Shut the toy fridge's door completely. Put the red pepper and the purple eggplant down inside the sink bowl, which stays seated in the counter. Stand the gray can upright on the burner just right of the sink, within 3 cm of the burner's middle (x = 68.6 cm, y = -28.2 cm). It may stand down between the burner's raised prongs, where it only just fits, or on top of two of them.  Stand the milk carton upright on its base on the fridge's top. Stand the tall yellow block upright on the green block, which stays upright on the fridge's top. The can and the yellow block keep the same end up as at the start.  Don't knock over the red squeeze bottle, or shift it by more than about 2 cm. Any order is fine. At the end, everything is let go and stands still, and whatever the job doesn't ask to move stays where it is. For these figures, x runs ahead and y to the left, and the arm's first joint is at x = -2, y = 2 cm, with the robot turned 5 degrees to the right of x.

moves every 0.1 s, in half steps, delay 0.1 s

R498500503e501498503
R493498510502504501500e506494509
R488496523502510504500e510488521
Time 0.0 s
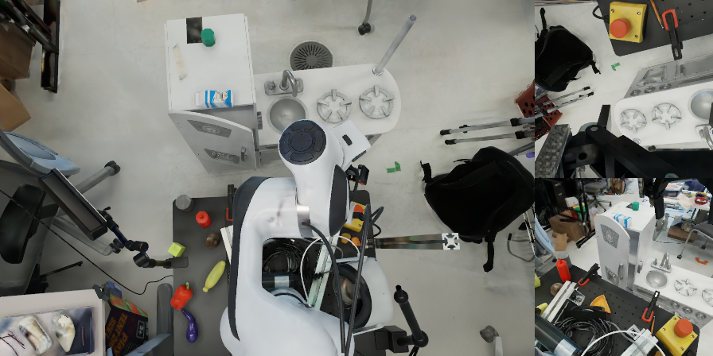C577 R539714302530595507407527524088e499622182

R477492540506516506500e519480536
R465490561508522510500e526472555
R452488581510526511500e535464575
R440492597509532515500e539458594
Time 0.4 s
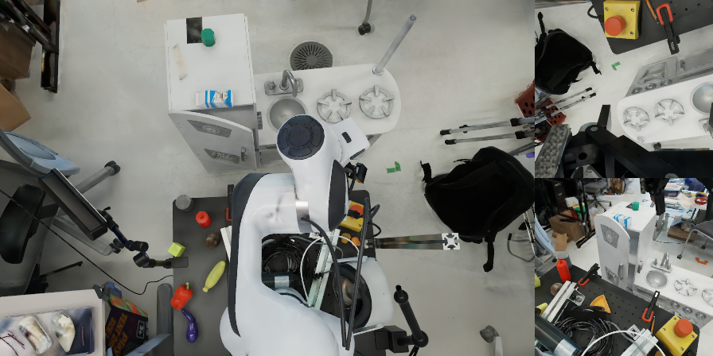C577 R536712306529595508409525533088e501620186

R432496609508536517500e542456613
R423500619510542518500e540458626
R416506627509546520500e537462638
R408512631509550520500e532468649
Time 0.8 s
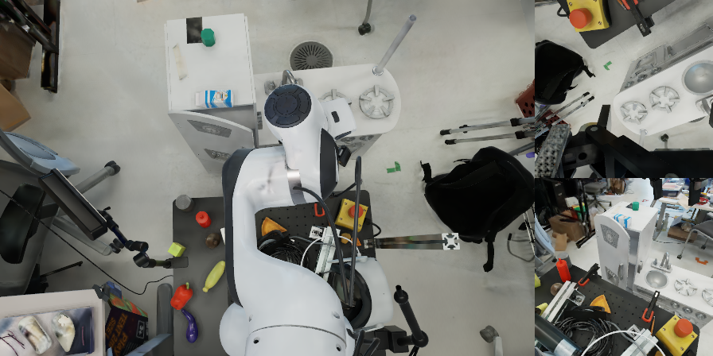C577 R527712319524597509416516551088e505615198

R401520634506552520500e525476657
R395526637506554520500e517486661
R389536635504554519500e508496665
R385544633504556517500e499506664
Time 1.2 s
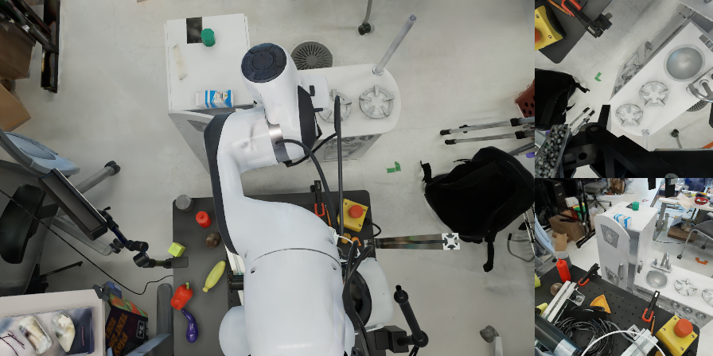C577 R512715336518598507431507572088e508612217

R380552627504556517500e488516662
R376558622502556516500e480526656
R374562614503556514500e471534648
R373566604501554513500e466542637
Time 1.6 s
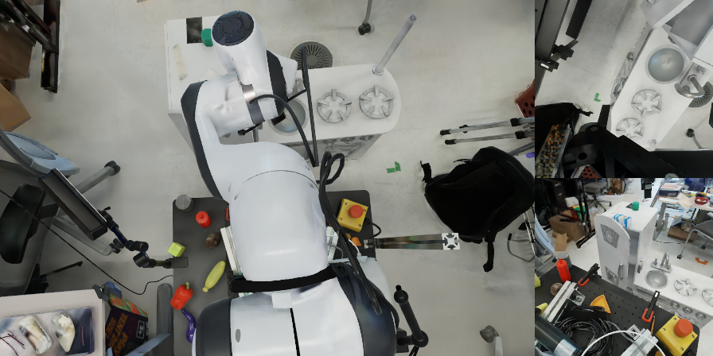C577 R495723351513599504453502588088e506614238

R375568593501552510500e459546626
R382568583501550510500e455550614
R393564574500546507500e454552601
R403560566501542506500e456550586
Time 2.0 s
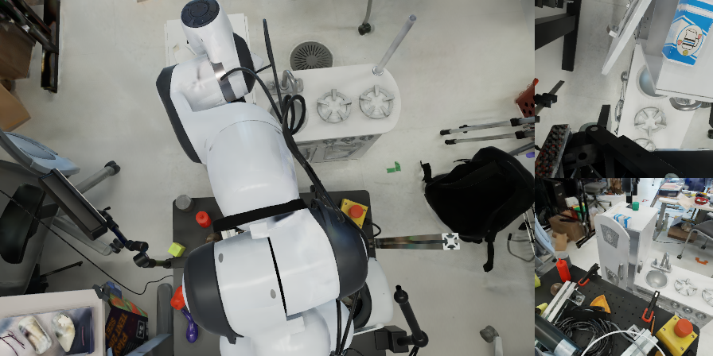C577 R477734361509600501476501597088e501620254

R415552554501536506500e459548574
R427544546501530506500e465542558
R443534537502524504500e471534545
R462520530502518504500e478524531
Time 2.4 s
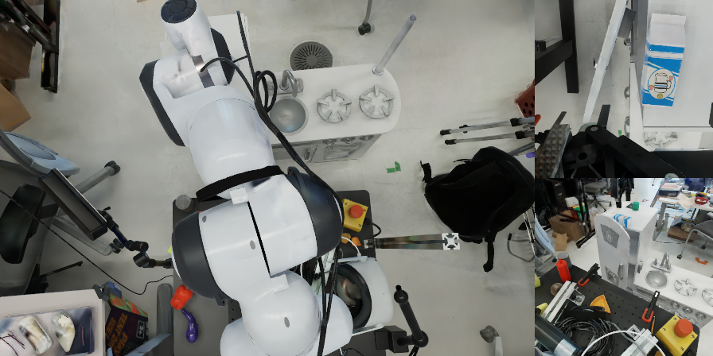C577 R466742366508600500491501600088e496625263

R476508525503512502500e485516519
R487500520503508502500
R492494516502506501500
R491494513
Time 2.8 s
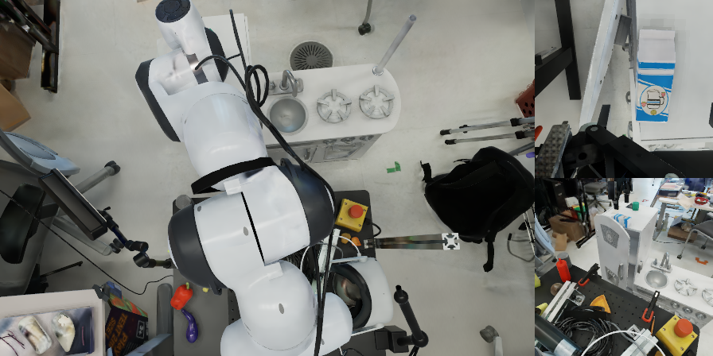C577 R464744367508600500494501600088e495627265

R492496512
R492496512
R492498509
R494500506
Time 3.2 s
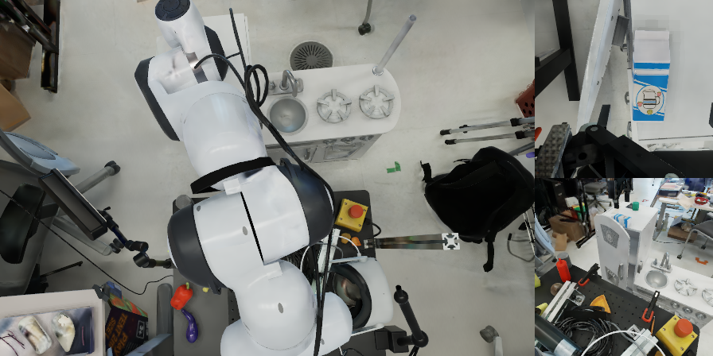C577 R463743369507600500496500600088e494628266

hold
hold
hold
R502498497
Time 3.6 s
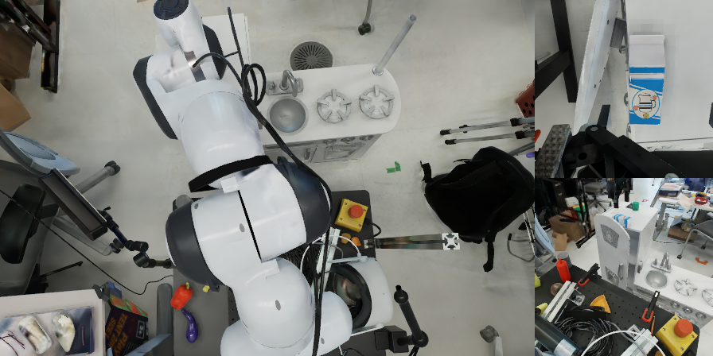C577 R463743369507600500496500600088e494628266

R502498497
R502498497
hold
hold
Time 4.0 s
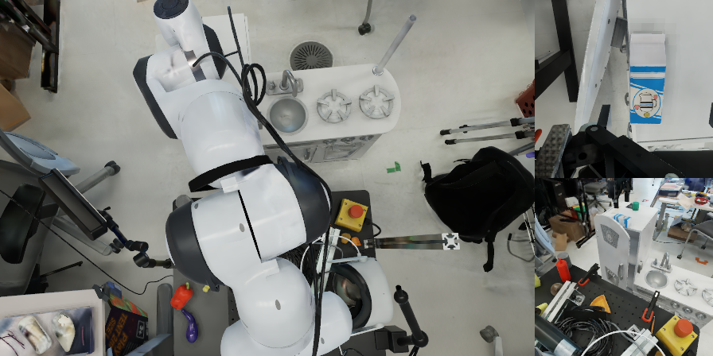C577 R463743369507600500496500600088e494628266

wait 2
R508526498502502501483
R513554499502504501483
R514572500502504501483
R512584500
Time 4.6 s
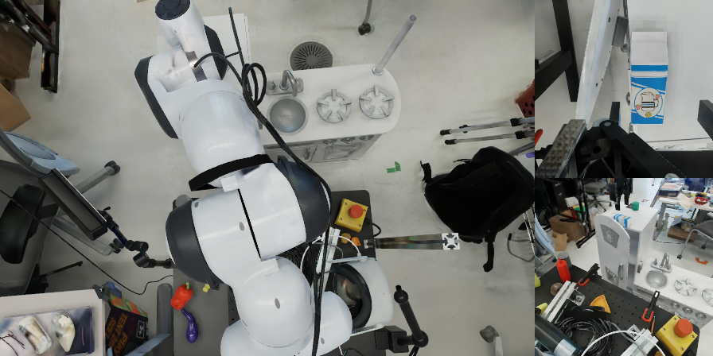C577 R464747369508600499497501600071e493629268

R507578500
R504564500
R502546501
R502534501
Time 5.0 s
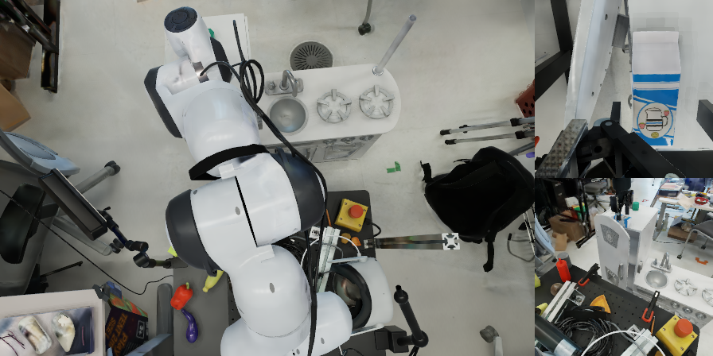C577 R465757369508600498498502600071e492632271

R502522501
R503516499
R503512499503500502460
R503510499503500502460
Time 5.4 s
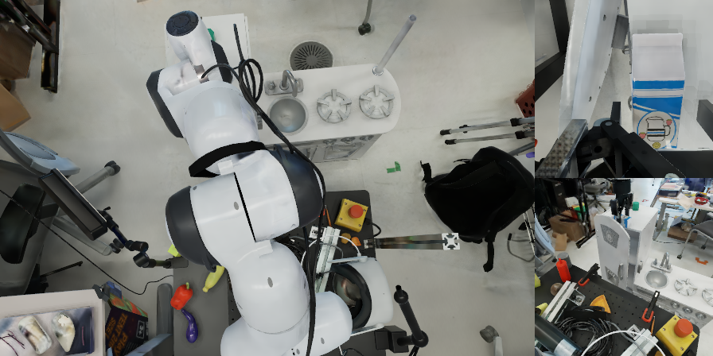C577 R465759369508600498498502600070e492633272

R503510499503500502460
R503510499503500502460
R503510499503500502463
R503510499503500502464
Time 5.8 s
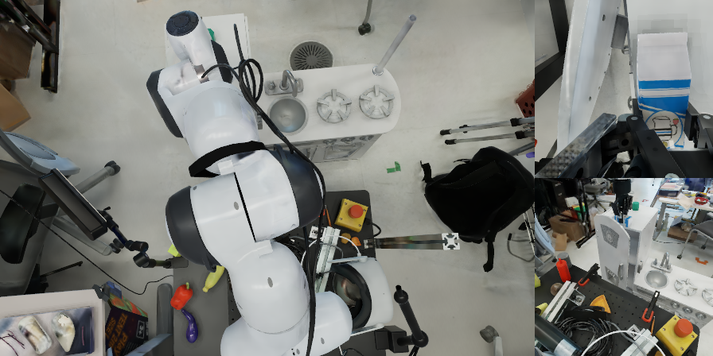C577 R465759369508600499498501600037e492633272

R502510497502500501464
R503510495502500501464
R503510492
R503510492
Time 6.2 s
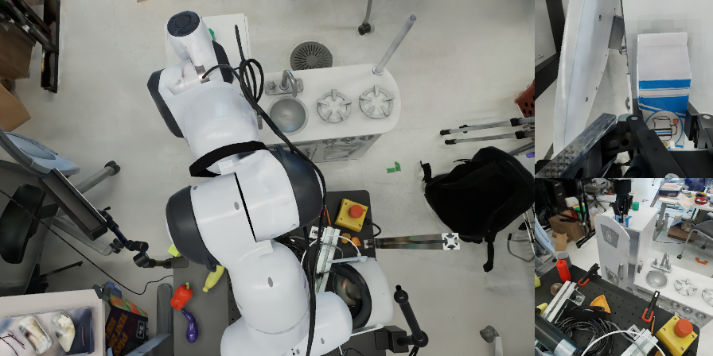C577 R465759370507600500498500600037e492633272

R503510492
R503510492
R505484489500500504490
R507458485499502509490
R514430475501508524490
R517402466502510537490
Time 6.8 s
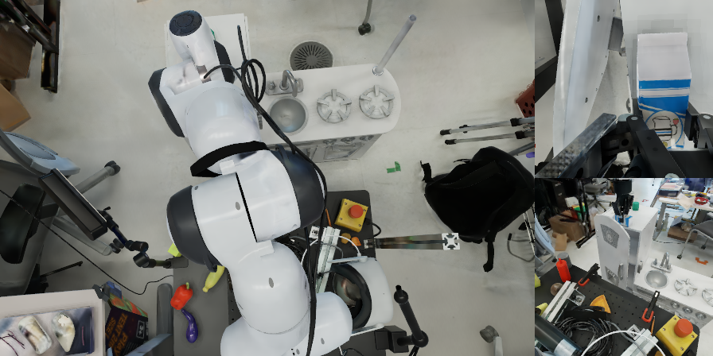C577 R465757370503600500502500600037e494631270

R525386457504512545490
R531380449505512548490
R530388446506512549490
R525400447509512549490
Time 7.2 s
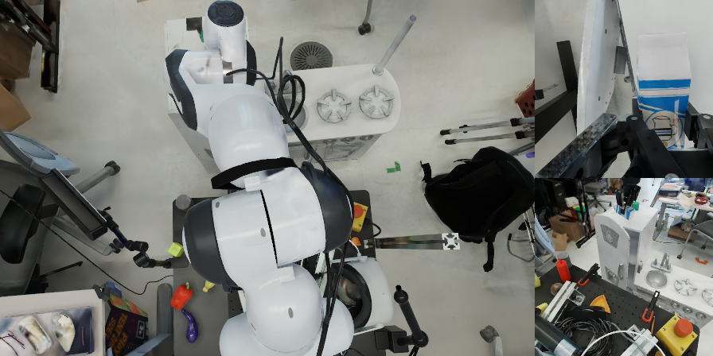C577 R469743367478598502511501599037e501624262

R519418453510510547490
R513430461510510547490
R511446472512510548490
R509456479512508548490
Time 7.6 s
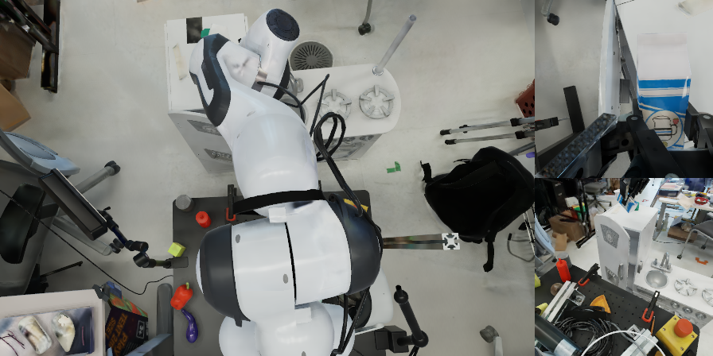C577 R472733364454588509520500598037e507619254

R505468489512506548490
R502476494513506549490
R497484505515506550490
R495494511515506550490
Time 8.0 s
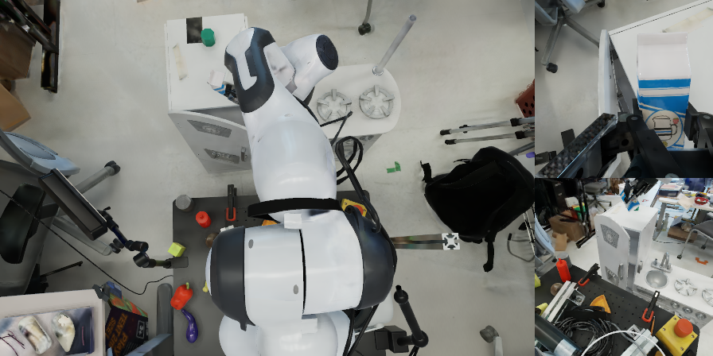C577 R475731364434573519528500596037e510619253

R493508522517504551490
R493518533517504551490
R492528542518504552490
R493532551521504552490
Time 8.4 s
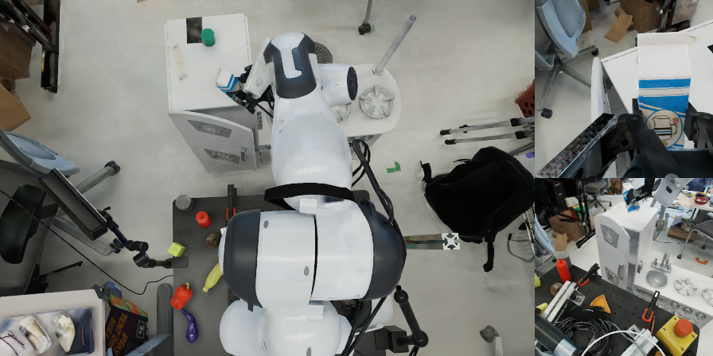C577 R476735366420553528534501594037e514622259

R493532559523504553490
R494530565525504554490
R494528565525504550490
R493524562524504544490
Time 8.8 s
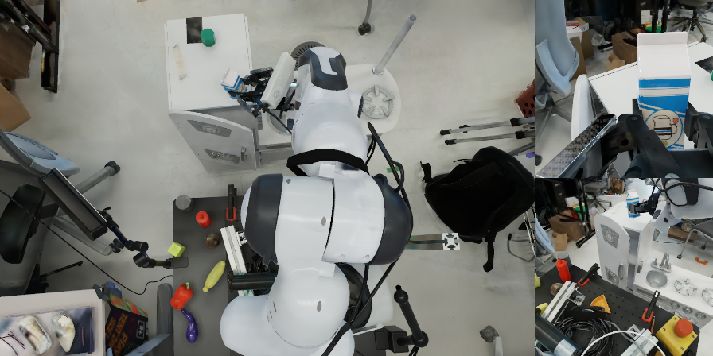C577 R476742371412530536538502592037e520631270

R490516556521504537490
R490502546518502528490
R488494537516500520490
R488488530513498513490
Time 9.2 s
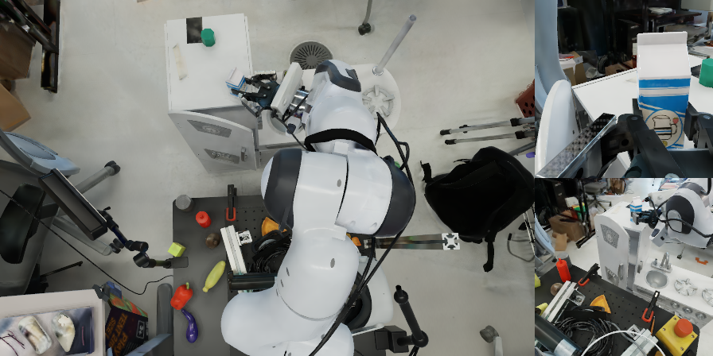C577 R477748375410515540541503591037e525640279

R488486526512498510490
R489486521512498510490
R490490520512498510490
R490494520512498510490
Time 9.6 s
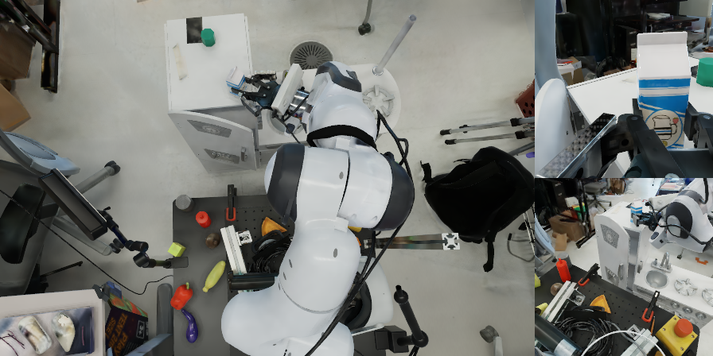C577 R476750376410513541541503591037e526643281

R492490519512498510490
R492484519512498510490
R492478519511498509490
R491476518512498508490
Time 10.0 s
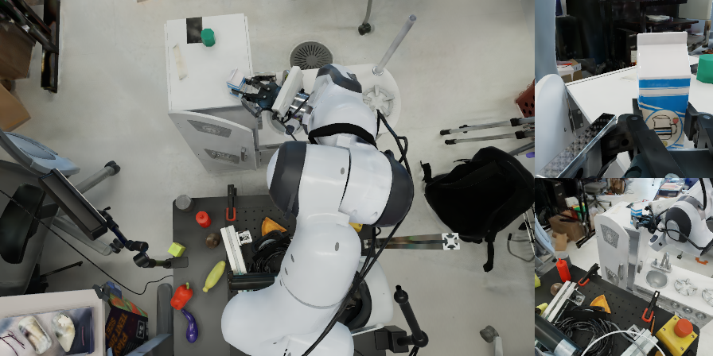C577 R477752377409512541541503591037e527645283

R492474516510498507490
R490472515510498507490
R492478512508498505490
R496488509505498503490
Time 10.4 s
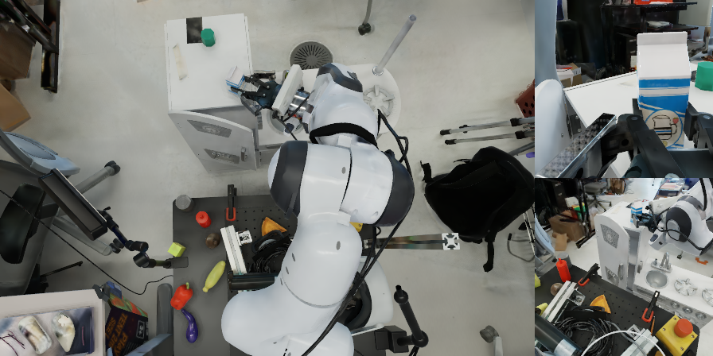C577 R476749378409508541541501591037e527645283

R500496504
hold
hold
hold
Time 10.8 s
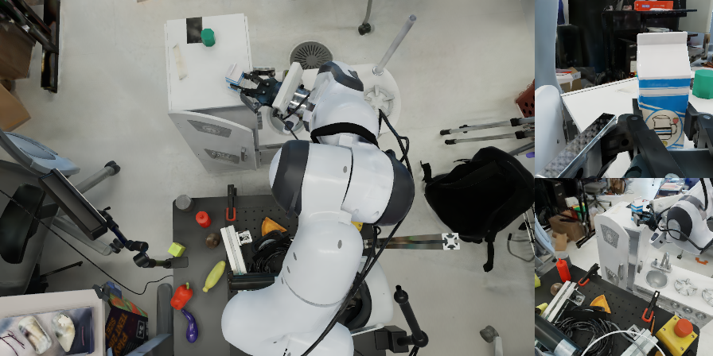C577 R476749379409507541541500591037e528646283

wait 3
R499506497
R499512497
R499518497
R501522498
R500522500
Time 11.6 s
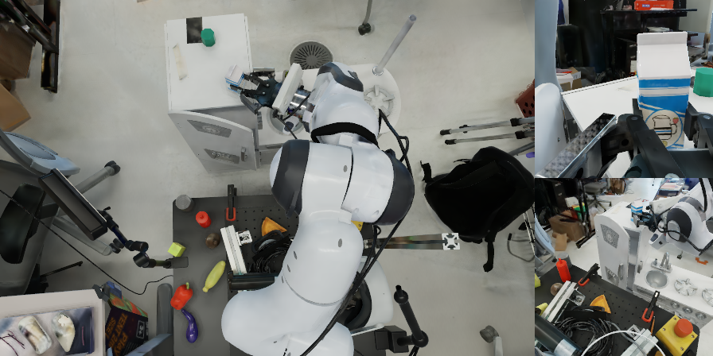C577 R475750379409507541541500591037e528647284

R502518501
R502514501
R502508501
R502506501500500500536
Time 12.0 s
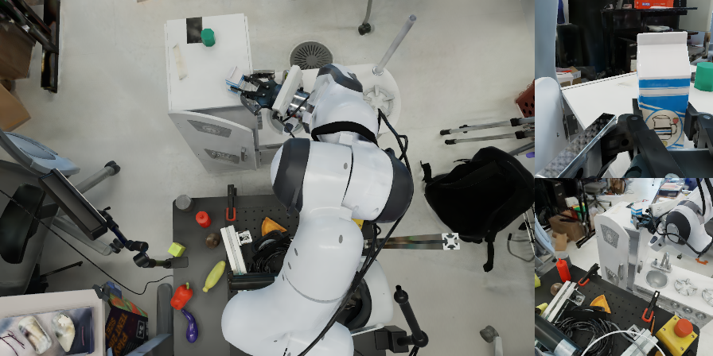C577 R475752379409507541541500591037e528648285

R500504500500500500536
R501504498500500500536
R501502498500500500528
R501502498500500500515
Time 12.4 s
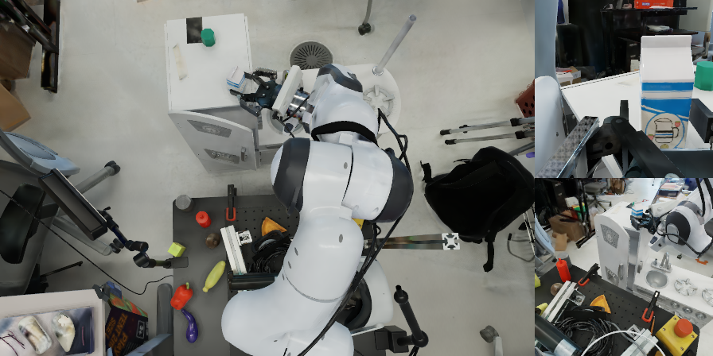C577 R475752379409507541541500591071e528648285

hold
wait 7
R520498491
R537498483
R559494471499500497500
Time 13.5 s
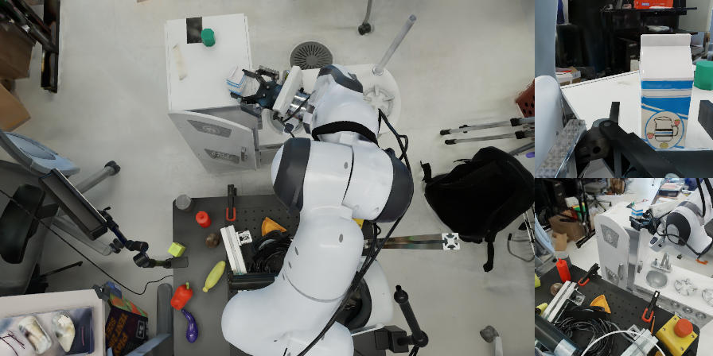C577 R477752379409506541541500591073e529648284

R569490459496500495500
R566472443483502486500
R555450430471504479500
R531434420458506473460
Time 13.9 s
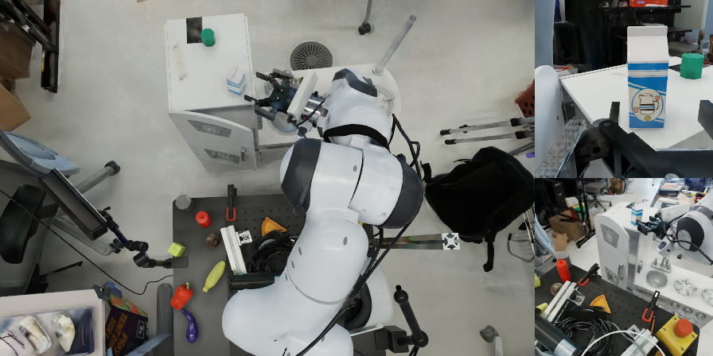C577 R488752375410510542543503590073e531644281

R514428416451508466460
R501440406448508462460
R496458400447508461460
R494482391446508462462
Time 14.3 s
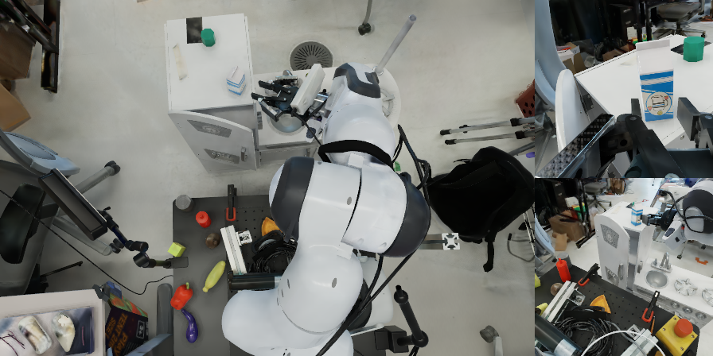C577 R491744367414532540546516587032e526631269

R498500389446508465468
R502514387448508466483
R503522388447508468500
R501528388447508468500
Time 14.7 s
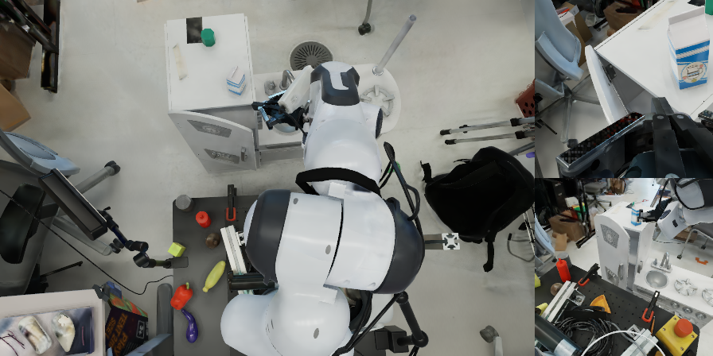C577 R490746354421553530551531580001e519622259

R497528391449508469500
R484528396451512466500
R472528403455514463500
R452522424463522457500
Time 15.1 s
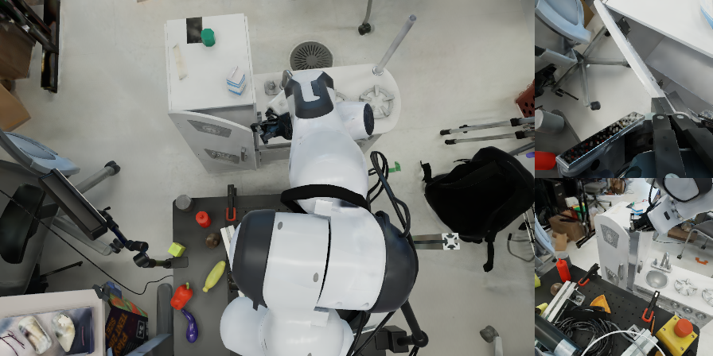C577 R488752341430570516558543569001e514619253

R434518440470526454500
R419510464481530452500
R413504480488534452500
R444496487495526463500
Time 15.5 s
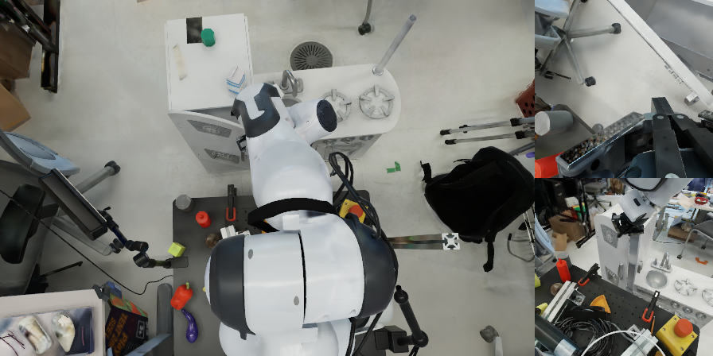C577 R476757336448585513575538554001e508617249

R456494498497526467500
R467494510495528468500
R495492530497524475500
R508492543501516484500
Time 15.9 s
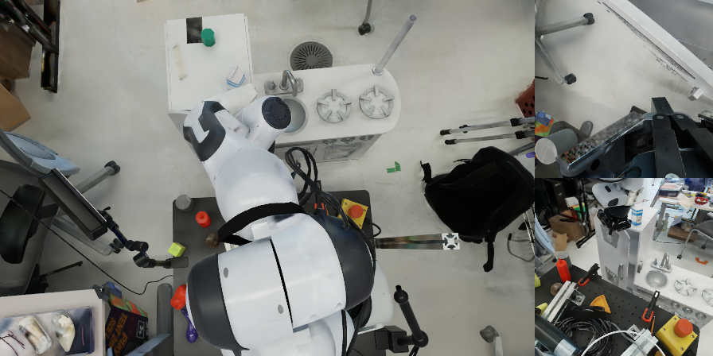C577 R468757337464592514586527544001e503617248

R521494559503508492500
R533498571503506495500
R531502577502506497500
R525504576
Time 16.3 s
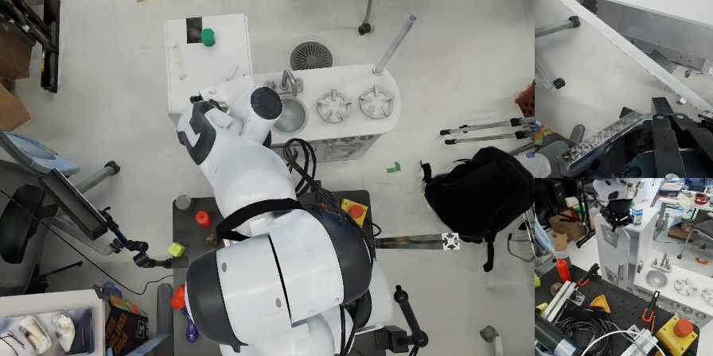C577 R471756344467593516587524543001e503618251

R515504557
R511502553
R508498546
R506496542
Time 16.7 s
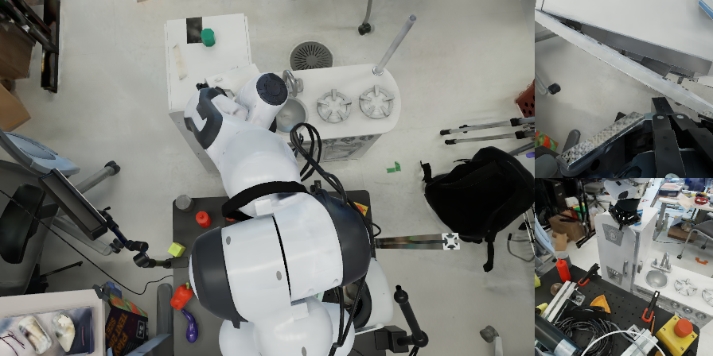C577 R473758352467593516587524542001e504620256

R505494537
R505496532
R505496529
R505496529
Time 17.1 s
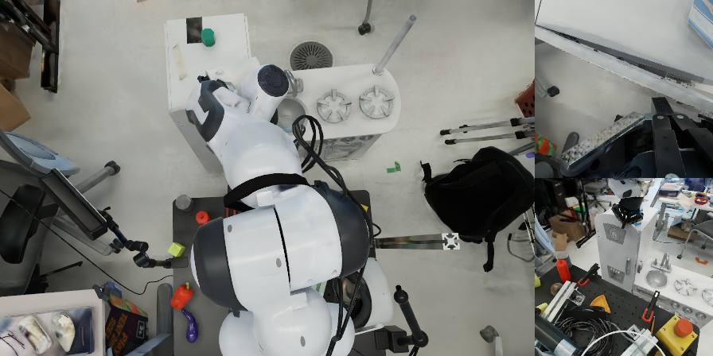C577 R474757356467593516587524542001e504622258

R503496528
R505496529
R504496527
R503496521
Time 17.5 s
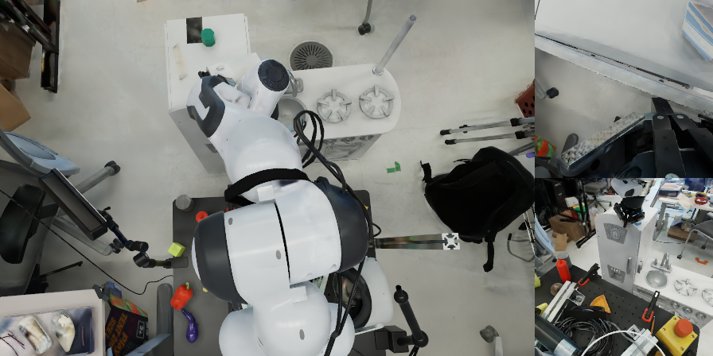C577 R474757358467593516587524542001e504623260

R503494514
R502494511
R502494508
R503494507
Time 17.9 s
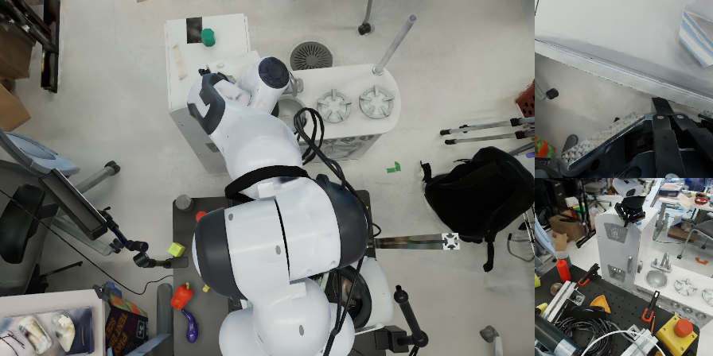C577 R474758359467593516587524542001e504623261

R503494507
R503494507
R503496507
R501496506
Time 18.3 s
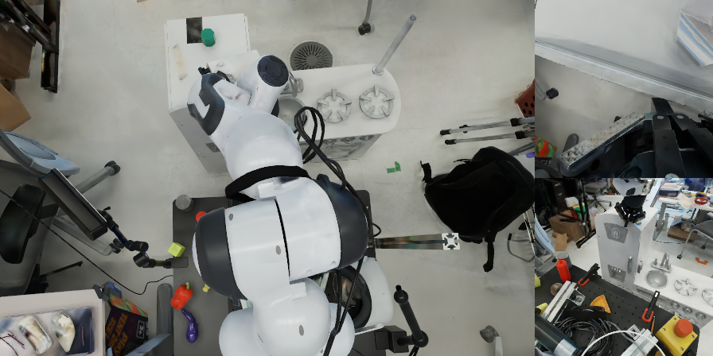C577 R474757359467593516588524541001e504623260

R500496507
R500496507
R500496507
R500496507
R500496507
R500496507
R500486486503496499500
R501476465503492499500
R494480453505476496500
R488484442509462494500
R481492433510450492500
R475504424509444489500
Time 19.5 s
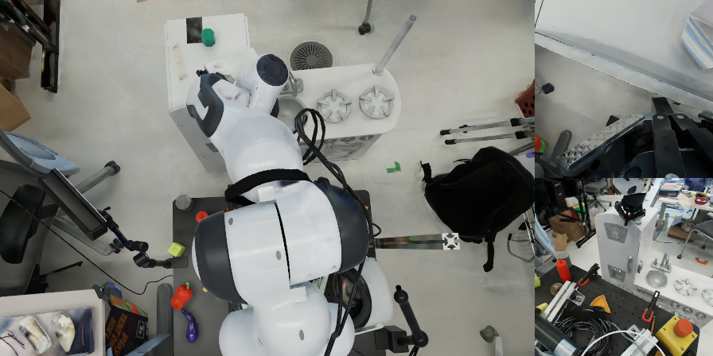C577 R473755359467593516583520553001e504622259

R475512422509442489500
R475516422508440491500
R477518425510440492500
R479518429512442493500
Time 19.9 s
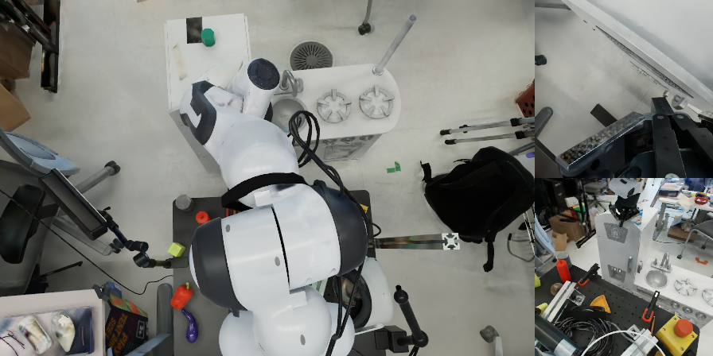C577 R469757354468594512566513574001e503622258

R481518430512442493500
R481518433513442494500
R482518436513442494540
R484520437515442495540
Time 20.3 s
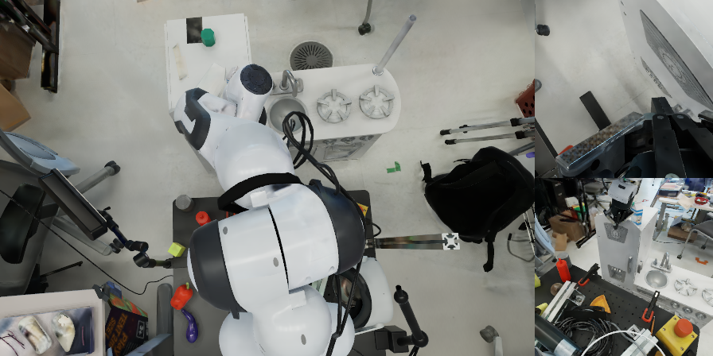C577 R465759349467594509542507590001e503622258

R485522438514442497540
R484522440516444498540
R485524443514444500531
R482526443513444501518
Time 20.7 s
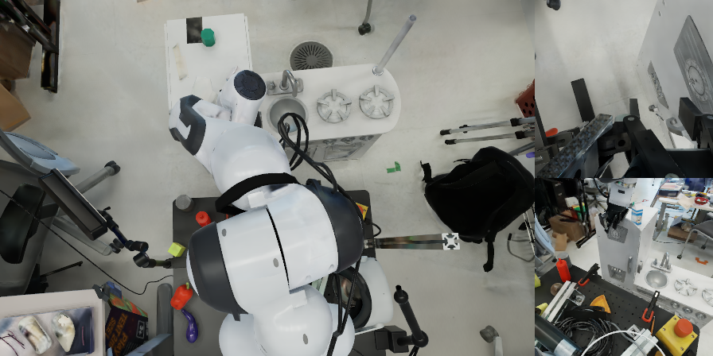C577 R462761345467594506515499599054e502622258

R482526443513444501505
R479528444512446503500
R478528445512446503500
R478528445512446503500
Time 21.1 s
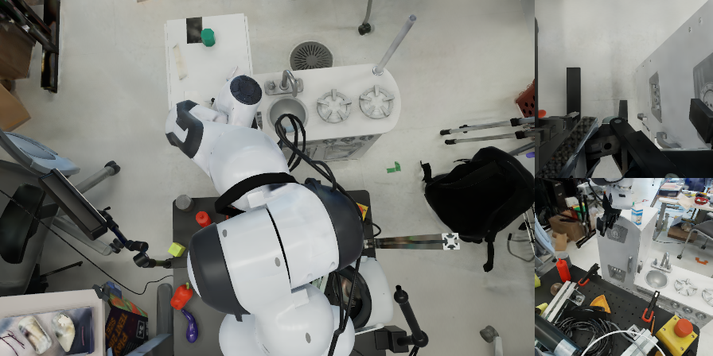C577 R458763341465594503487492599059e503622258

R478526445512444503500
R478526445511444505500
R476524444511444505500
R476524444509444504500
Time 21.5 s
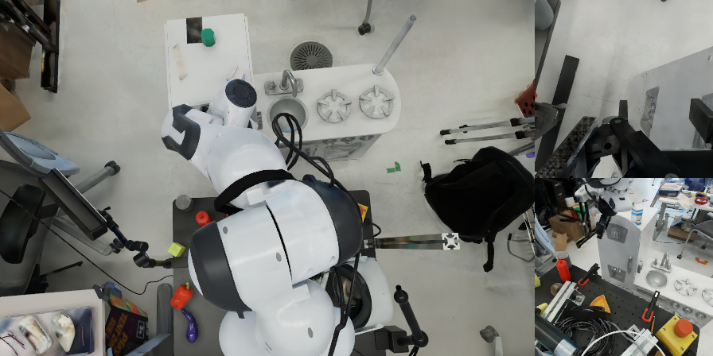C577 R455765337464593500461485591059e502622259

R476522442509444504500
R476520442511444502500
R477518440511442502500
R480518439509442501500
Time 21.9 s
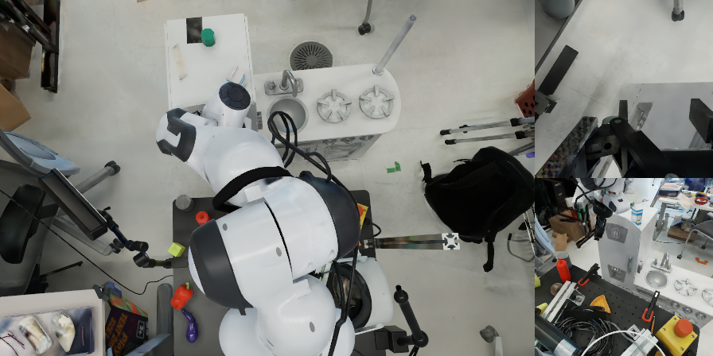C577 R450766334463593497439478576059e502623260

R483516439509440501500
R483516439509440501500
R483516439511440502500
R481514438511440502500
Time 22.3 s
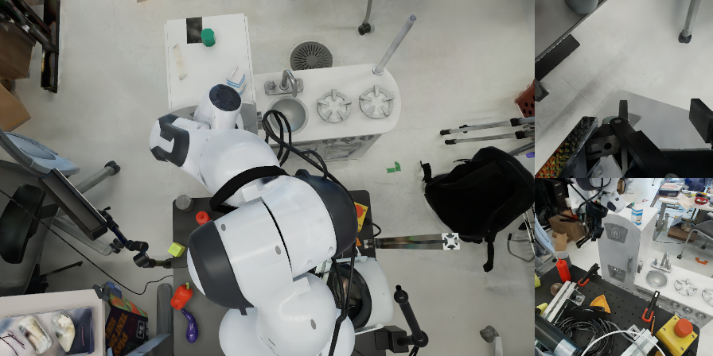C577 R446767330464593493421474555059e502623260

R481514438512440503500
R481512438512442503500
R481510438512442503500
R481510440515442503500
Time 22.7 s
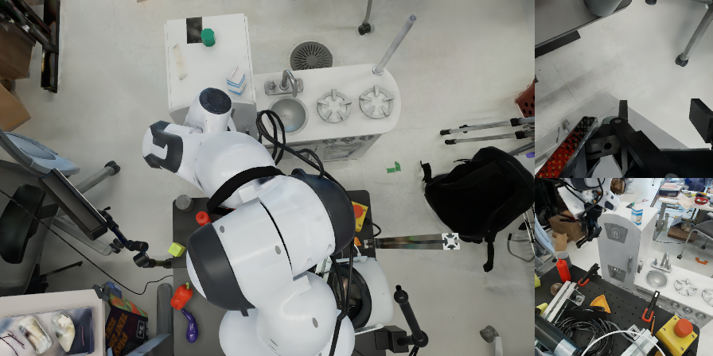C577 R441767326465593491410469529059e501623260

R481508440514442504500
R483508441516442505500
R483506441517442506500
R485506443517442506500
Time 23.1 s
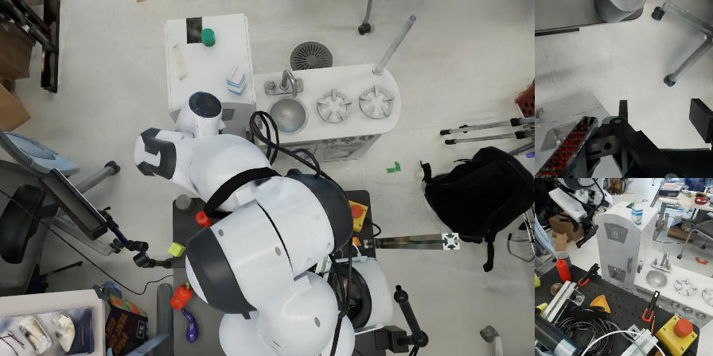C577 R436766322465593488407465501059e501623260

R485504443519444508500
R484502444521444509500
R485502443520444510500
R485500443518446512500
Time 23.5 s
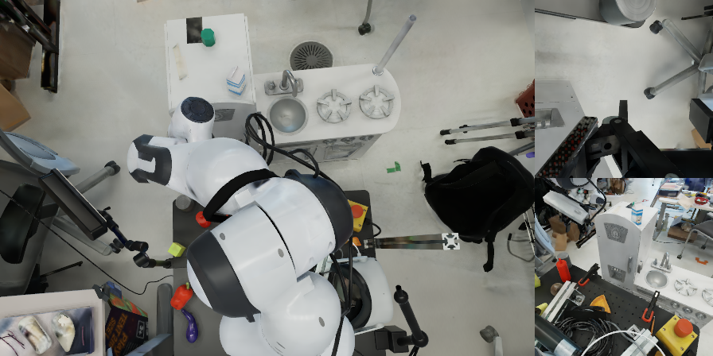C577 R431765318463592488412461472059e502622259

R486500441517446514500
R488500442517446514500
R489500440515446514500
R489502440512448515500
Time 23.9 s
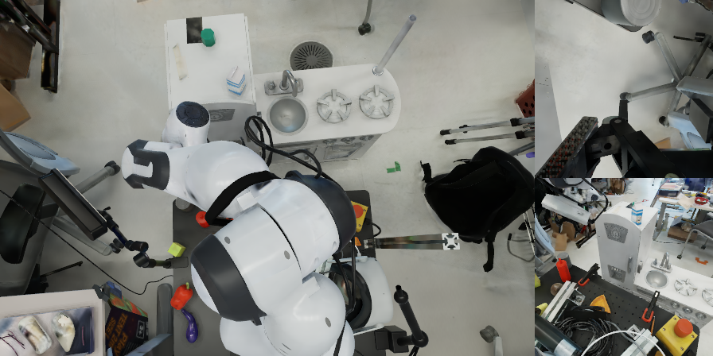C577 R427763314461591486426460446059e503622259

R488502437512446515500
R489502433509446515500
R490502431506444516500
R492502431506444516500
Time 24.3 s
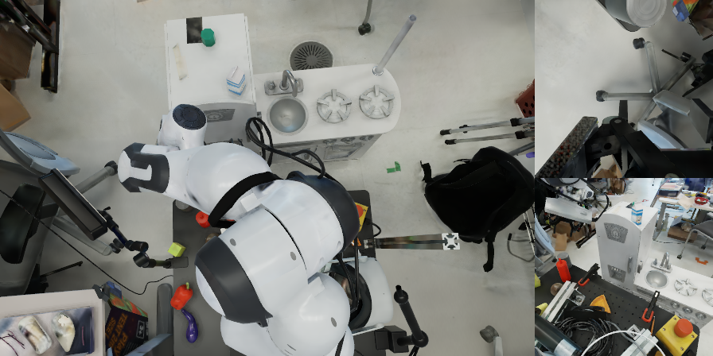C577 R424762310460590482445461426059e504622259

R497502431506444516500
R500502431505444515500
R502504430505442515500
R506506428506442513500
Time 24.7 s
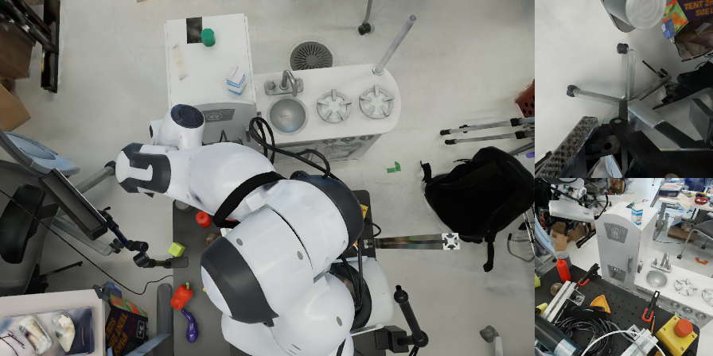C577 R422761304459588475469461413059e506622259

R508506429506440513500
R512506427506440513500
R517506425508440513500
R522506426508442513500
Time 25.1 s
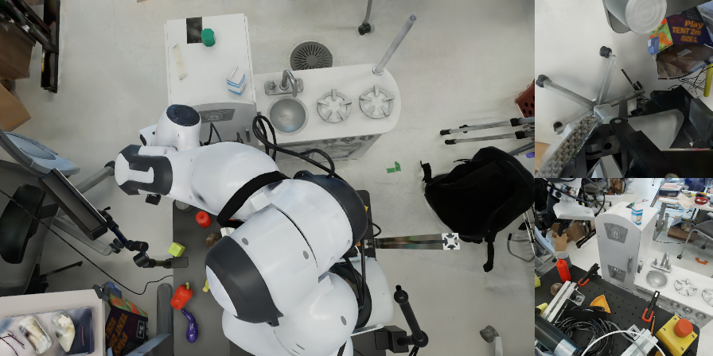C577 R422760299461587469497465406059e507622259

R527508425508442513500
R533508424511440512500
R540510423512440510500
R546510422514442511500
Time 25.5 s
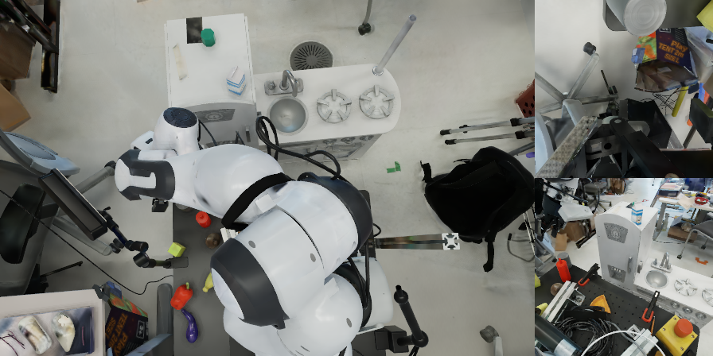C577 R423759293464586464524472407059e509621258

R553510422515442510500
R560512422516442508500
R556512436512456503500
R558514440513460501500
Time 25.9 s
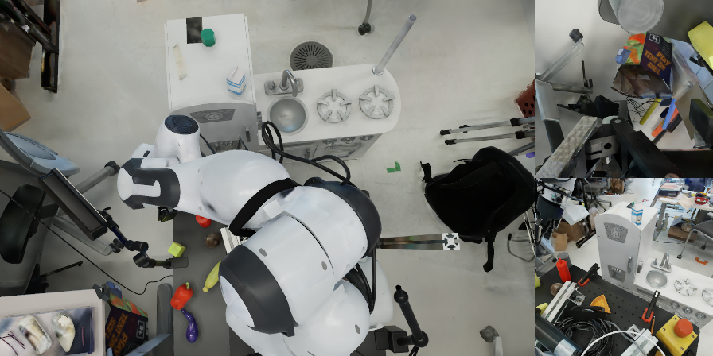C577 R426759286465586462548481414059e511620255

R556516443512462500500
R554516442511462502500
R550518449508472498500
R548518452507474497500
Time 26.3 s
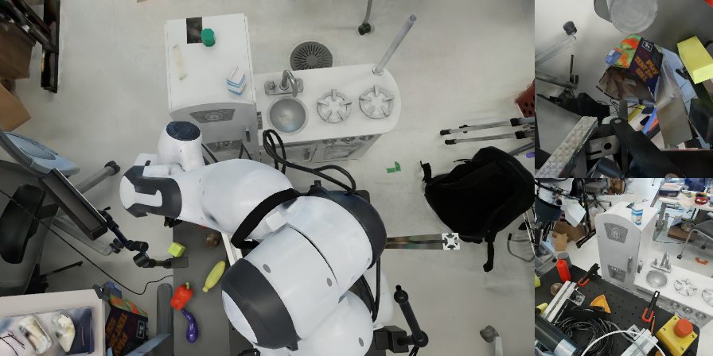C577 R429759282467586461561488422059e512619252

R544520454506476499500
R544520454506476499500
R545520453506476499500
R545520453506474499500
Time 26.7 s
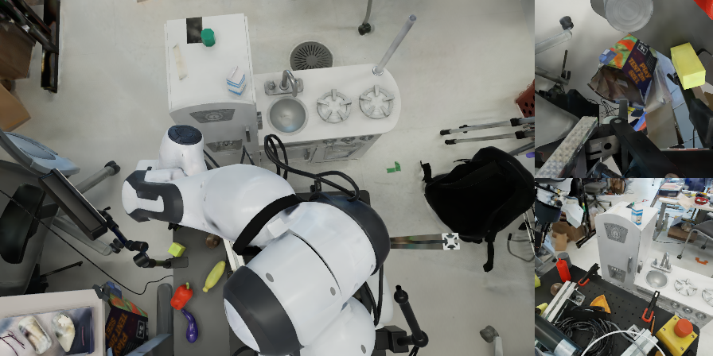C577 R430758280468586461568492427059e513618250

R543520456504478498500
R539522461503482495500
R536522466502486494500
R535520468500490493500
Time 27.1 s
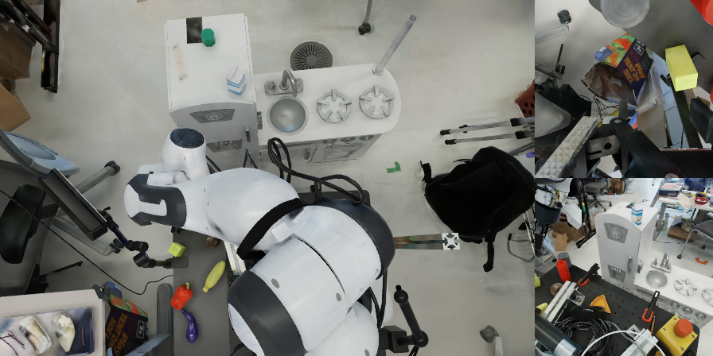C577 R431759278468586461572495431059e514617249

R534520470500490493500
R534520470500490493500
R531518475502492494500
R520514484502496494500
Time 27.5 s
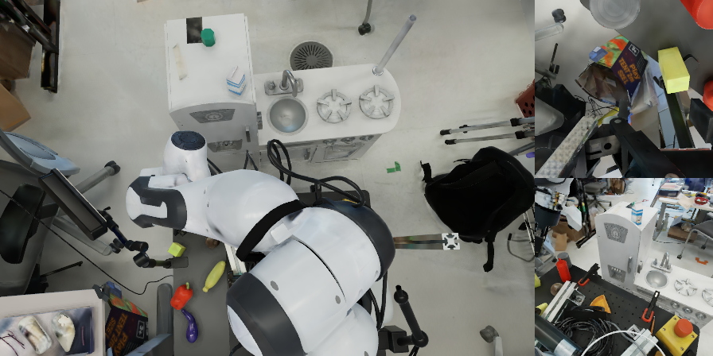C577 R434760275471587459574494433059e513617248

R512506493
R500502500
R495498504
R492496502
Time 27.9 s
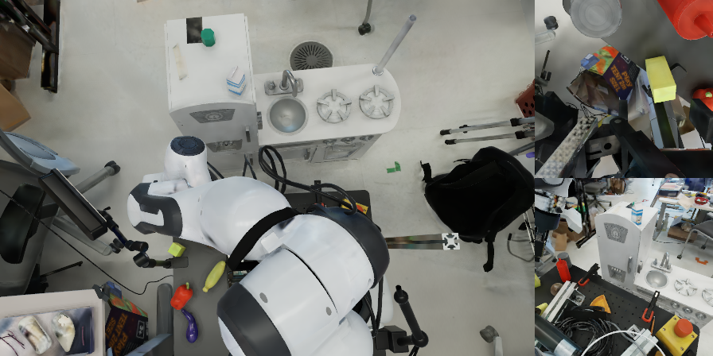C577 R437762275474588460575492435059e511616247

R490494501
R490494501
R490496501
R492496502
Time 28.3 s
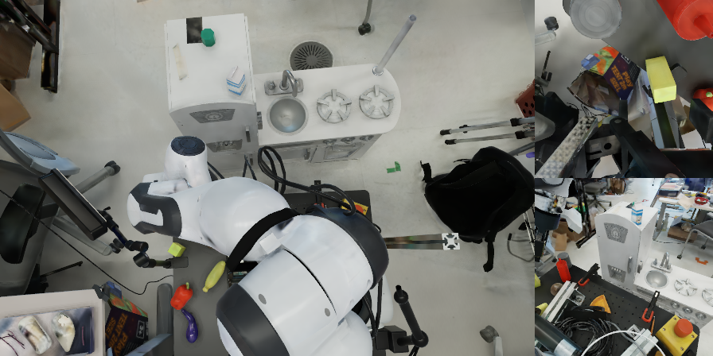C577 R437762274474588460575492434059e511616246

R492496502
R492496502
R494496501
R496498500
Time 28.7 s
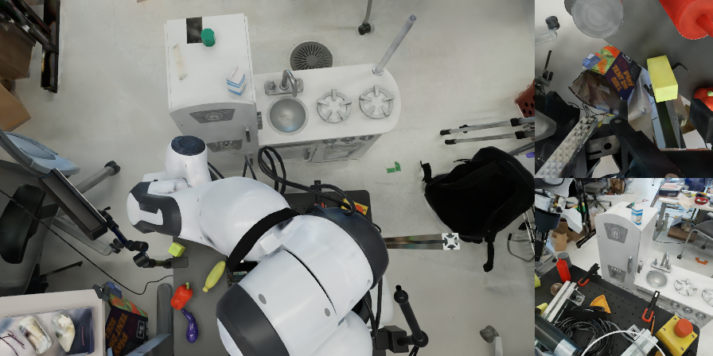C577 R436761275473588460575493434059e511616246

R495498497
R495498497
R497498498
R497498498
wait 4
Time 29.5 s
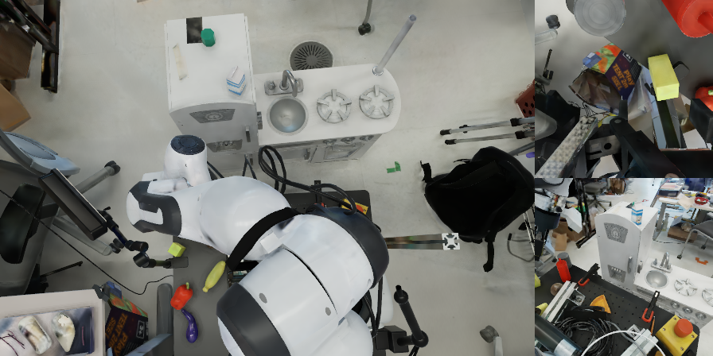C577 R436761275473587460575493434059e511616247

hold
R507502490502488504500
R514504483505480508500
R518506476506474509500
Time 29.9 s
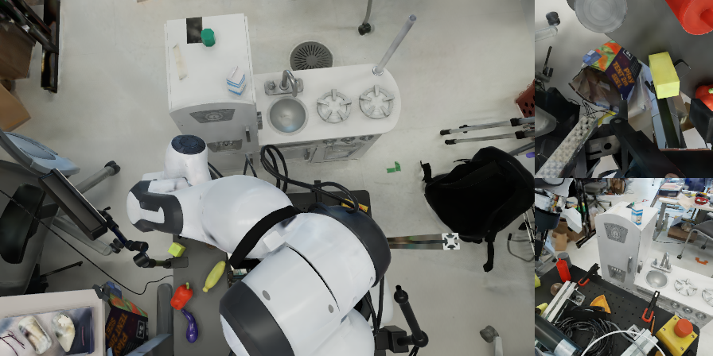C577 R435761274472587459577495436059e512617247

R521506475505476508500
R521512478504482505500
R517516480502486504500
R516518482503488502500
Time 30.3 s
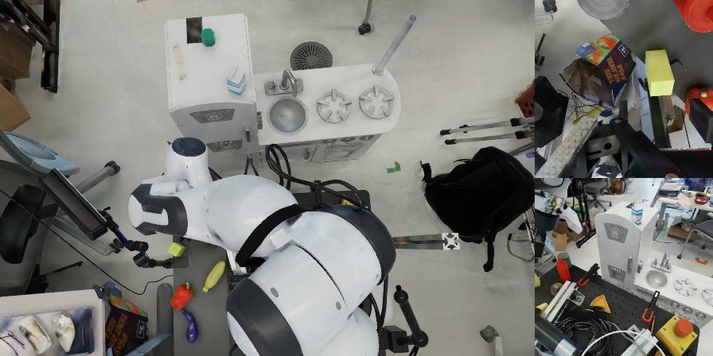C577 R436761271473586457583498444059e514617248

R515522481504490500500
R514522483504490500500
R511520486506492499500
R510518492507494500500
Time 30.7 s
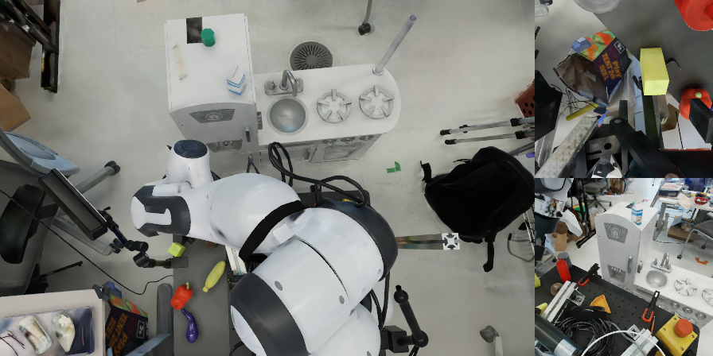C577 R437762269473585455585499447059e514617249

R509514497507496500500
R510514499507496500500
R511512498506498499500
R511512498506498499500
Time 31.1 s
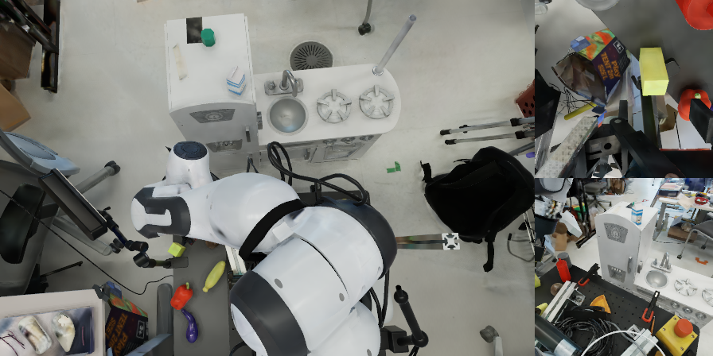C577 R437763269473586456585500448059e514618250

R509510497
R507508497
R504504500
hold
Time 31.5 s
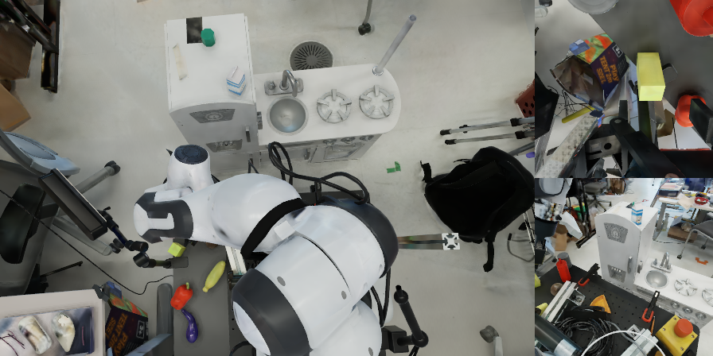C577 R438764268474587457586501449059e515618250

hold
hold
hold
hold
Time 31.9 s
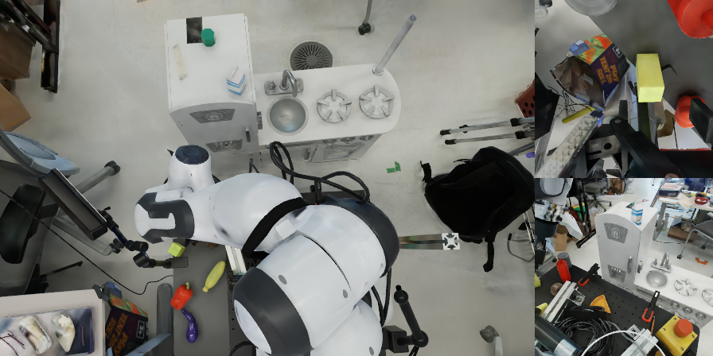C577 R438764269474587457586500448059e515618250

hold
hold
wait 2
R494514491500504500500
R491532480500510500500
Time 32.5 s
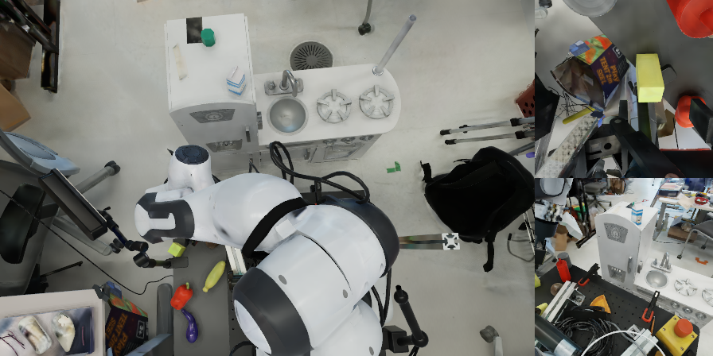C577 R438765269474587458585500448059e515618251

R486548470500510500500
R482554458498508499500
R483542463
R485536469
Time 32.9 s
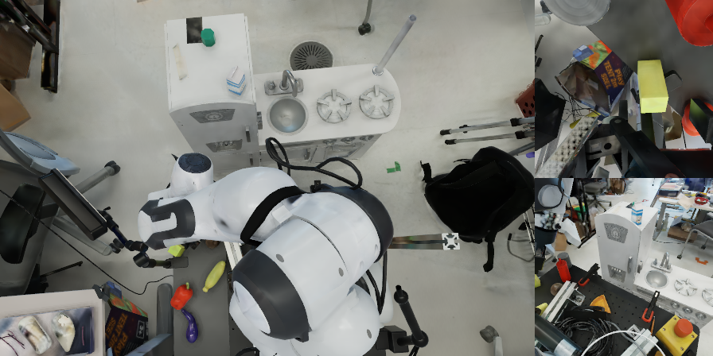C577 R437771265472587459582500443059e514621257

R488530478
R489530484
R491526485
R493522486
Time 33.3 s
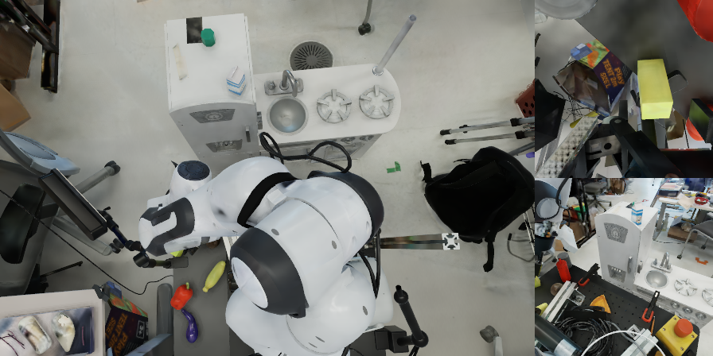C577 R435775263472586458582500443059e513624262

R492520487
R493520488
R493520488
R494520491
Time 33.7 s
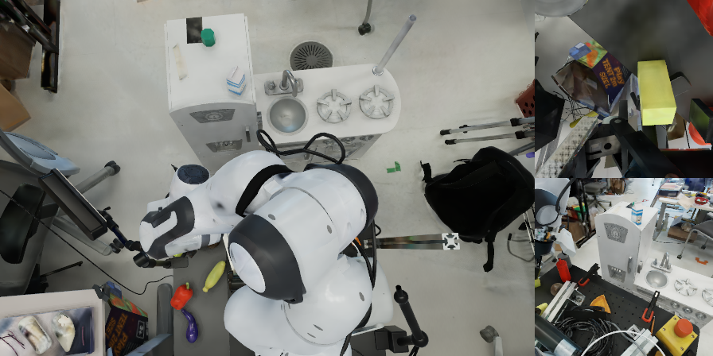C577 R434778261471586458582499443059e512626266

R494514494
R498508496
R497504501
hold
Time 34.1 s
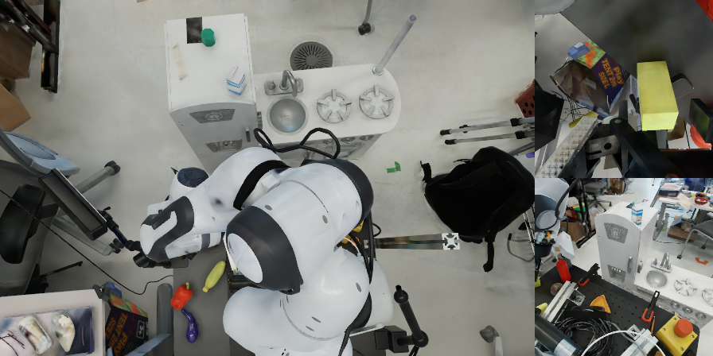C577 R434779260471586458582499443059e512627268

hold
hold
hold
hold
hold
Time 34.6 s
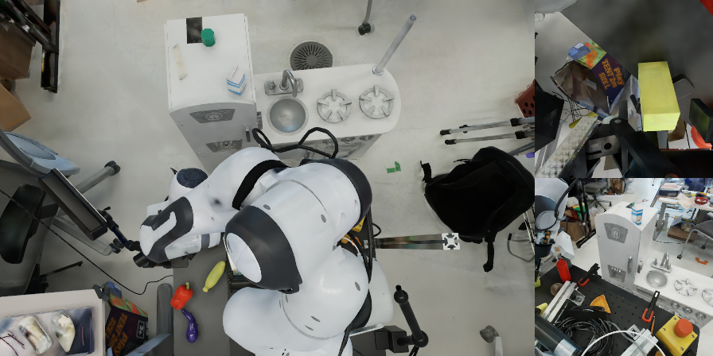C577 R433779260472586458582500443059e511627268

hold
R502498504
R502498504
R502498504502500501460
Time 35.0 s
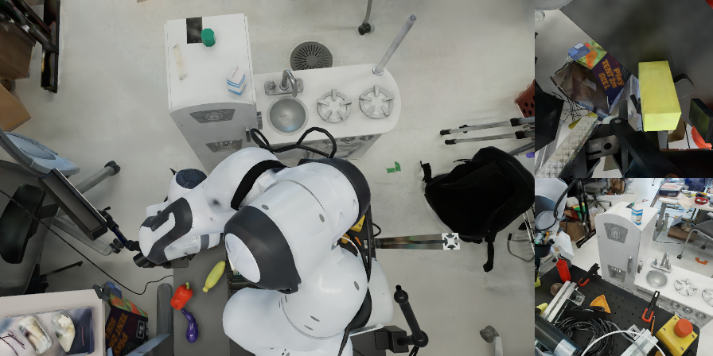C577 R433779260472586458582500443059e511628268

R503498502502500501460
R503498502500500500460
R504498500500500500460
R504498500500500500471
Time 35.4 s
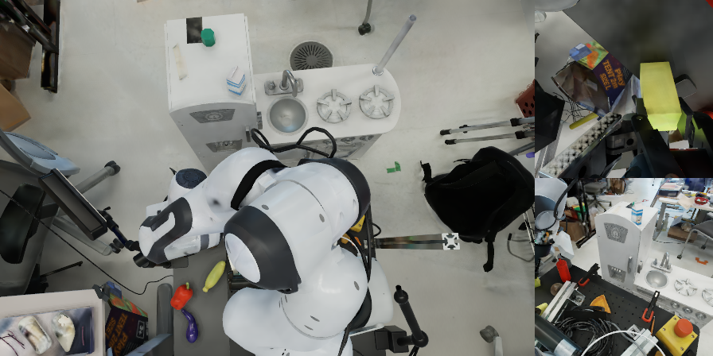C577 R433779261471587459582500443030e511627268

R504498500500500500471
R504498500500500500471
R504498500
R503498499
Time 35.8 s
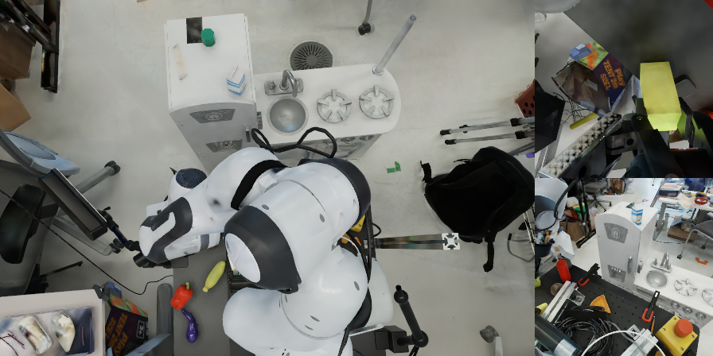C577 R433779261471587459582500443030e511627268

R502500497
R503500495
R500490519
R497478541
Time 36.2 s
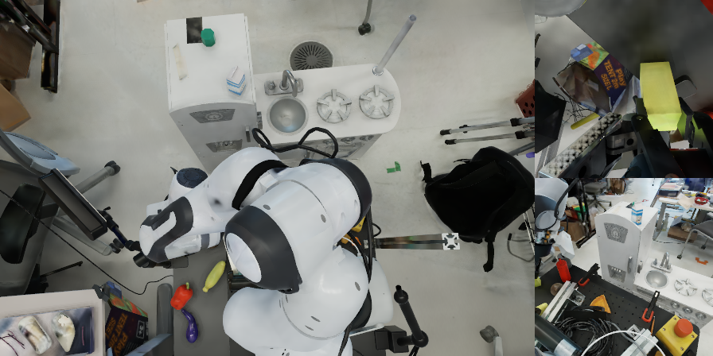C577 R433779261471587459582500443030e512627267

R483456567496502500490
R466438585492506497490
R445418596487512499490
R430406597483518496490
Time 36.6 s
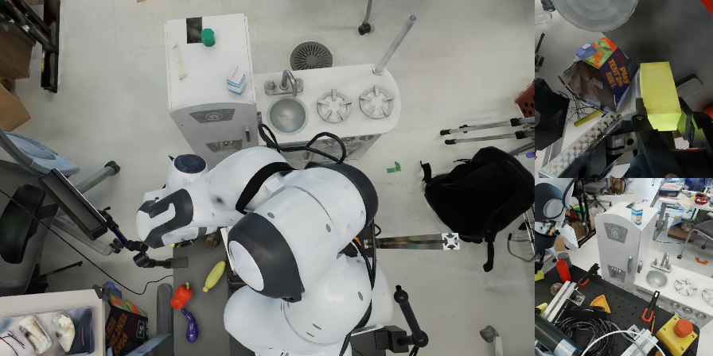C577 R430772271470585457581498441030e512625265

R428402604482524498490
R431402610482528498490
R451416609486530500490
R467430603489528502490
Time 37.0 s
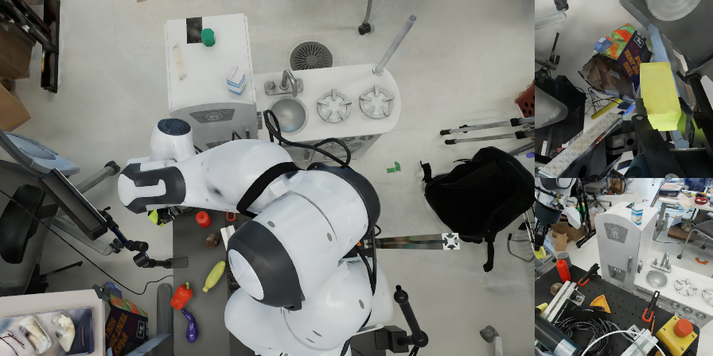C577 R421759286467583455573493433030e513624263

R479442598491528503490
R489460569492520502490
R492464571492520502490
R493464577493522503490
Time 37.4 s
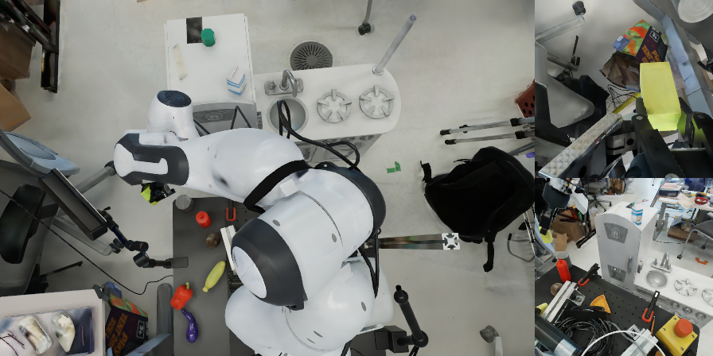C577 R420752298463583457567492426030e514624263

R495462589493524503490
R495468573493520503490
R499468575495520504490
R502470582495522504490
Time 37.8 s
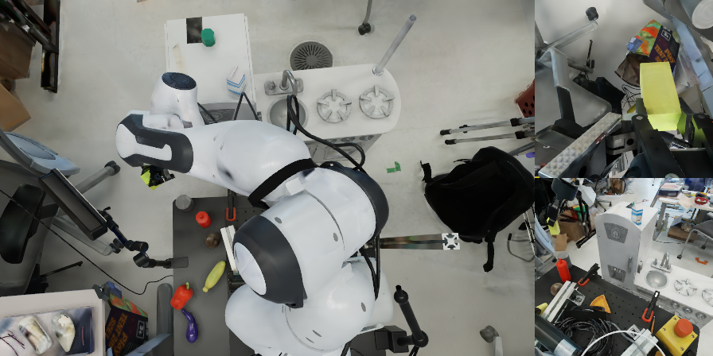C577 R421748308460583461560492420030e515625263

R504468593496524502490
R504474574495520504490
R505476577495520504490
R507478581496520502490
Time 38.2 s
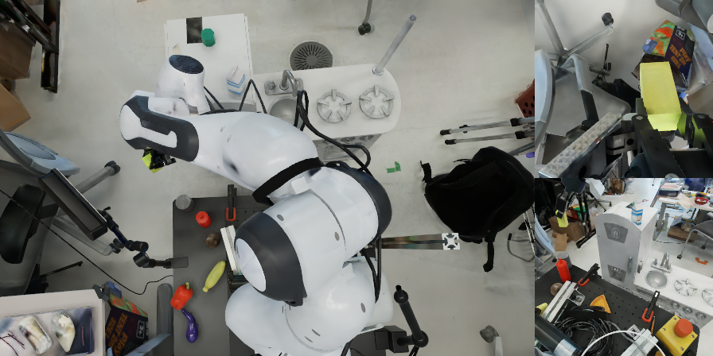C577 R422744319457584466552493415030e516625264

R511476593496522502490
R508482576496518502490
R508484579496518502490
R509488585494518501490
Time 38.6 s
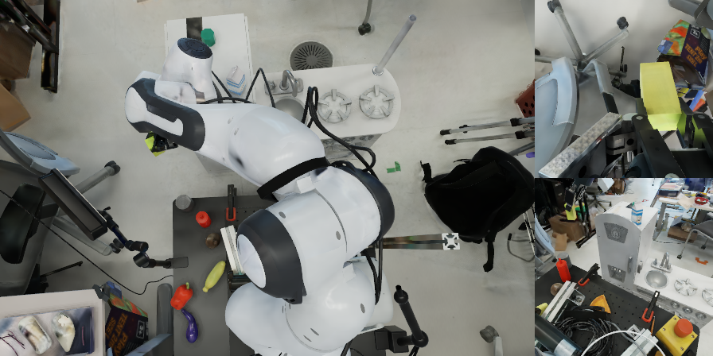C577 R425739330454584472544494411030e516625264

R512488596494520501490
R507494578494516501490
R506498583495516504490
R506500587495518504490
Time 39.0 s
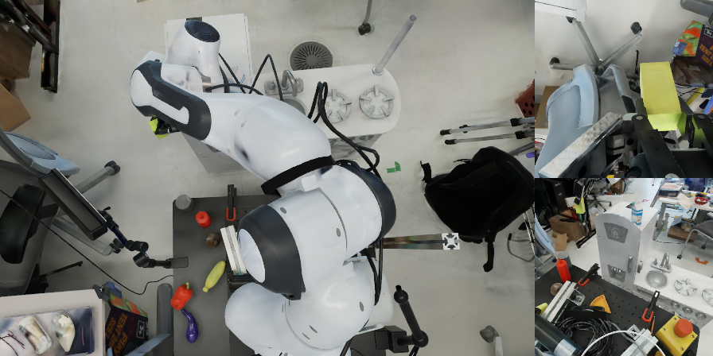C577 R428735340453585477537495407030e517626265

R510500599495520504490
R506504583493516503490
R509506585493516503490
R511508590493518503490
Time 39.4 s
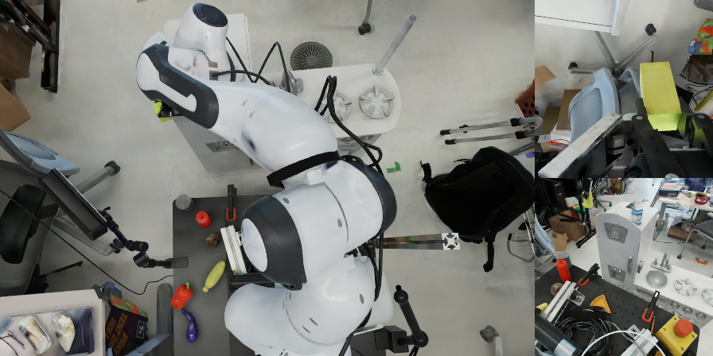C577 R430732351451585482529497404030e518628268

R516506601496520502490
R512512581493516503490
R514514585493516503490
R516516589493518503490
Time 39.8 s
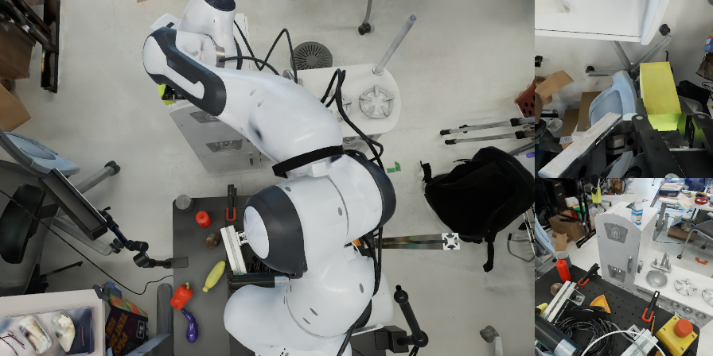C577 R433730362450586487521498402030e518631271

R520516601494520501490
R515520584494514501490
R518522586494514501490
R520524591494516501490
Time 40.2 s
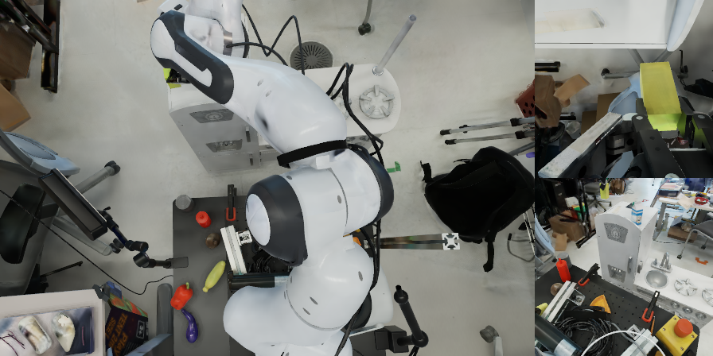C577 R437727373449586492514499401030e519634275

R526524603494520501490
R521528582494516501490
R523532586494516501490
R525534590494516501490
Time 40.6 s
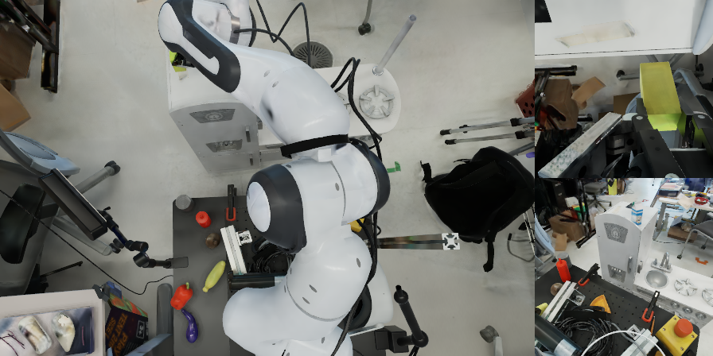C577 R441726383449586497506500400030e519638279

R532534602494518501490
R525536583494514501490
R527540587494514501490
R530544591494516501490
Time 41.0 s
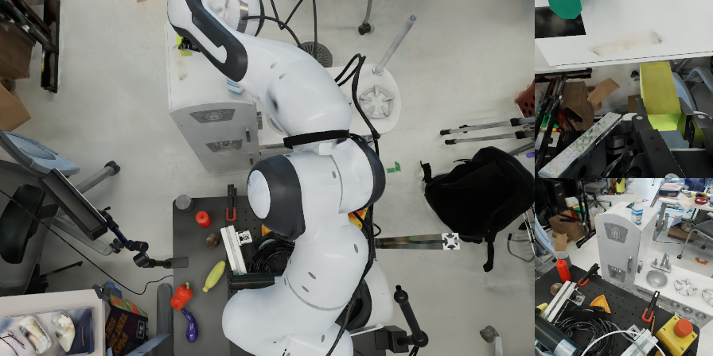C577 R445724394448586501500501400030e518643283

R534546603496518500490
R525546583494516498490
R525554583494516498490
R523560579494514498490
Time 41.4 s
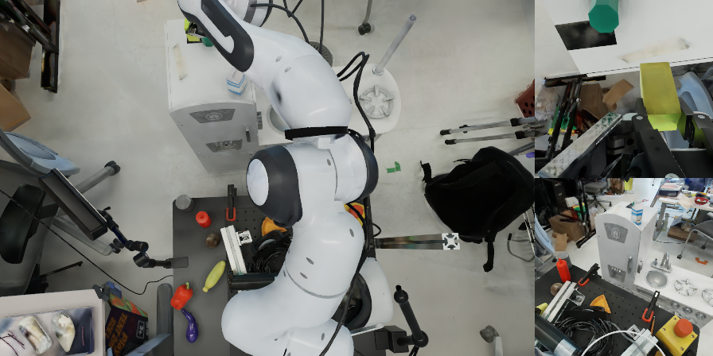C577 R449724405449586505493502400030e518649287

R524562577496514500490
R523564572496512500490
R519564562494512498490
R514570545494508498490
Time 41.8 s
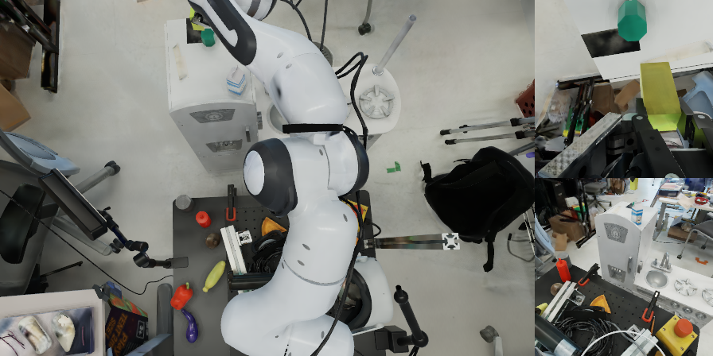C577 R453725413449585508488502401030e516655291

R508572532494506498490
R505574522494506498490
R505574515495504497490
R505574515495504497490
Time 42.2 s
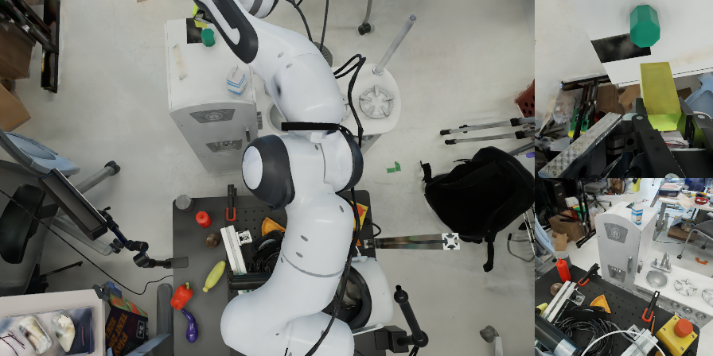C577 R453728416448585508486501401030e515659293

R505572515496504495490
R506572516496504495490
R505566518498504496490
R505562518498504496490
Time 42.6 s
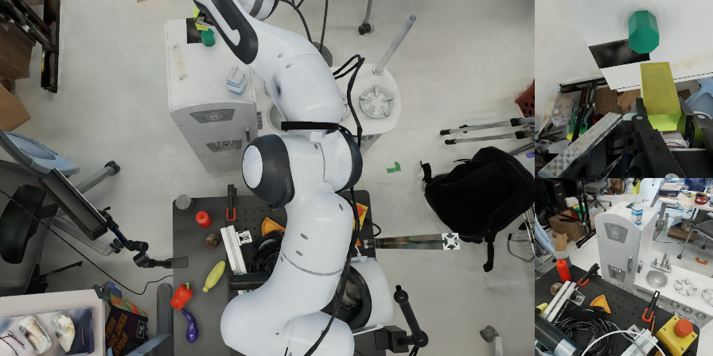C577 R453730415448585508486501401030e515660294

R505558518
R505556518
R502556518
R504556517
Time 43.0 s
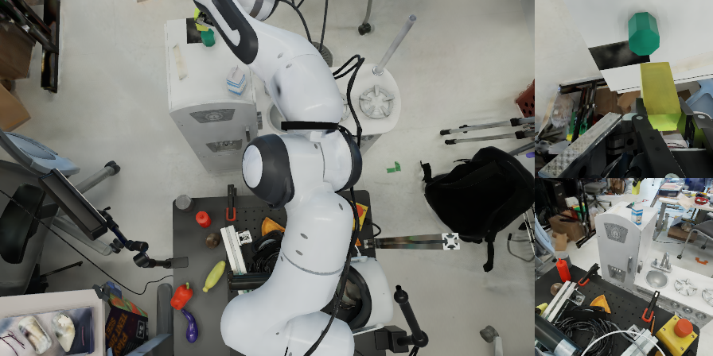C577 R454731416449586508486501401030e515661294

R502552516
R500540512
R499522509
R500504504
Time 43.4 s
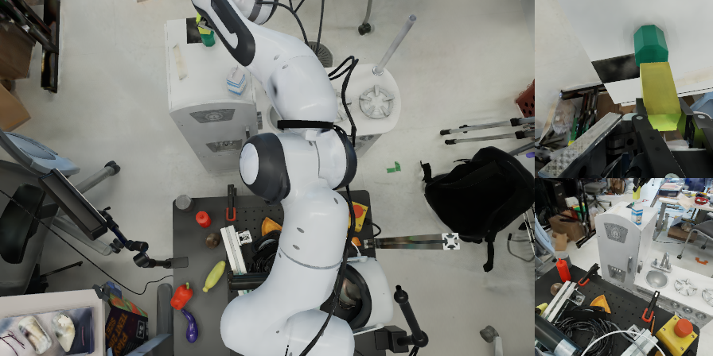C577 R454739417450586508485500401030e514665296

R502492501
R502488497
R503492492
R502496489
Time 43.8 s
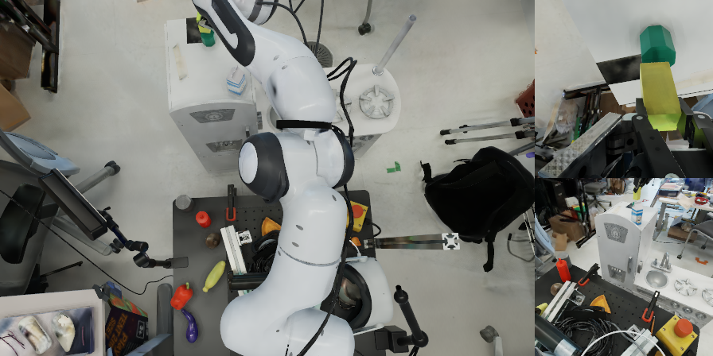C577 R454738419450586509484501401030e513666296

R500498488
R500498488
R500498488
R500498488
R500498488
R501500491
R503502492
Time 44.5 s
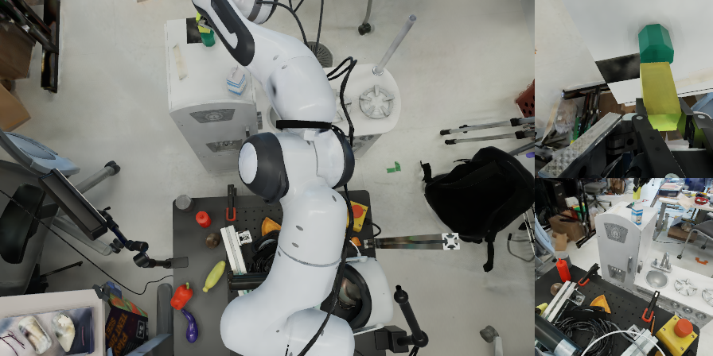C577 R453738418450586508485500401030e513666296

R505502496
R506502499
R504500500
hold
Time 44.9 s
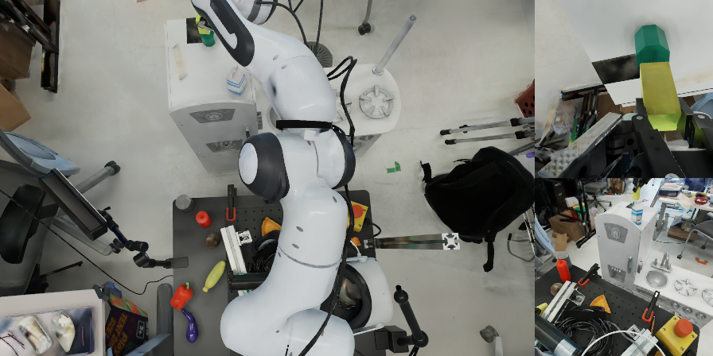C577 R454738417450586508485500401030e513665296

hold
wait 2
R499508502
R499514502
R501522503
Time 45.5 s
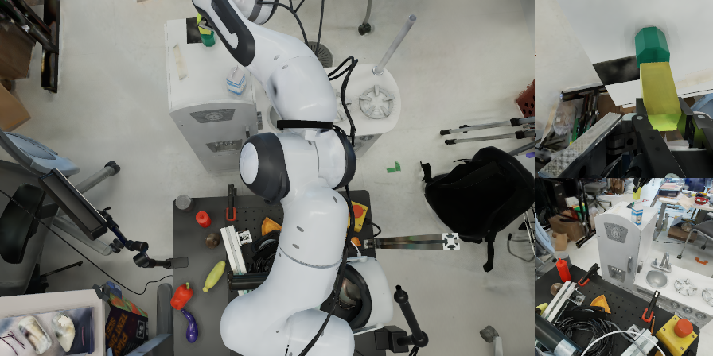C577 R454738417450586507485500401030e514665296

R500526504
R500524507
R501522510
R501518513
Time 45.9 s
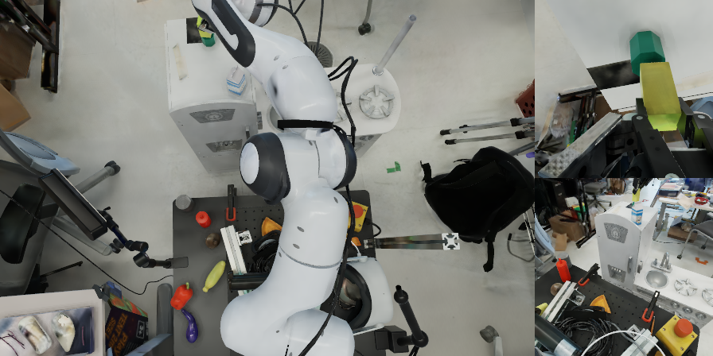C577 R454740416450587506485498401030e514665296

R500516514
R499514516503502502531
R499512516503502502531
R499512516505502503531
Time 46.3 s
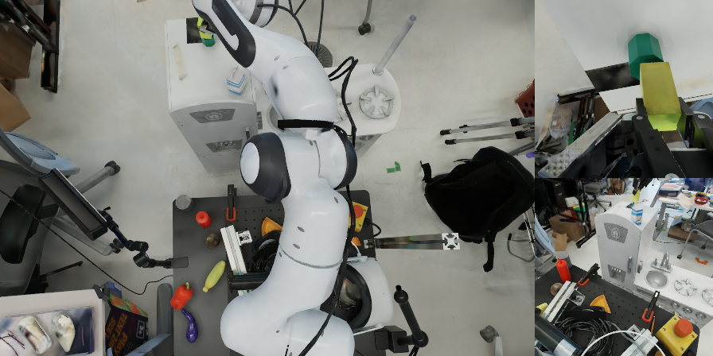C577 R454740416450587506485498401038e514665296

R499512516503502502523
R499510513503500502510
R499506509
R497500508
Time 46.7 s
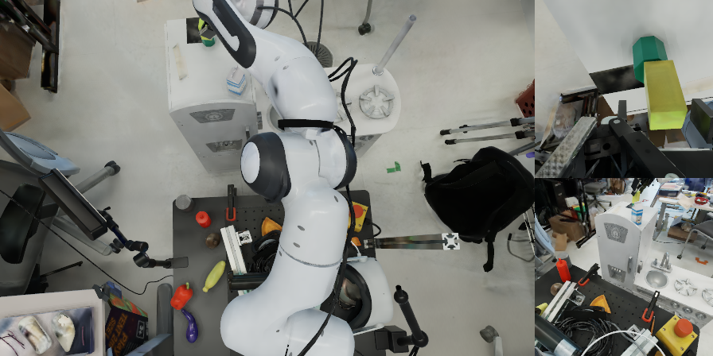C577 R454743417450586507484499401061e514666296

R498496506
R498494506
R498494503
R496498502
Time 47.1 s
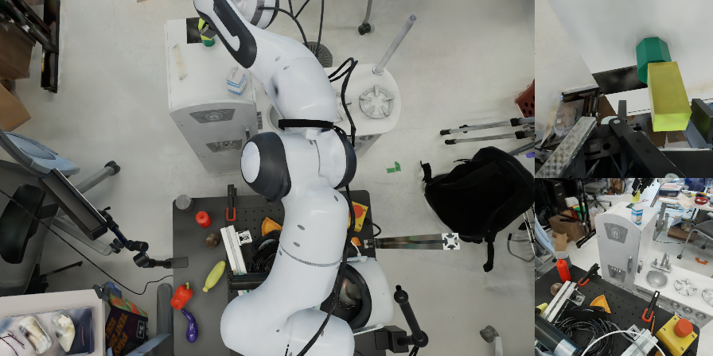C577 R455742418450586508484500401061e514667297

R494500498
R499484497
R505466496
R504448491499504497500
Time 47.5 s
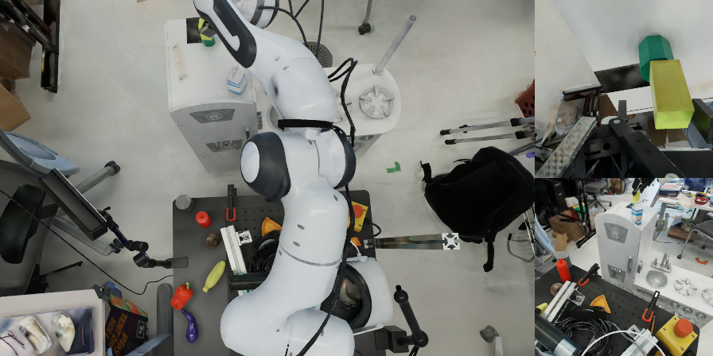C577 R454741418449586509484501401061e514666296

R500436481500510493500
R484432466503522485500
R469432452504534476500
R462450423502540471510
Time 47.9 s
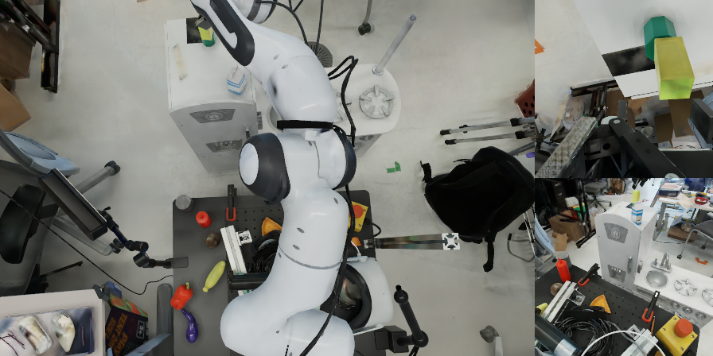C577 R451732420451586515477504403061e512660294

R466470397503542466510
R490490398501536469510
R514508390499532473500
R532518385498528477500
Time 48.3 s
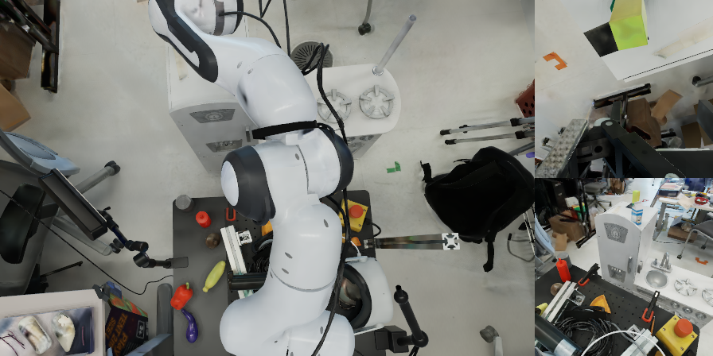C577 R440727410464590523463508407071e508647286

R538526382499528480500
R541522400499522483500
R539522396499520483500
R538522394498520484500
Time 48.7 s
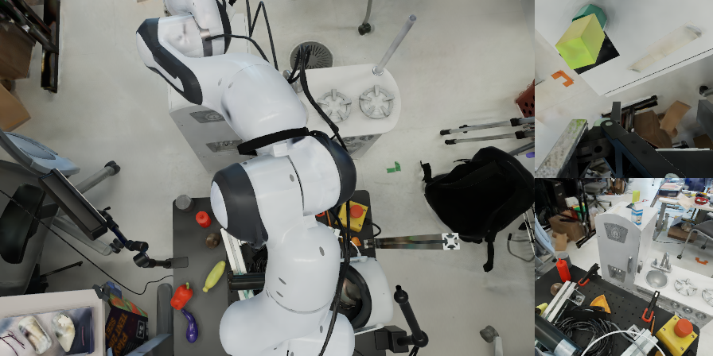C577 R439730398470592524457510410071e506637279

R536524385500522486500
R537518402500518486500
R539520399501518487500
R543520397501518487500
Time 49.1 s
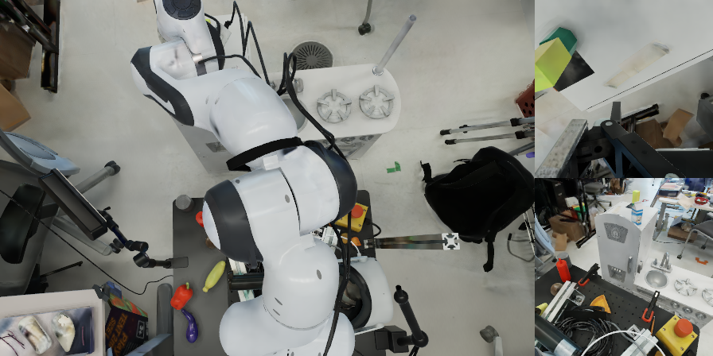C577 R438734387475594525453511413071e504631272

R542526387500518488500
R543520404500516488500
R544520402500516488500
R546520399500516488500
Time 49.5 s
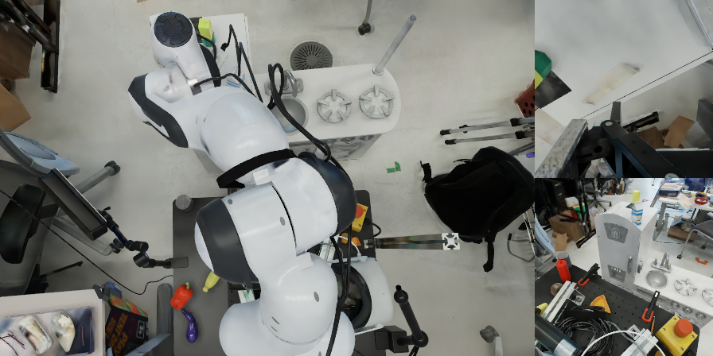C577 R437738375479594525450511414071e503627266

R545526391500518488500
R544520407501516491500
R546520403501516491500
R546520399501516491500
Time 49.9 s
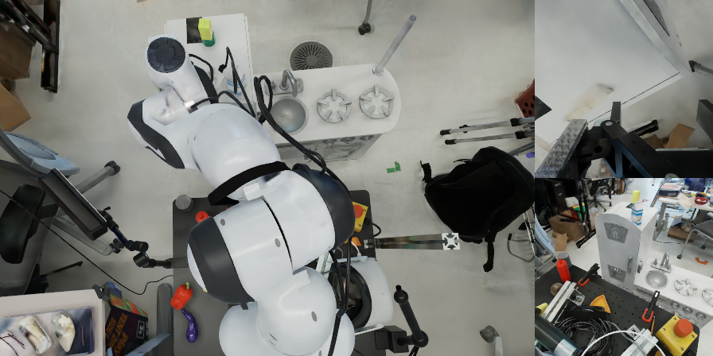C577 R437742364482595524447511416071e501623261

R547524390501516491500
R545518408503514492500
R547518404503514492500
R549518403503516492500
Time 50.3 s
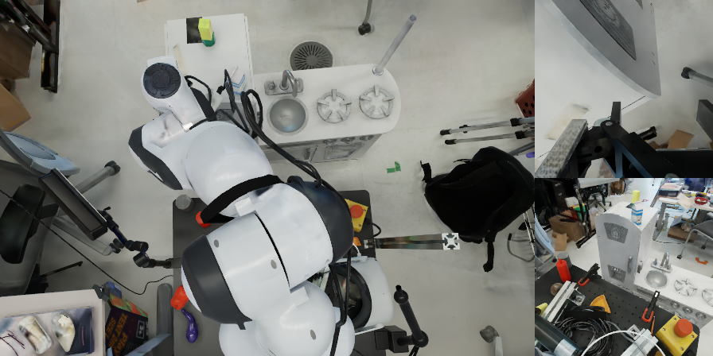C577 R437746353484596524445511417071e500621256

R548522393502518494500
R547516409502516494500
R546516406502514494500
R549516403503516495500
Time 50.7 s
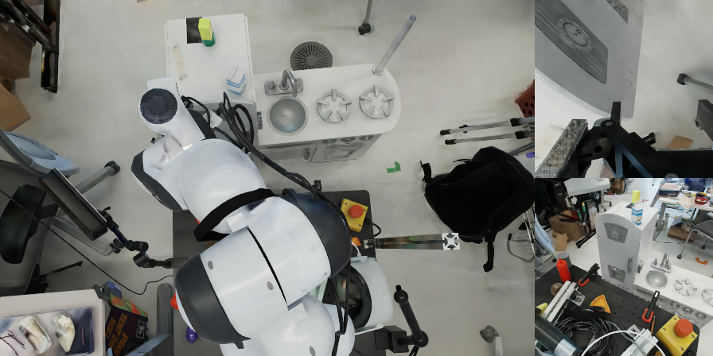C577 R437750342486596523443511419071e499619251

R547520395503516495500
R547514409503516495500
R546514406502516497500
R547514404504516498500
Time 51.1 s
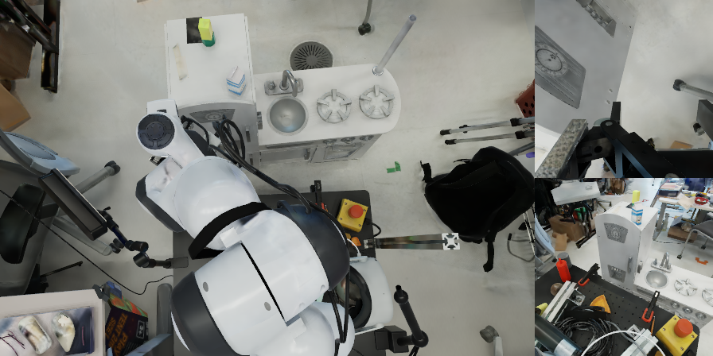C577 R437753330487597523440511421071e498617247

R548516396503516499500
R549512410503514499500
R548510407502514501500
R546510403502516504500
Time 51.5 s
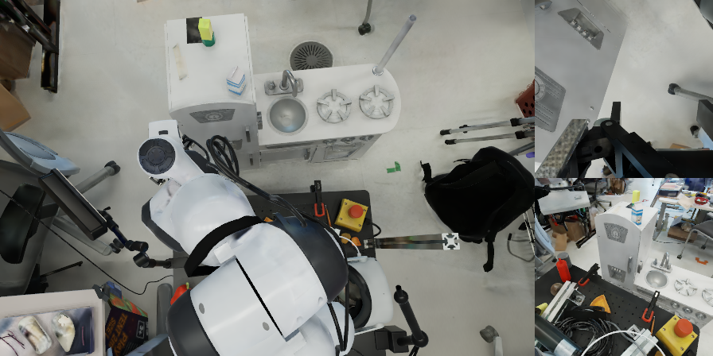C577 R437757319487597523438510422071e497616243

R545512393503518507500
R545508408502518504500
R547506409502518508500
R547502416502520511500
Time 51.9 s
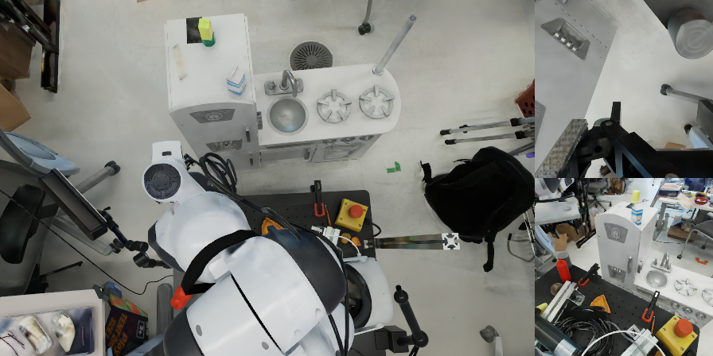C577 R437760308484596522435506424071e497615239

R547500421504518512500
R549500427505514510500
R552498438506512509500
R550494452505514508500
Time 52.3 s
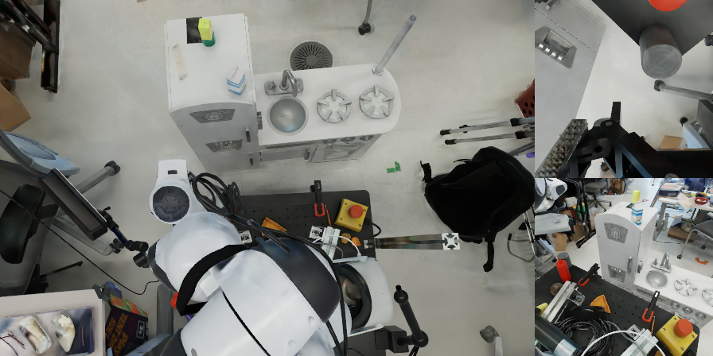C577 R437762299479595523433503426071e496614236

R545496460503514507500
R541498467501514506500
R538502470501514506500
R536506471501512506500
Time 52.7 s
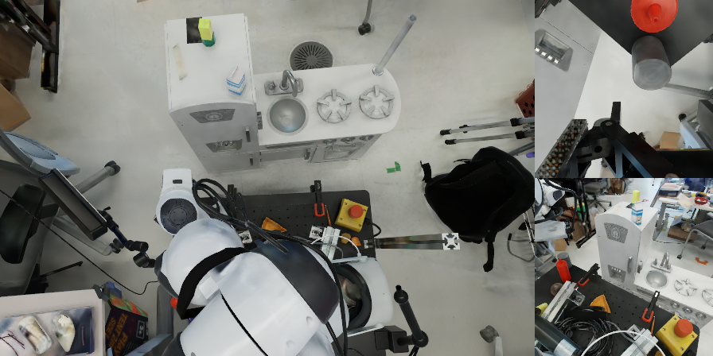C577 R437763296477594524432502427071e495614235

R536510471501512506500
R534516470498512506500
R532516473500512504500
R532514476498512503500
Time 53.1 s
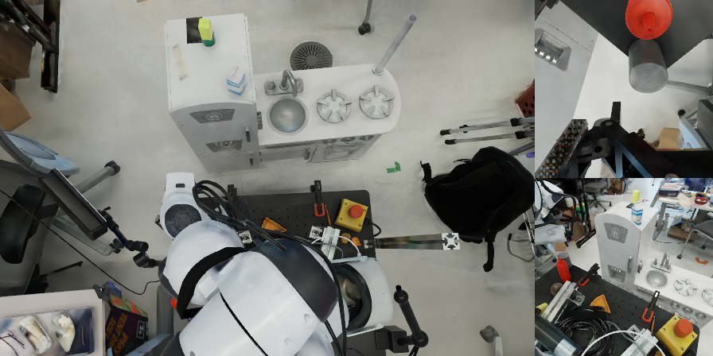C577 R438763294475593525431501427071e495615236

R532510480499512502500
R532506483499512502500
R532504483499512502500
R532504483499510502500
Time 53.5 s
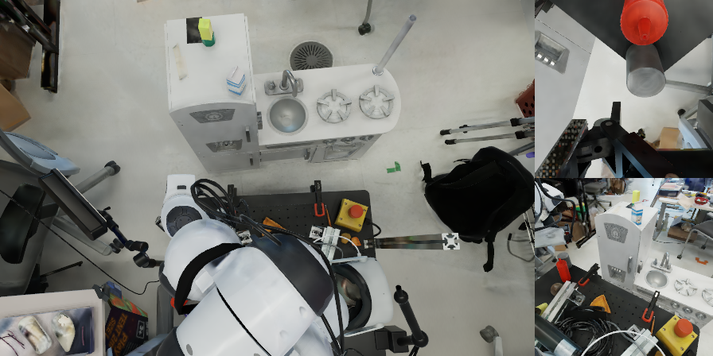C577 R438764293475593525430500428071e494615237

R530502484500508500500
R524500489500506500500
R515496495
R506492502
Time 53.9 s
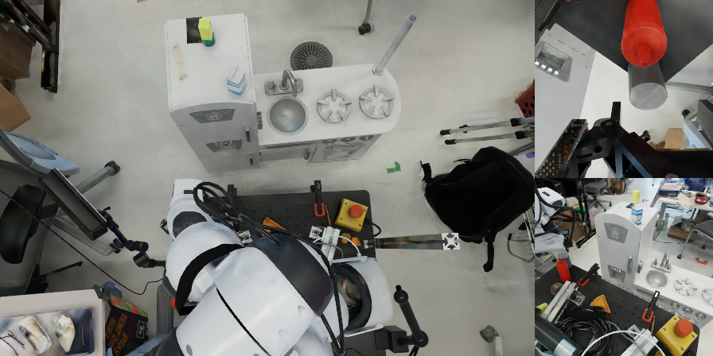C577 R441766291475594525428500431071e494615237

R502490504
R499490502
R499492502
R501494498
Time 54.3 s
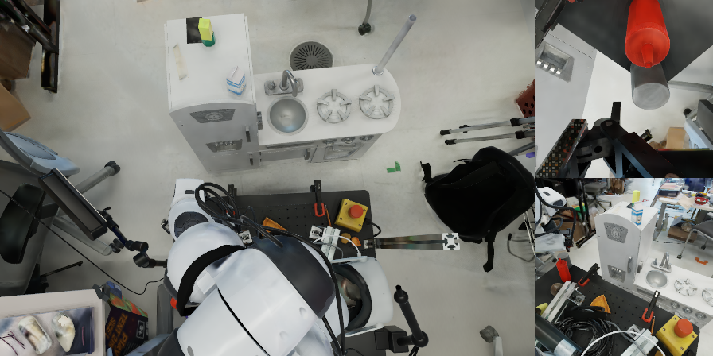C577 R441765292475593526427500431071e495615236

hold
hold
hold
hold
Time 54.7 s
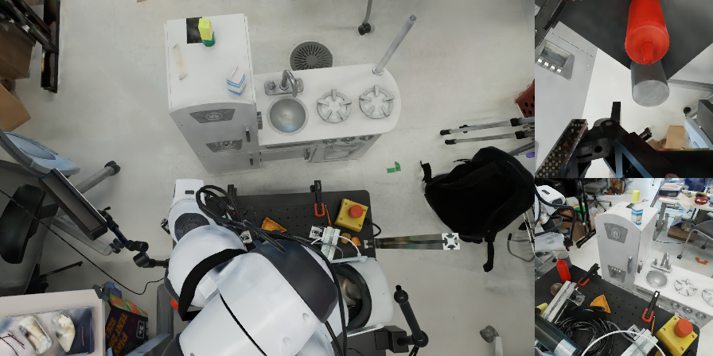C577 R442764292475593527428500431071e495614235

hold
hold
hold
hold
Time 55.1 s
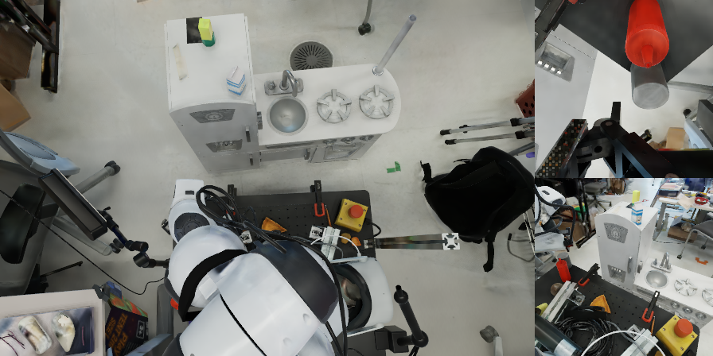C577 R442765291475593526428500431071e495614235

hold
hold
R493518510
R490538515
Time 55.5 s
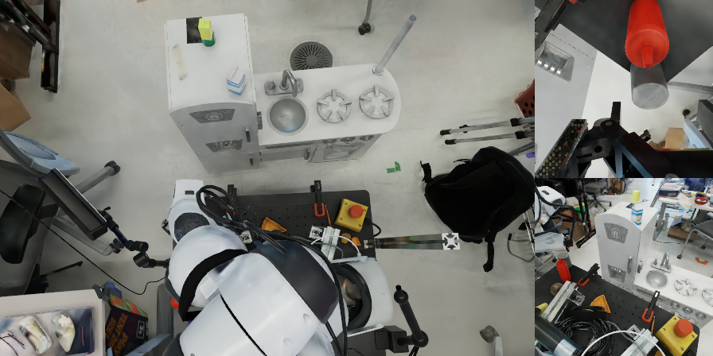C577 R442765291475593526428500431071e495615236

R484554521
R479568525
R479566522
R480568523
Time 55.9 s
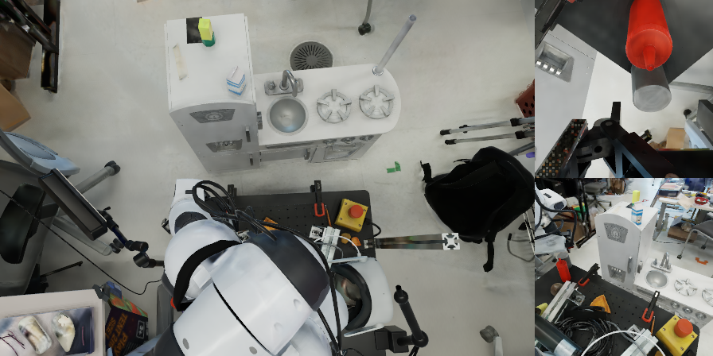C577 R441768292475593526428500431071e492616240

R483562522
R486556522
R487550520
R490546520
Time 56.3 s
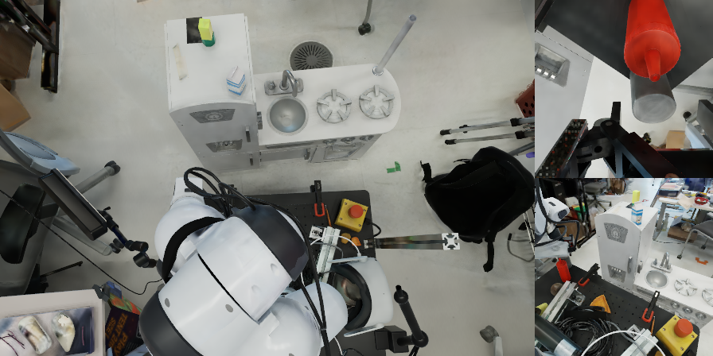C577 R439774294475594525428499431071e487620247

R491542518
R492542516
R492542516
R493542515
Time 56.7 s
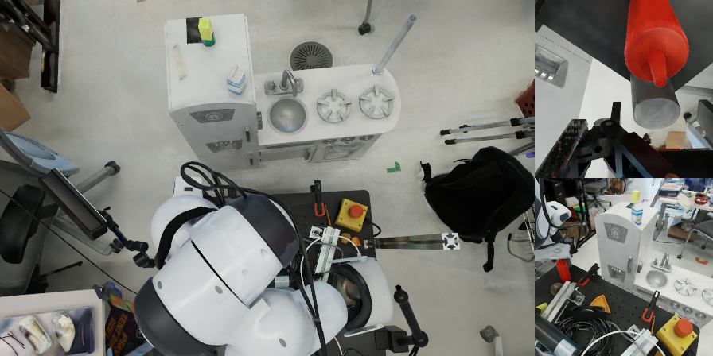C577 R438776295475594525428499431071e485622251

R494536513
R497532512
R497528512
R498524511
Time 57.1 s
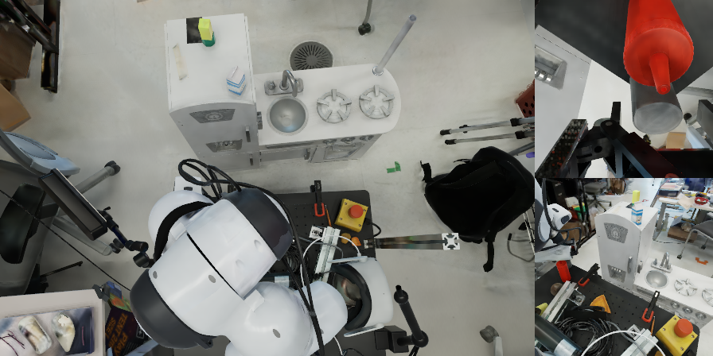C577 R438778295475594524428499431071e483623253

R498524511
R498524511
R498524506
R501522503
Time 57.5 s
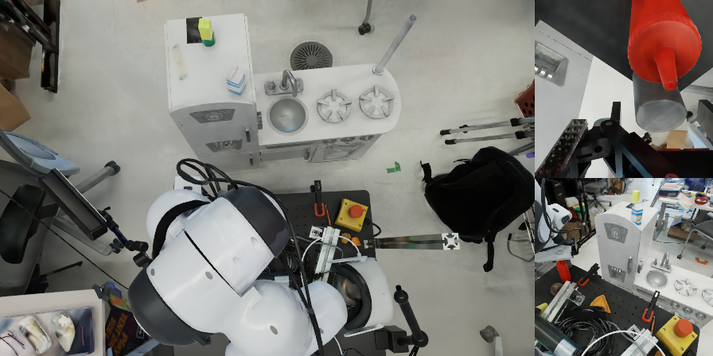C577 R438779296475593526428500431071e482625254

R501516498
R501508498
hold
R501494498
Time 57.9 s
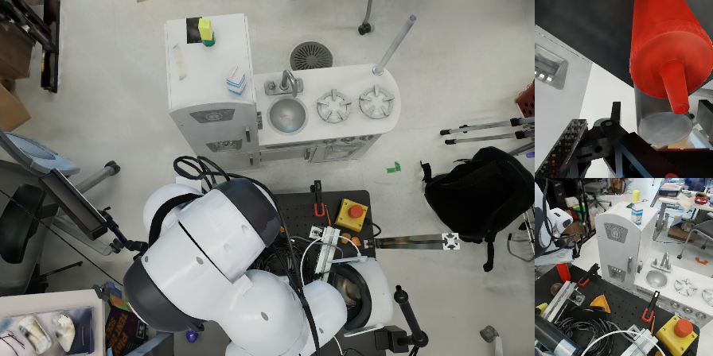C577 R438782297475593526428500431071e480627257

R501492498
R501492498
R501492498
R501492498
R501492498
R501492498
R501492498
R501494498
R502496497
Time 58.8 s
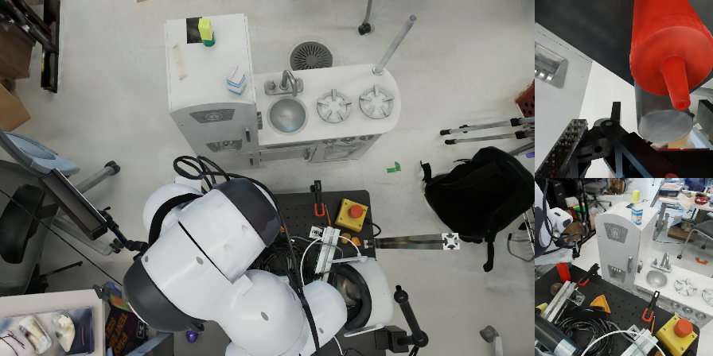C577 R437781297475593526428500431071e480627257

R504498493
R504500493
R505502492
R504502493
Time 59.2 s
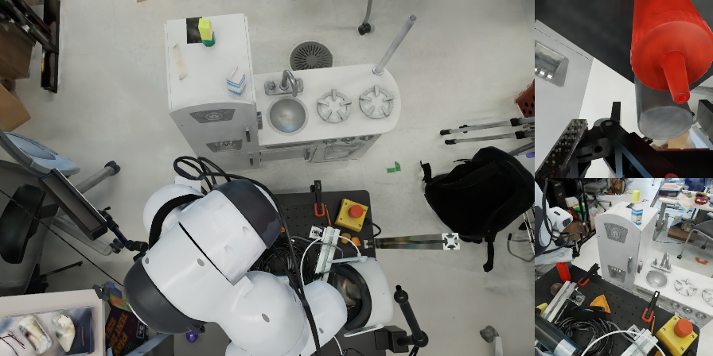C577 R437781297475593526428500431071e480626256

R503500495
hold
hold
hold
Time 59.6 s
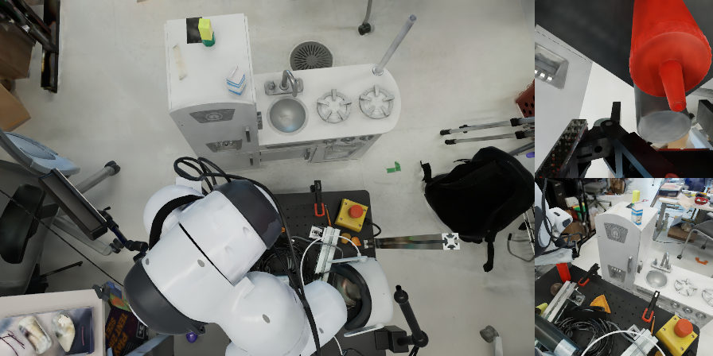C577 R438781296475593526428500431071e480626256

hold
hold
hold
R500502500500502500460
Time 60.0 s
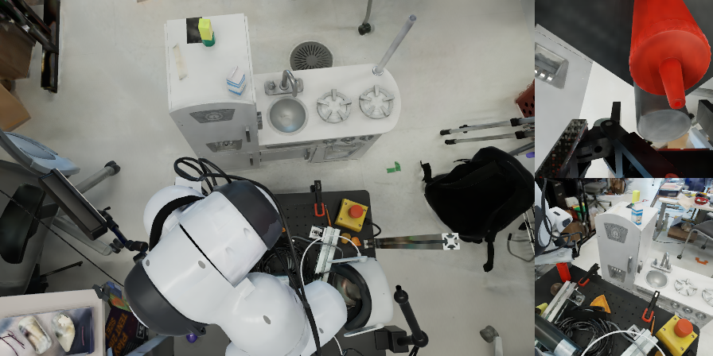C577 R438781296475593526428500431071e480626256

R500502500500502500460
R499502502500502500460
R499502502500500500460
R498502499500500500460
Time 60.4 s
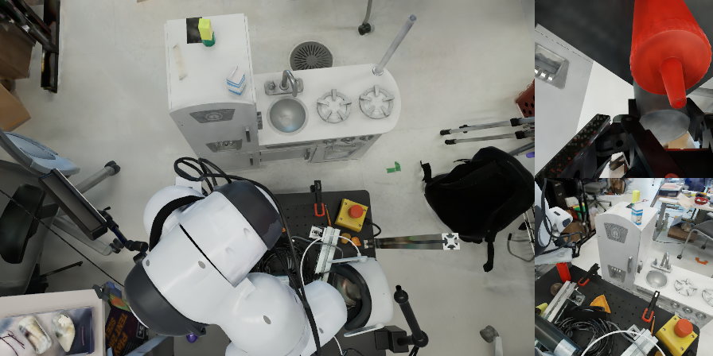C577 R438780296475593526428500431044e480626256

R498502499500500500460
R498502499500500500460
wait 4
R501482503
R501462503
R516454527498508499490
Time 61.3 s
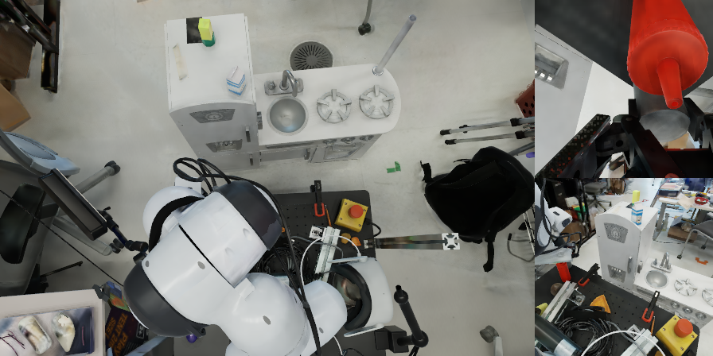C577 R438780296476593526428500431044e481625254

R531448551499514497490
R539452561499516497490
R548470576500518496490
R552490586500520496490
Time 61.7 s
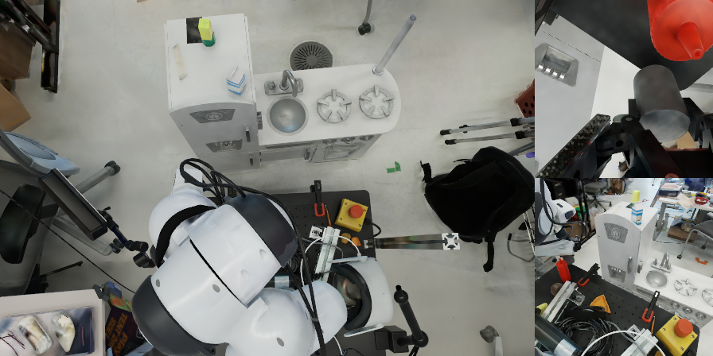C577 R442774302479594527423501436044e485622250

R553504594499520494490
R541510581498514496490
R542518582498514496490
R547528585499516494490
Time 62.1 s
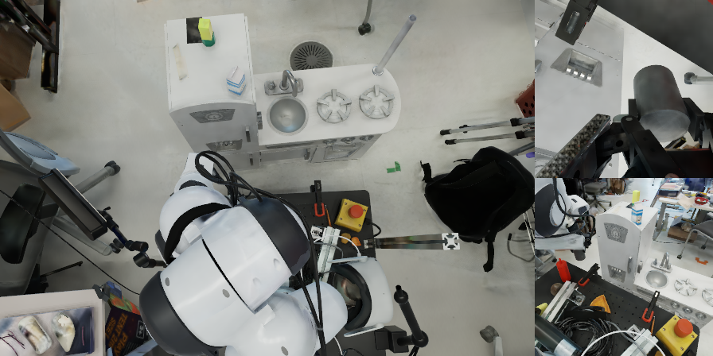C577 R448773312483595528417501445044e488621251

R557536592499518494490
R548538581499514494490
R552542579499514494490
R559546579499516494490
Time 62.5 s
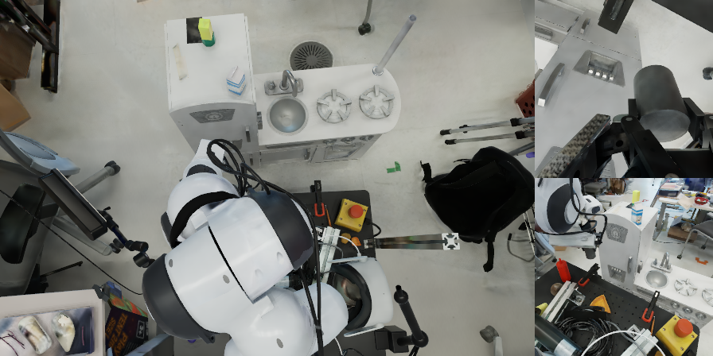C577 R456776321487595528412502453044e488623255

R568548582499518494490
R559542571500514496490
R563544569499516497490
R568546568499516497490
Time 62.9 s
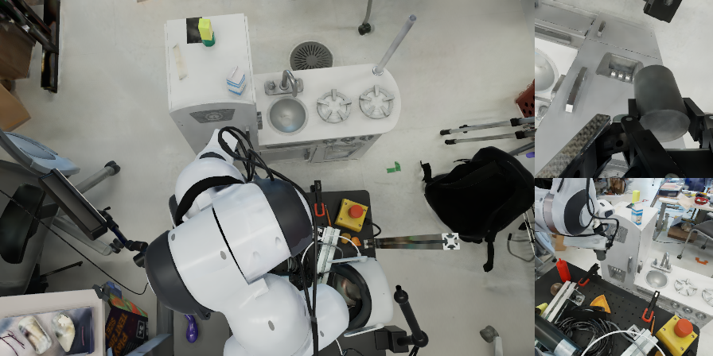C577 R464779328492595529408504461044e488626261

R578548572499520497490
R566544564499516497490
R570546562500516496490
R572548561499516497490
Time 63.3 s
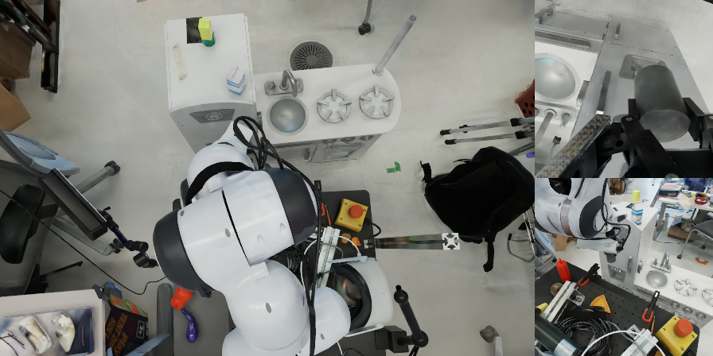C577 R474783335495596529405504470044e490629266

R580552564499516497490
R568546556499514497490
R573550559499514497490
R573552559500514496490
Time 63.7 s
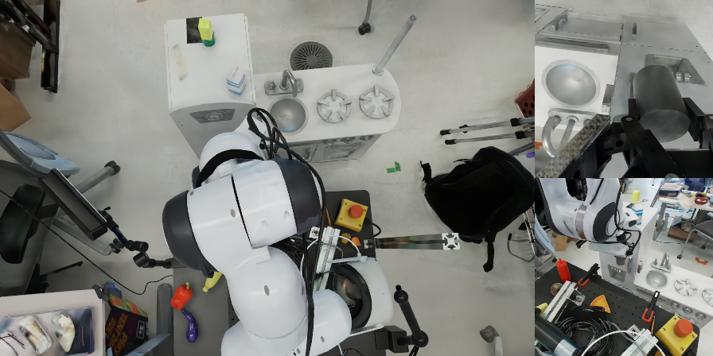C577 R483787341499596529402505479044e492633271

R581556562500514496490
R570550555499510497490
R573554557499512497490
R576556559499512497490
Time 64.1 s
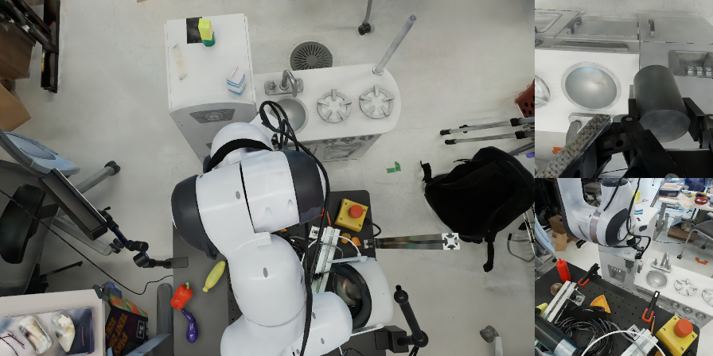C577 R493791346502596529401506487044e494637277

R583558563499514497490
R572554554499510497490
R576556556501510498490
R577560557501510498490
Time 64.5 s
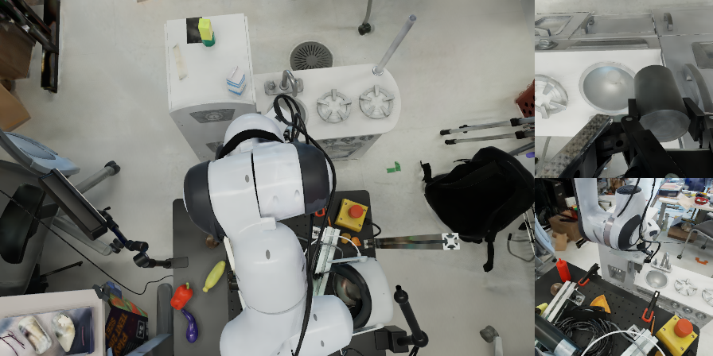C577 R502796353505596529400507495044e497642282

R584562562501512498490
R571556553499508497490
R574560555499508497490
R576562556500510496490
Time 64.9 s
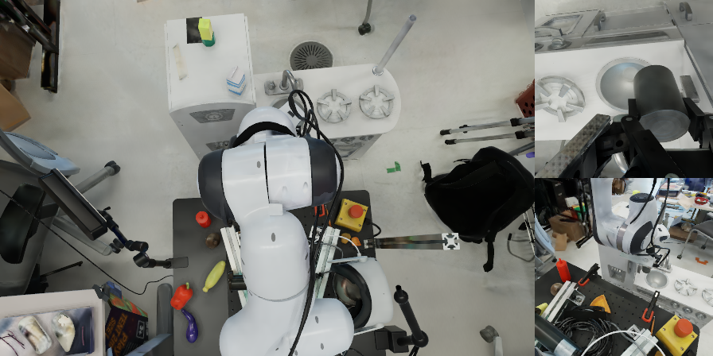C577 R511801359508596529400507502044e501648287

R584566562502510497490
R573560552500508496490
R577562554500508496490
R581564555499508497490
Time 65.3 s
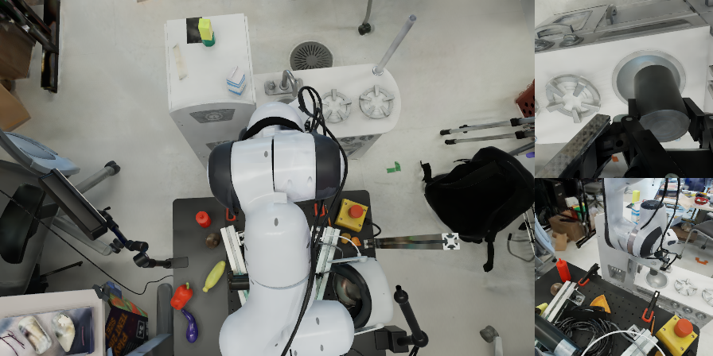C577 R520806365510595529401508509044e504654291

R587566561502510497490
R576560552501506498490
R581562552502506497490
R582566553502506497490
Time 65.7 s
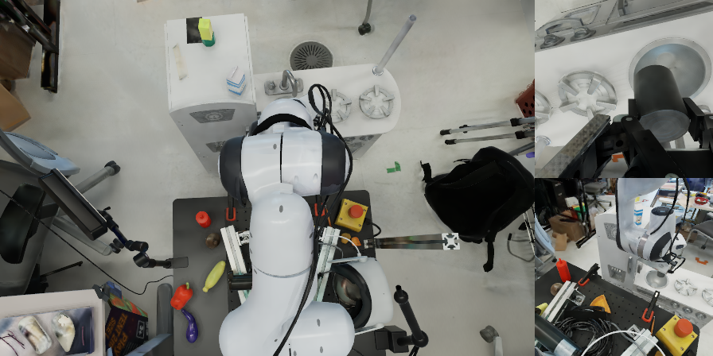C577 R529811372513595529401509515044e507661294

R587568556502508497490
R577562550499506497490
R582562550499506497490
R585564553502506497490
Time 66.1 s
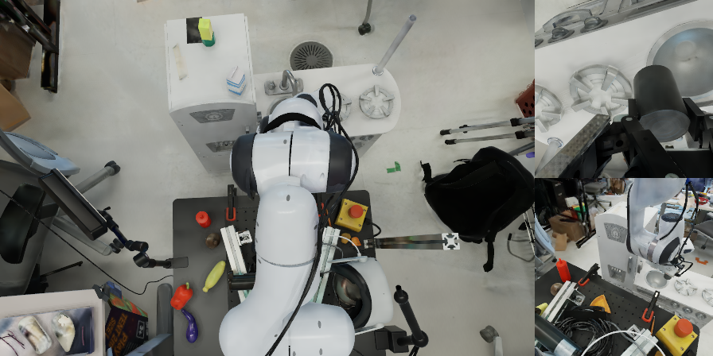C577 R537816378514595529402508520044e512668297

R593566558502508497490
R582560546502506497490
R586562548502504497490
R589562550502504497490
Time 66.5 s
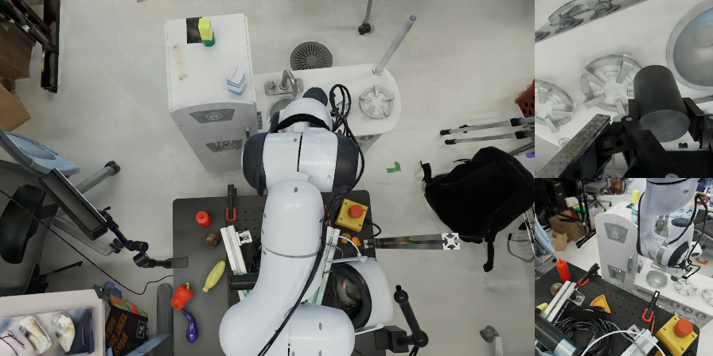C577 R546820385516594530404508525044e516676299

R596564555504504498490
R582558546
R584562547504504498490
R577564543
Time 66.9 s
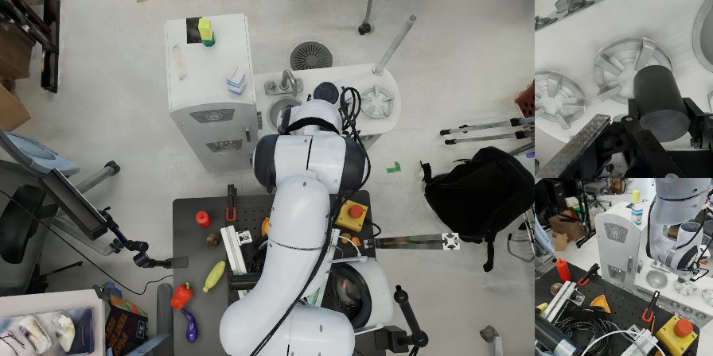C577 R556824392517594530405508529044e521684300

R574562543503502499490
R569560537
R565556532503502499490
R552548519
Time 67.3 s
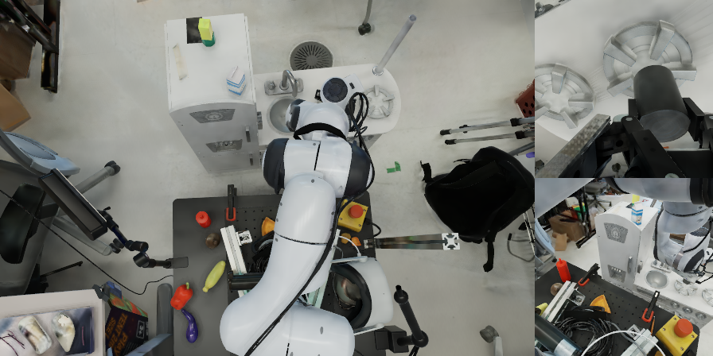C577 R563828397517594531405507531044e525692300

R543548514
R535548508
R533550505
R534550503
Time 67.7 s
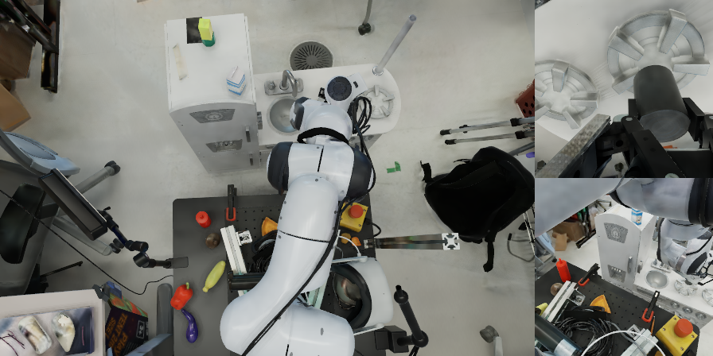C577 R565831400517593531405507532044e527697299

R535548501
R538548501
R538546501501500498490
R534542498
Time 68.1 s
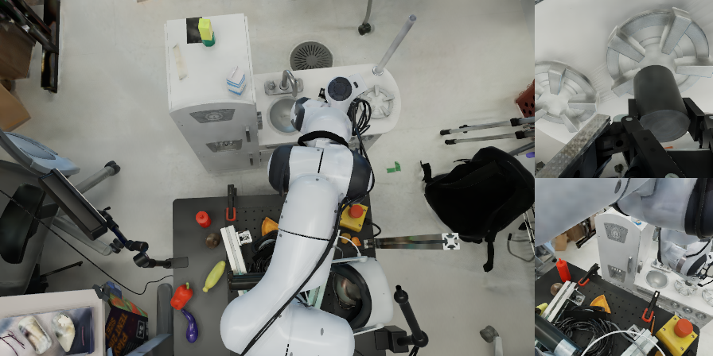C577 R566834401517593531405506532044e527701299

R531536496
R530532493
R529528492
R527528491
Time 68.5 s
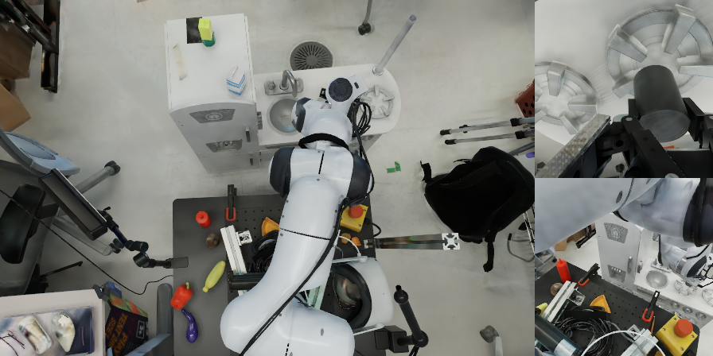C577 R567835401517593532406506533044e528704298

R527528491
R526526493
R518518498
R509510501
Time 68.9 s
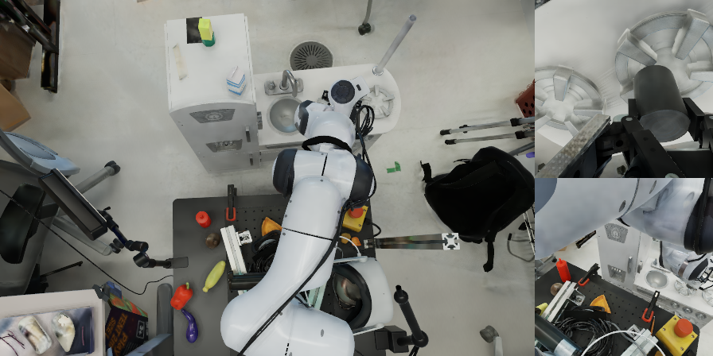C577 R570838400518593531406507532044e530706298

R500500504
R492494505
R493492503
R496494500
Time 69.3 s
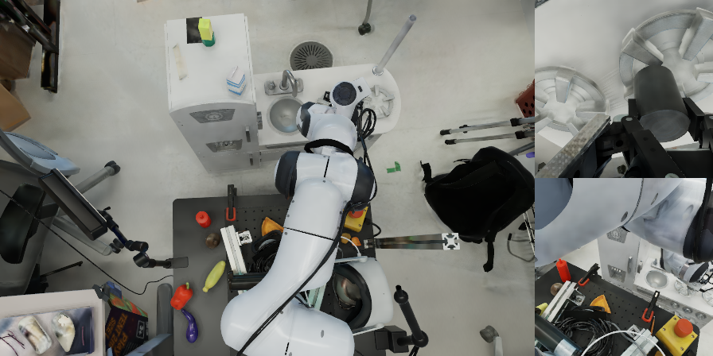C577 R570839401517593532405507532044e531708297

R498496496
R498496496
R499496494
R499496494
R500496496
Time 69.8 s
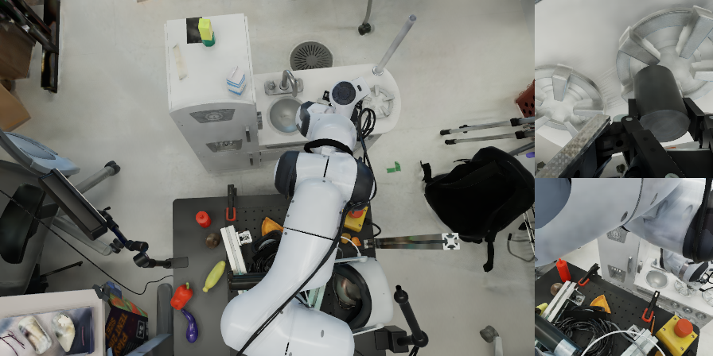C577 R570839401517593532405507532044e530708297

R502496494
R502496494
R502498494
R500498493
R500500493
R499500494
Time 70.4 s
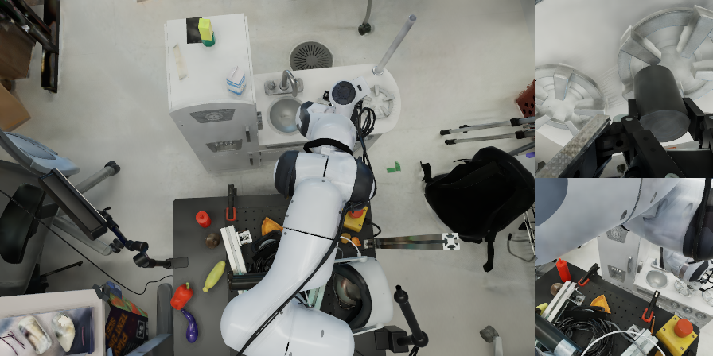C577 R570838400518593532405507532044e530708297

hold
hold
hold
hold
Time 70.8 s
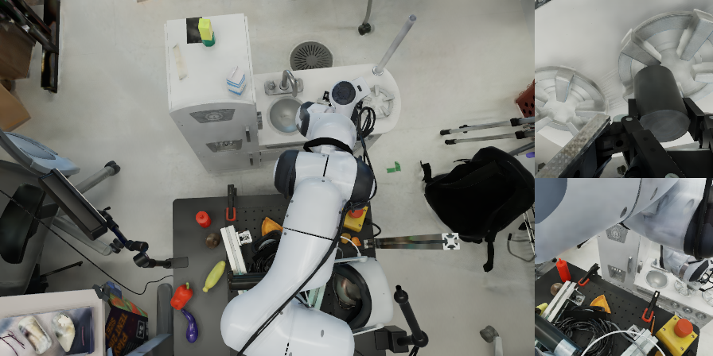C577 R570838400518593531405507532044e530707297

hold
R502506504
R504512505
R506516506
R505520508
R506526509
R505526510
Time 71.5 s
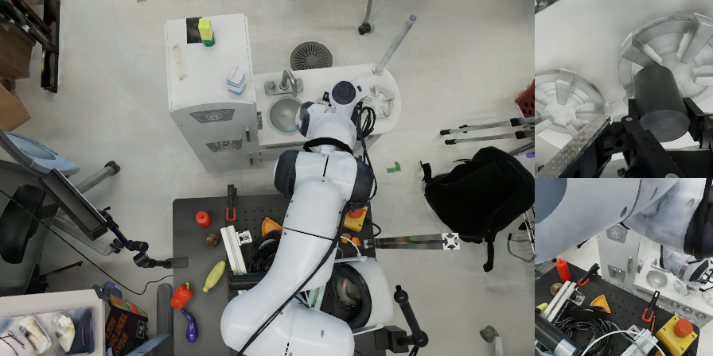C577 R570839399517594530406507532044e530707297

R506522513
R506518516
R508516517
R507514519
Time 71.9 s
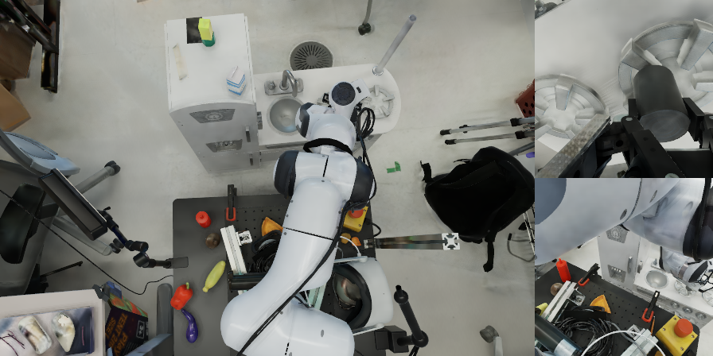C577 R570840398517594530406507532044e530708297

R508514517
R507510519
R508502524507498497490
R506494523
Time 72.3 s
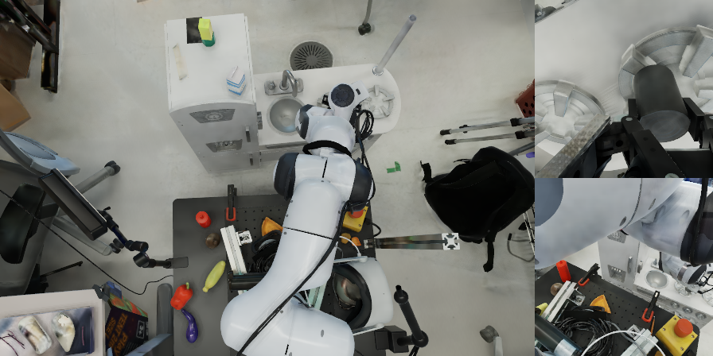C577 R570843399518594530406508532044e530710297

R505494518
R504494512
R504494512
R504494512
R504494512
R504494512
R504494512
R504494512
R504494512
R504494512
R504494512
R505492515
R504488519
R505488522
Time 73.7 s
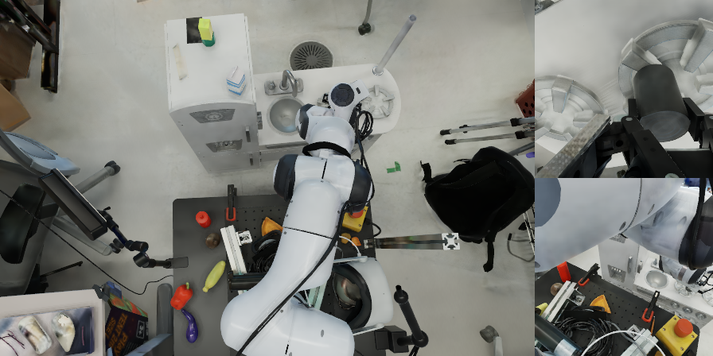C577 R570843399518594530405508532044e530712296

R506488528
R505490529
R505492532
R504496527
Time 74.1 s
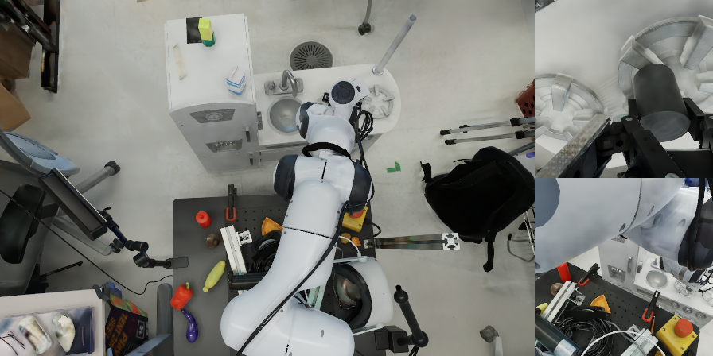C577 R570843401518594530405508531044e530713296

R506496520
R506496513
R505496508
R504494505
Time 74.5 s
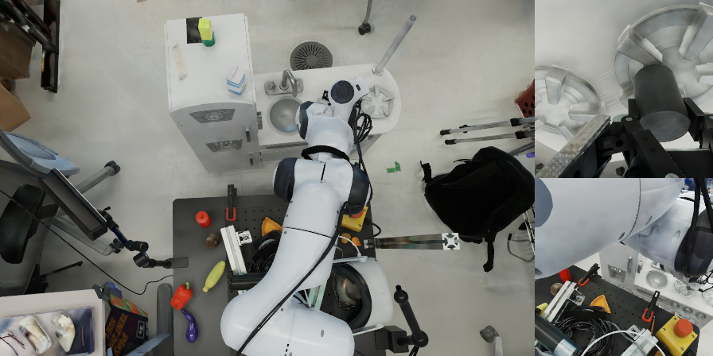C577 R571843403518593532405508531044e530715295

R504494505
R503494502
R503494502
R503494502
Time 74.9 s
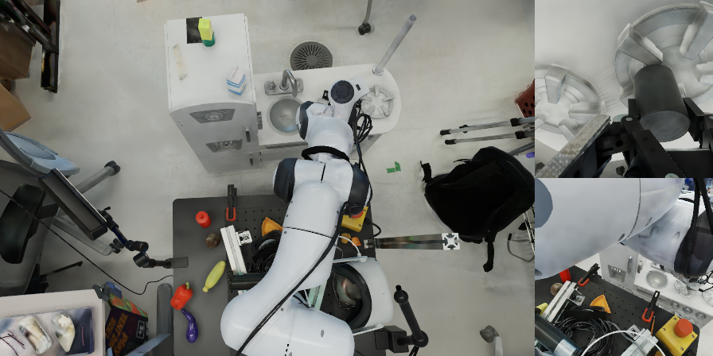C577 R571843403518593532405508531044e530716295

R502496504
R501496503
R498496503
R497496505
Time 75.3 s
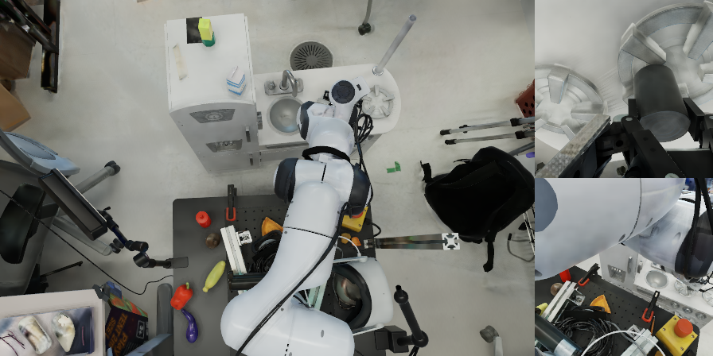C577 R571843403518593532405508531044e530716295

R497496505
R497496505
R496498502
hold
hold
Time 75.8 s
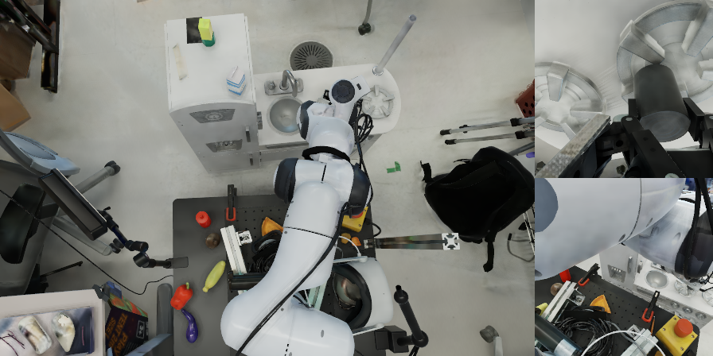C577 R571842403518593532405508531044e530716295

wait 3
R500498496
R498496492
R498496489
R497496486
R495498485
R495498485
R497496486
R496496488
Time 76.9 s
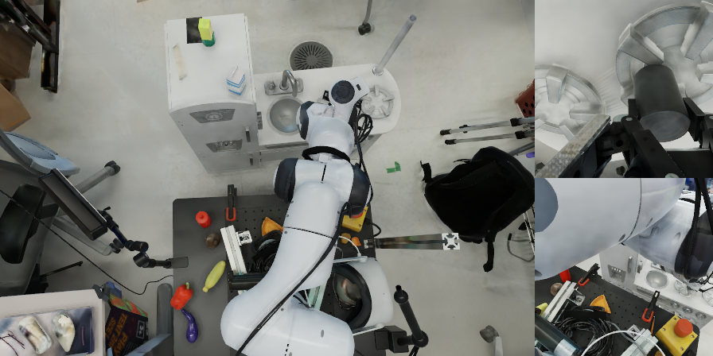C577 R571843403518593532405508531044e530716295

R496496488
R496496488
R496496488
R497496486
R497498486
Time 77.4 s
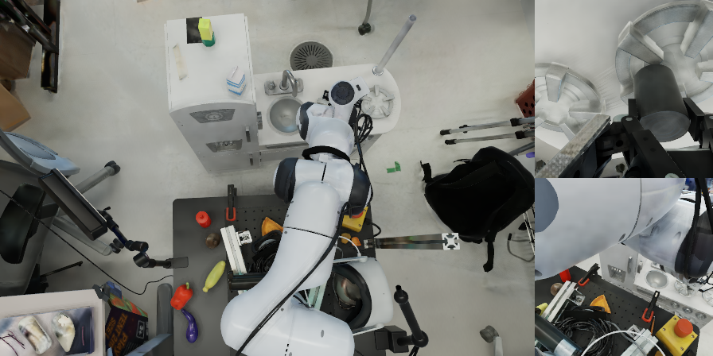C577 R571842403518592533405508531044e530715295

R498502484
R498504489
R498504492
R498504496
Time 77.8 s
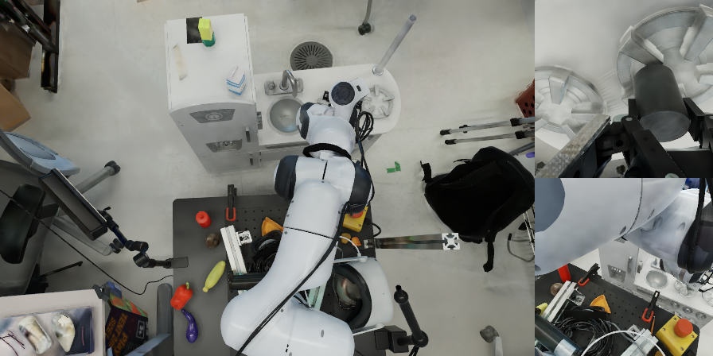C577 R571842401518593532405508532044e530713296

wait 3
R500500504
hold
hold
R502500504
R503500502
R503500502
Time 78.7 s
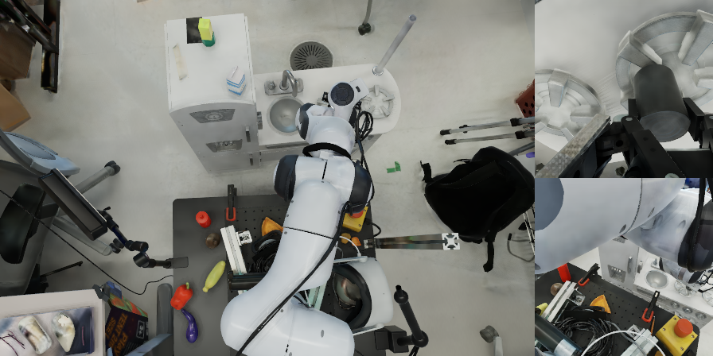C577 R570842401518593532405507531044e530712296

R504502505
R504502505
R504504505
R504504505
R505506503500500500531
R503506502500500500531
R503506502500500500531
R503506502500500500523
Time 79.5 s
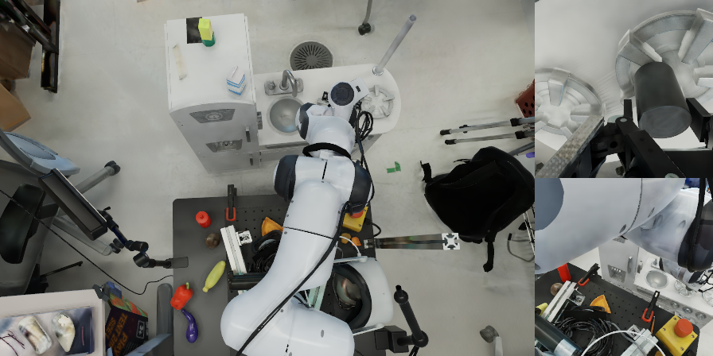C577 R570842401518593532405507531065e530712296

R503506502500500500510
R503506502
R503506502
R503506502
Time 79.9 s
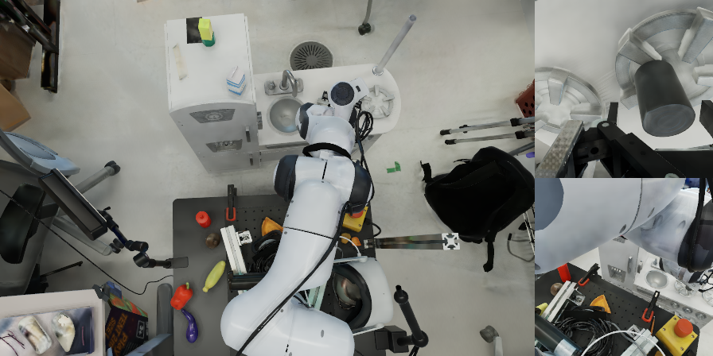C577 R570842402518593532405507531075e530713296

R503506499
R503504499
R503502499
hold
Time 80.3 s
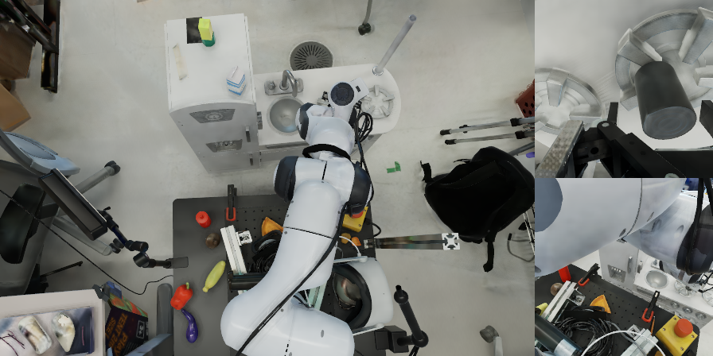C577 R570843402518593532405507531075e530714296

R499482497
R497464493
R488446482496500500500
R480430468493500500500
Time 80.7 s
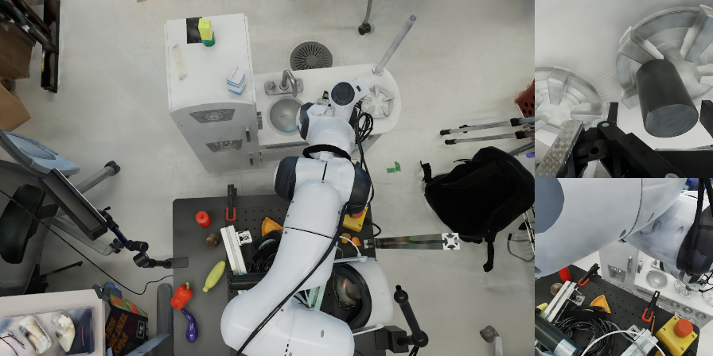C577 R571841402518593532405508531075e530711296

R459412438486498500500
R439400410479496499500
R420390381472496496484
R431410393476498496484
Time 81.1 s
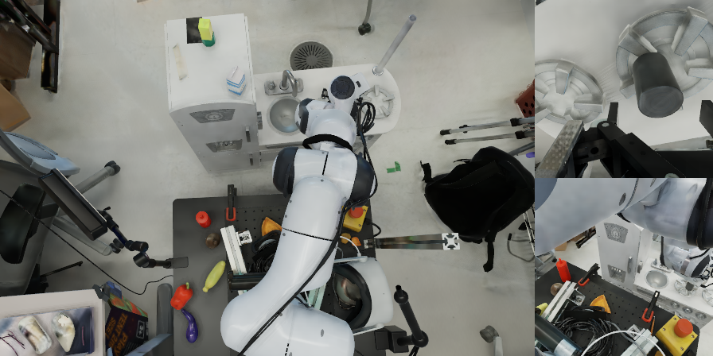C577 R567832398518595527405510529075e528698298

R426408378473498497484
R425406366472498499500
R442426384477498499500
R436418375475498498500
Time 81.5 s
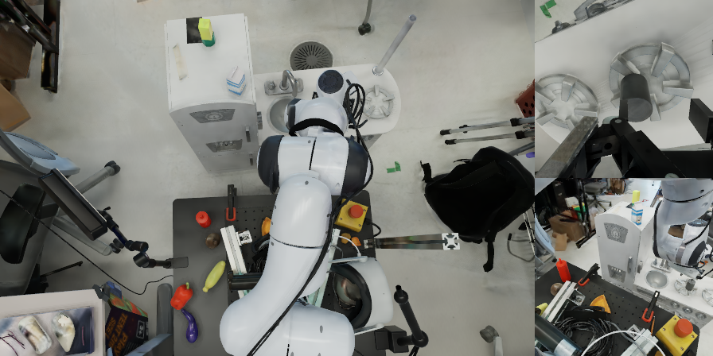C577 R557822388519597518404514525059e520680299

R428410368475498498500
R441426388481498500500
R431416379480498501500
R423410369479498503500
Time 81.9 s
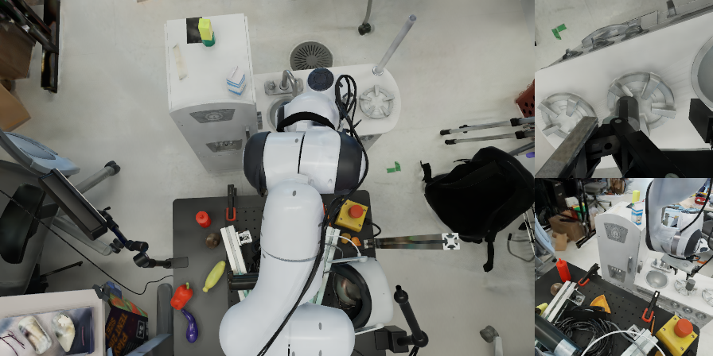C577 R550814377519598509404517522059e515667296

R440426387483498504500
R431416379483498504500
R424410370483496504500
R439426389486496503500
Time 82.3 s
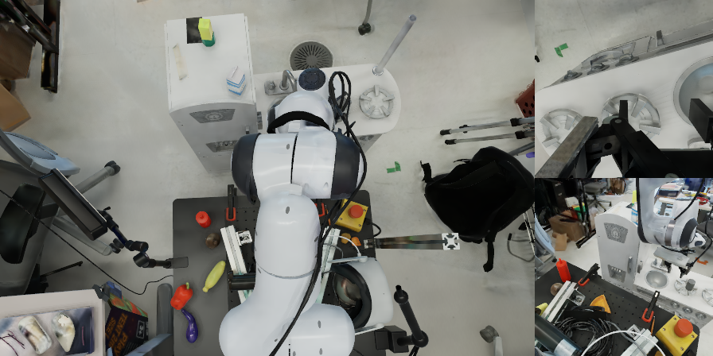C577 R542805366518598502403517519059e511655291

R430418381485496505500
R431422382487496506500
R431426379487496506500
R428428380488494507500
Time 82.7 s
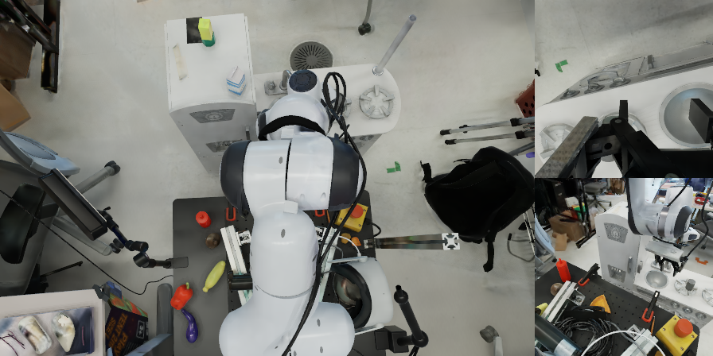C577 R534797355516599496403517516059e508645285

R440442397491496506500
R439444399490496508500
R437446395488496507500
R431444389487496508500
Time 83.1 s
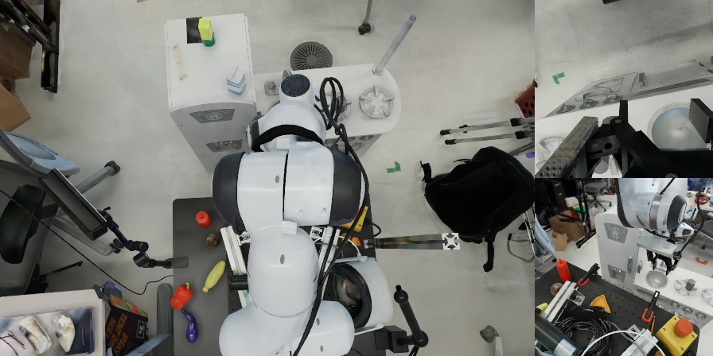C577 R527791346514599492402515514059e507637278

R440452404491496506500
R438450400491496506500
R436450397490494508500
R430448388488494507500
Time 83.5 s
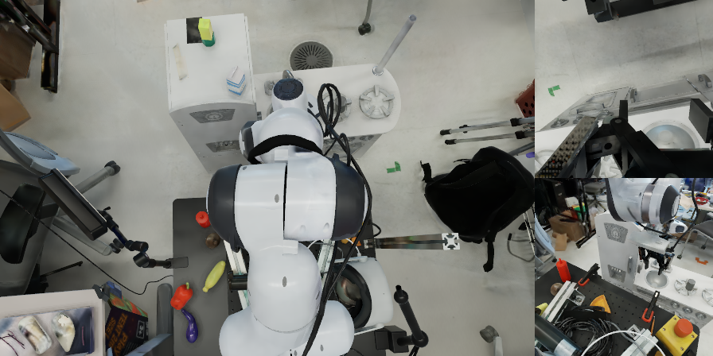C577 R521787337512598487402513511059e506631272

R440454402491496506500
R439454399491496506500
R437454395490496508500
R431452386489494510500
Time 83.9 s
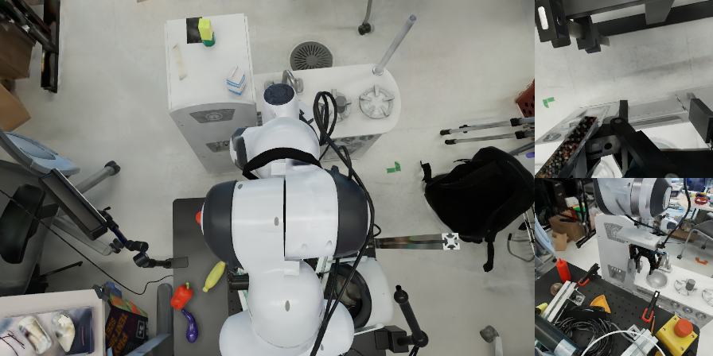C577 R514782328510598482401512508059e505626266

R440458402492496509500
R436458399492498509500
R435458394492498509500
R428456387489498510500
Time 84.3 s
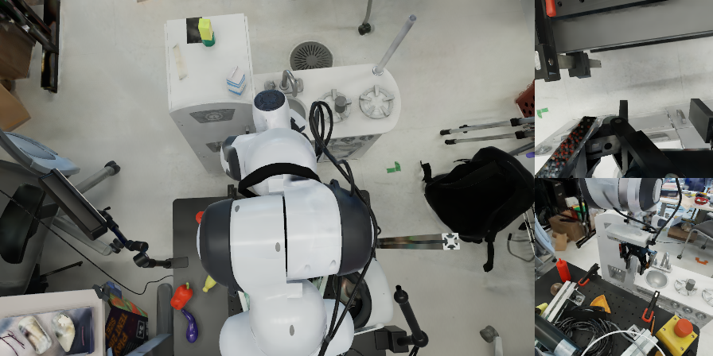C577 R508778319509597478401510505059e505622260

R438462400492498509500
R438460398492498509500
R437460395491498511500
R432460384489498510500
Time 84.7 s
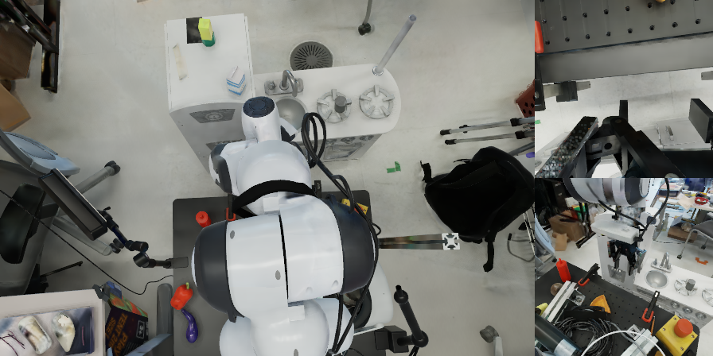C577 R500775309507596473400508503059e504619253

R443466401492498509500
R442466398492496509500
R441466393492496509500
R436464385491496511500
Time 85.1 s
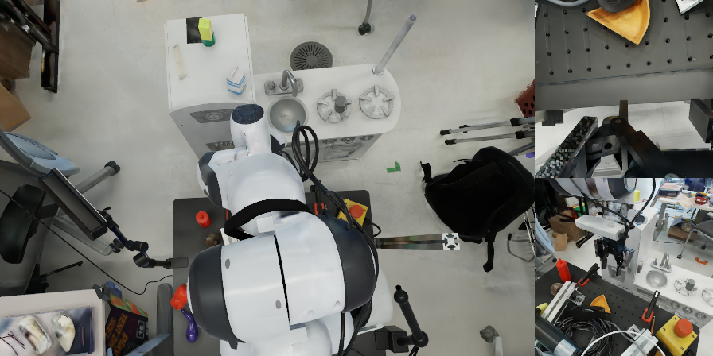C577 R493772300506595468400506501059e504617247

R446468399493496510500
R448468397495496508500
R448470393493496507500
R443470385492496509500
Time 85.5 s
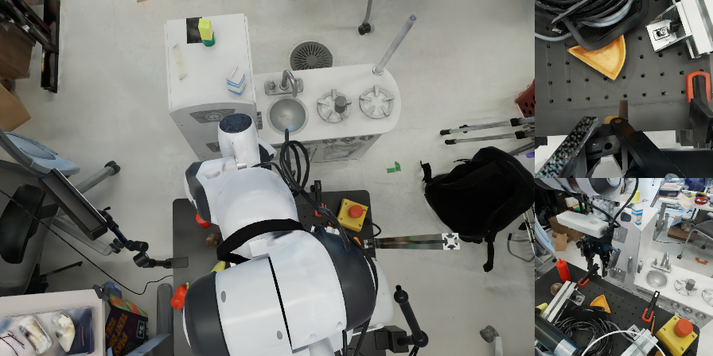C577 R486768290504593464400504499059e503615241

R454474399493496507500
R455476397493496507500
R455476392493496507500
R451476385493498507500
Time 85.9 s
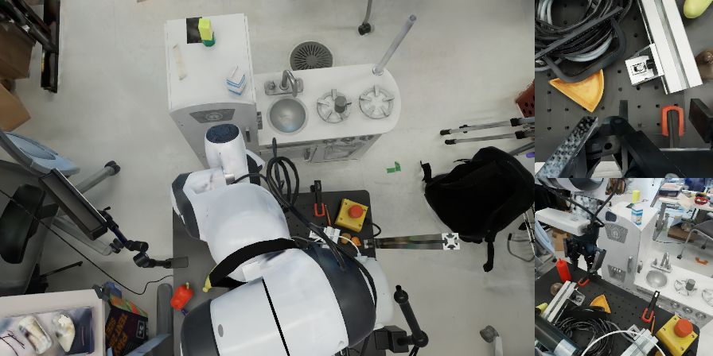C577 R478766280503591459400502496059e503614235

R460480400496498507500
R461482398497498505500
R461484394497498505500
R458484385495498504500
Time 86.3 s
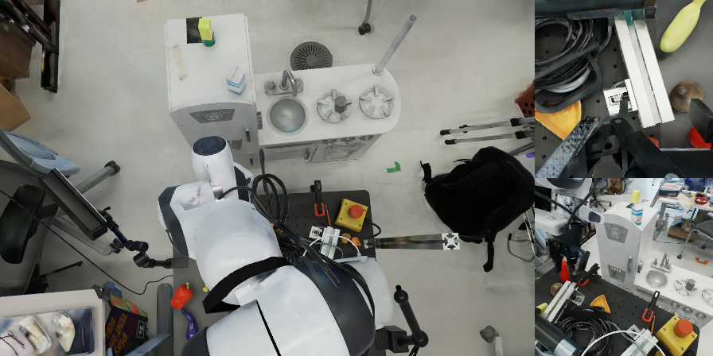C577 R471764270502590456400500494059e503613230

R470488399
R471490398498498503500
R472492396
R468494387498498503500
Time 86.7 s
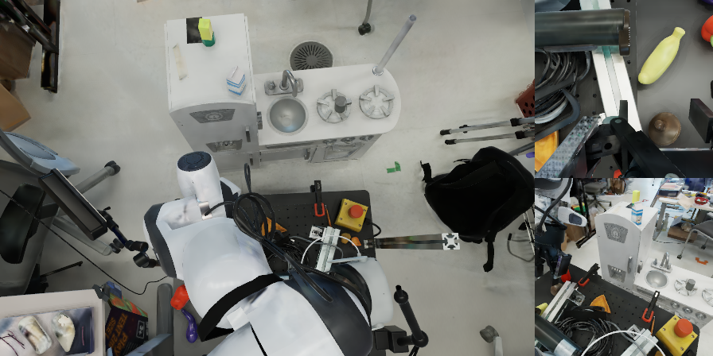C577 R464763259502588453400499492059e503612226

R479496403
R480500402
R481506400
R480510392503500502500
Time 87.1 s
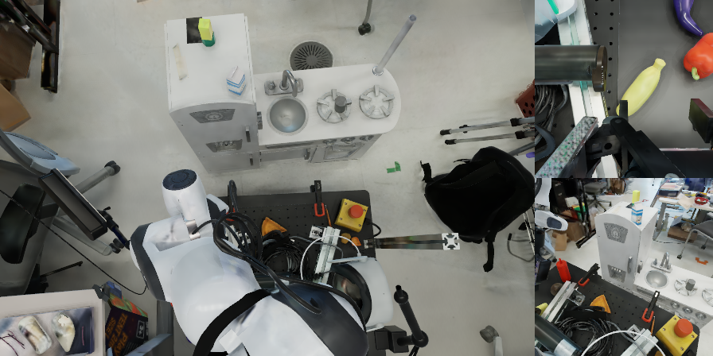C577 R457763248503587450400498491059e502612222

R491510411
R493516415507500500500
R493520415509500501500
R490524408509500501500
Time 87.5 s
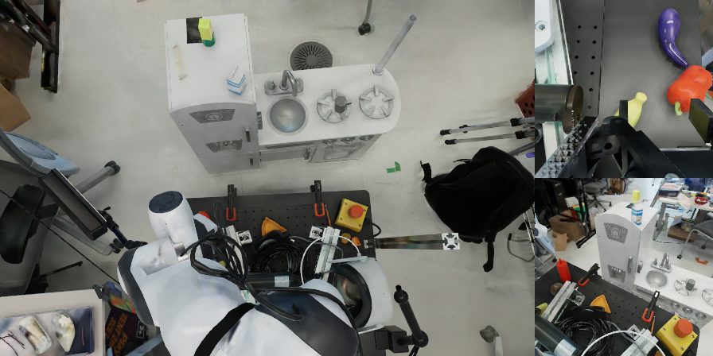C577 R451764236504586449401498489059e502612219

R499522423508500498500
R503524426508500498500
R503526433508502498500
R502530435507502500500
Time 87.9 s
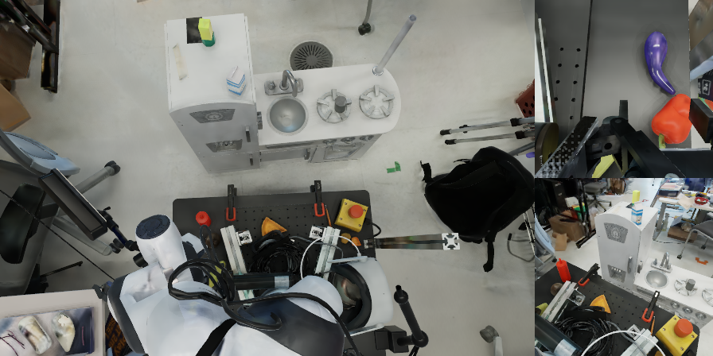C577 R447766225504587451401498488059e501612217

R507532441507502497500
R512532448507502497500
R516532460505502496500
R520532470
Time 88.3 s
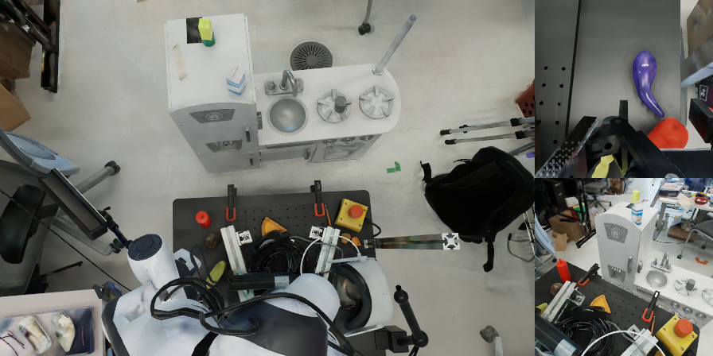C577 R444768217505587452401499487059e499612217

R520530477
R517528480
R515528481
R515526481
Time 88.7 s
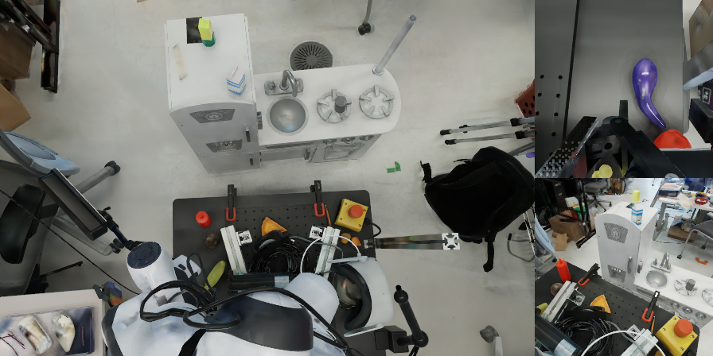C577 R444770214506587452401500488059e496613218

R515526481
R516522486
R517518492
R519514496
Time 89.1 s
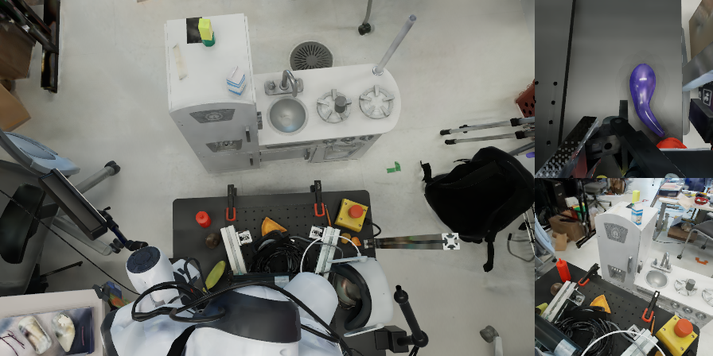C577 R443772212506587452401500488059e494613219

R518514498
R520512499
R523512498
R523510501
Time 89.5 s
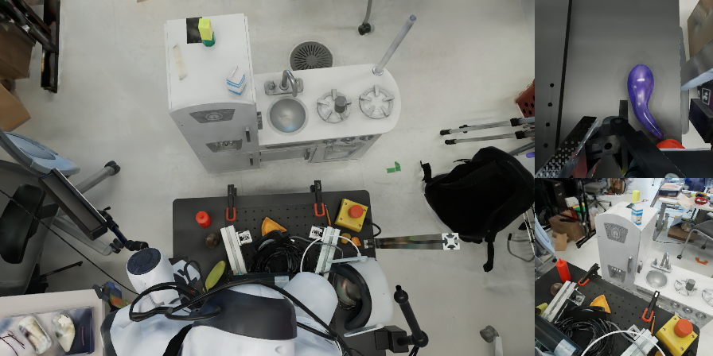C577 R443773211505588452401500489059e493613220

R518506502
R511502502
hold
R499496502
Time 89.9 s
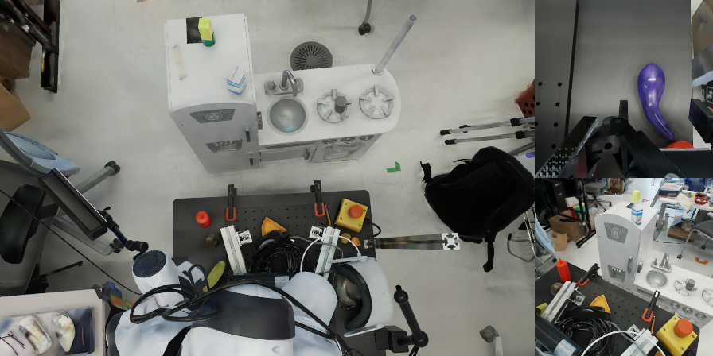C577 R446774212506588453401500488059e493613219

R497496501
R497496501
R497496501
R497496501
R497496501
R497496501
R497496501
R497496501
R499514490502506501500
R501530477500512500500
R505548470500512500500
R515560467499508497500
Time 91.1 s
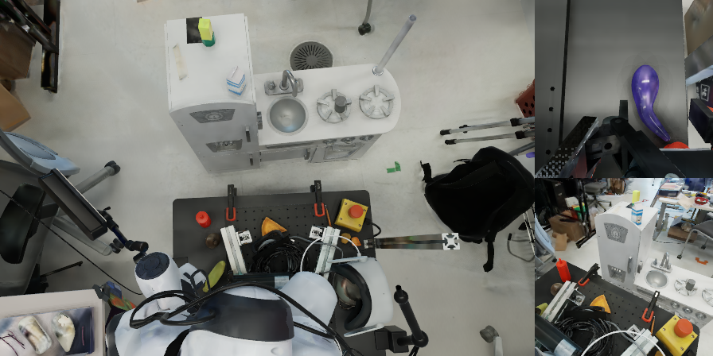C577 R444775210501589454400497493059e491614219

R517556473499504494500
R514556475497502493500
R505550477497502493500
R496546476496502495500
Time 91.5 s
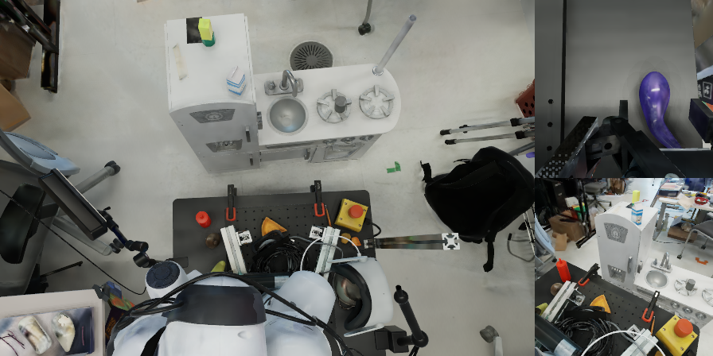C577 R447780207500589455400498495059e485615222

R495542478496500495500
R494538480496500495500
R496536481496500495500
R496536481
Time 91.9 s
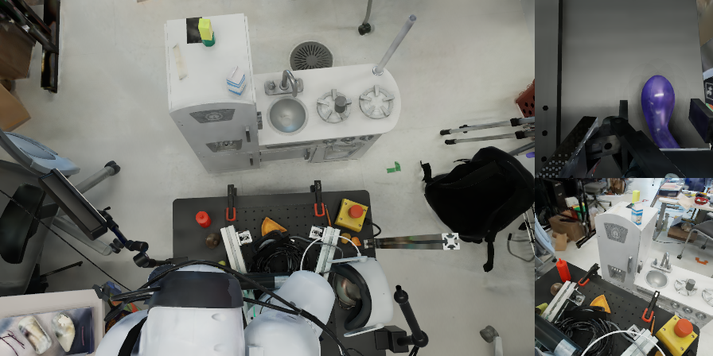C577 R447784205501589454400499496059e479618225

R496536481
R496536481
R496530483
R497526486
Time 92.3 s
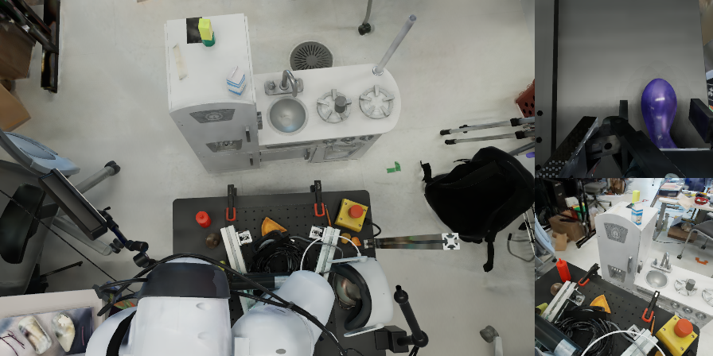C577 R447786204501589454400499496059e475619227

R498522489
R498518489
R498518492
R498516492
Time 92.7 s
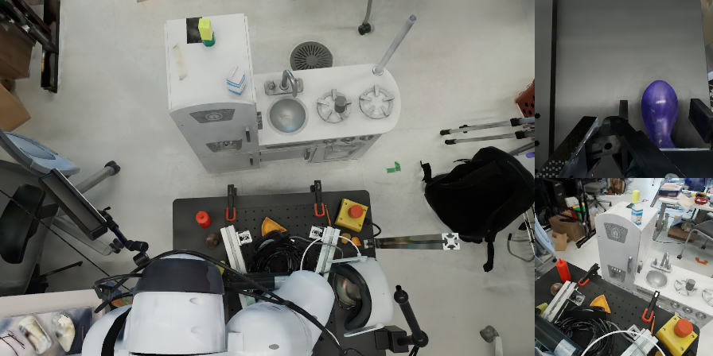C577 R447787204501589454400499496059e473620228

R498516492
R500514493
R500510496
R501504498
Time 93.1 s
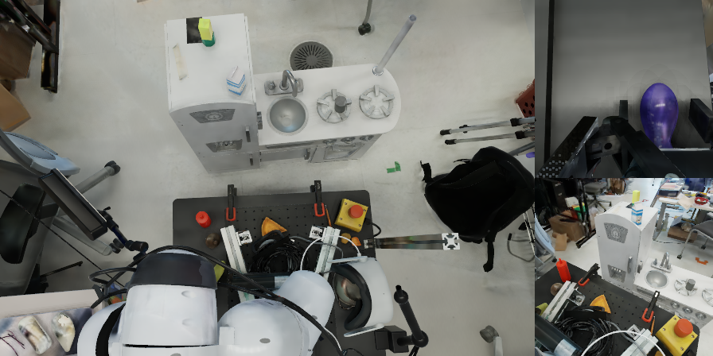C577 R446789202502588453400500495059e471622230

hold
R500496504
R500494504
R500494504
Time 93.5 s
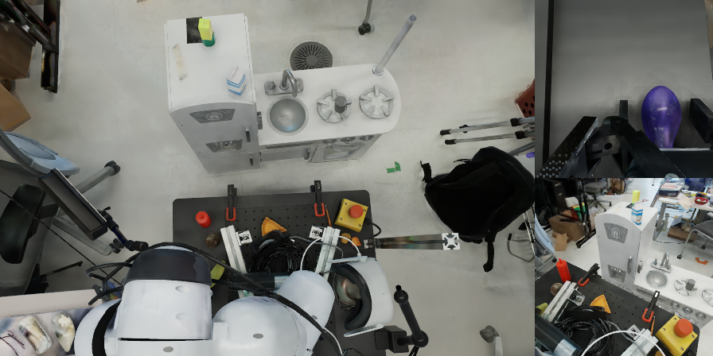C577 R447790202503588453400501496059e470623231

R500494504
R500494504
R500494504
R500494504
R500494504
R501494503
R502496501
R504496500
R506498499
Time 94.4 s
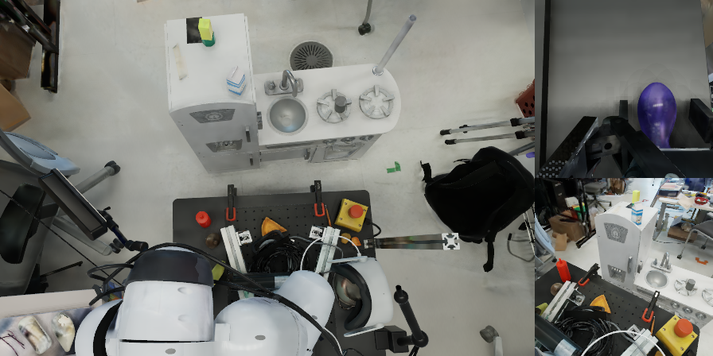C577 R446789203502589454400500496059e470622230

R508498498
R507498497
R505498496
R502498497
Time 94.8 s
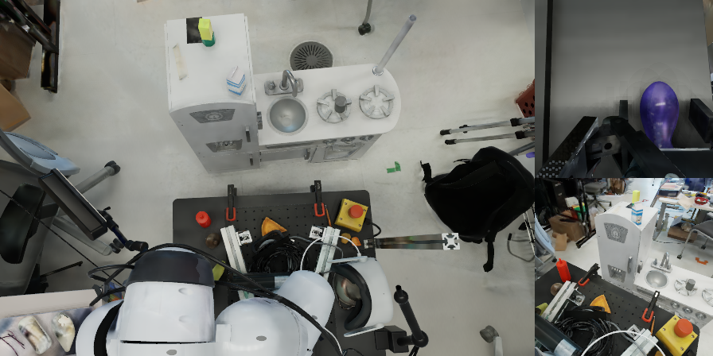C577 R447789203502589454400500496059e470622230

hold
hold
hold
hold
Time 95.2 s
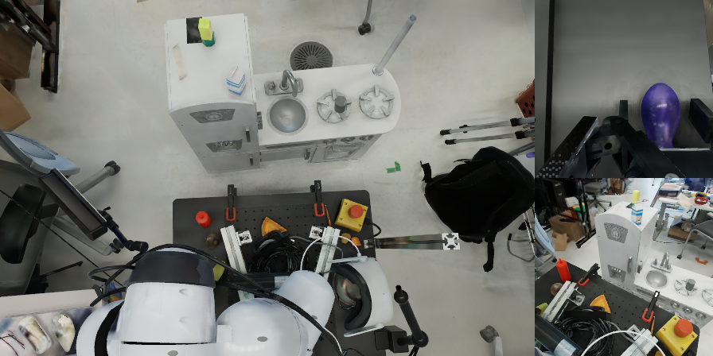C577 R447789203502588453400500496059e471622230

R500500500500500500460
R500500500500500500460
R500500500500500500460
R500500500500500500460
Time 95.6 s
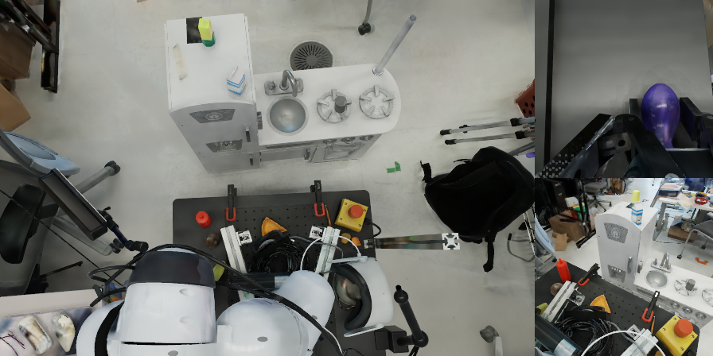C577 R447789203502588453400500496032e471622230

R500502500500500500470
R500502500500500500471
R500502500500500500471
R500502500500500500471
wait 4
R506474494
R511448490
R524418525493498496490
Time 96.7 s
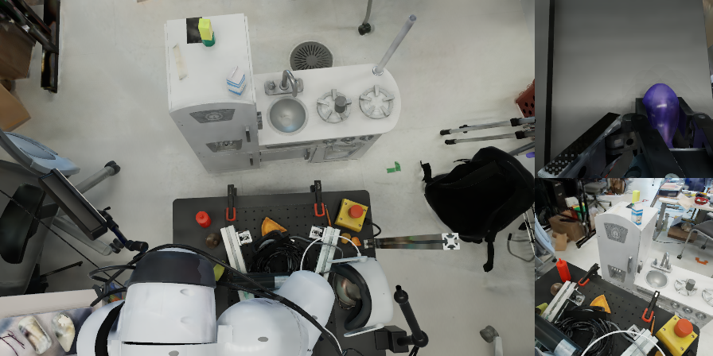C577 R447788202502588452400500496030e475620228

R536398569490496493490
R543400599490498493490
R544414609490502493490
R544430602491502492490
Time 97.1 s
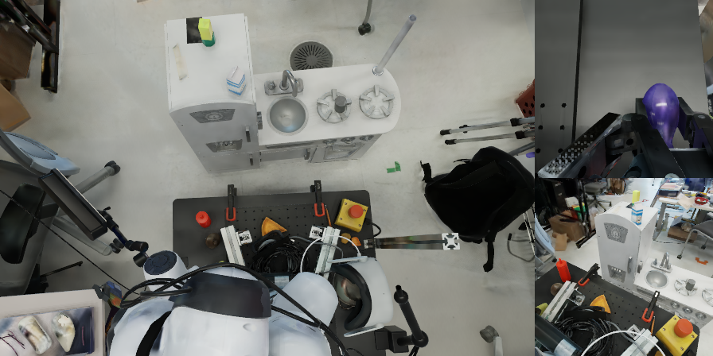C577 R451775211505584446400502493030e489614223

R533454571494502491490
R529462566494500491490
R526464570493498488490
R526460581492498487490
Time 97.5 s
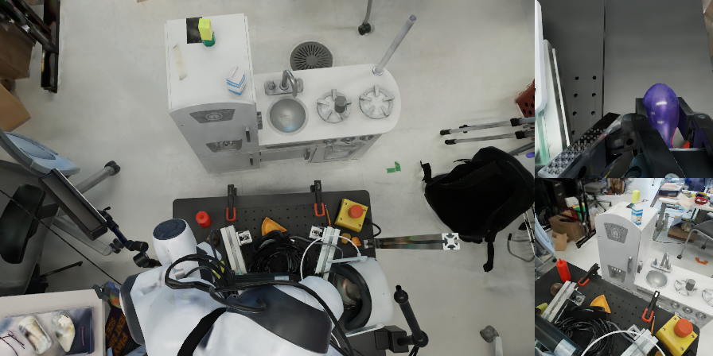C577 R457768221508581442400505493030e498612221

R513464572494500491490
R513466580495500492490
R519468584498498492490
R527468594499498490490
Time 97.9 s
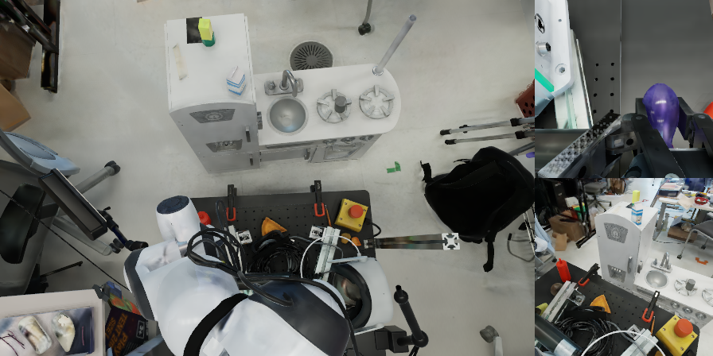C577 R461764231511578438401507492030e500612223

R521474582501500491490
R523478586503500492490
R530482591505498492490
R537484598508496491490
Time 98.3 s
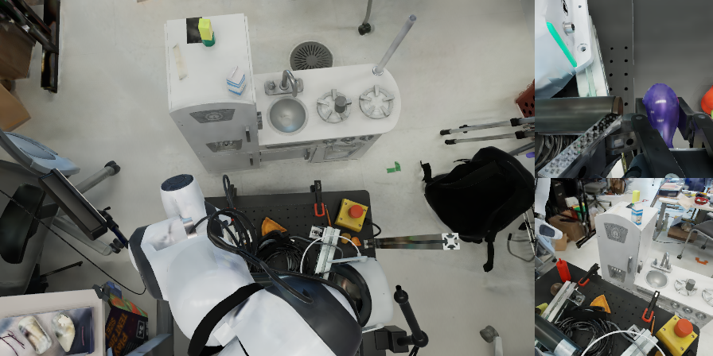C577 R465760241512578439401509492030e501612225

R529488583505496492490
R533492586510496492490
R537498590512496493490
R545502600514494493490
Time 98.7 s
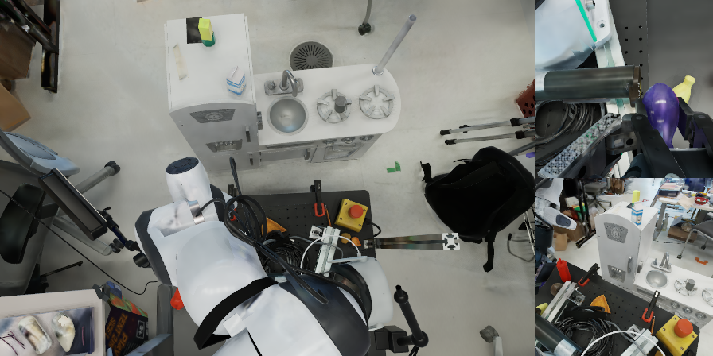C577 R470759252514580442401511491030e503612226

R536502588512496493490
R538508592515494495490
R541516595519492496490
R546520606524492496490
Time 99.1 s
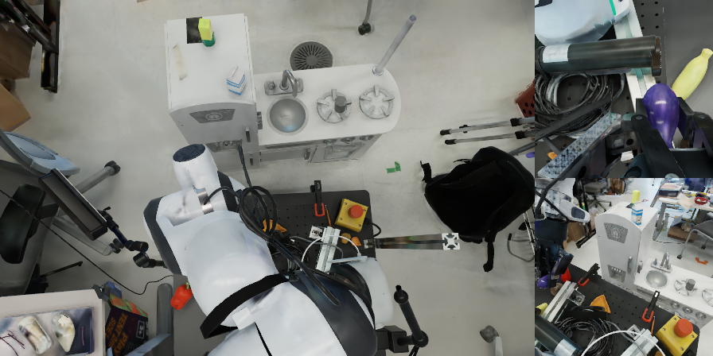C577 R476758262516583447401513491030e504612227

R538520592520492499490
R540522593523492498490
R544526598524492499490
R550532604529490500490
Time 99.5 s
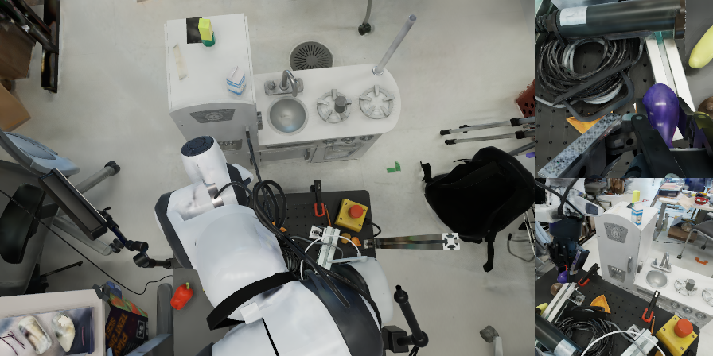C577 R481760273517589457402514490030e505612228

R543530585524492499490
R544534583523492498490
R547540585524492499490
R552544593526490500490
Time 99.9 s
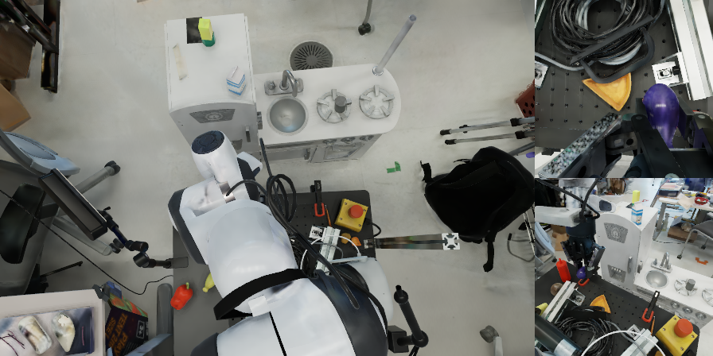C577 R487762284518593469402515489030e505612229

R544540576522492500490
R544544576519492500490
R542546582520490499490
R547550593522490500490
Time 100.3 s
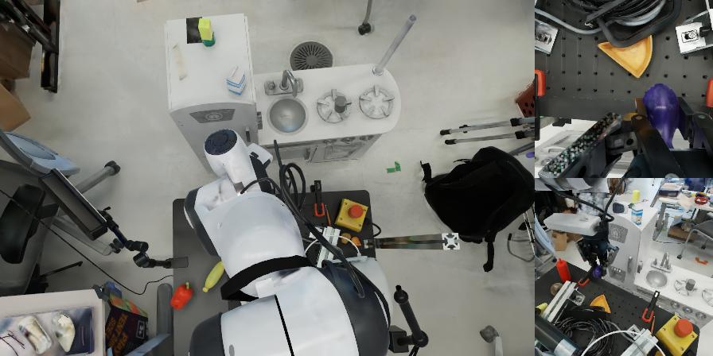C577 R493766293518596479402515488030e506613233

R540546578517492499490
R541550581517494499490
R538552589517494499490
R542556601519492500490
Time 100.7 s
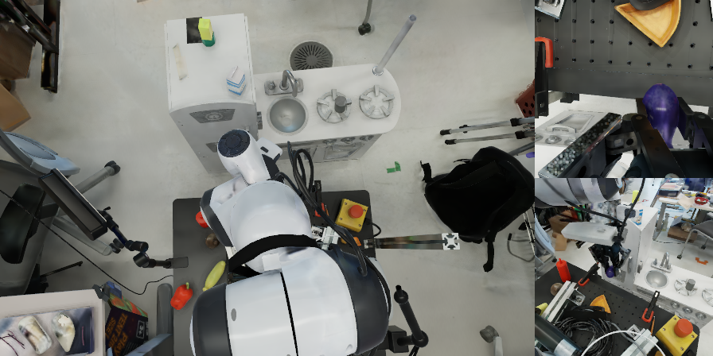C577 R499771302517598488402515486030e506615240

R534552587516496498490
R536558588516496498490
R535562589516496498490
R537568598514494500490
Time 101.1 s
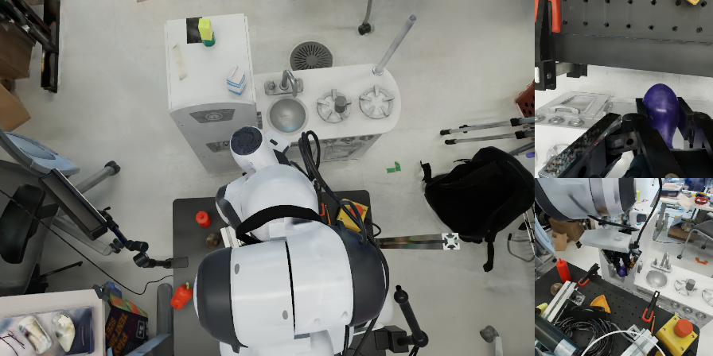C577 R504775312517599496402516485030e506617249

R532560583513496499490
R534566584510496499490
R534570587510496499490
R537574593513494499490
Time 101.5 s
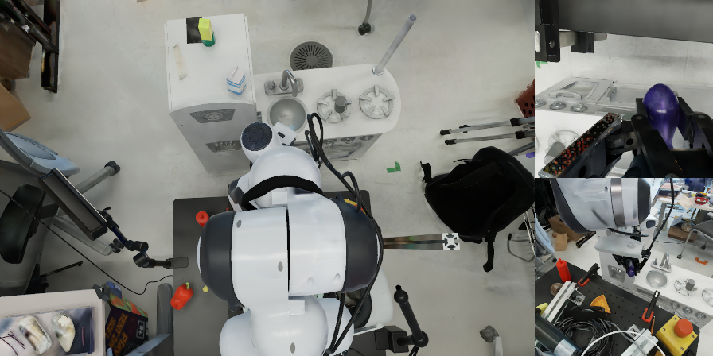C577 R509781321516599501402516486030e506622259

R533566581510494499490
R534572579508494498490
R533576581508494498490
R535580589508492498490
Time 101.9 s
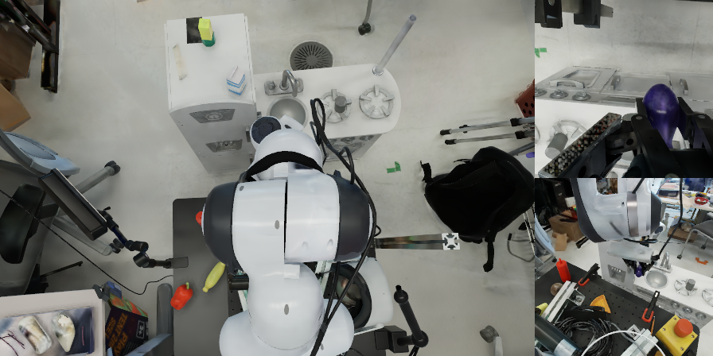C577 R513788330515599505402516486030e506629269

R531570577508490498490
R531576577508490498490
R532580580508490498490
R533586586508490498490
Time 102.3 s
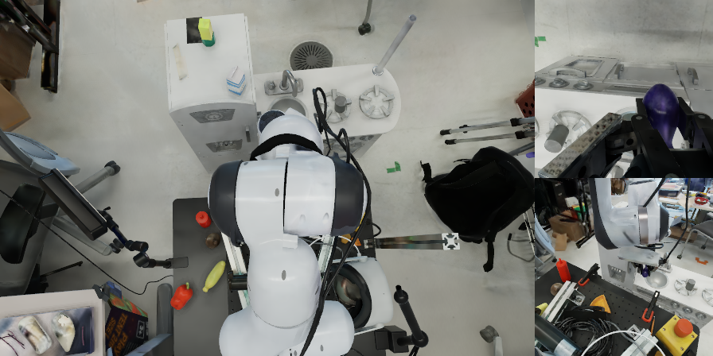C577 R517795340515599508402516486030e507636278

R529576573507490500490
R526580574507488500490
R522584576507488500490
R521590582509488501490
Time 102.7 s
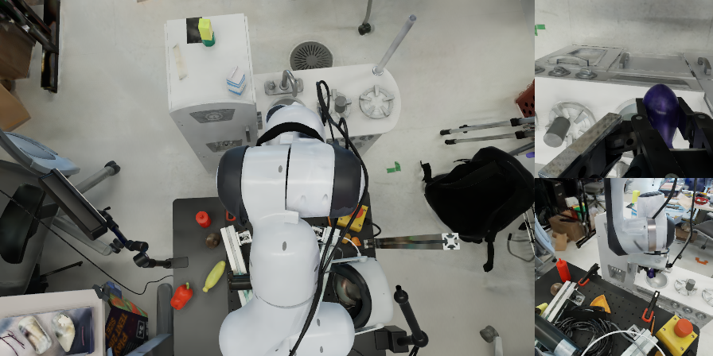C577 R521803348515598511403516485030e509645285

R517580570507490500490
R514586571507490500490
R513590572509488501490
R513596580509488501490
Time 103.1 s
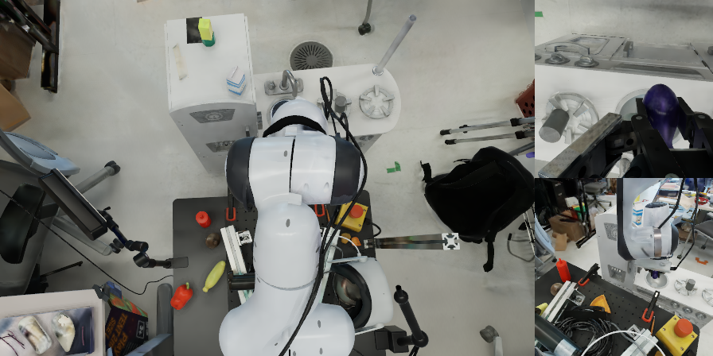C577 R524811357514598514403517484030e511654291

R509584568509488501490
R508590569509488501490
R503594569509488501490
R502600575509486501490
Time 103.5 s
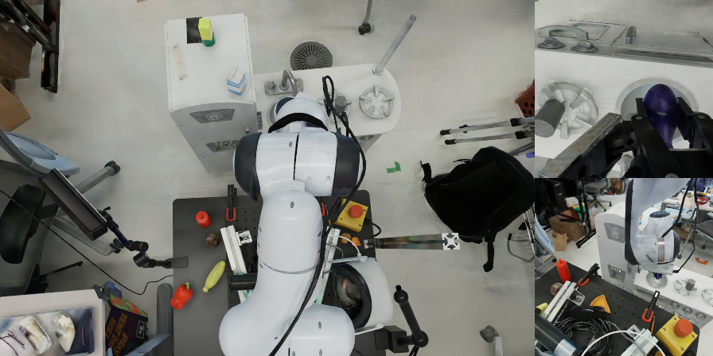C577 R525819366514598517403517482030e513664295

R499590564509488501490
R498596563509488501490
R493600562509488501490
R489606569512486500490
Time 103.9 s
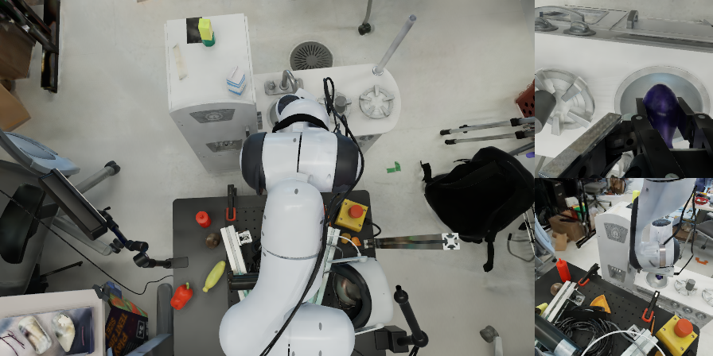C577 R526828374512597520403516481030e515675299

R489594557509488501490
R490600556510488499490
R489606555509488501490
R488612559510488499490
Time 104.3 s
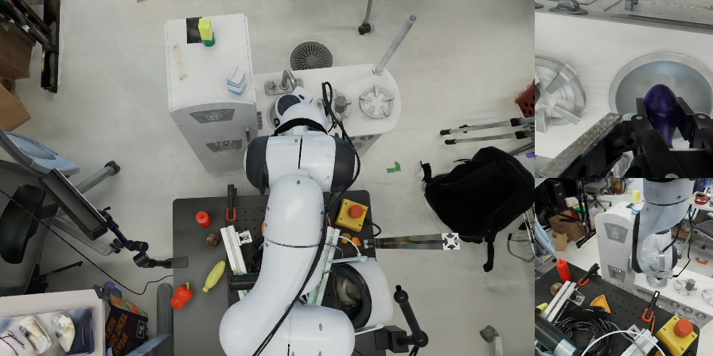C577 R525837382511596524404517479030e516687300

R490600548507488500490
R494606542506490499490
R495604533506492499490
R496602528506492499490
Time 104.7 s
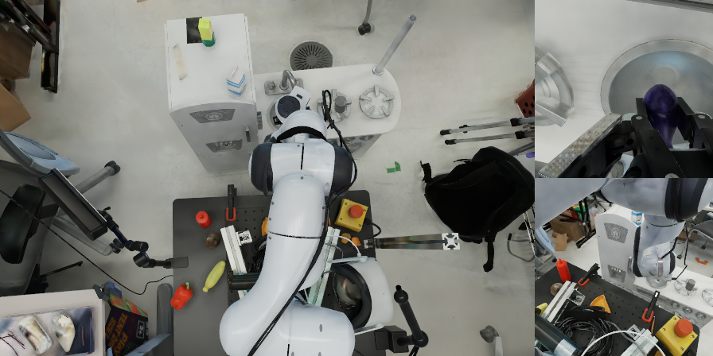C577 R524848388510596527404516477030e518700300

R496596524504492498490
R495586518504492498490
R494576513504494498490
R495568508503494499490
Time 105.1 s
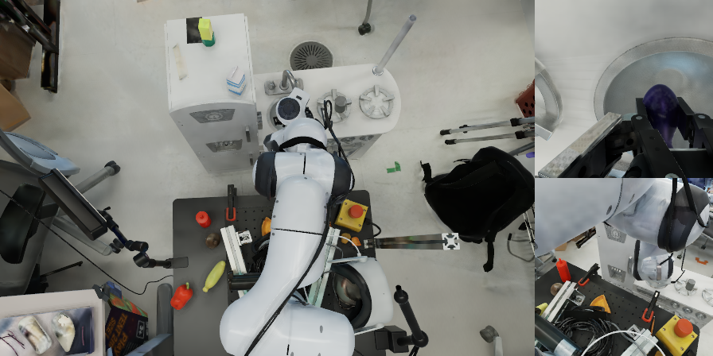C577 R524856391510595528404517476030e519712298

R495562504501494498490
R494556501
R496554500
R495552497
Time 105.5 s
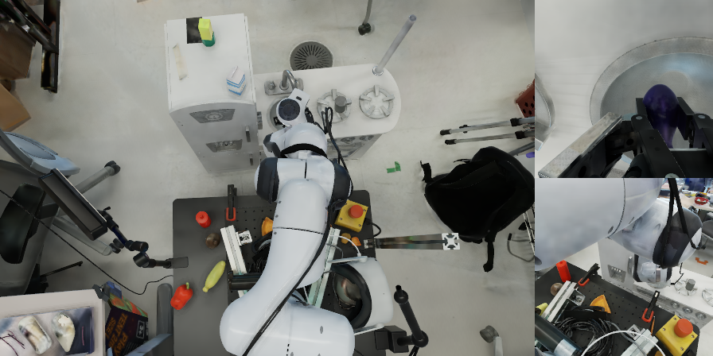C577 R524860393510595528404517476030e520718297

R493554496
R493548493
R491542492
R492538490
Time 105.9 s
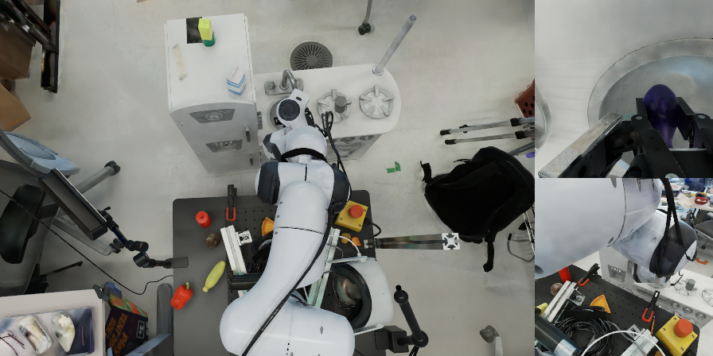C577 R525862393510595529405517476030e520722295

R492534490
R490532489
R490532489
R490530489
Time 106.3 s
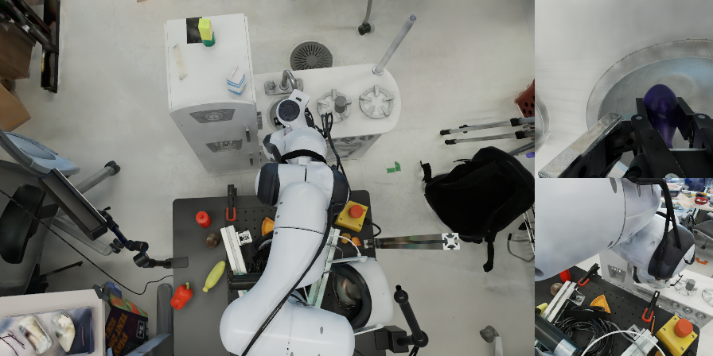C577 R524864393510595529405517475030e520724295

R494522494
R497512498
R498502503
R498494506
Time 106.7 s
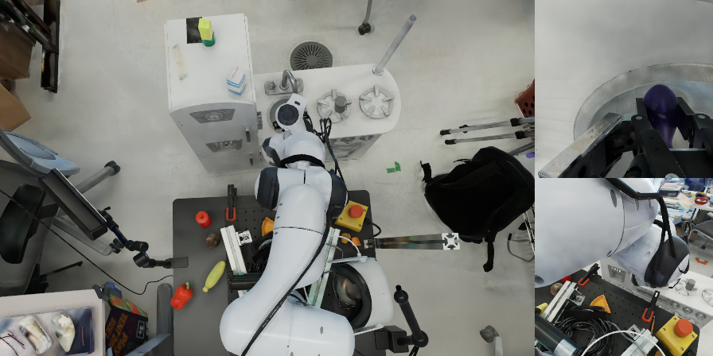C577 R524868392509595529405517474030e519727293

R498492503
R497494501
R498496496
R498498496
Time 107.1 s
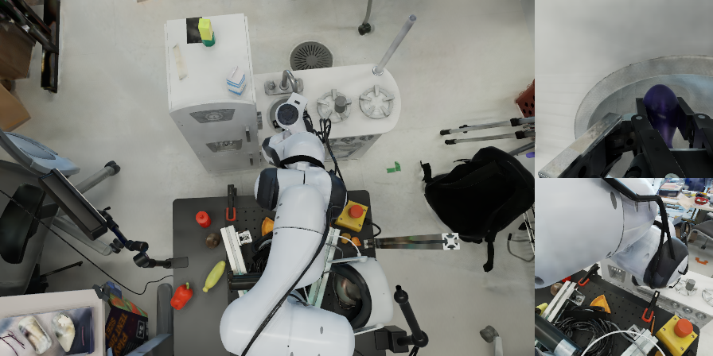C577 R523867393509595530405518474030e519728293

R500498496
R502498497
R502498497
R502498497
R502498497498500499519
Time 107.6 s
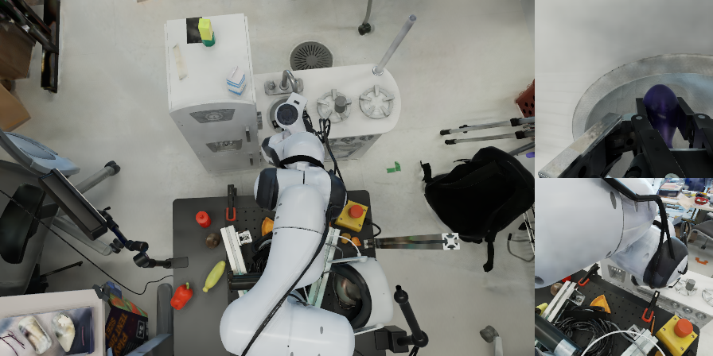C577 R523867393509595530405518474030e519728293

R502498497498500499519
R502498497498500499519
R502498497498500499513
R502498497
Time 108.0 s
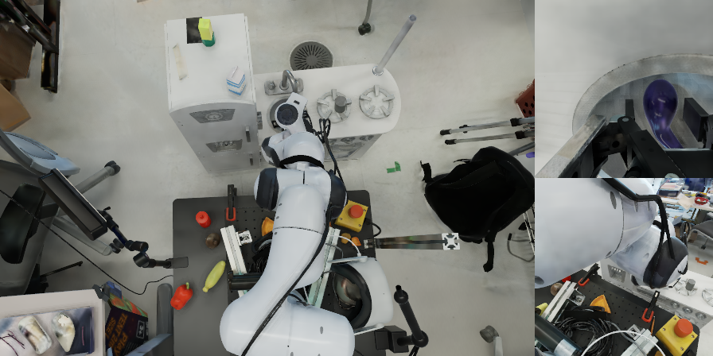C577 R523867393509595530405518474049e519727293

R500498496
R500498496
hold
hold
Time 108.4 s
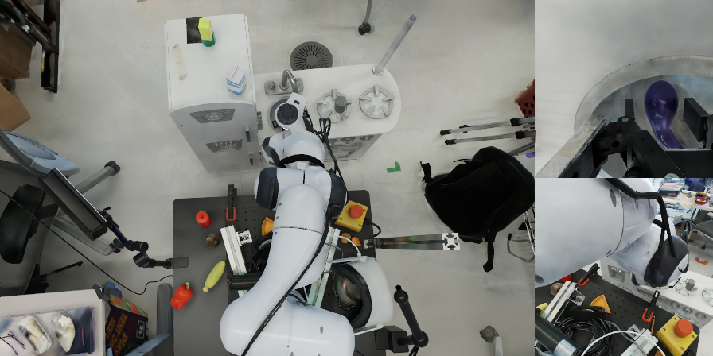C577 R524867392510595529405518473049e519727293

hold
hold
R498474496
R497448491
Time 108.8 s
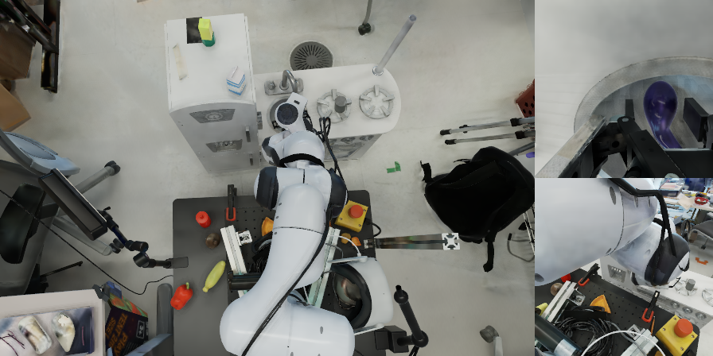C577 R523866392510595528405518473049e519723295

R500406474500506500500
R503374454497512501500
R509358427493522500526
R513350403488528500526
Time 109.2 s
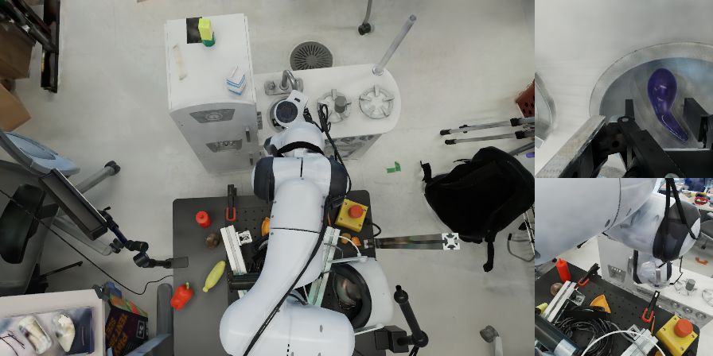C577 R525854390512595528404519478050e517708298

R515352386486532500526
R503394407487522501512
R501400406489524502500
R500404405489526502500
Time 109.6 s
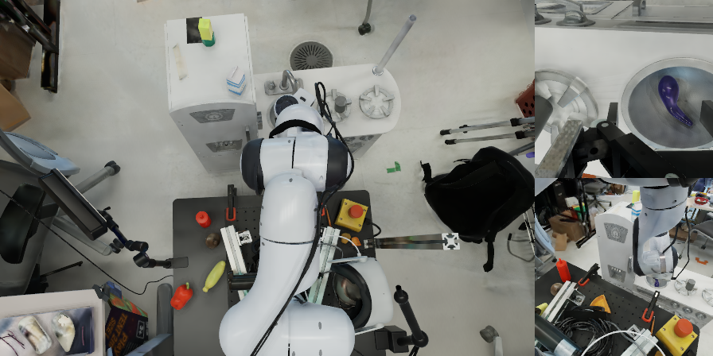C577 R528835377517596520402519491076e513683300

R501396396488530500500
R493382393487528499500
R482372391486526496500
R470368392487524494500
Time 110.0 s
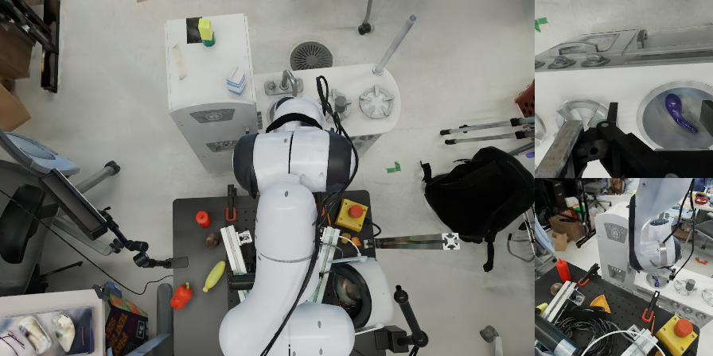C577 R530821362521597511402520504076e510664295

R461368394488522492500
R451372395489518491500
R446376399489514491500
R440378404490512489500
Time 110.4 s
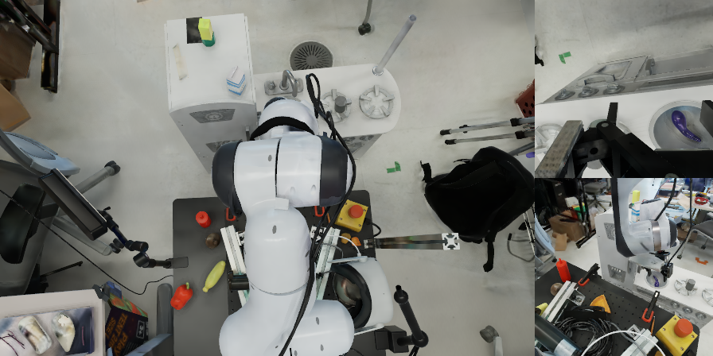C577 R526803345527596502404526513076e504645284

R438380408492510490500
R435382413492508490500
R432384413493506488500
R432390411495504490500
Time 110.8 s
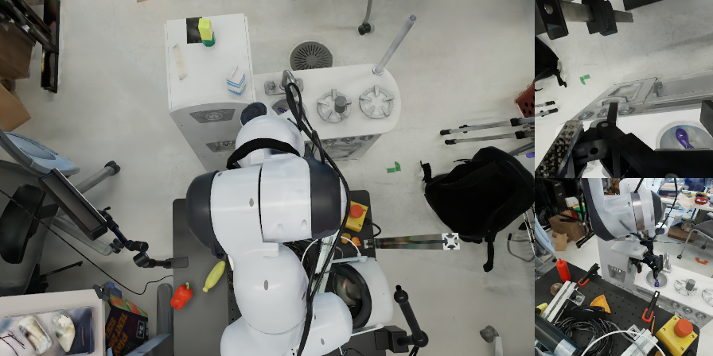C577 R518787329533594494408534517076e499630269

R430396409497504491500
R435412420500502493500
R442426431502500494500
R446438444502498497500
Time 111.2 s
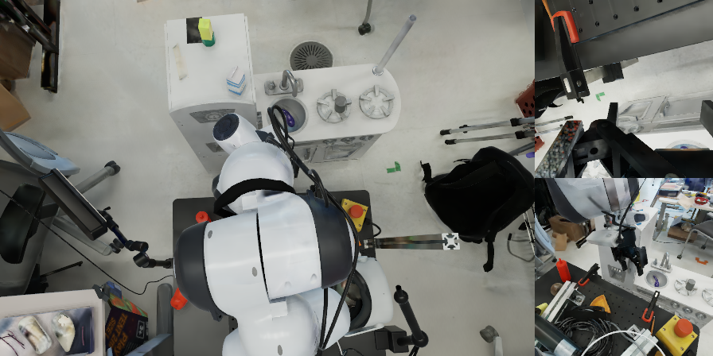C577 R509774312538592489410540519076e500620253

R459454468
R456460472504498498500
R454460468
R446460458502498497500
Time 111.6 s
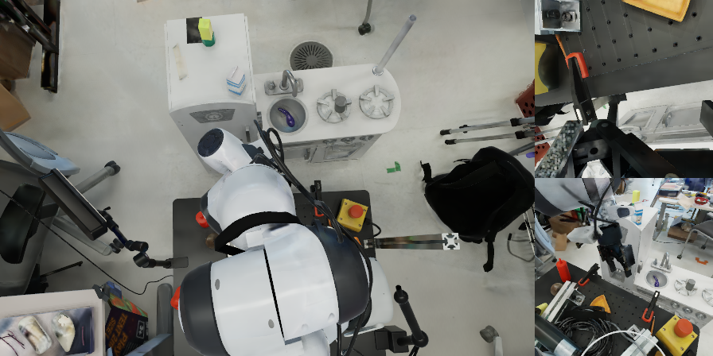C577 R505770301540591487412542520076e502616243

R451464473
R447464468
R443466463503500502500
R436466452503502502500
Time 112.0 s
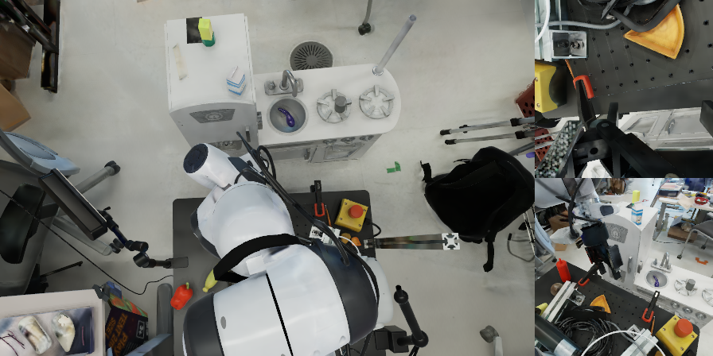C577 R500767292543589487413545519076e504614236

R442470465
R438472463
R437474457505500503500
R432476447
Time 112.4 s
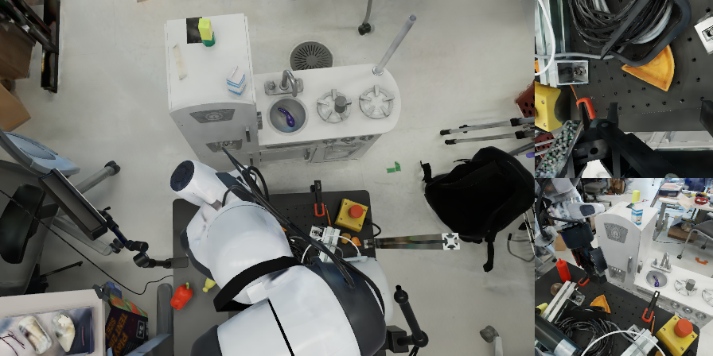C577 R495765282544589486414546521076e506612230

R438476463
R438478460504500505500
R436480456504502505500
R429482444504502505500
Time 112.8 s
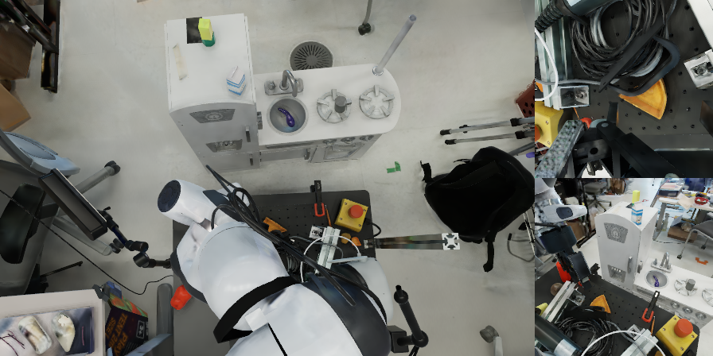C577 R490765272545588486415547522076e507612225

R435484460504500505500
R432484458504498505500
R428486453503500507500
R423488443505500508500
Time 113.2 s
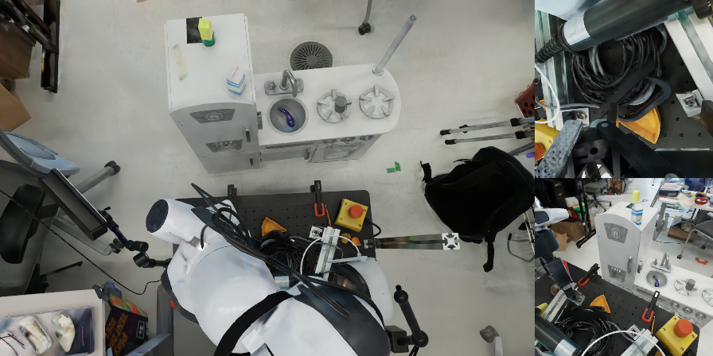C577 R486765262546587486416548523076e508612222

R430486457505500508500
R428486453505500508500
R424486448503500509500
R415488440503500509500
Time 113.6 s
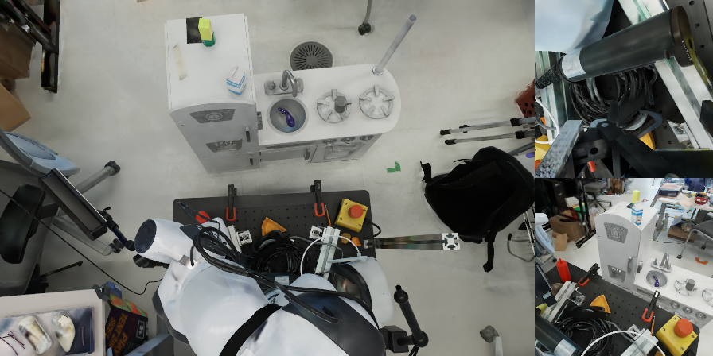C577 R480765252546588486416548525076e508612219

R422488454503500509500
R418488450503500509500
R413488446504502512500
R404490435503504514500
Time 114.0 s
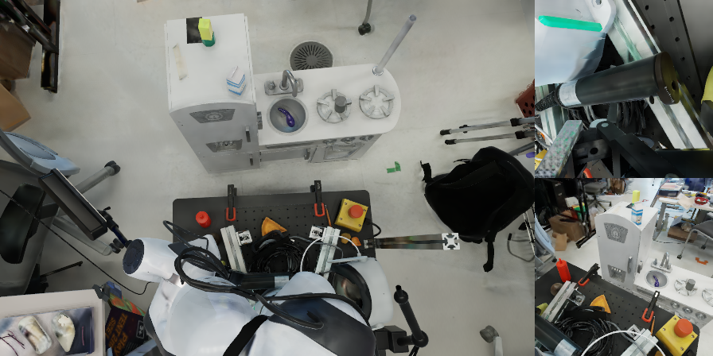C577 R475765243546588487416548527076e508612218

R413490451504502512500
R401490450504504517500
R389492450504506519500
R375494443505508522500
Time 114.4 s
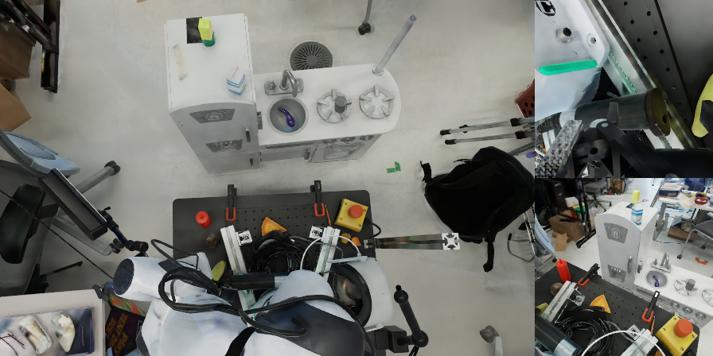C577 R470766234544589487416545531076e508612216

R387492453503506521500
R375494462505510525500
R364498471505516529500
R362498478505518532500
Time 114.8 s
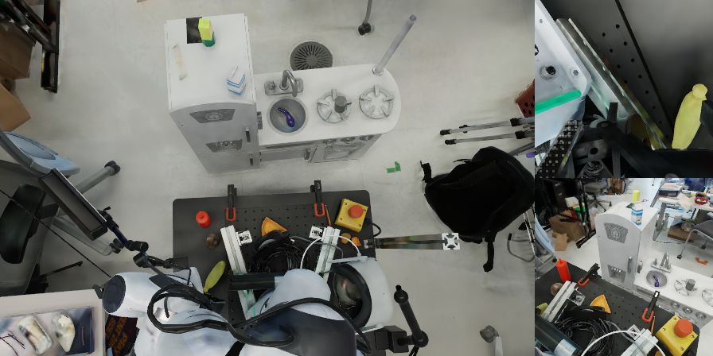C577 R460766229536593489415537538076e508612215

R365500484504518531500
R374502488505516529500
R384504492503514525500
R392504490502512523500
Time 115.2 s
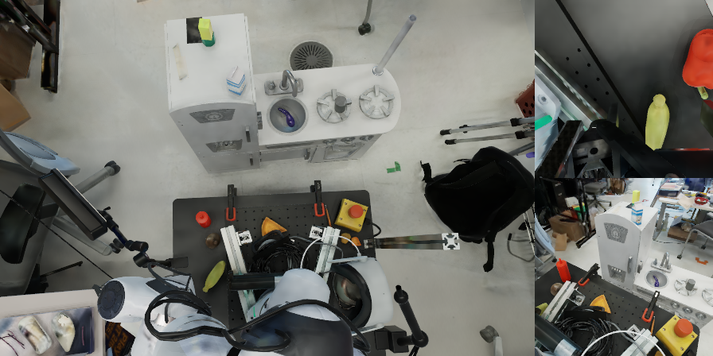C577 R450766229523597492416524548076e507612215

R402504489500508519500
R411508487499506516500
R417512485499504513500
R422514485499502513500
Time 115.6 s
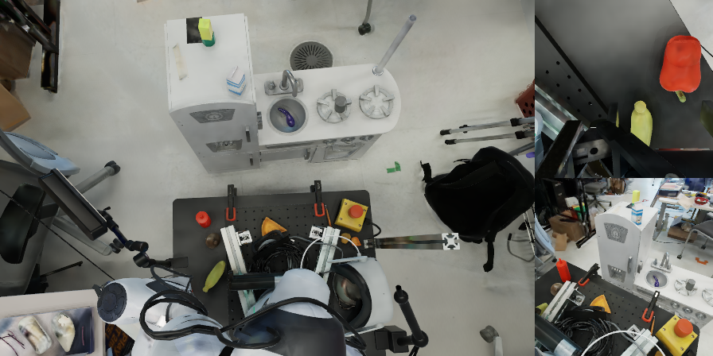C577 R446767230518598493417519553076e505612215

R422516485497502512500
R423518486497502512500
R428514487498502511500
R429510488496500509500
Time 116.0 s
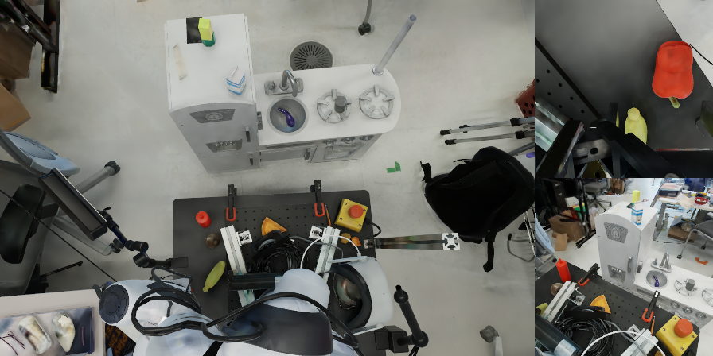C577 R444770230515599494418516554076e502612217

R432506487497498508500
R433502490497498508500
R433500490497498508500
R434498491496498509500
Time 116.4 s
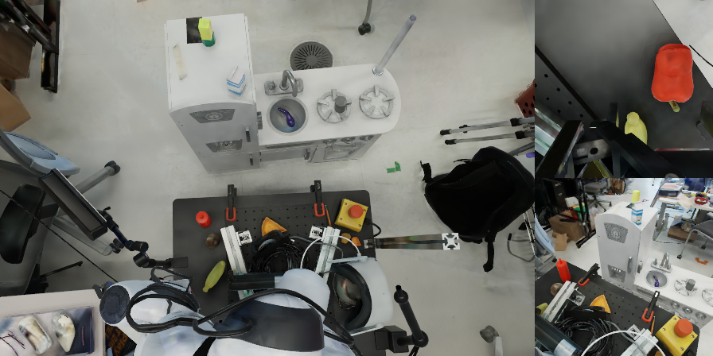C577 R443770229515599494418516555076e500612217

R442500491496498507500
R457502493497498505500
R473502497
R488502500
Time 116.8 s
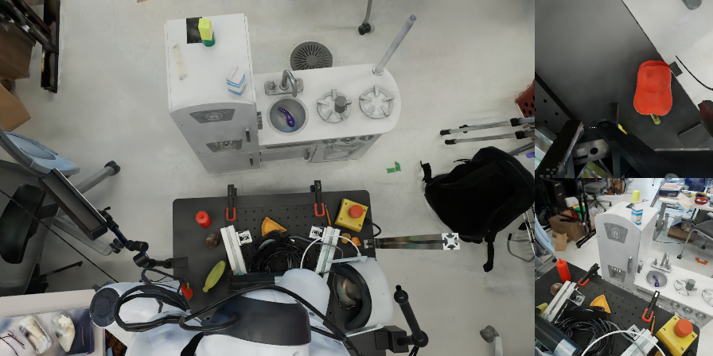C577 R436770228512599493417514554076e497613218

hold
R504498505
R504496505
R505496503
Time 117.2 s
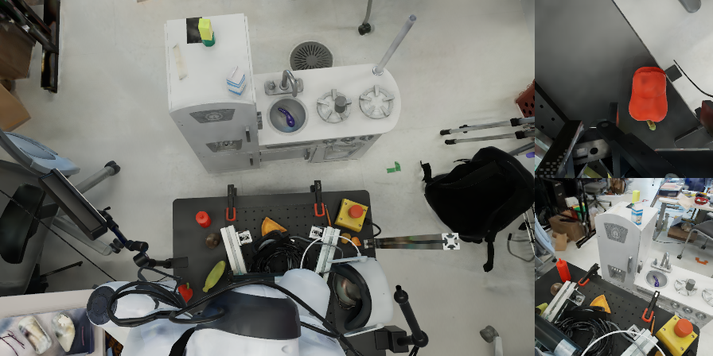C577 R435771228512599492417514554076e495613219

R503496502
R504496500
R504496500
R504496500
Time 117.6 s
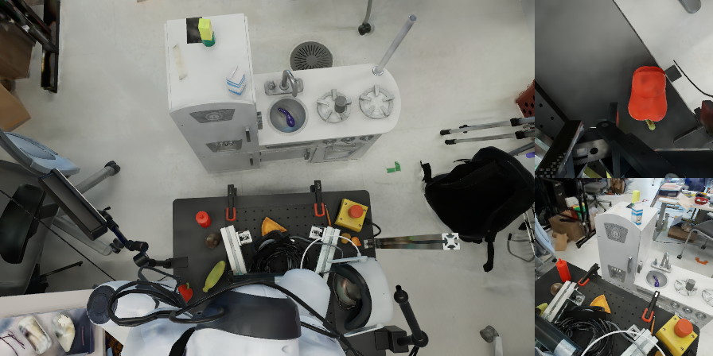C577 R435771228512599492417514553076e494613219

R503496502
R505496503
R509516501500506500500
R512536500500510500500
R513554499500510500500
R510566495499510497500
R508560491498508496500
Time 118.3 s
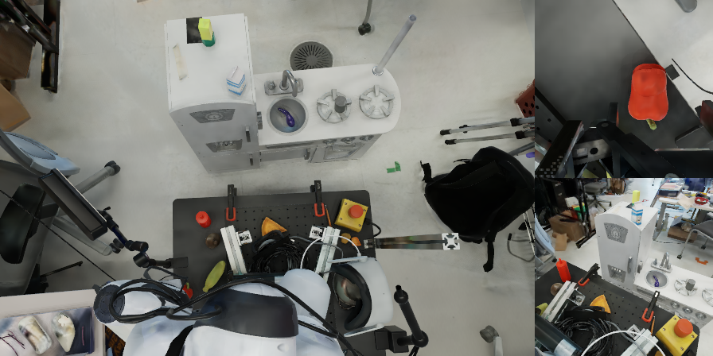C577 R436774229509599493418512556076e492614221

R505558489499506494500
R503554492499504494500
R500550493
R498544496
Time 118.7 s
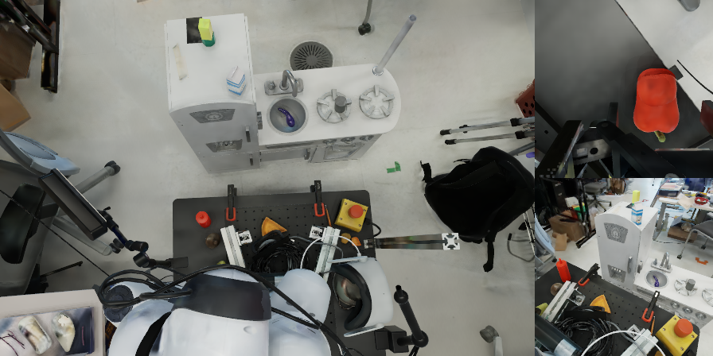C577 R438780227510599492419512557076e485615224

R497540498
R495538497
R493538496
R492538495
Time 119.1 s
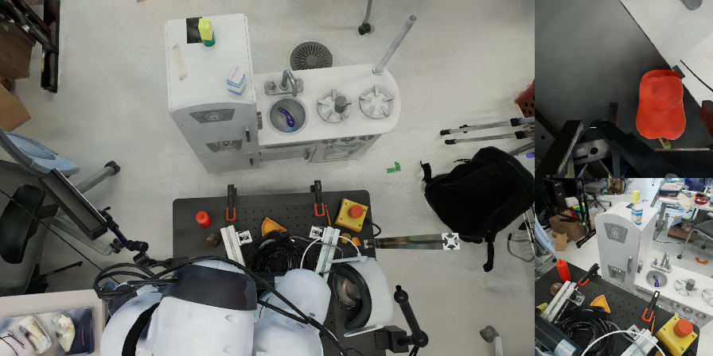C577 R439783228510599492419513557076e481617226

R493538493
R491532492
R491526492
R491522492
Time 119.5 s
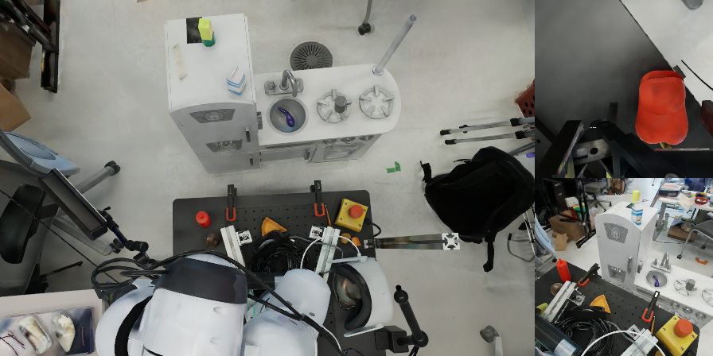C577 R439785228510599492419513557076e478618228

R491520492
R491518492
R493518493
R494514494
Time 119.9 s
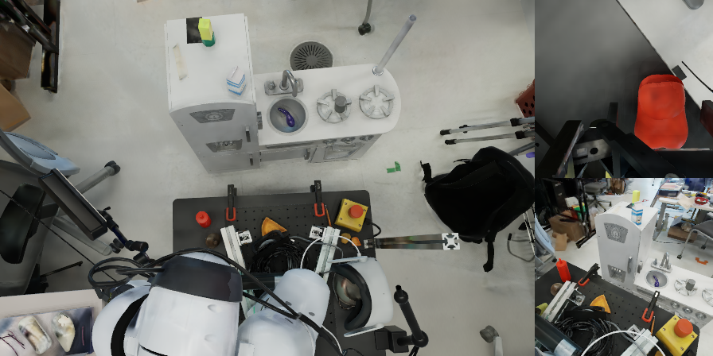C577 R438787227511599492419514558076e476619229

R497510498
hold
hold
R502494501
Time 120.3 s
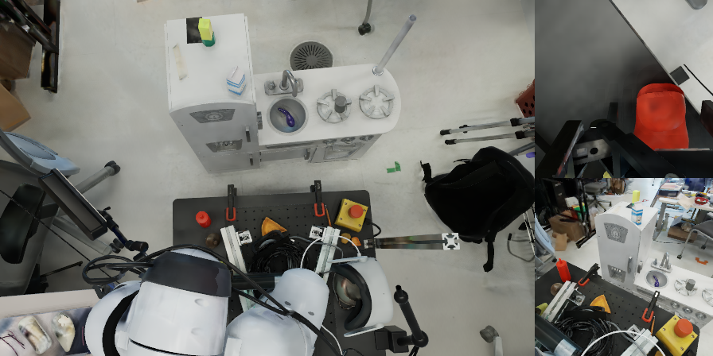C577 R437789227512599491420515558076e473621230

R502494501
R502494501
R502494501
R502494501
R502494501
R502494501
R502494501
R502494501502500501460
R503494502502500501460
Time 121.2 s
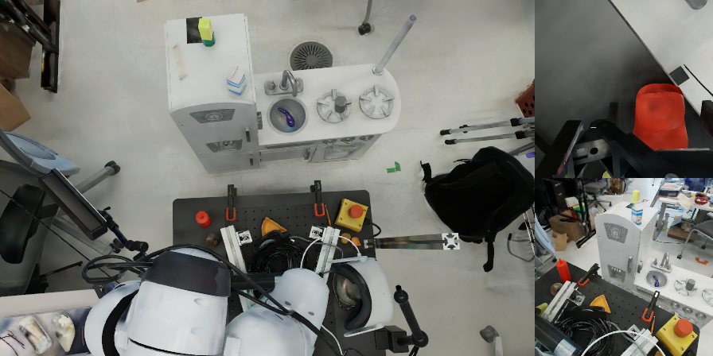C577 R437788227512599491420515558075e473621230

R504494500502500501460
R506496502500500500460
R507498500500500500460
R506498499500500500461
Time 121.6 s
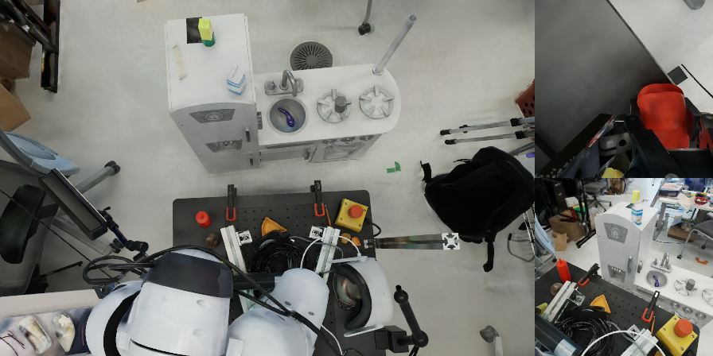C577 R437788227511599492420514558040e474620229

R503500499500500500461
R501500498500500500461
hold
hold
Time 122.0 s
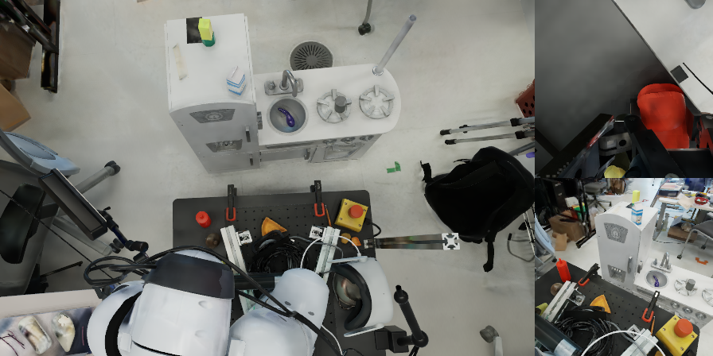C577 R438787227511599492420514558040e477619228

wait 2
R500472500
R503444499498498499490
R524416499495486490490
R550394504491472480490
R567392510490462475490
R575400513490458472490
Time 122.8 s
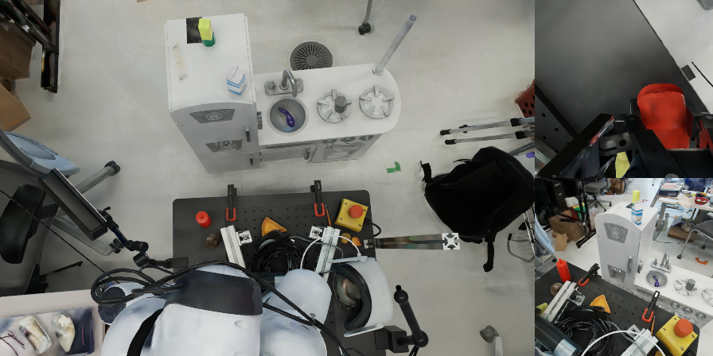C577 R442776226521597490416523549040e488615222

R578422527491462477490
R575442542491466480490
R574458555492470483490
R570470572493476486490
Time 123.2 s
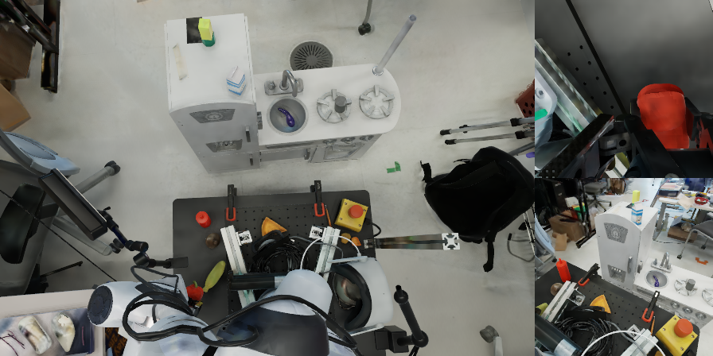C577 R453766229533594493412533533040e503612215

R565476583493480488490
R562480588494482491490
R547484571494486494490
R544486572495488497490
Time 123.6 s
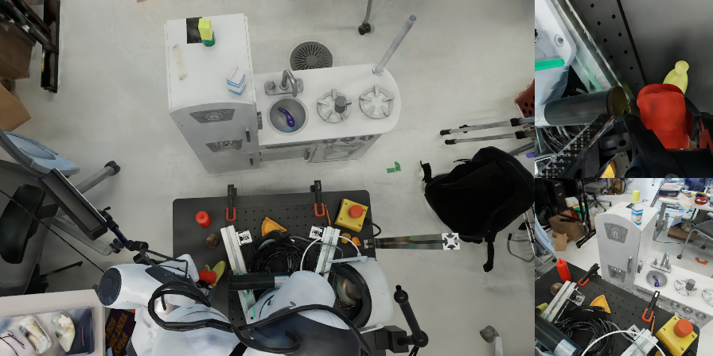C577 R462764241538593494411538525040e508612214

R545488574495490497490
R550488585497490498490
R541488572497492498490
R542490575496492500490
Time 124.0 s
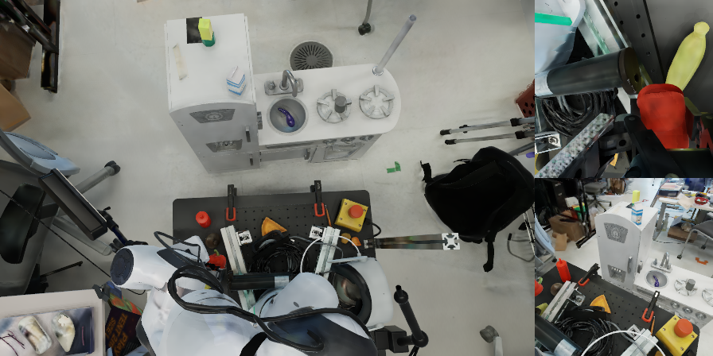C577 R468763251539592495410539522040e510612214

R542490579496492500490
R547492590494492501490
R538494574496494502490
R534496579496494502490
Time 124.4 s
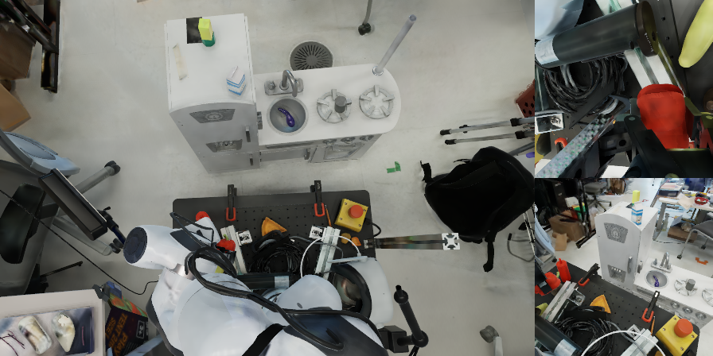C577 R474762260539592495410539520040e510612215

R536498585498494503490
R538498596498494503490
R529498583495496504490
R532502587493496503490
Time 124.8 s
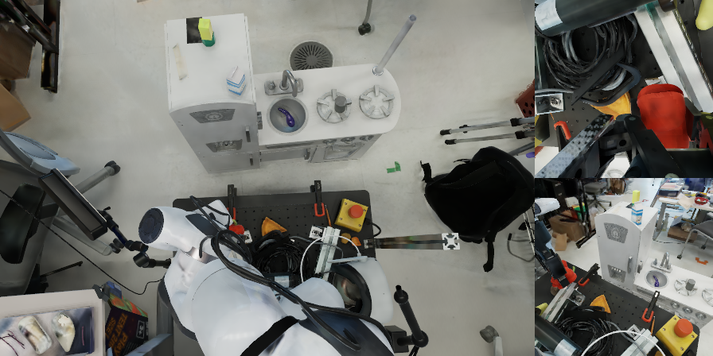C577 R480762270537593496409537519040e511612216

R533506593494494501490
R538510603494494501490
R532514587493496500490
R534520591493496500490
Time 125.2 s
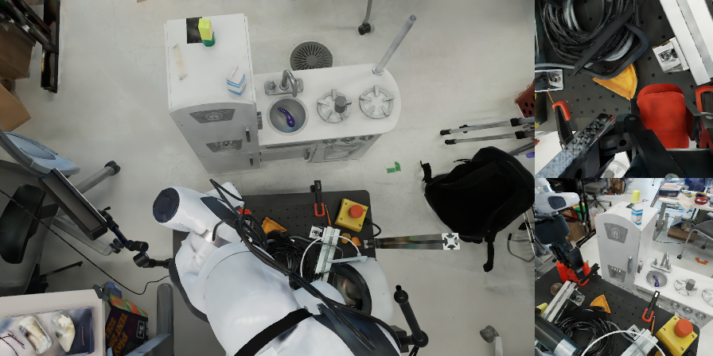C577 R485761281535594497408535518040e510612219

R538524596493496500490
R544526605493494500490
R540526590493496500490
R542530594494494498490
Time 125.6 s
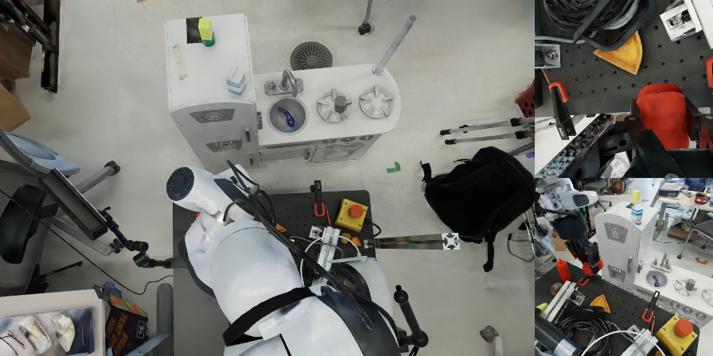C577 R489762291533594497407533517040e508612225

R545534596494494498490
R550536604494494498490
R546534591494494498490
R549538594494494498490
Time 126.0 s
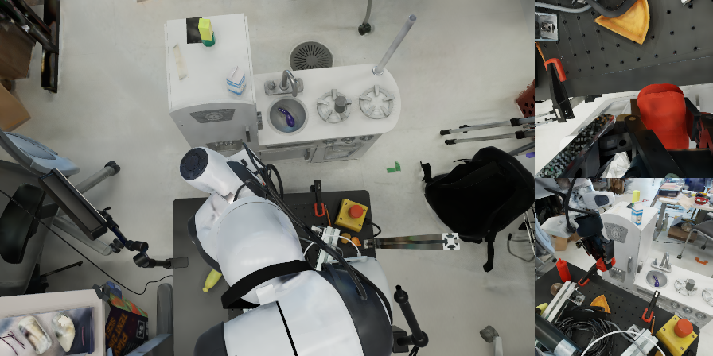C577 R494764301532595498406531516040e506613233

R552544596496494500490
R557548604496492500490
R552544589496494500490
R554550590496492500490
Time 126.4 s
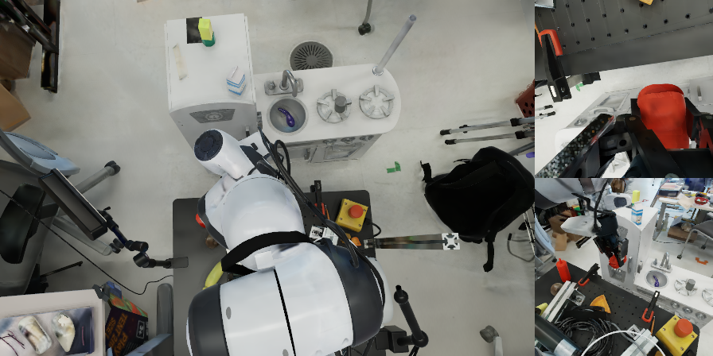C577 R499767312530595498406530514040e504615241

R556556591496492500490
R560560596496492500490
R554556582497492498490
R557564582497492498490
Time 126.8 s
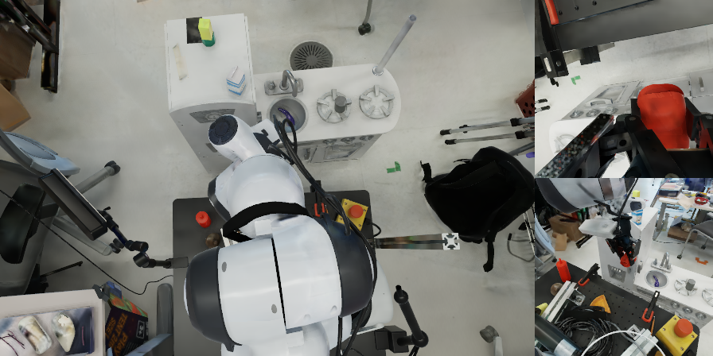C577 R504771321528596499405528512040e503618250

R558570583497492501490
R562576588497490501490
R558568576496492500490
R558576573497492501490
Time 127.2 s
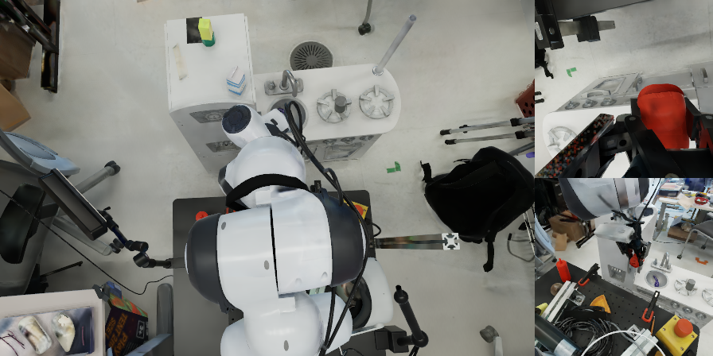C577 R509777331527596501404526510040e502623260

R555584574497492501490
R558592576499492502490
R552584563497492501490
R554590564497492501490
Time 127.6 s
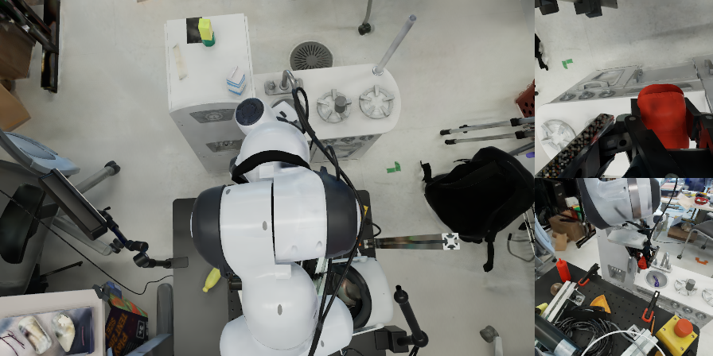C577 R514784339525597503403525508040e502629269

R552596563499492502490
R555604566501490503490
R548592555499492502490
R548598555499490502490
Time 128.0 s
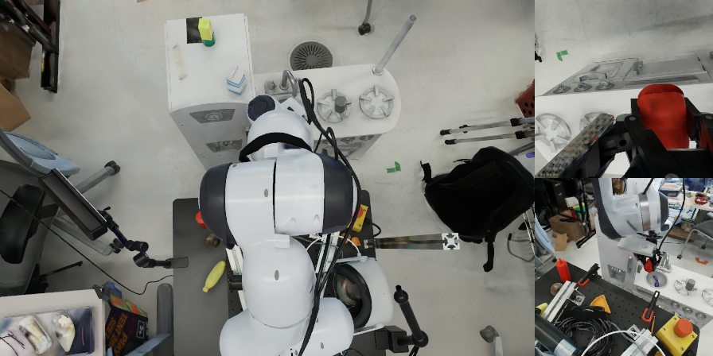C577 R519793346523597506403523506040e504636278

R546602558499490502490
R547608564501488503490
R542596553501490503490
R541602555501488503490
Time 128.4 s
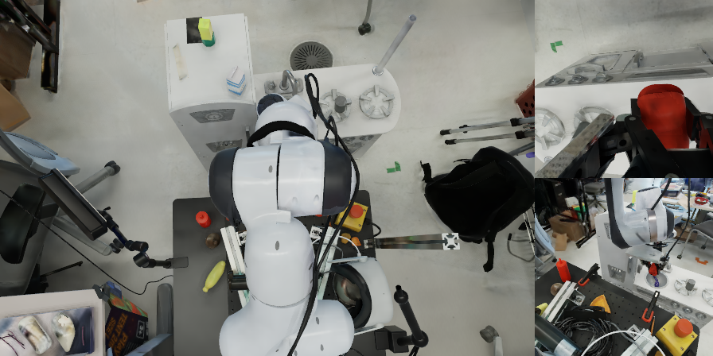C577 R523802353522597508402522503040e506645285

R538606556502488504490
R538612563502486504490
R534600551501488503490
R532606554503486502490
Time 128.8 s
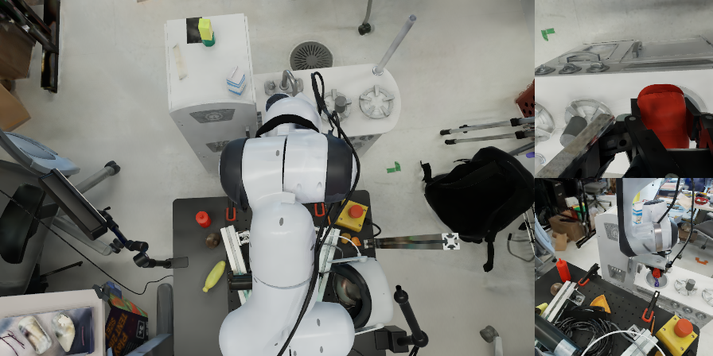C577 R525811360520597511402520499040e508655291

R525610557503484502490
R524616563505480503490
R521604552503484502490
R516606553505482503490
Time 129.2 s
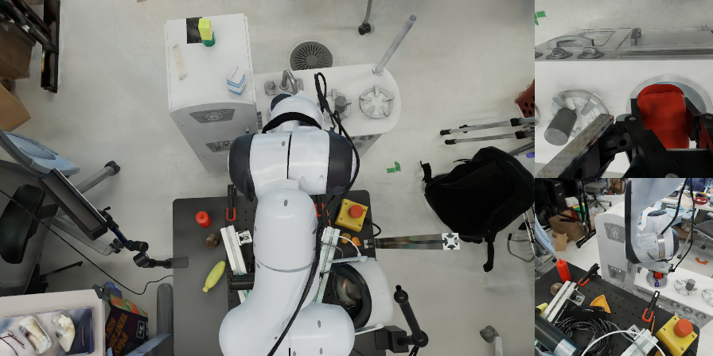C577 R526820368518597516402519494040e510665296

R509608556506480502490
R501614560508478503490
R503602550506482502490
R502608549506480502490
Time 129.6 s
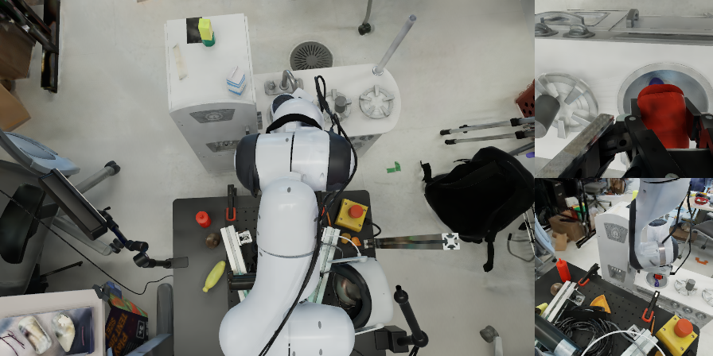C577 R524829375515597521403518487040e512676299

R502612549508480503490
R500618552508478503490
R504606541508482503490
R509614534506486502490
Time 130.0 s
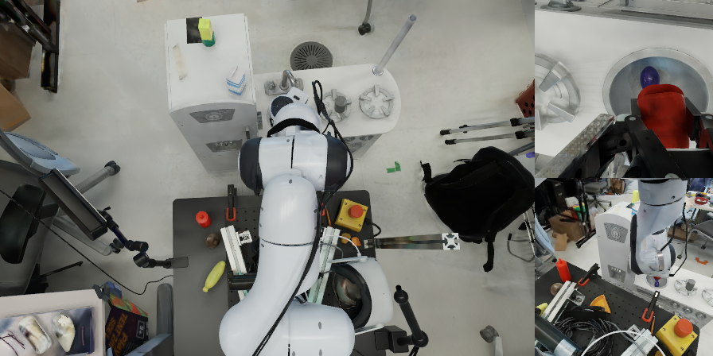C577 R521839383512596526404518479040e513688301

R513614528504488500490
R514612523503490502490
R516606520502492501490
R520596513502494501490
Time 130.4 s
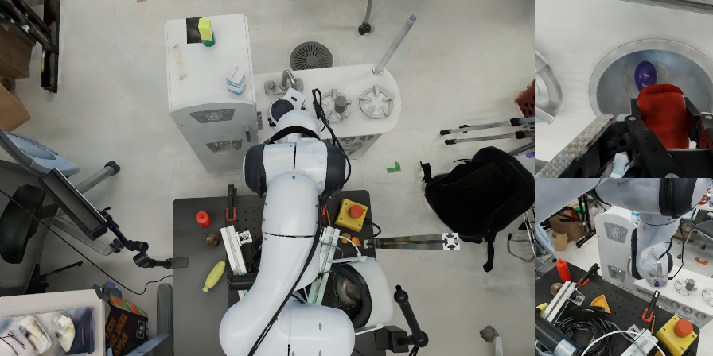C577 R519848387510595529405517476040e515700301

R524586506
R524576499
R525570495
R524566492
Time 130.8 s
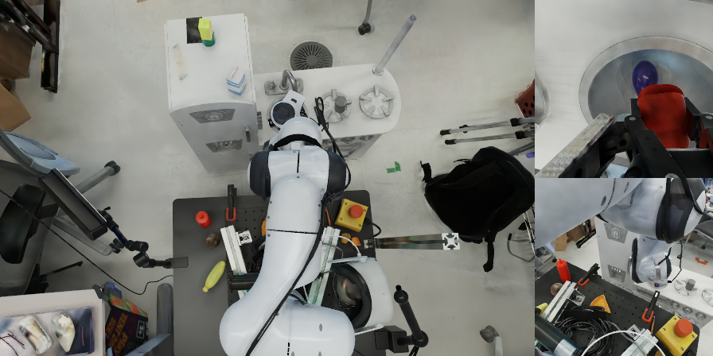C577 R519854389509595531405517475040e516709299

R524564489
R525564487
R525564487
R524558485
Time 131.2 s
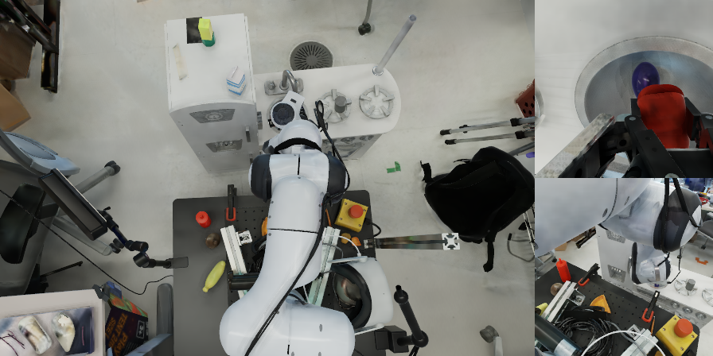C577 R519857390509595531405518475040e517712299

R524552485
R524548482
R524544482
R525542480
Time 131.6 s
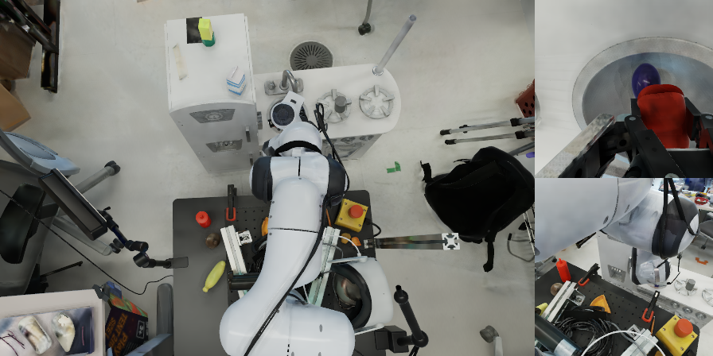C577 R520858391509594531405518475040e517715298

R523542479
R521538483
R514530490
R505518496
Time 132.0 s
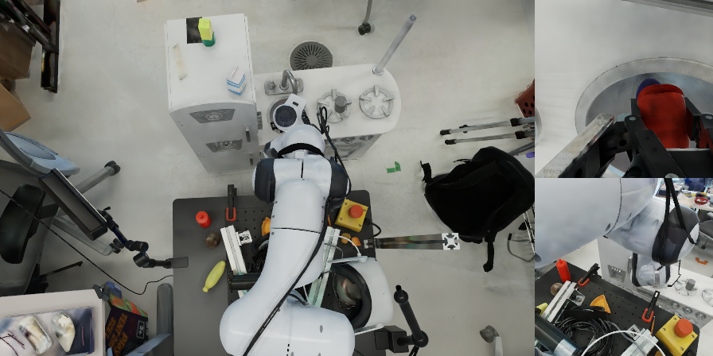C577 R523863388509595529405517474040e519717297

R499506502
hold
R495500497
R495500497
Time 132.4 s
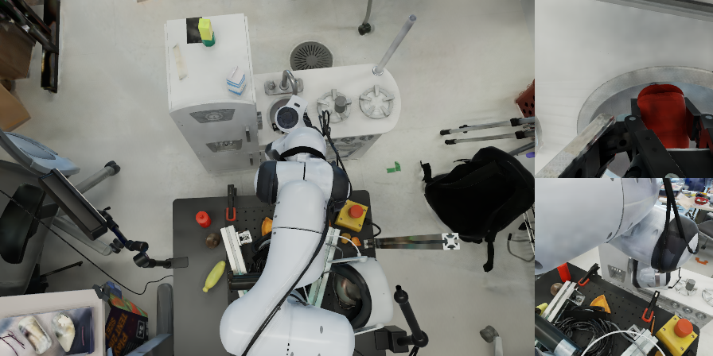C577 R523864389509595530405517475040e519720296

R496500495
R496500495
R496500495
R496500495
R496500495
R496500495
R496498495
R498498496
R500498496
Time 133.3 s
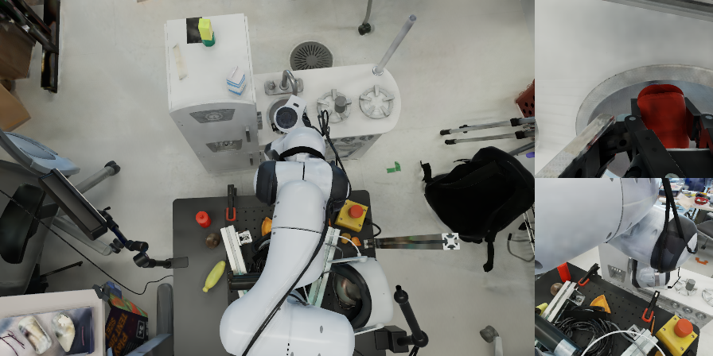C577 R522864389509595530405518474040e519720296

R502498497
R502498497
R502498497498500499519
R502498497498500499519
R502498497498500499519
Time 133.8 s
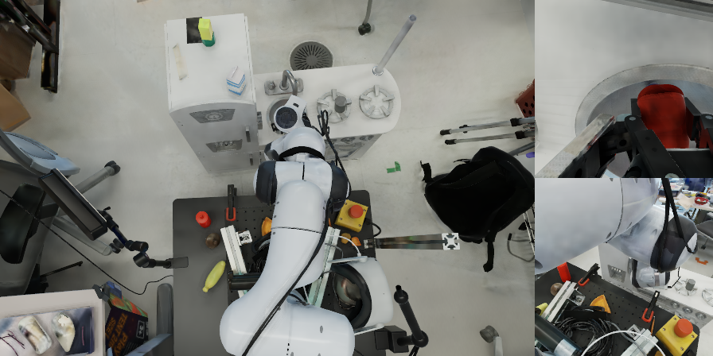C577 R523864389510595530405518474045e519720296

R499500494498500499514
R493500496
R497498498
hold
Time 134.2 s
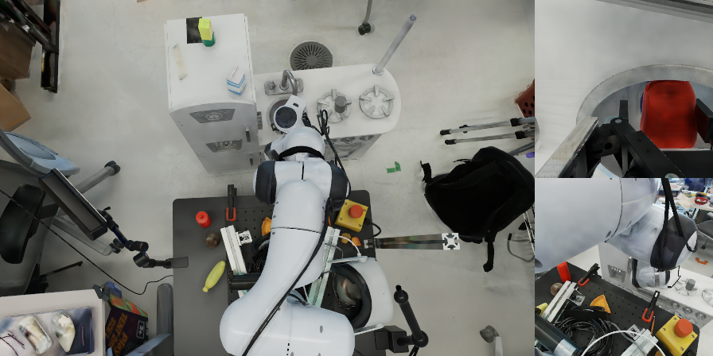C577 R522864389510595529405518474058e519719296

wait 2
R504498500
R504498500
R502476497
R502456494
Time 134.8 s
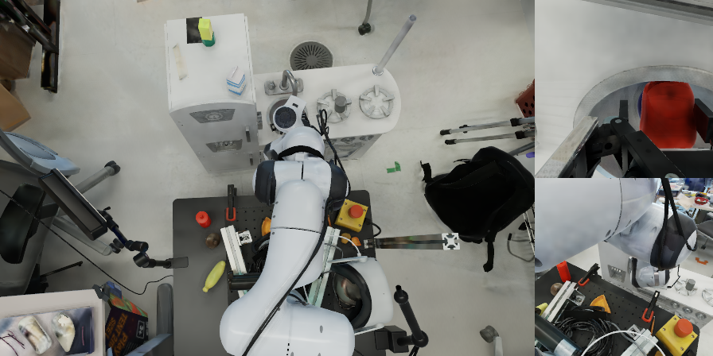C577 R522864388510595529405518474058e518717297

R502418489
R503382492
R514360490502500501530
R523348486500498500530
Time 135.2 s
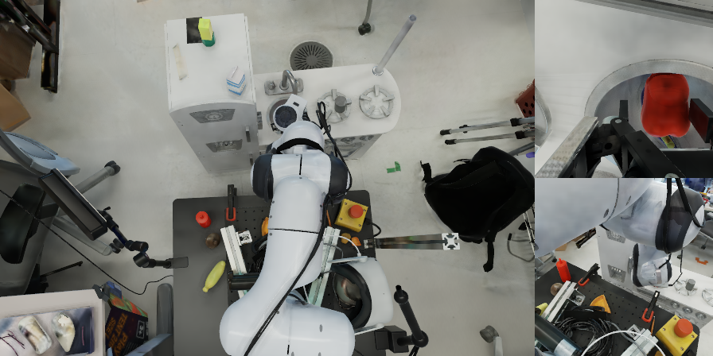C577 R523854387511595529405519474059e518706299

R508350472501500503529
R487358461500500504516
R478382460
R478402467
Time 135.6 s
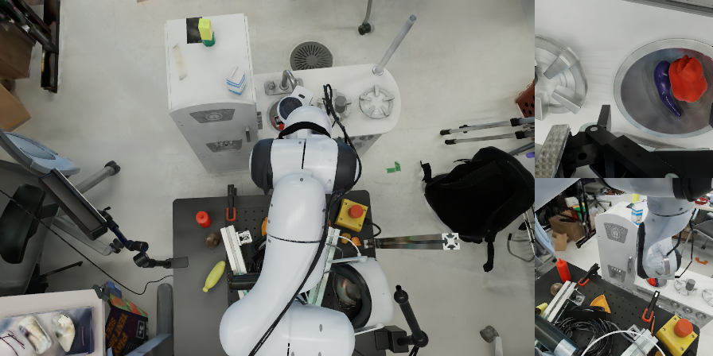C577 R525834383511595528405519474088e518687300

R483434482
R489460495
R491480506505498503500
R491492513506498502500
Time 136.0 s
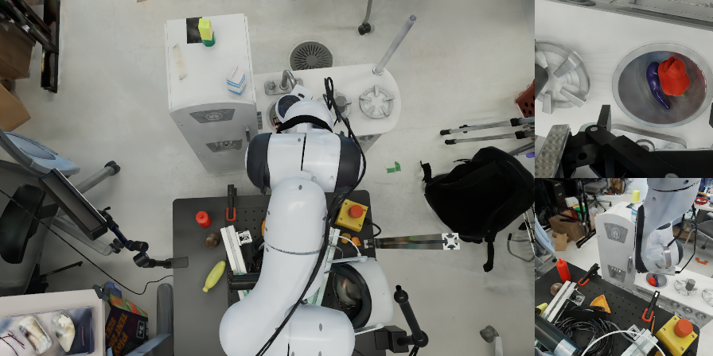C577 R524827379511596526405518475088e516677299

R492494519506496502500
R493492522506496502500
R493494522506496502500
R497496519
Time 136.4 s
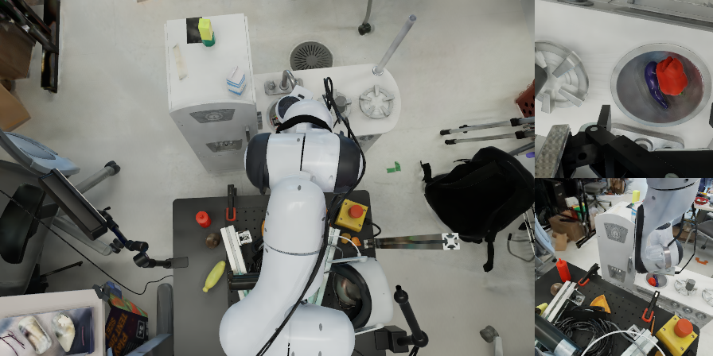C577 R523826379510596528405517474088e516676299

R499498516
R501500513
R502502508
R501504506
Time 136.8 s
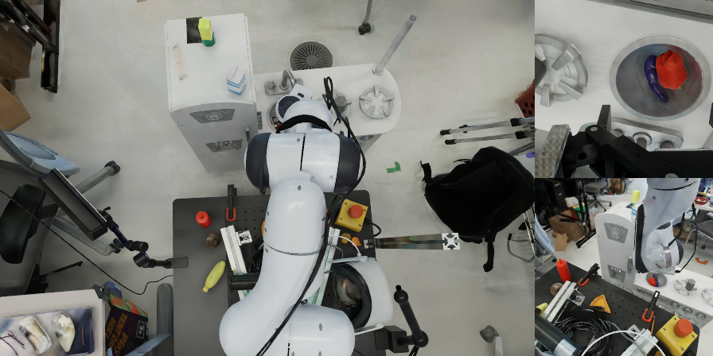C577 R523825381509595529405517474088e516676299

R502506501
R502506501
R500506500
R500506500
R500506500
R500506500
hold
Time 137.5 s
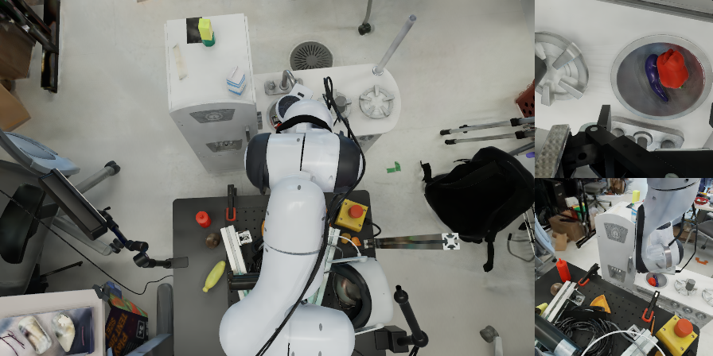C577 R523826381509595529405517474088e516676299

hold
hold
hold
hold
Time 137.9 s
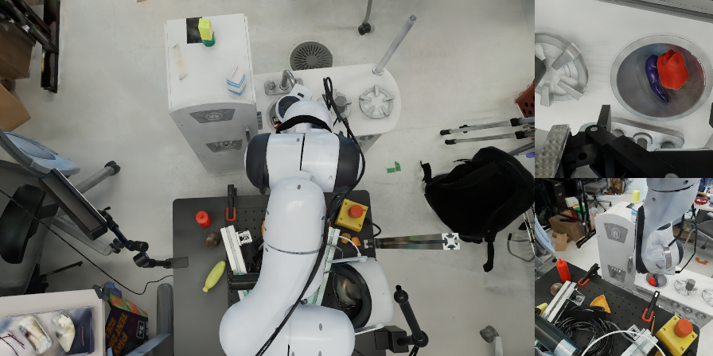C577 R523826381509595529405518474088e516677299

hold
hold
hold
hold
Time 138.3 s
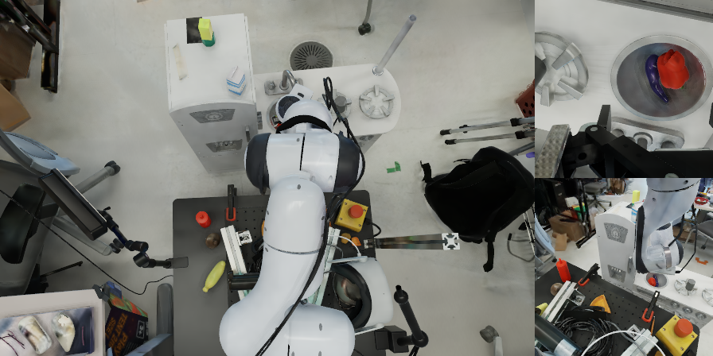C577 R523826381510595529405518474088e516677299

hold
hold
hold
hold
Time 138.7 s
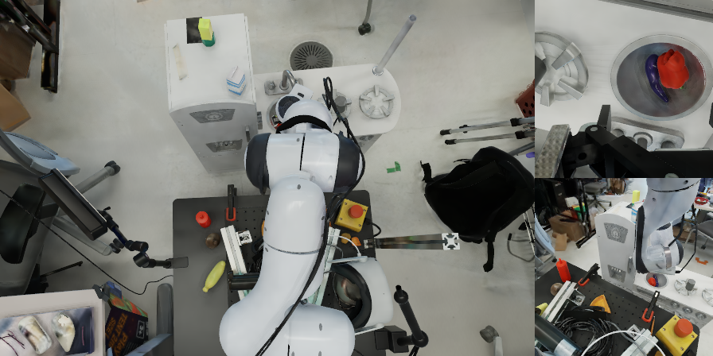C577 R523826381509595529405518474088e516677299

hold
hold
hold
hold
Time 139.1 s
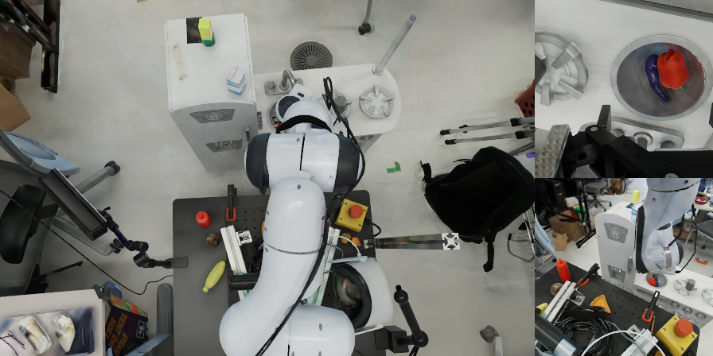C577 R523826381509595529405518474088e516677299

done
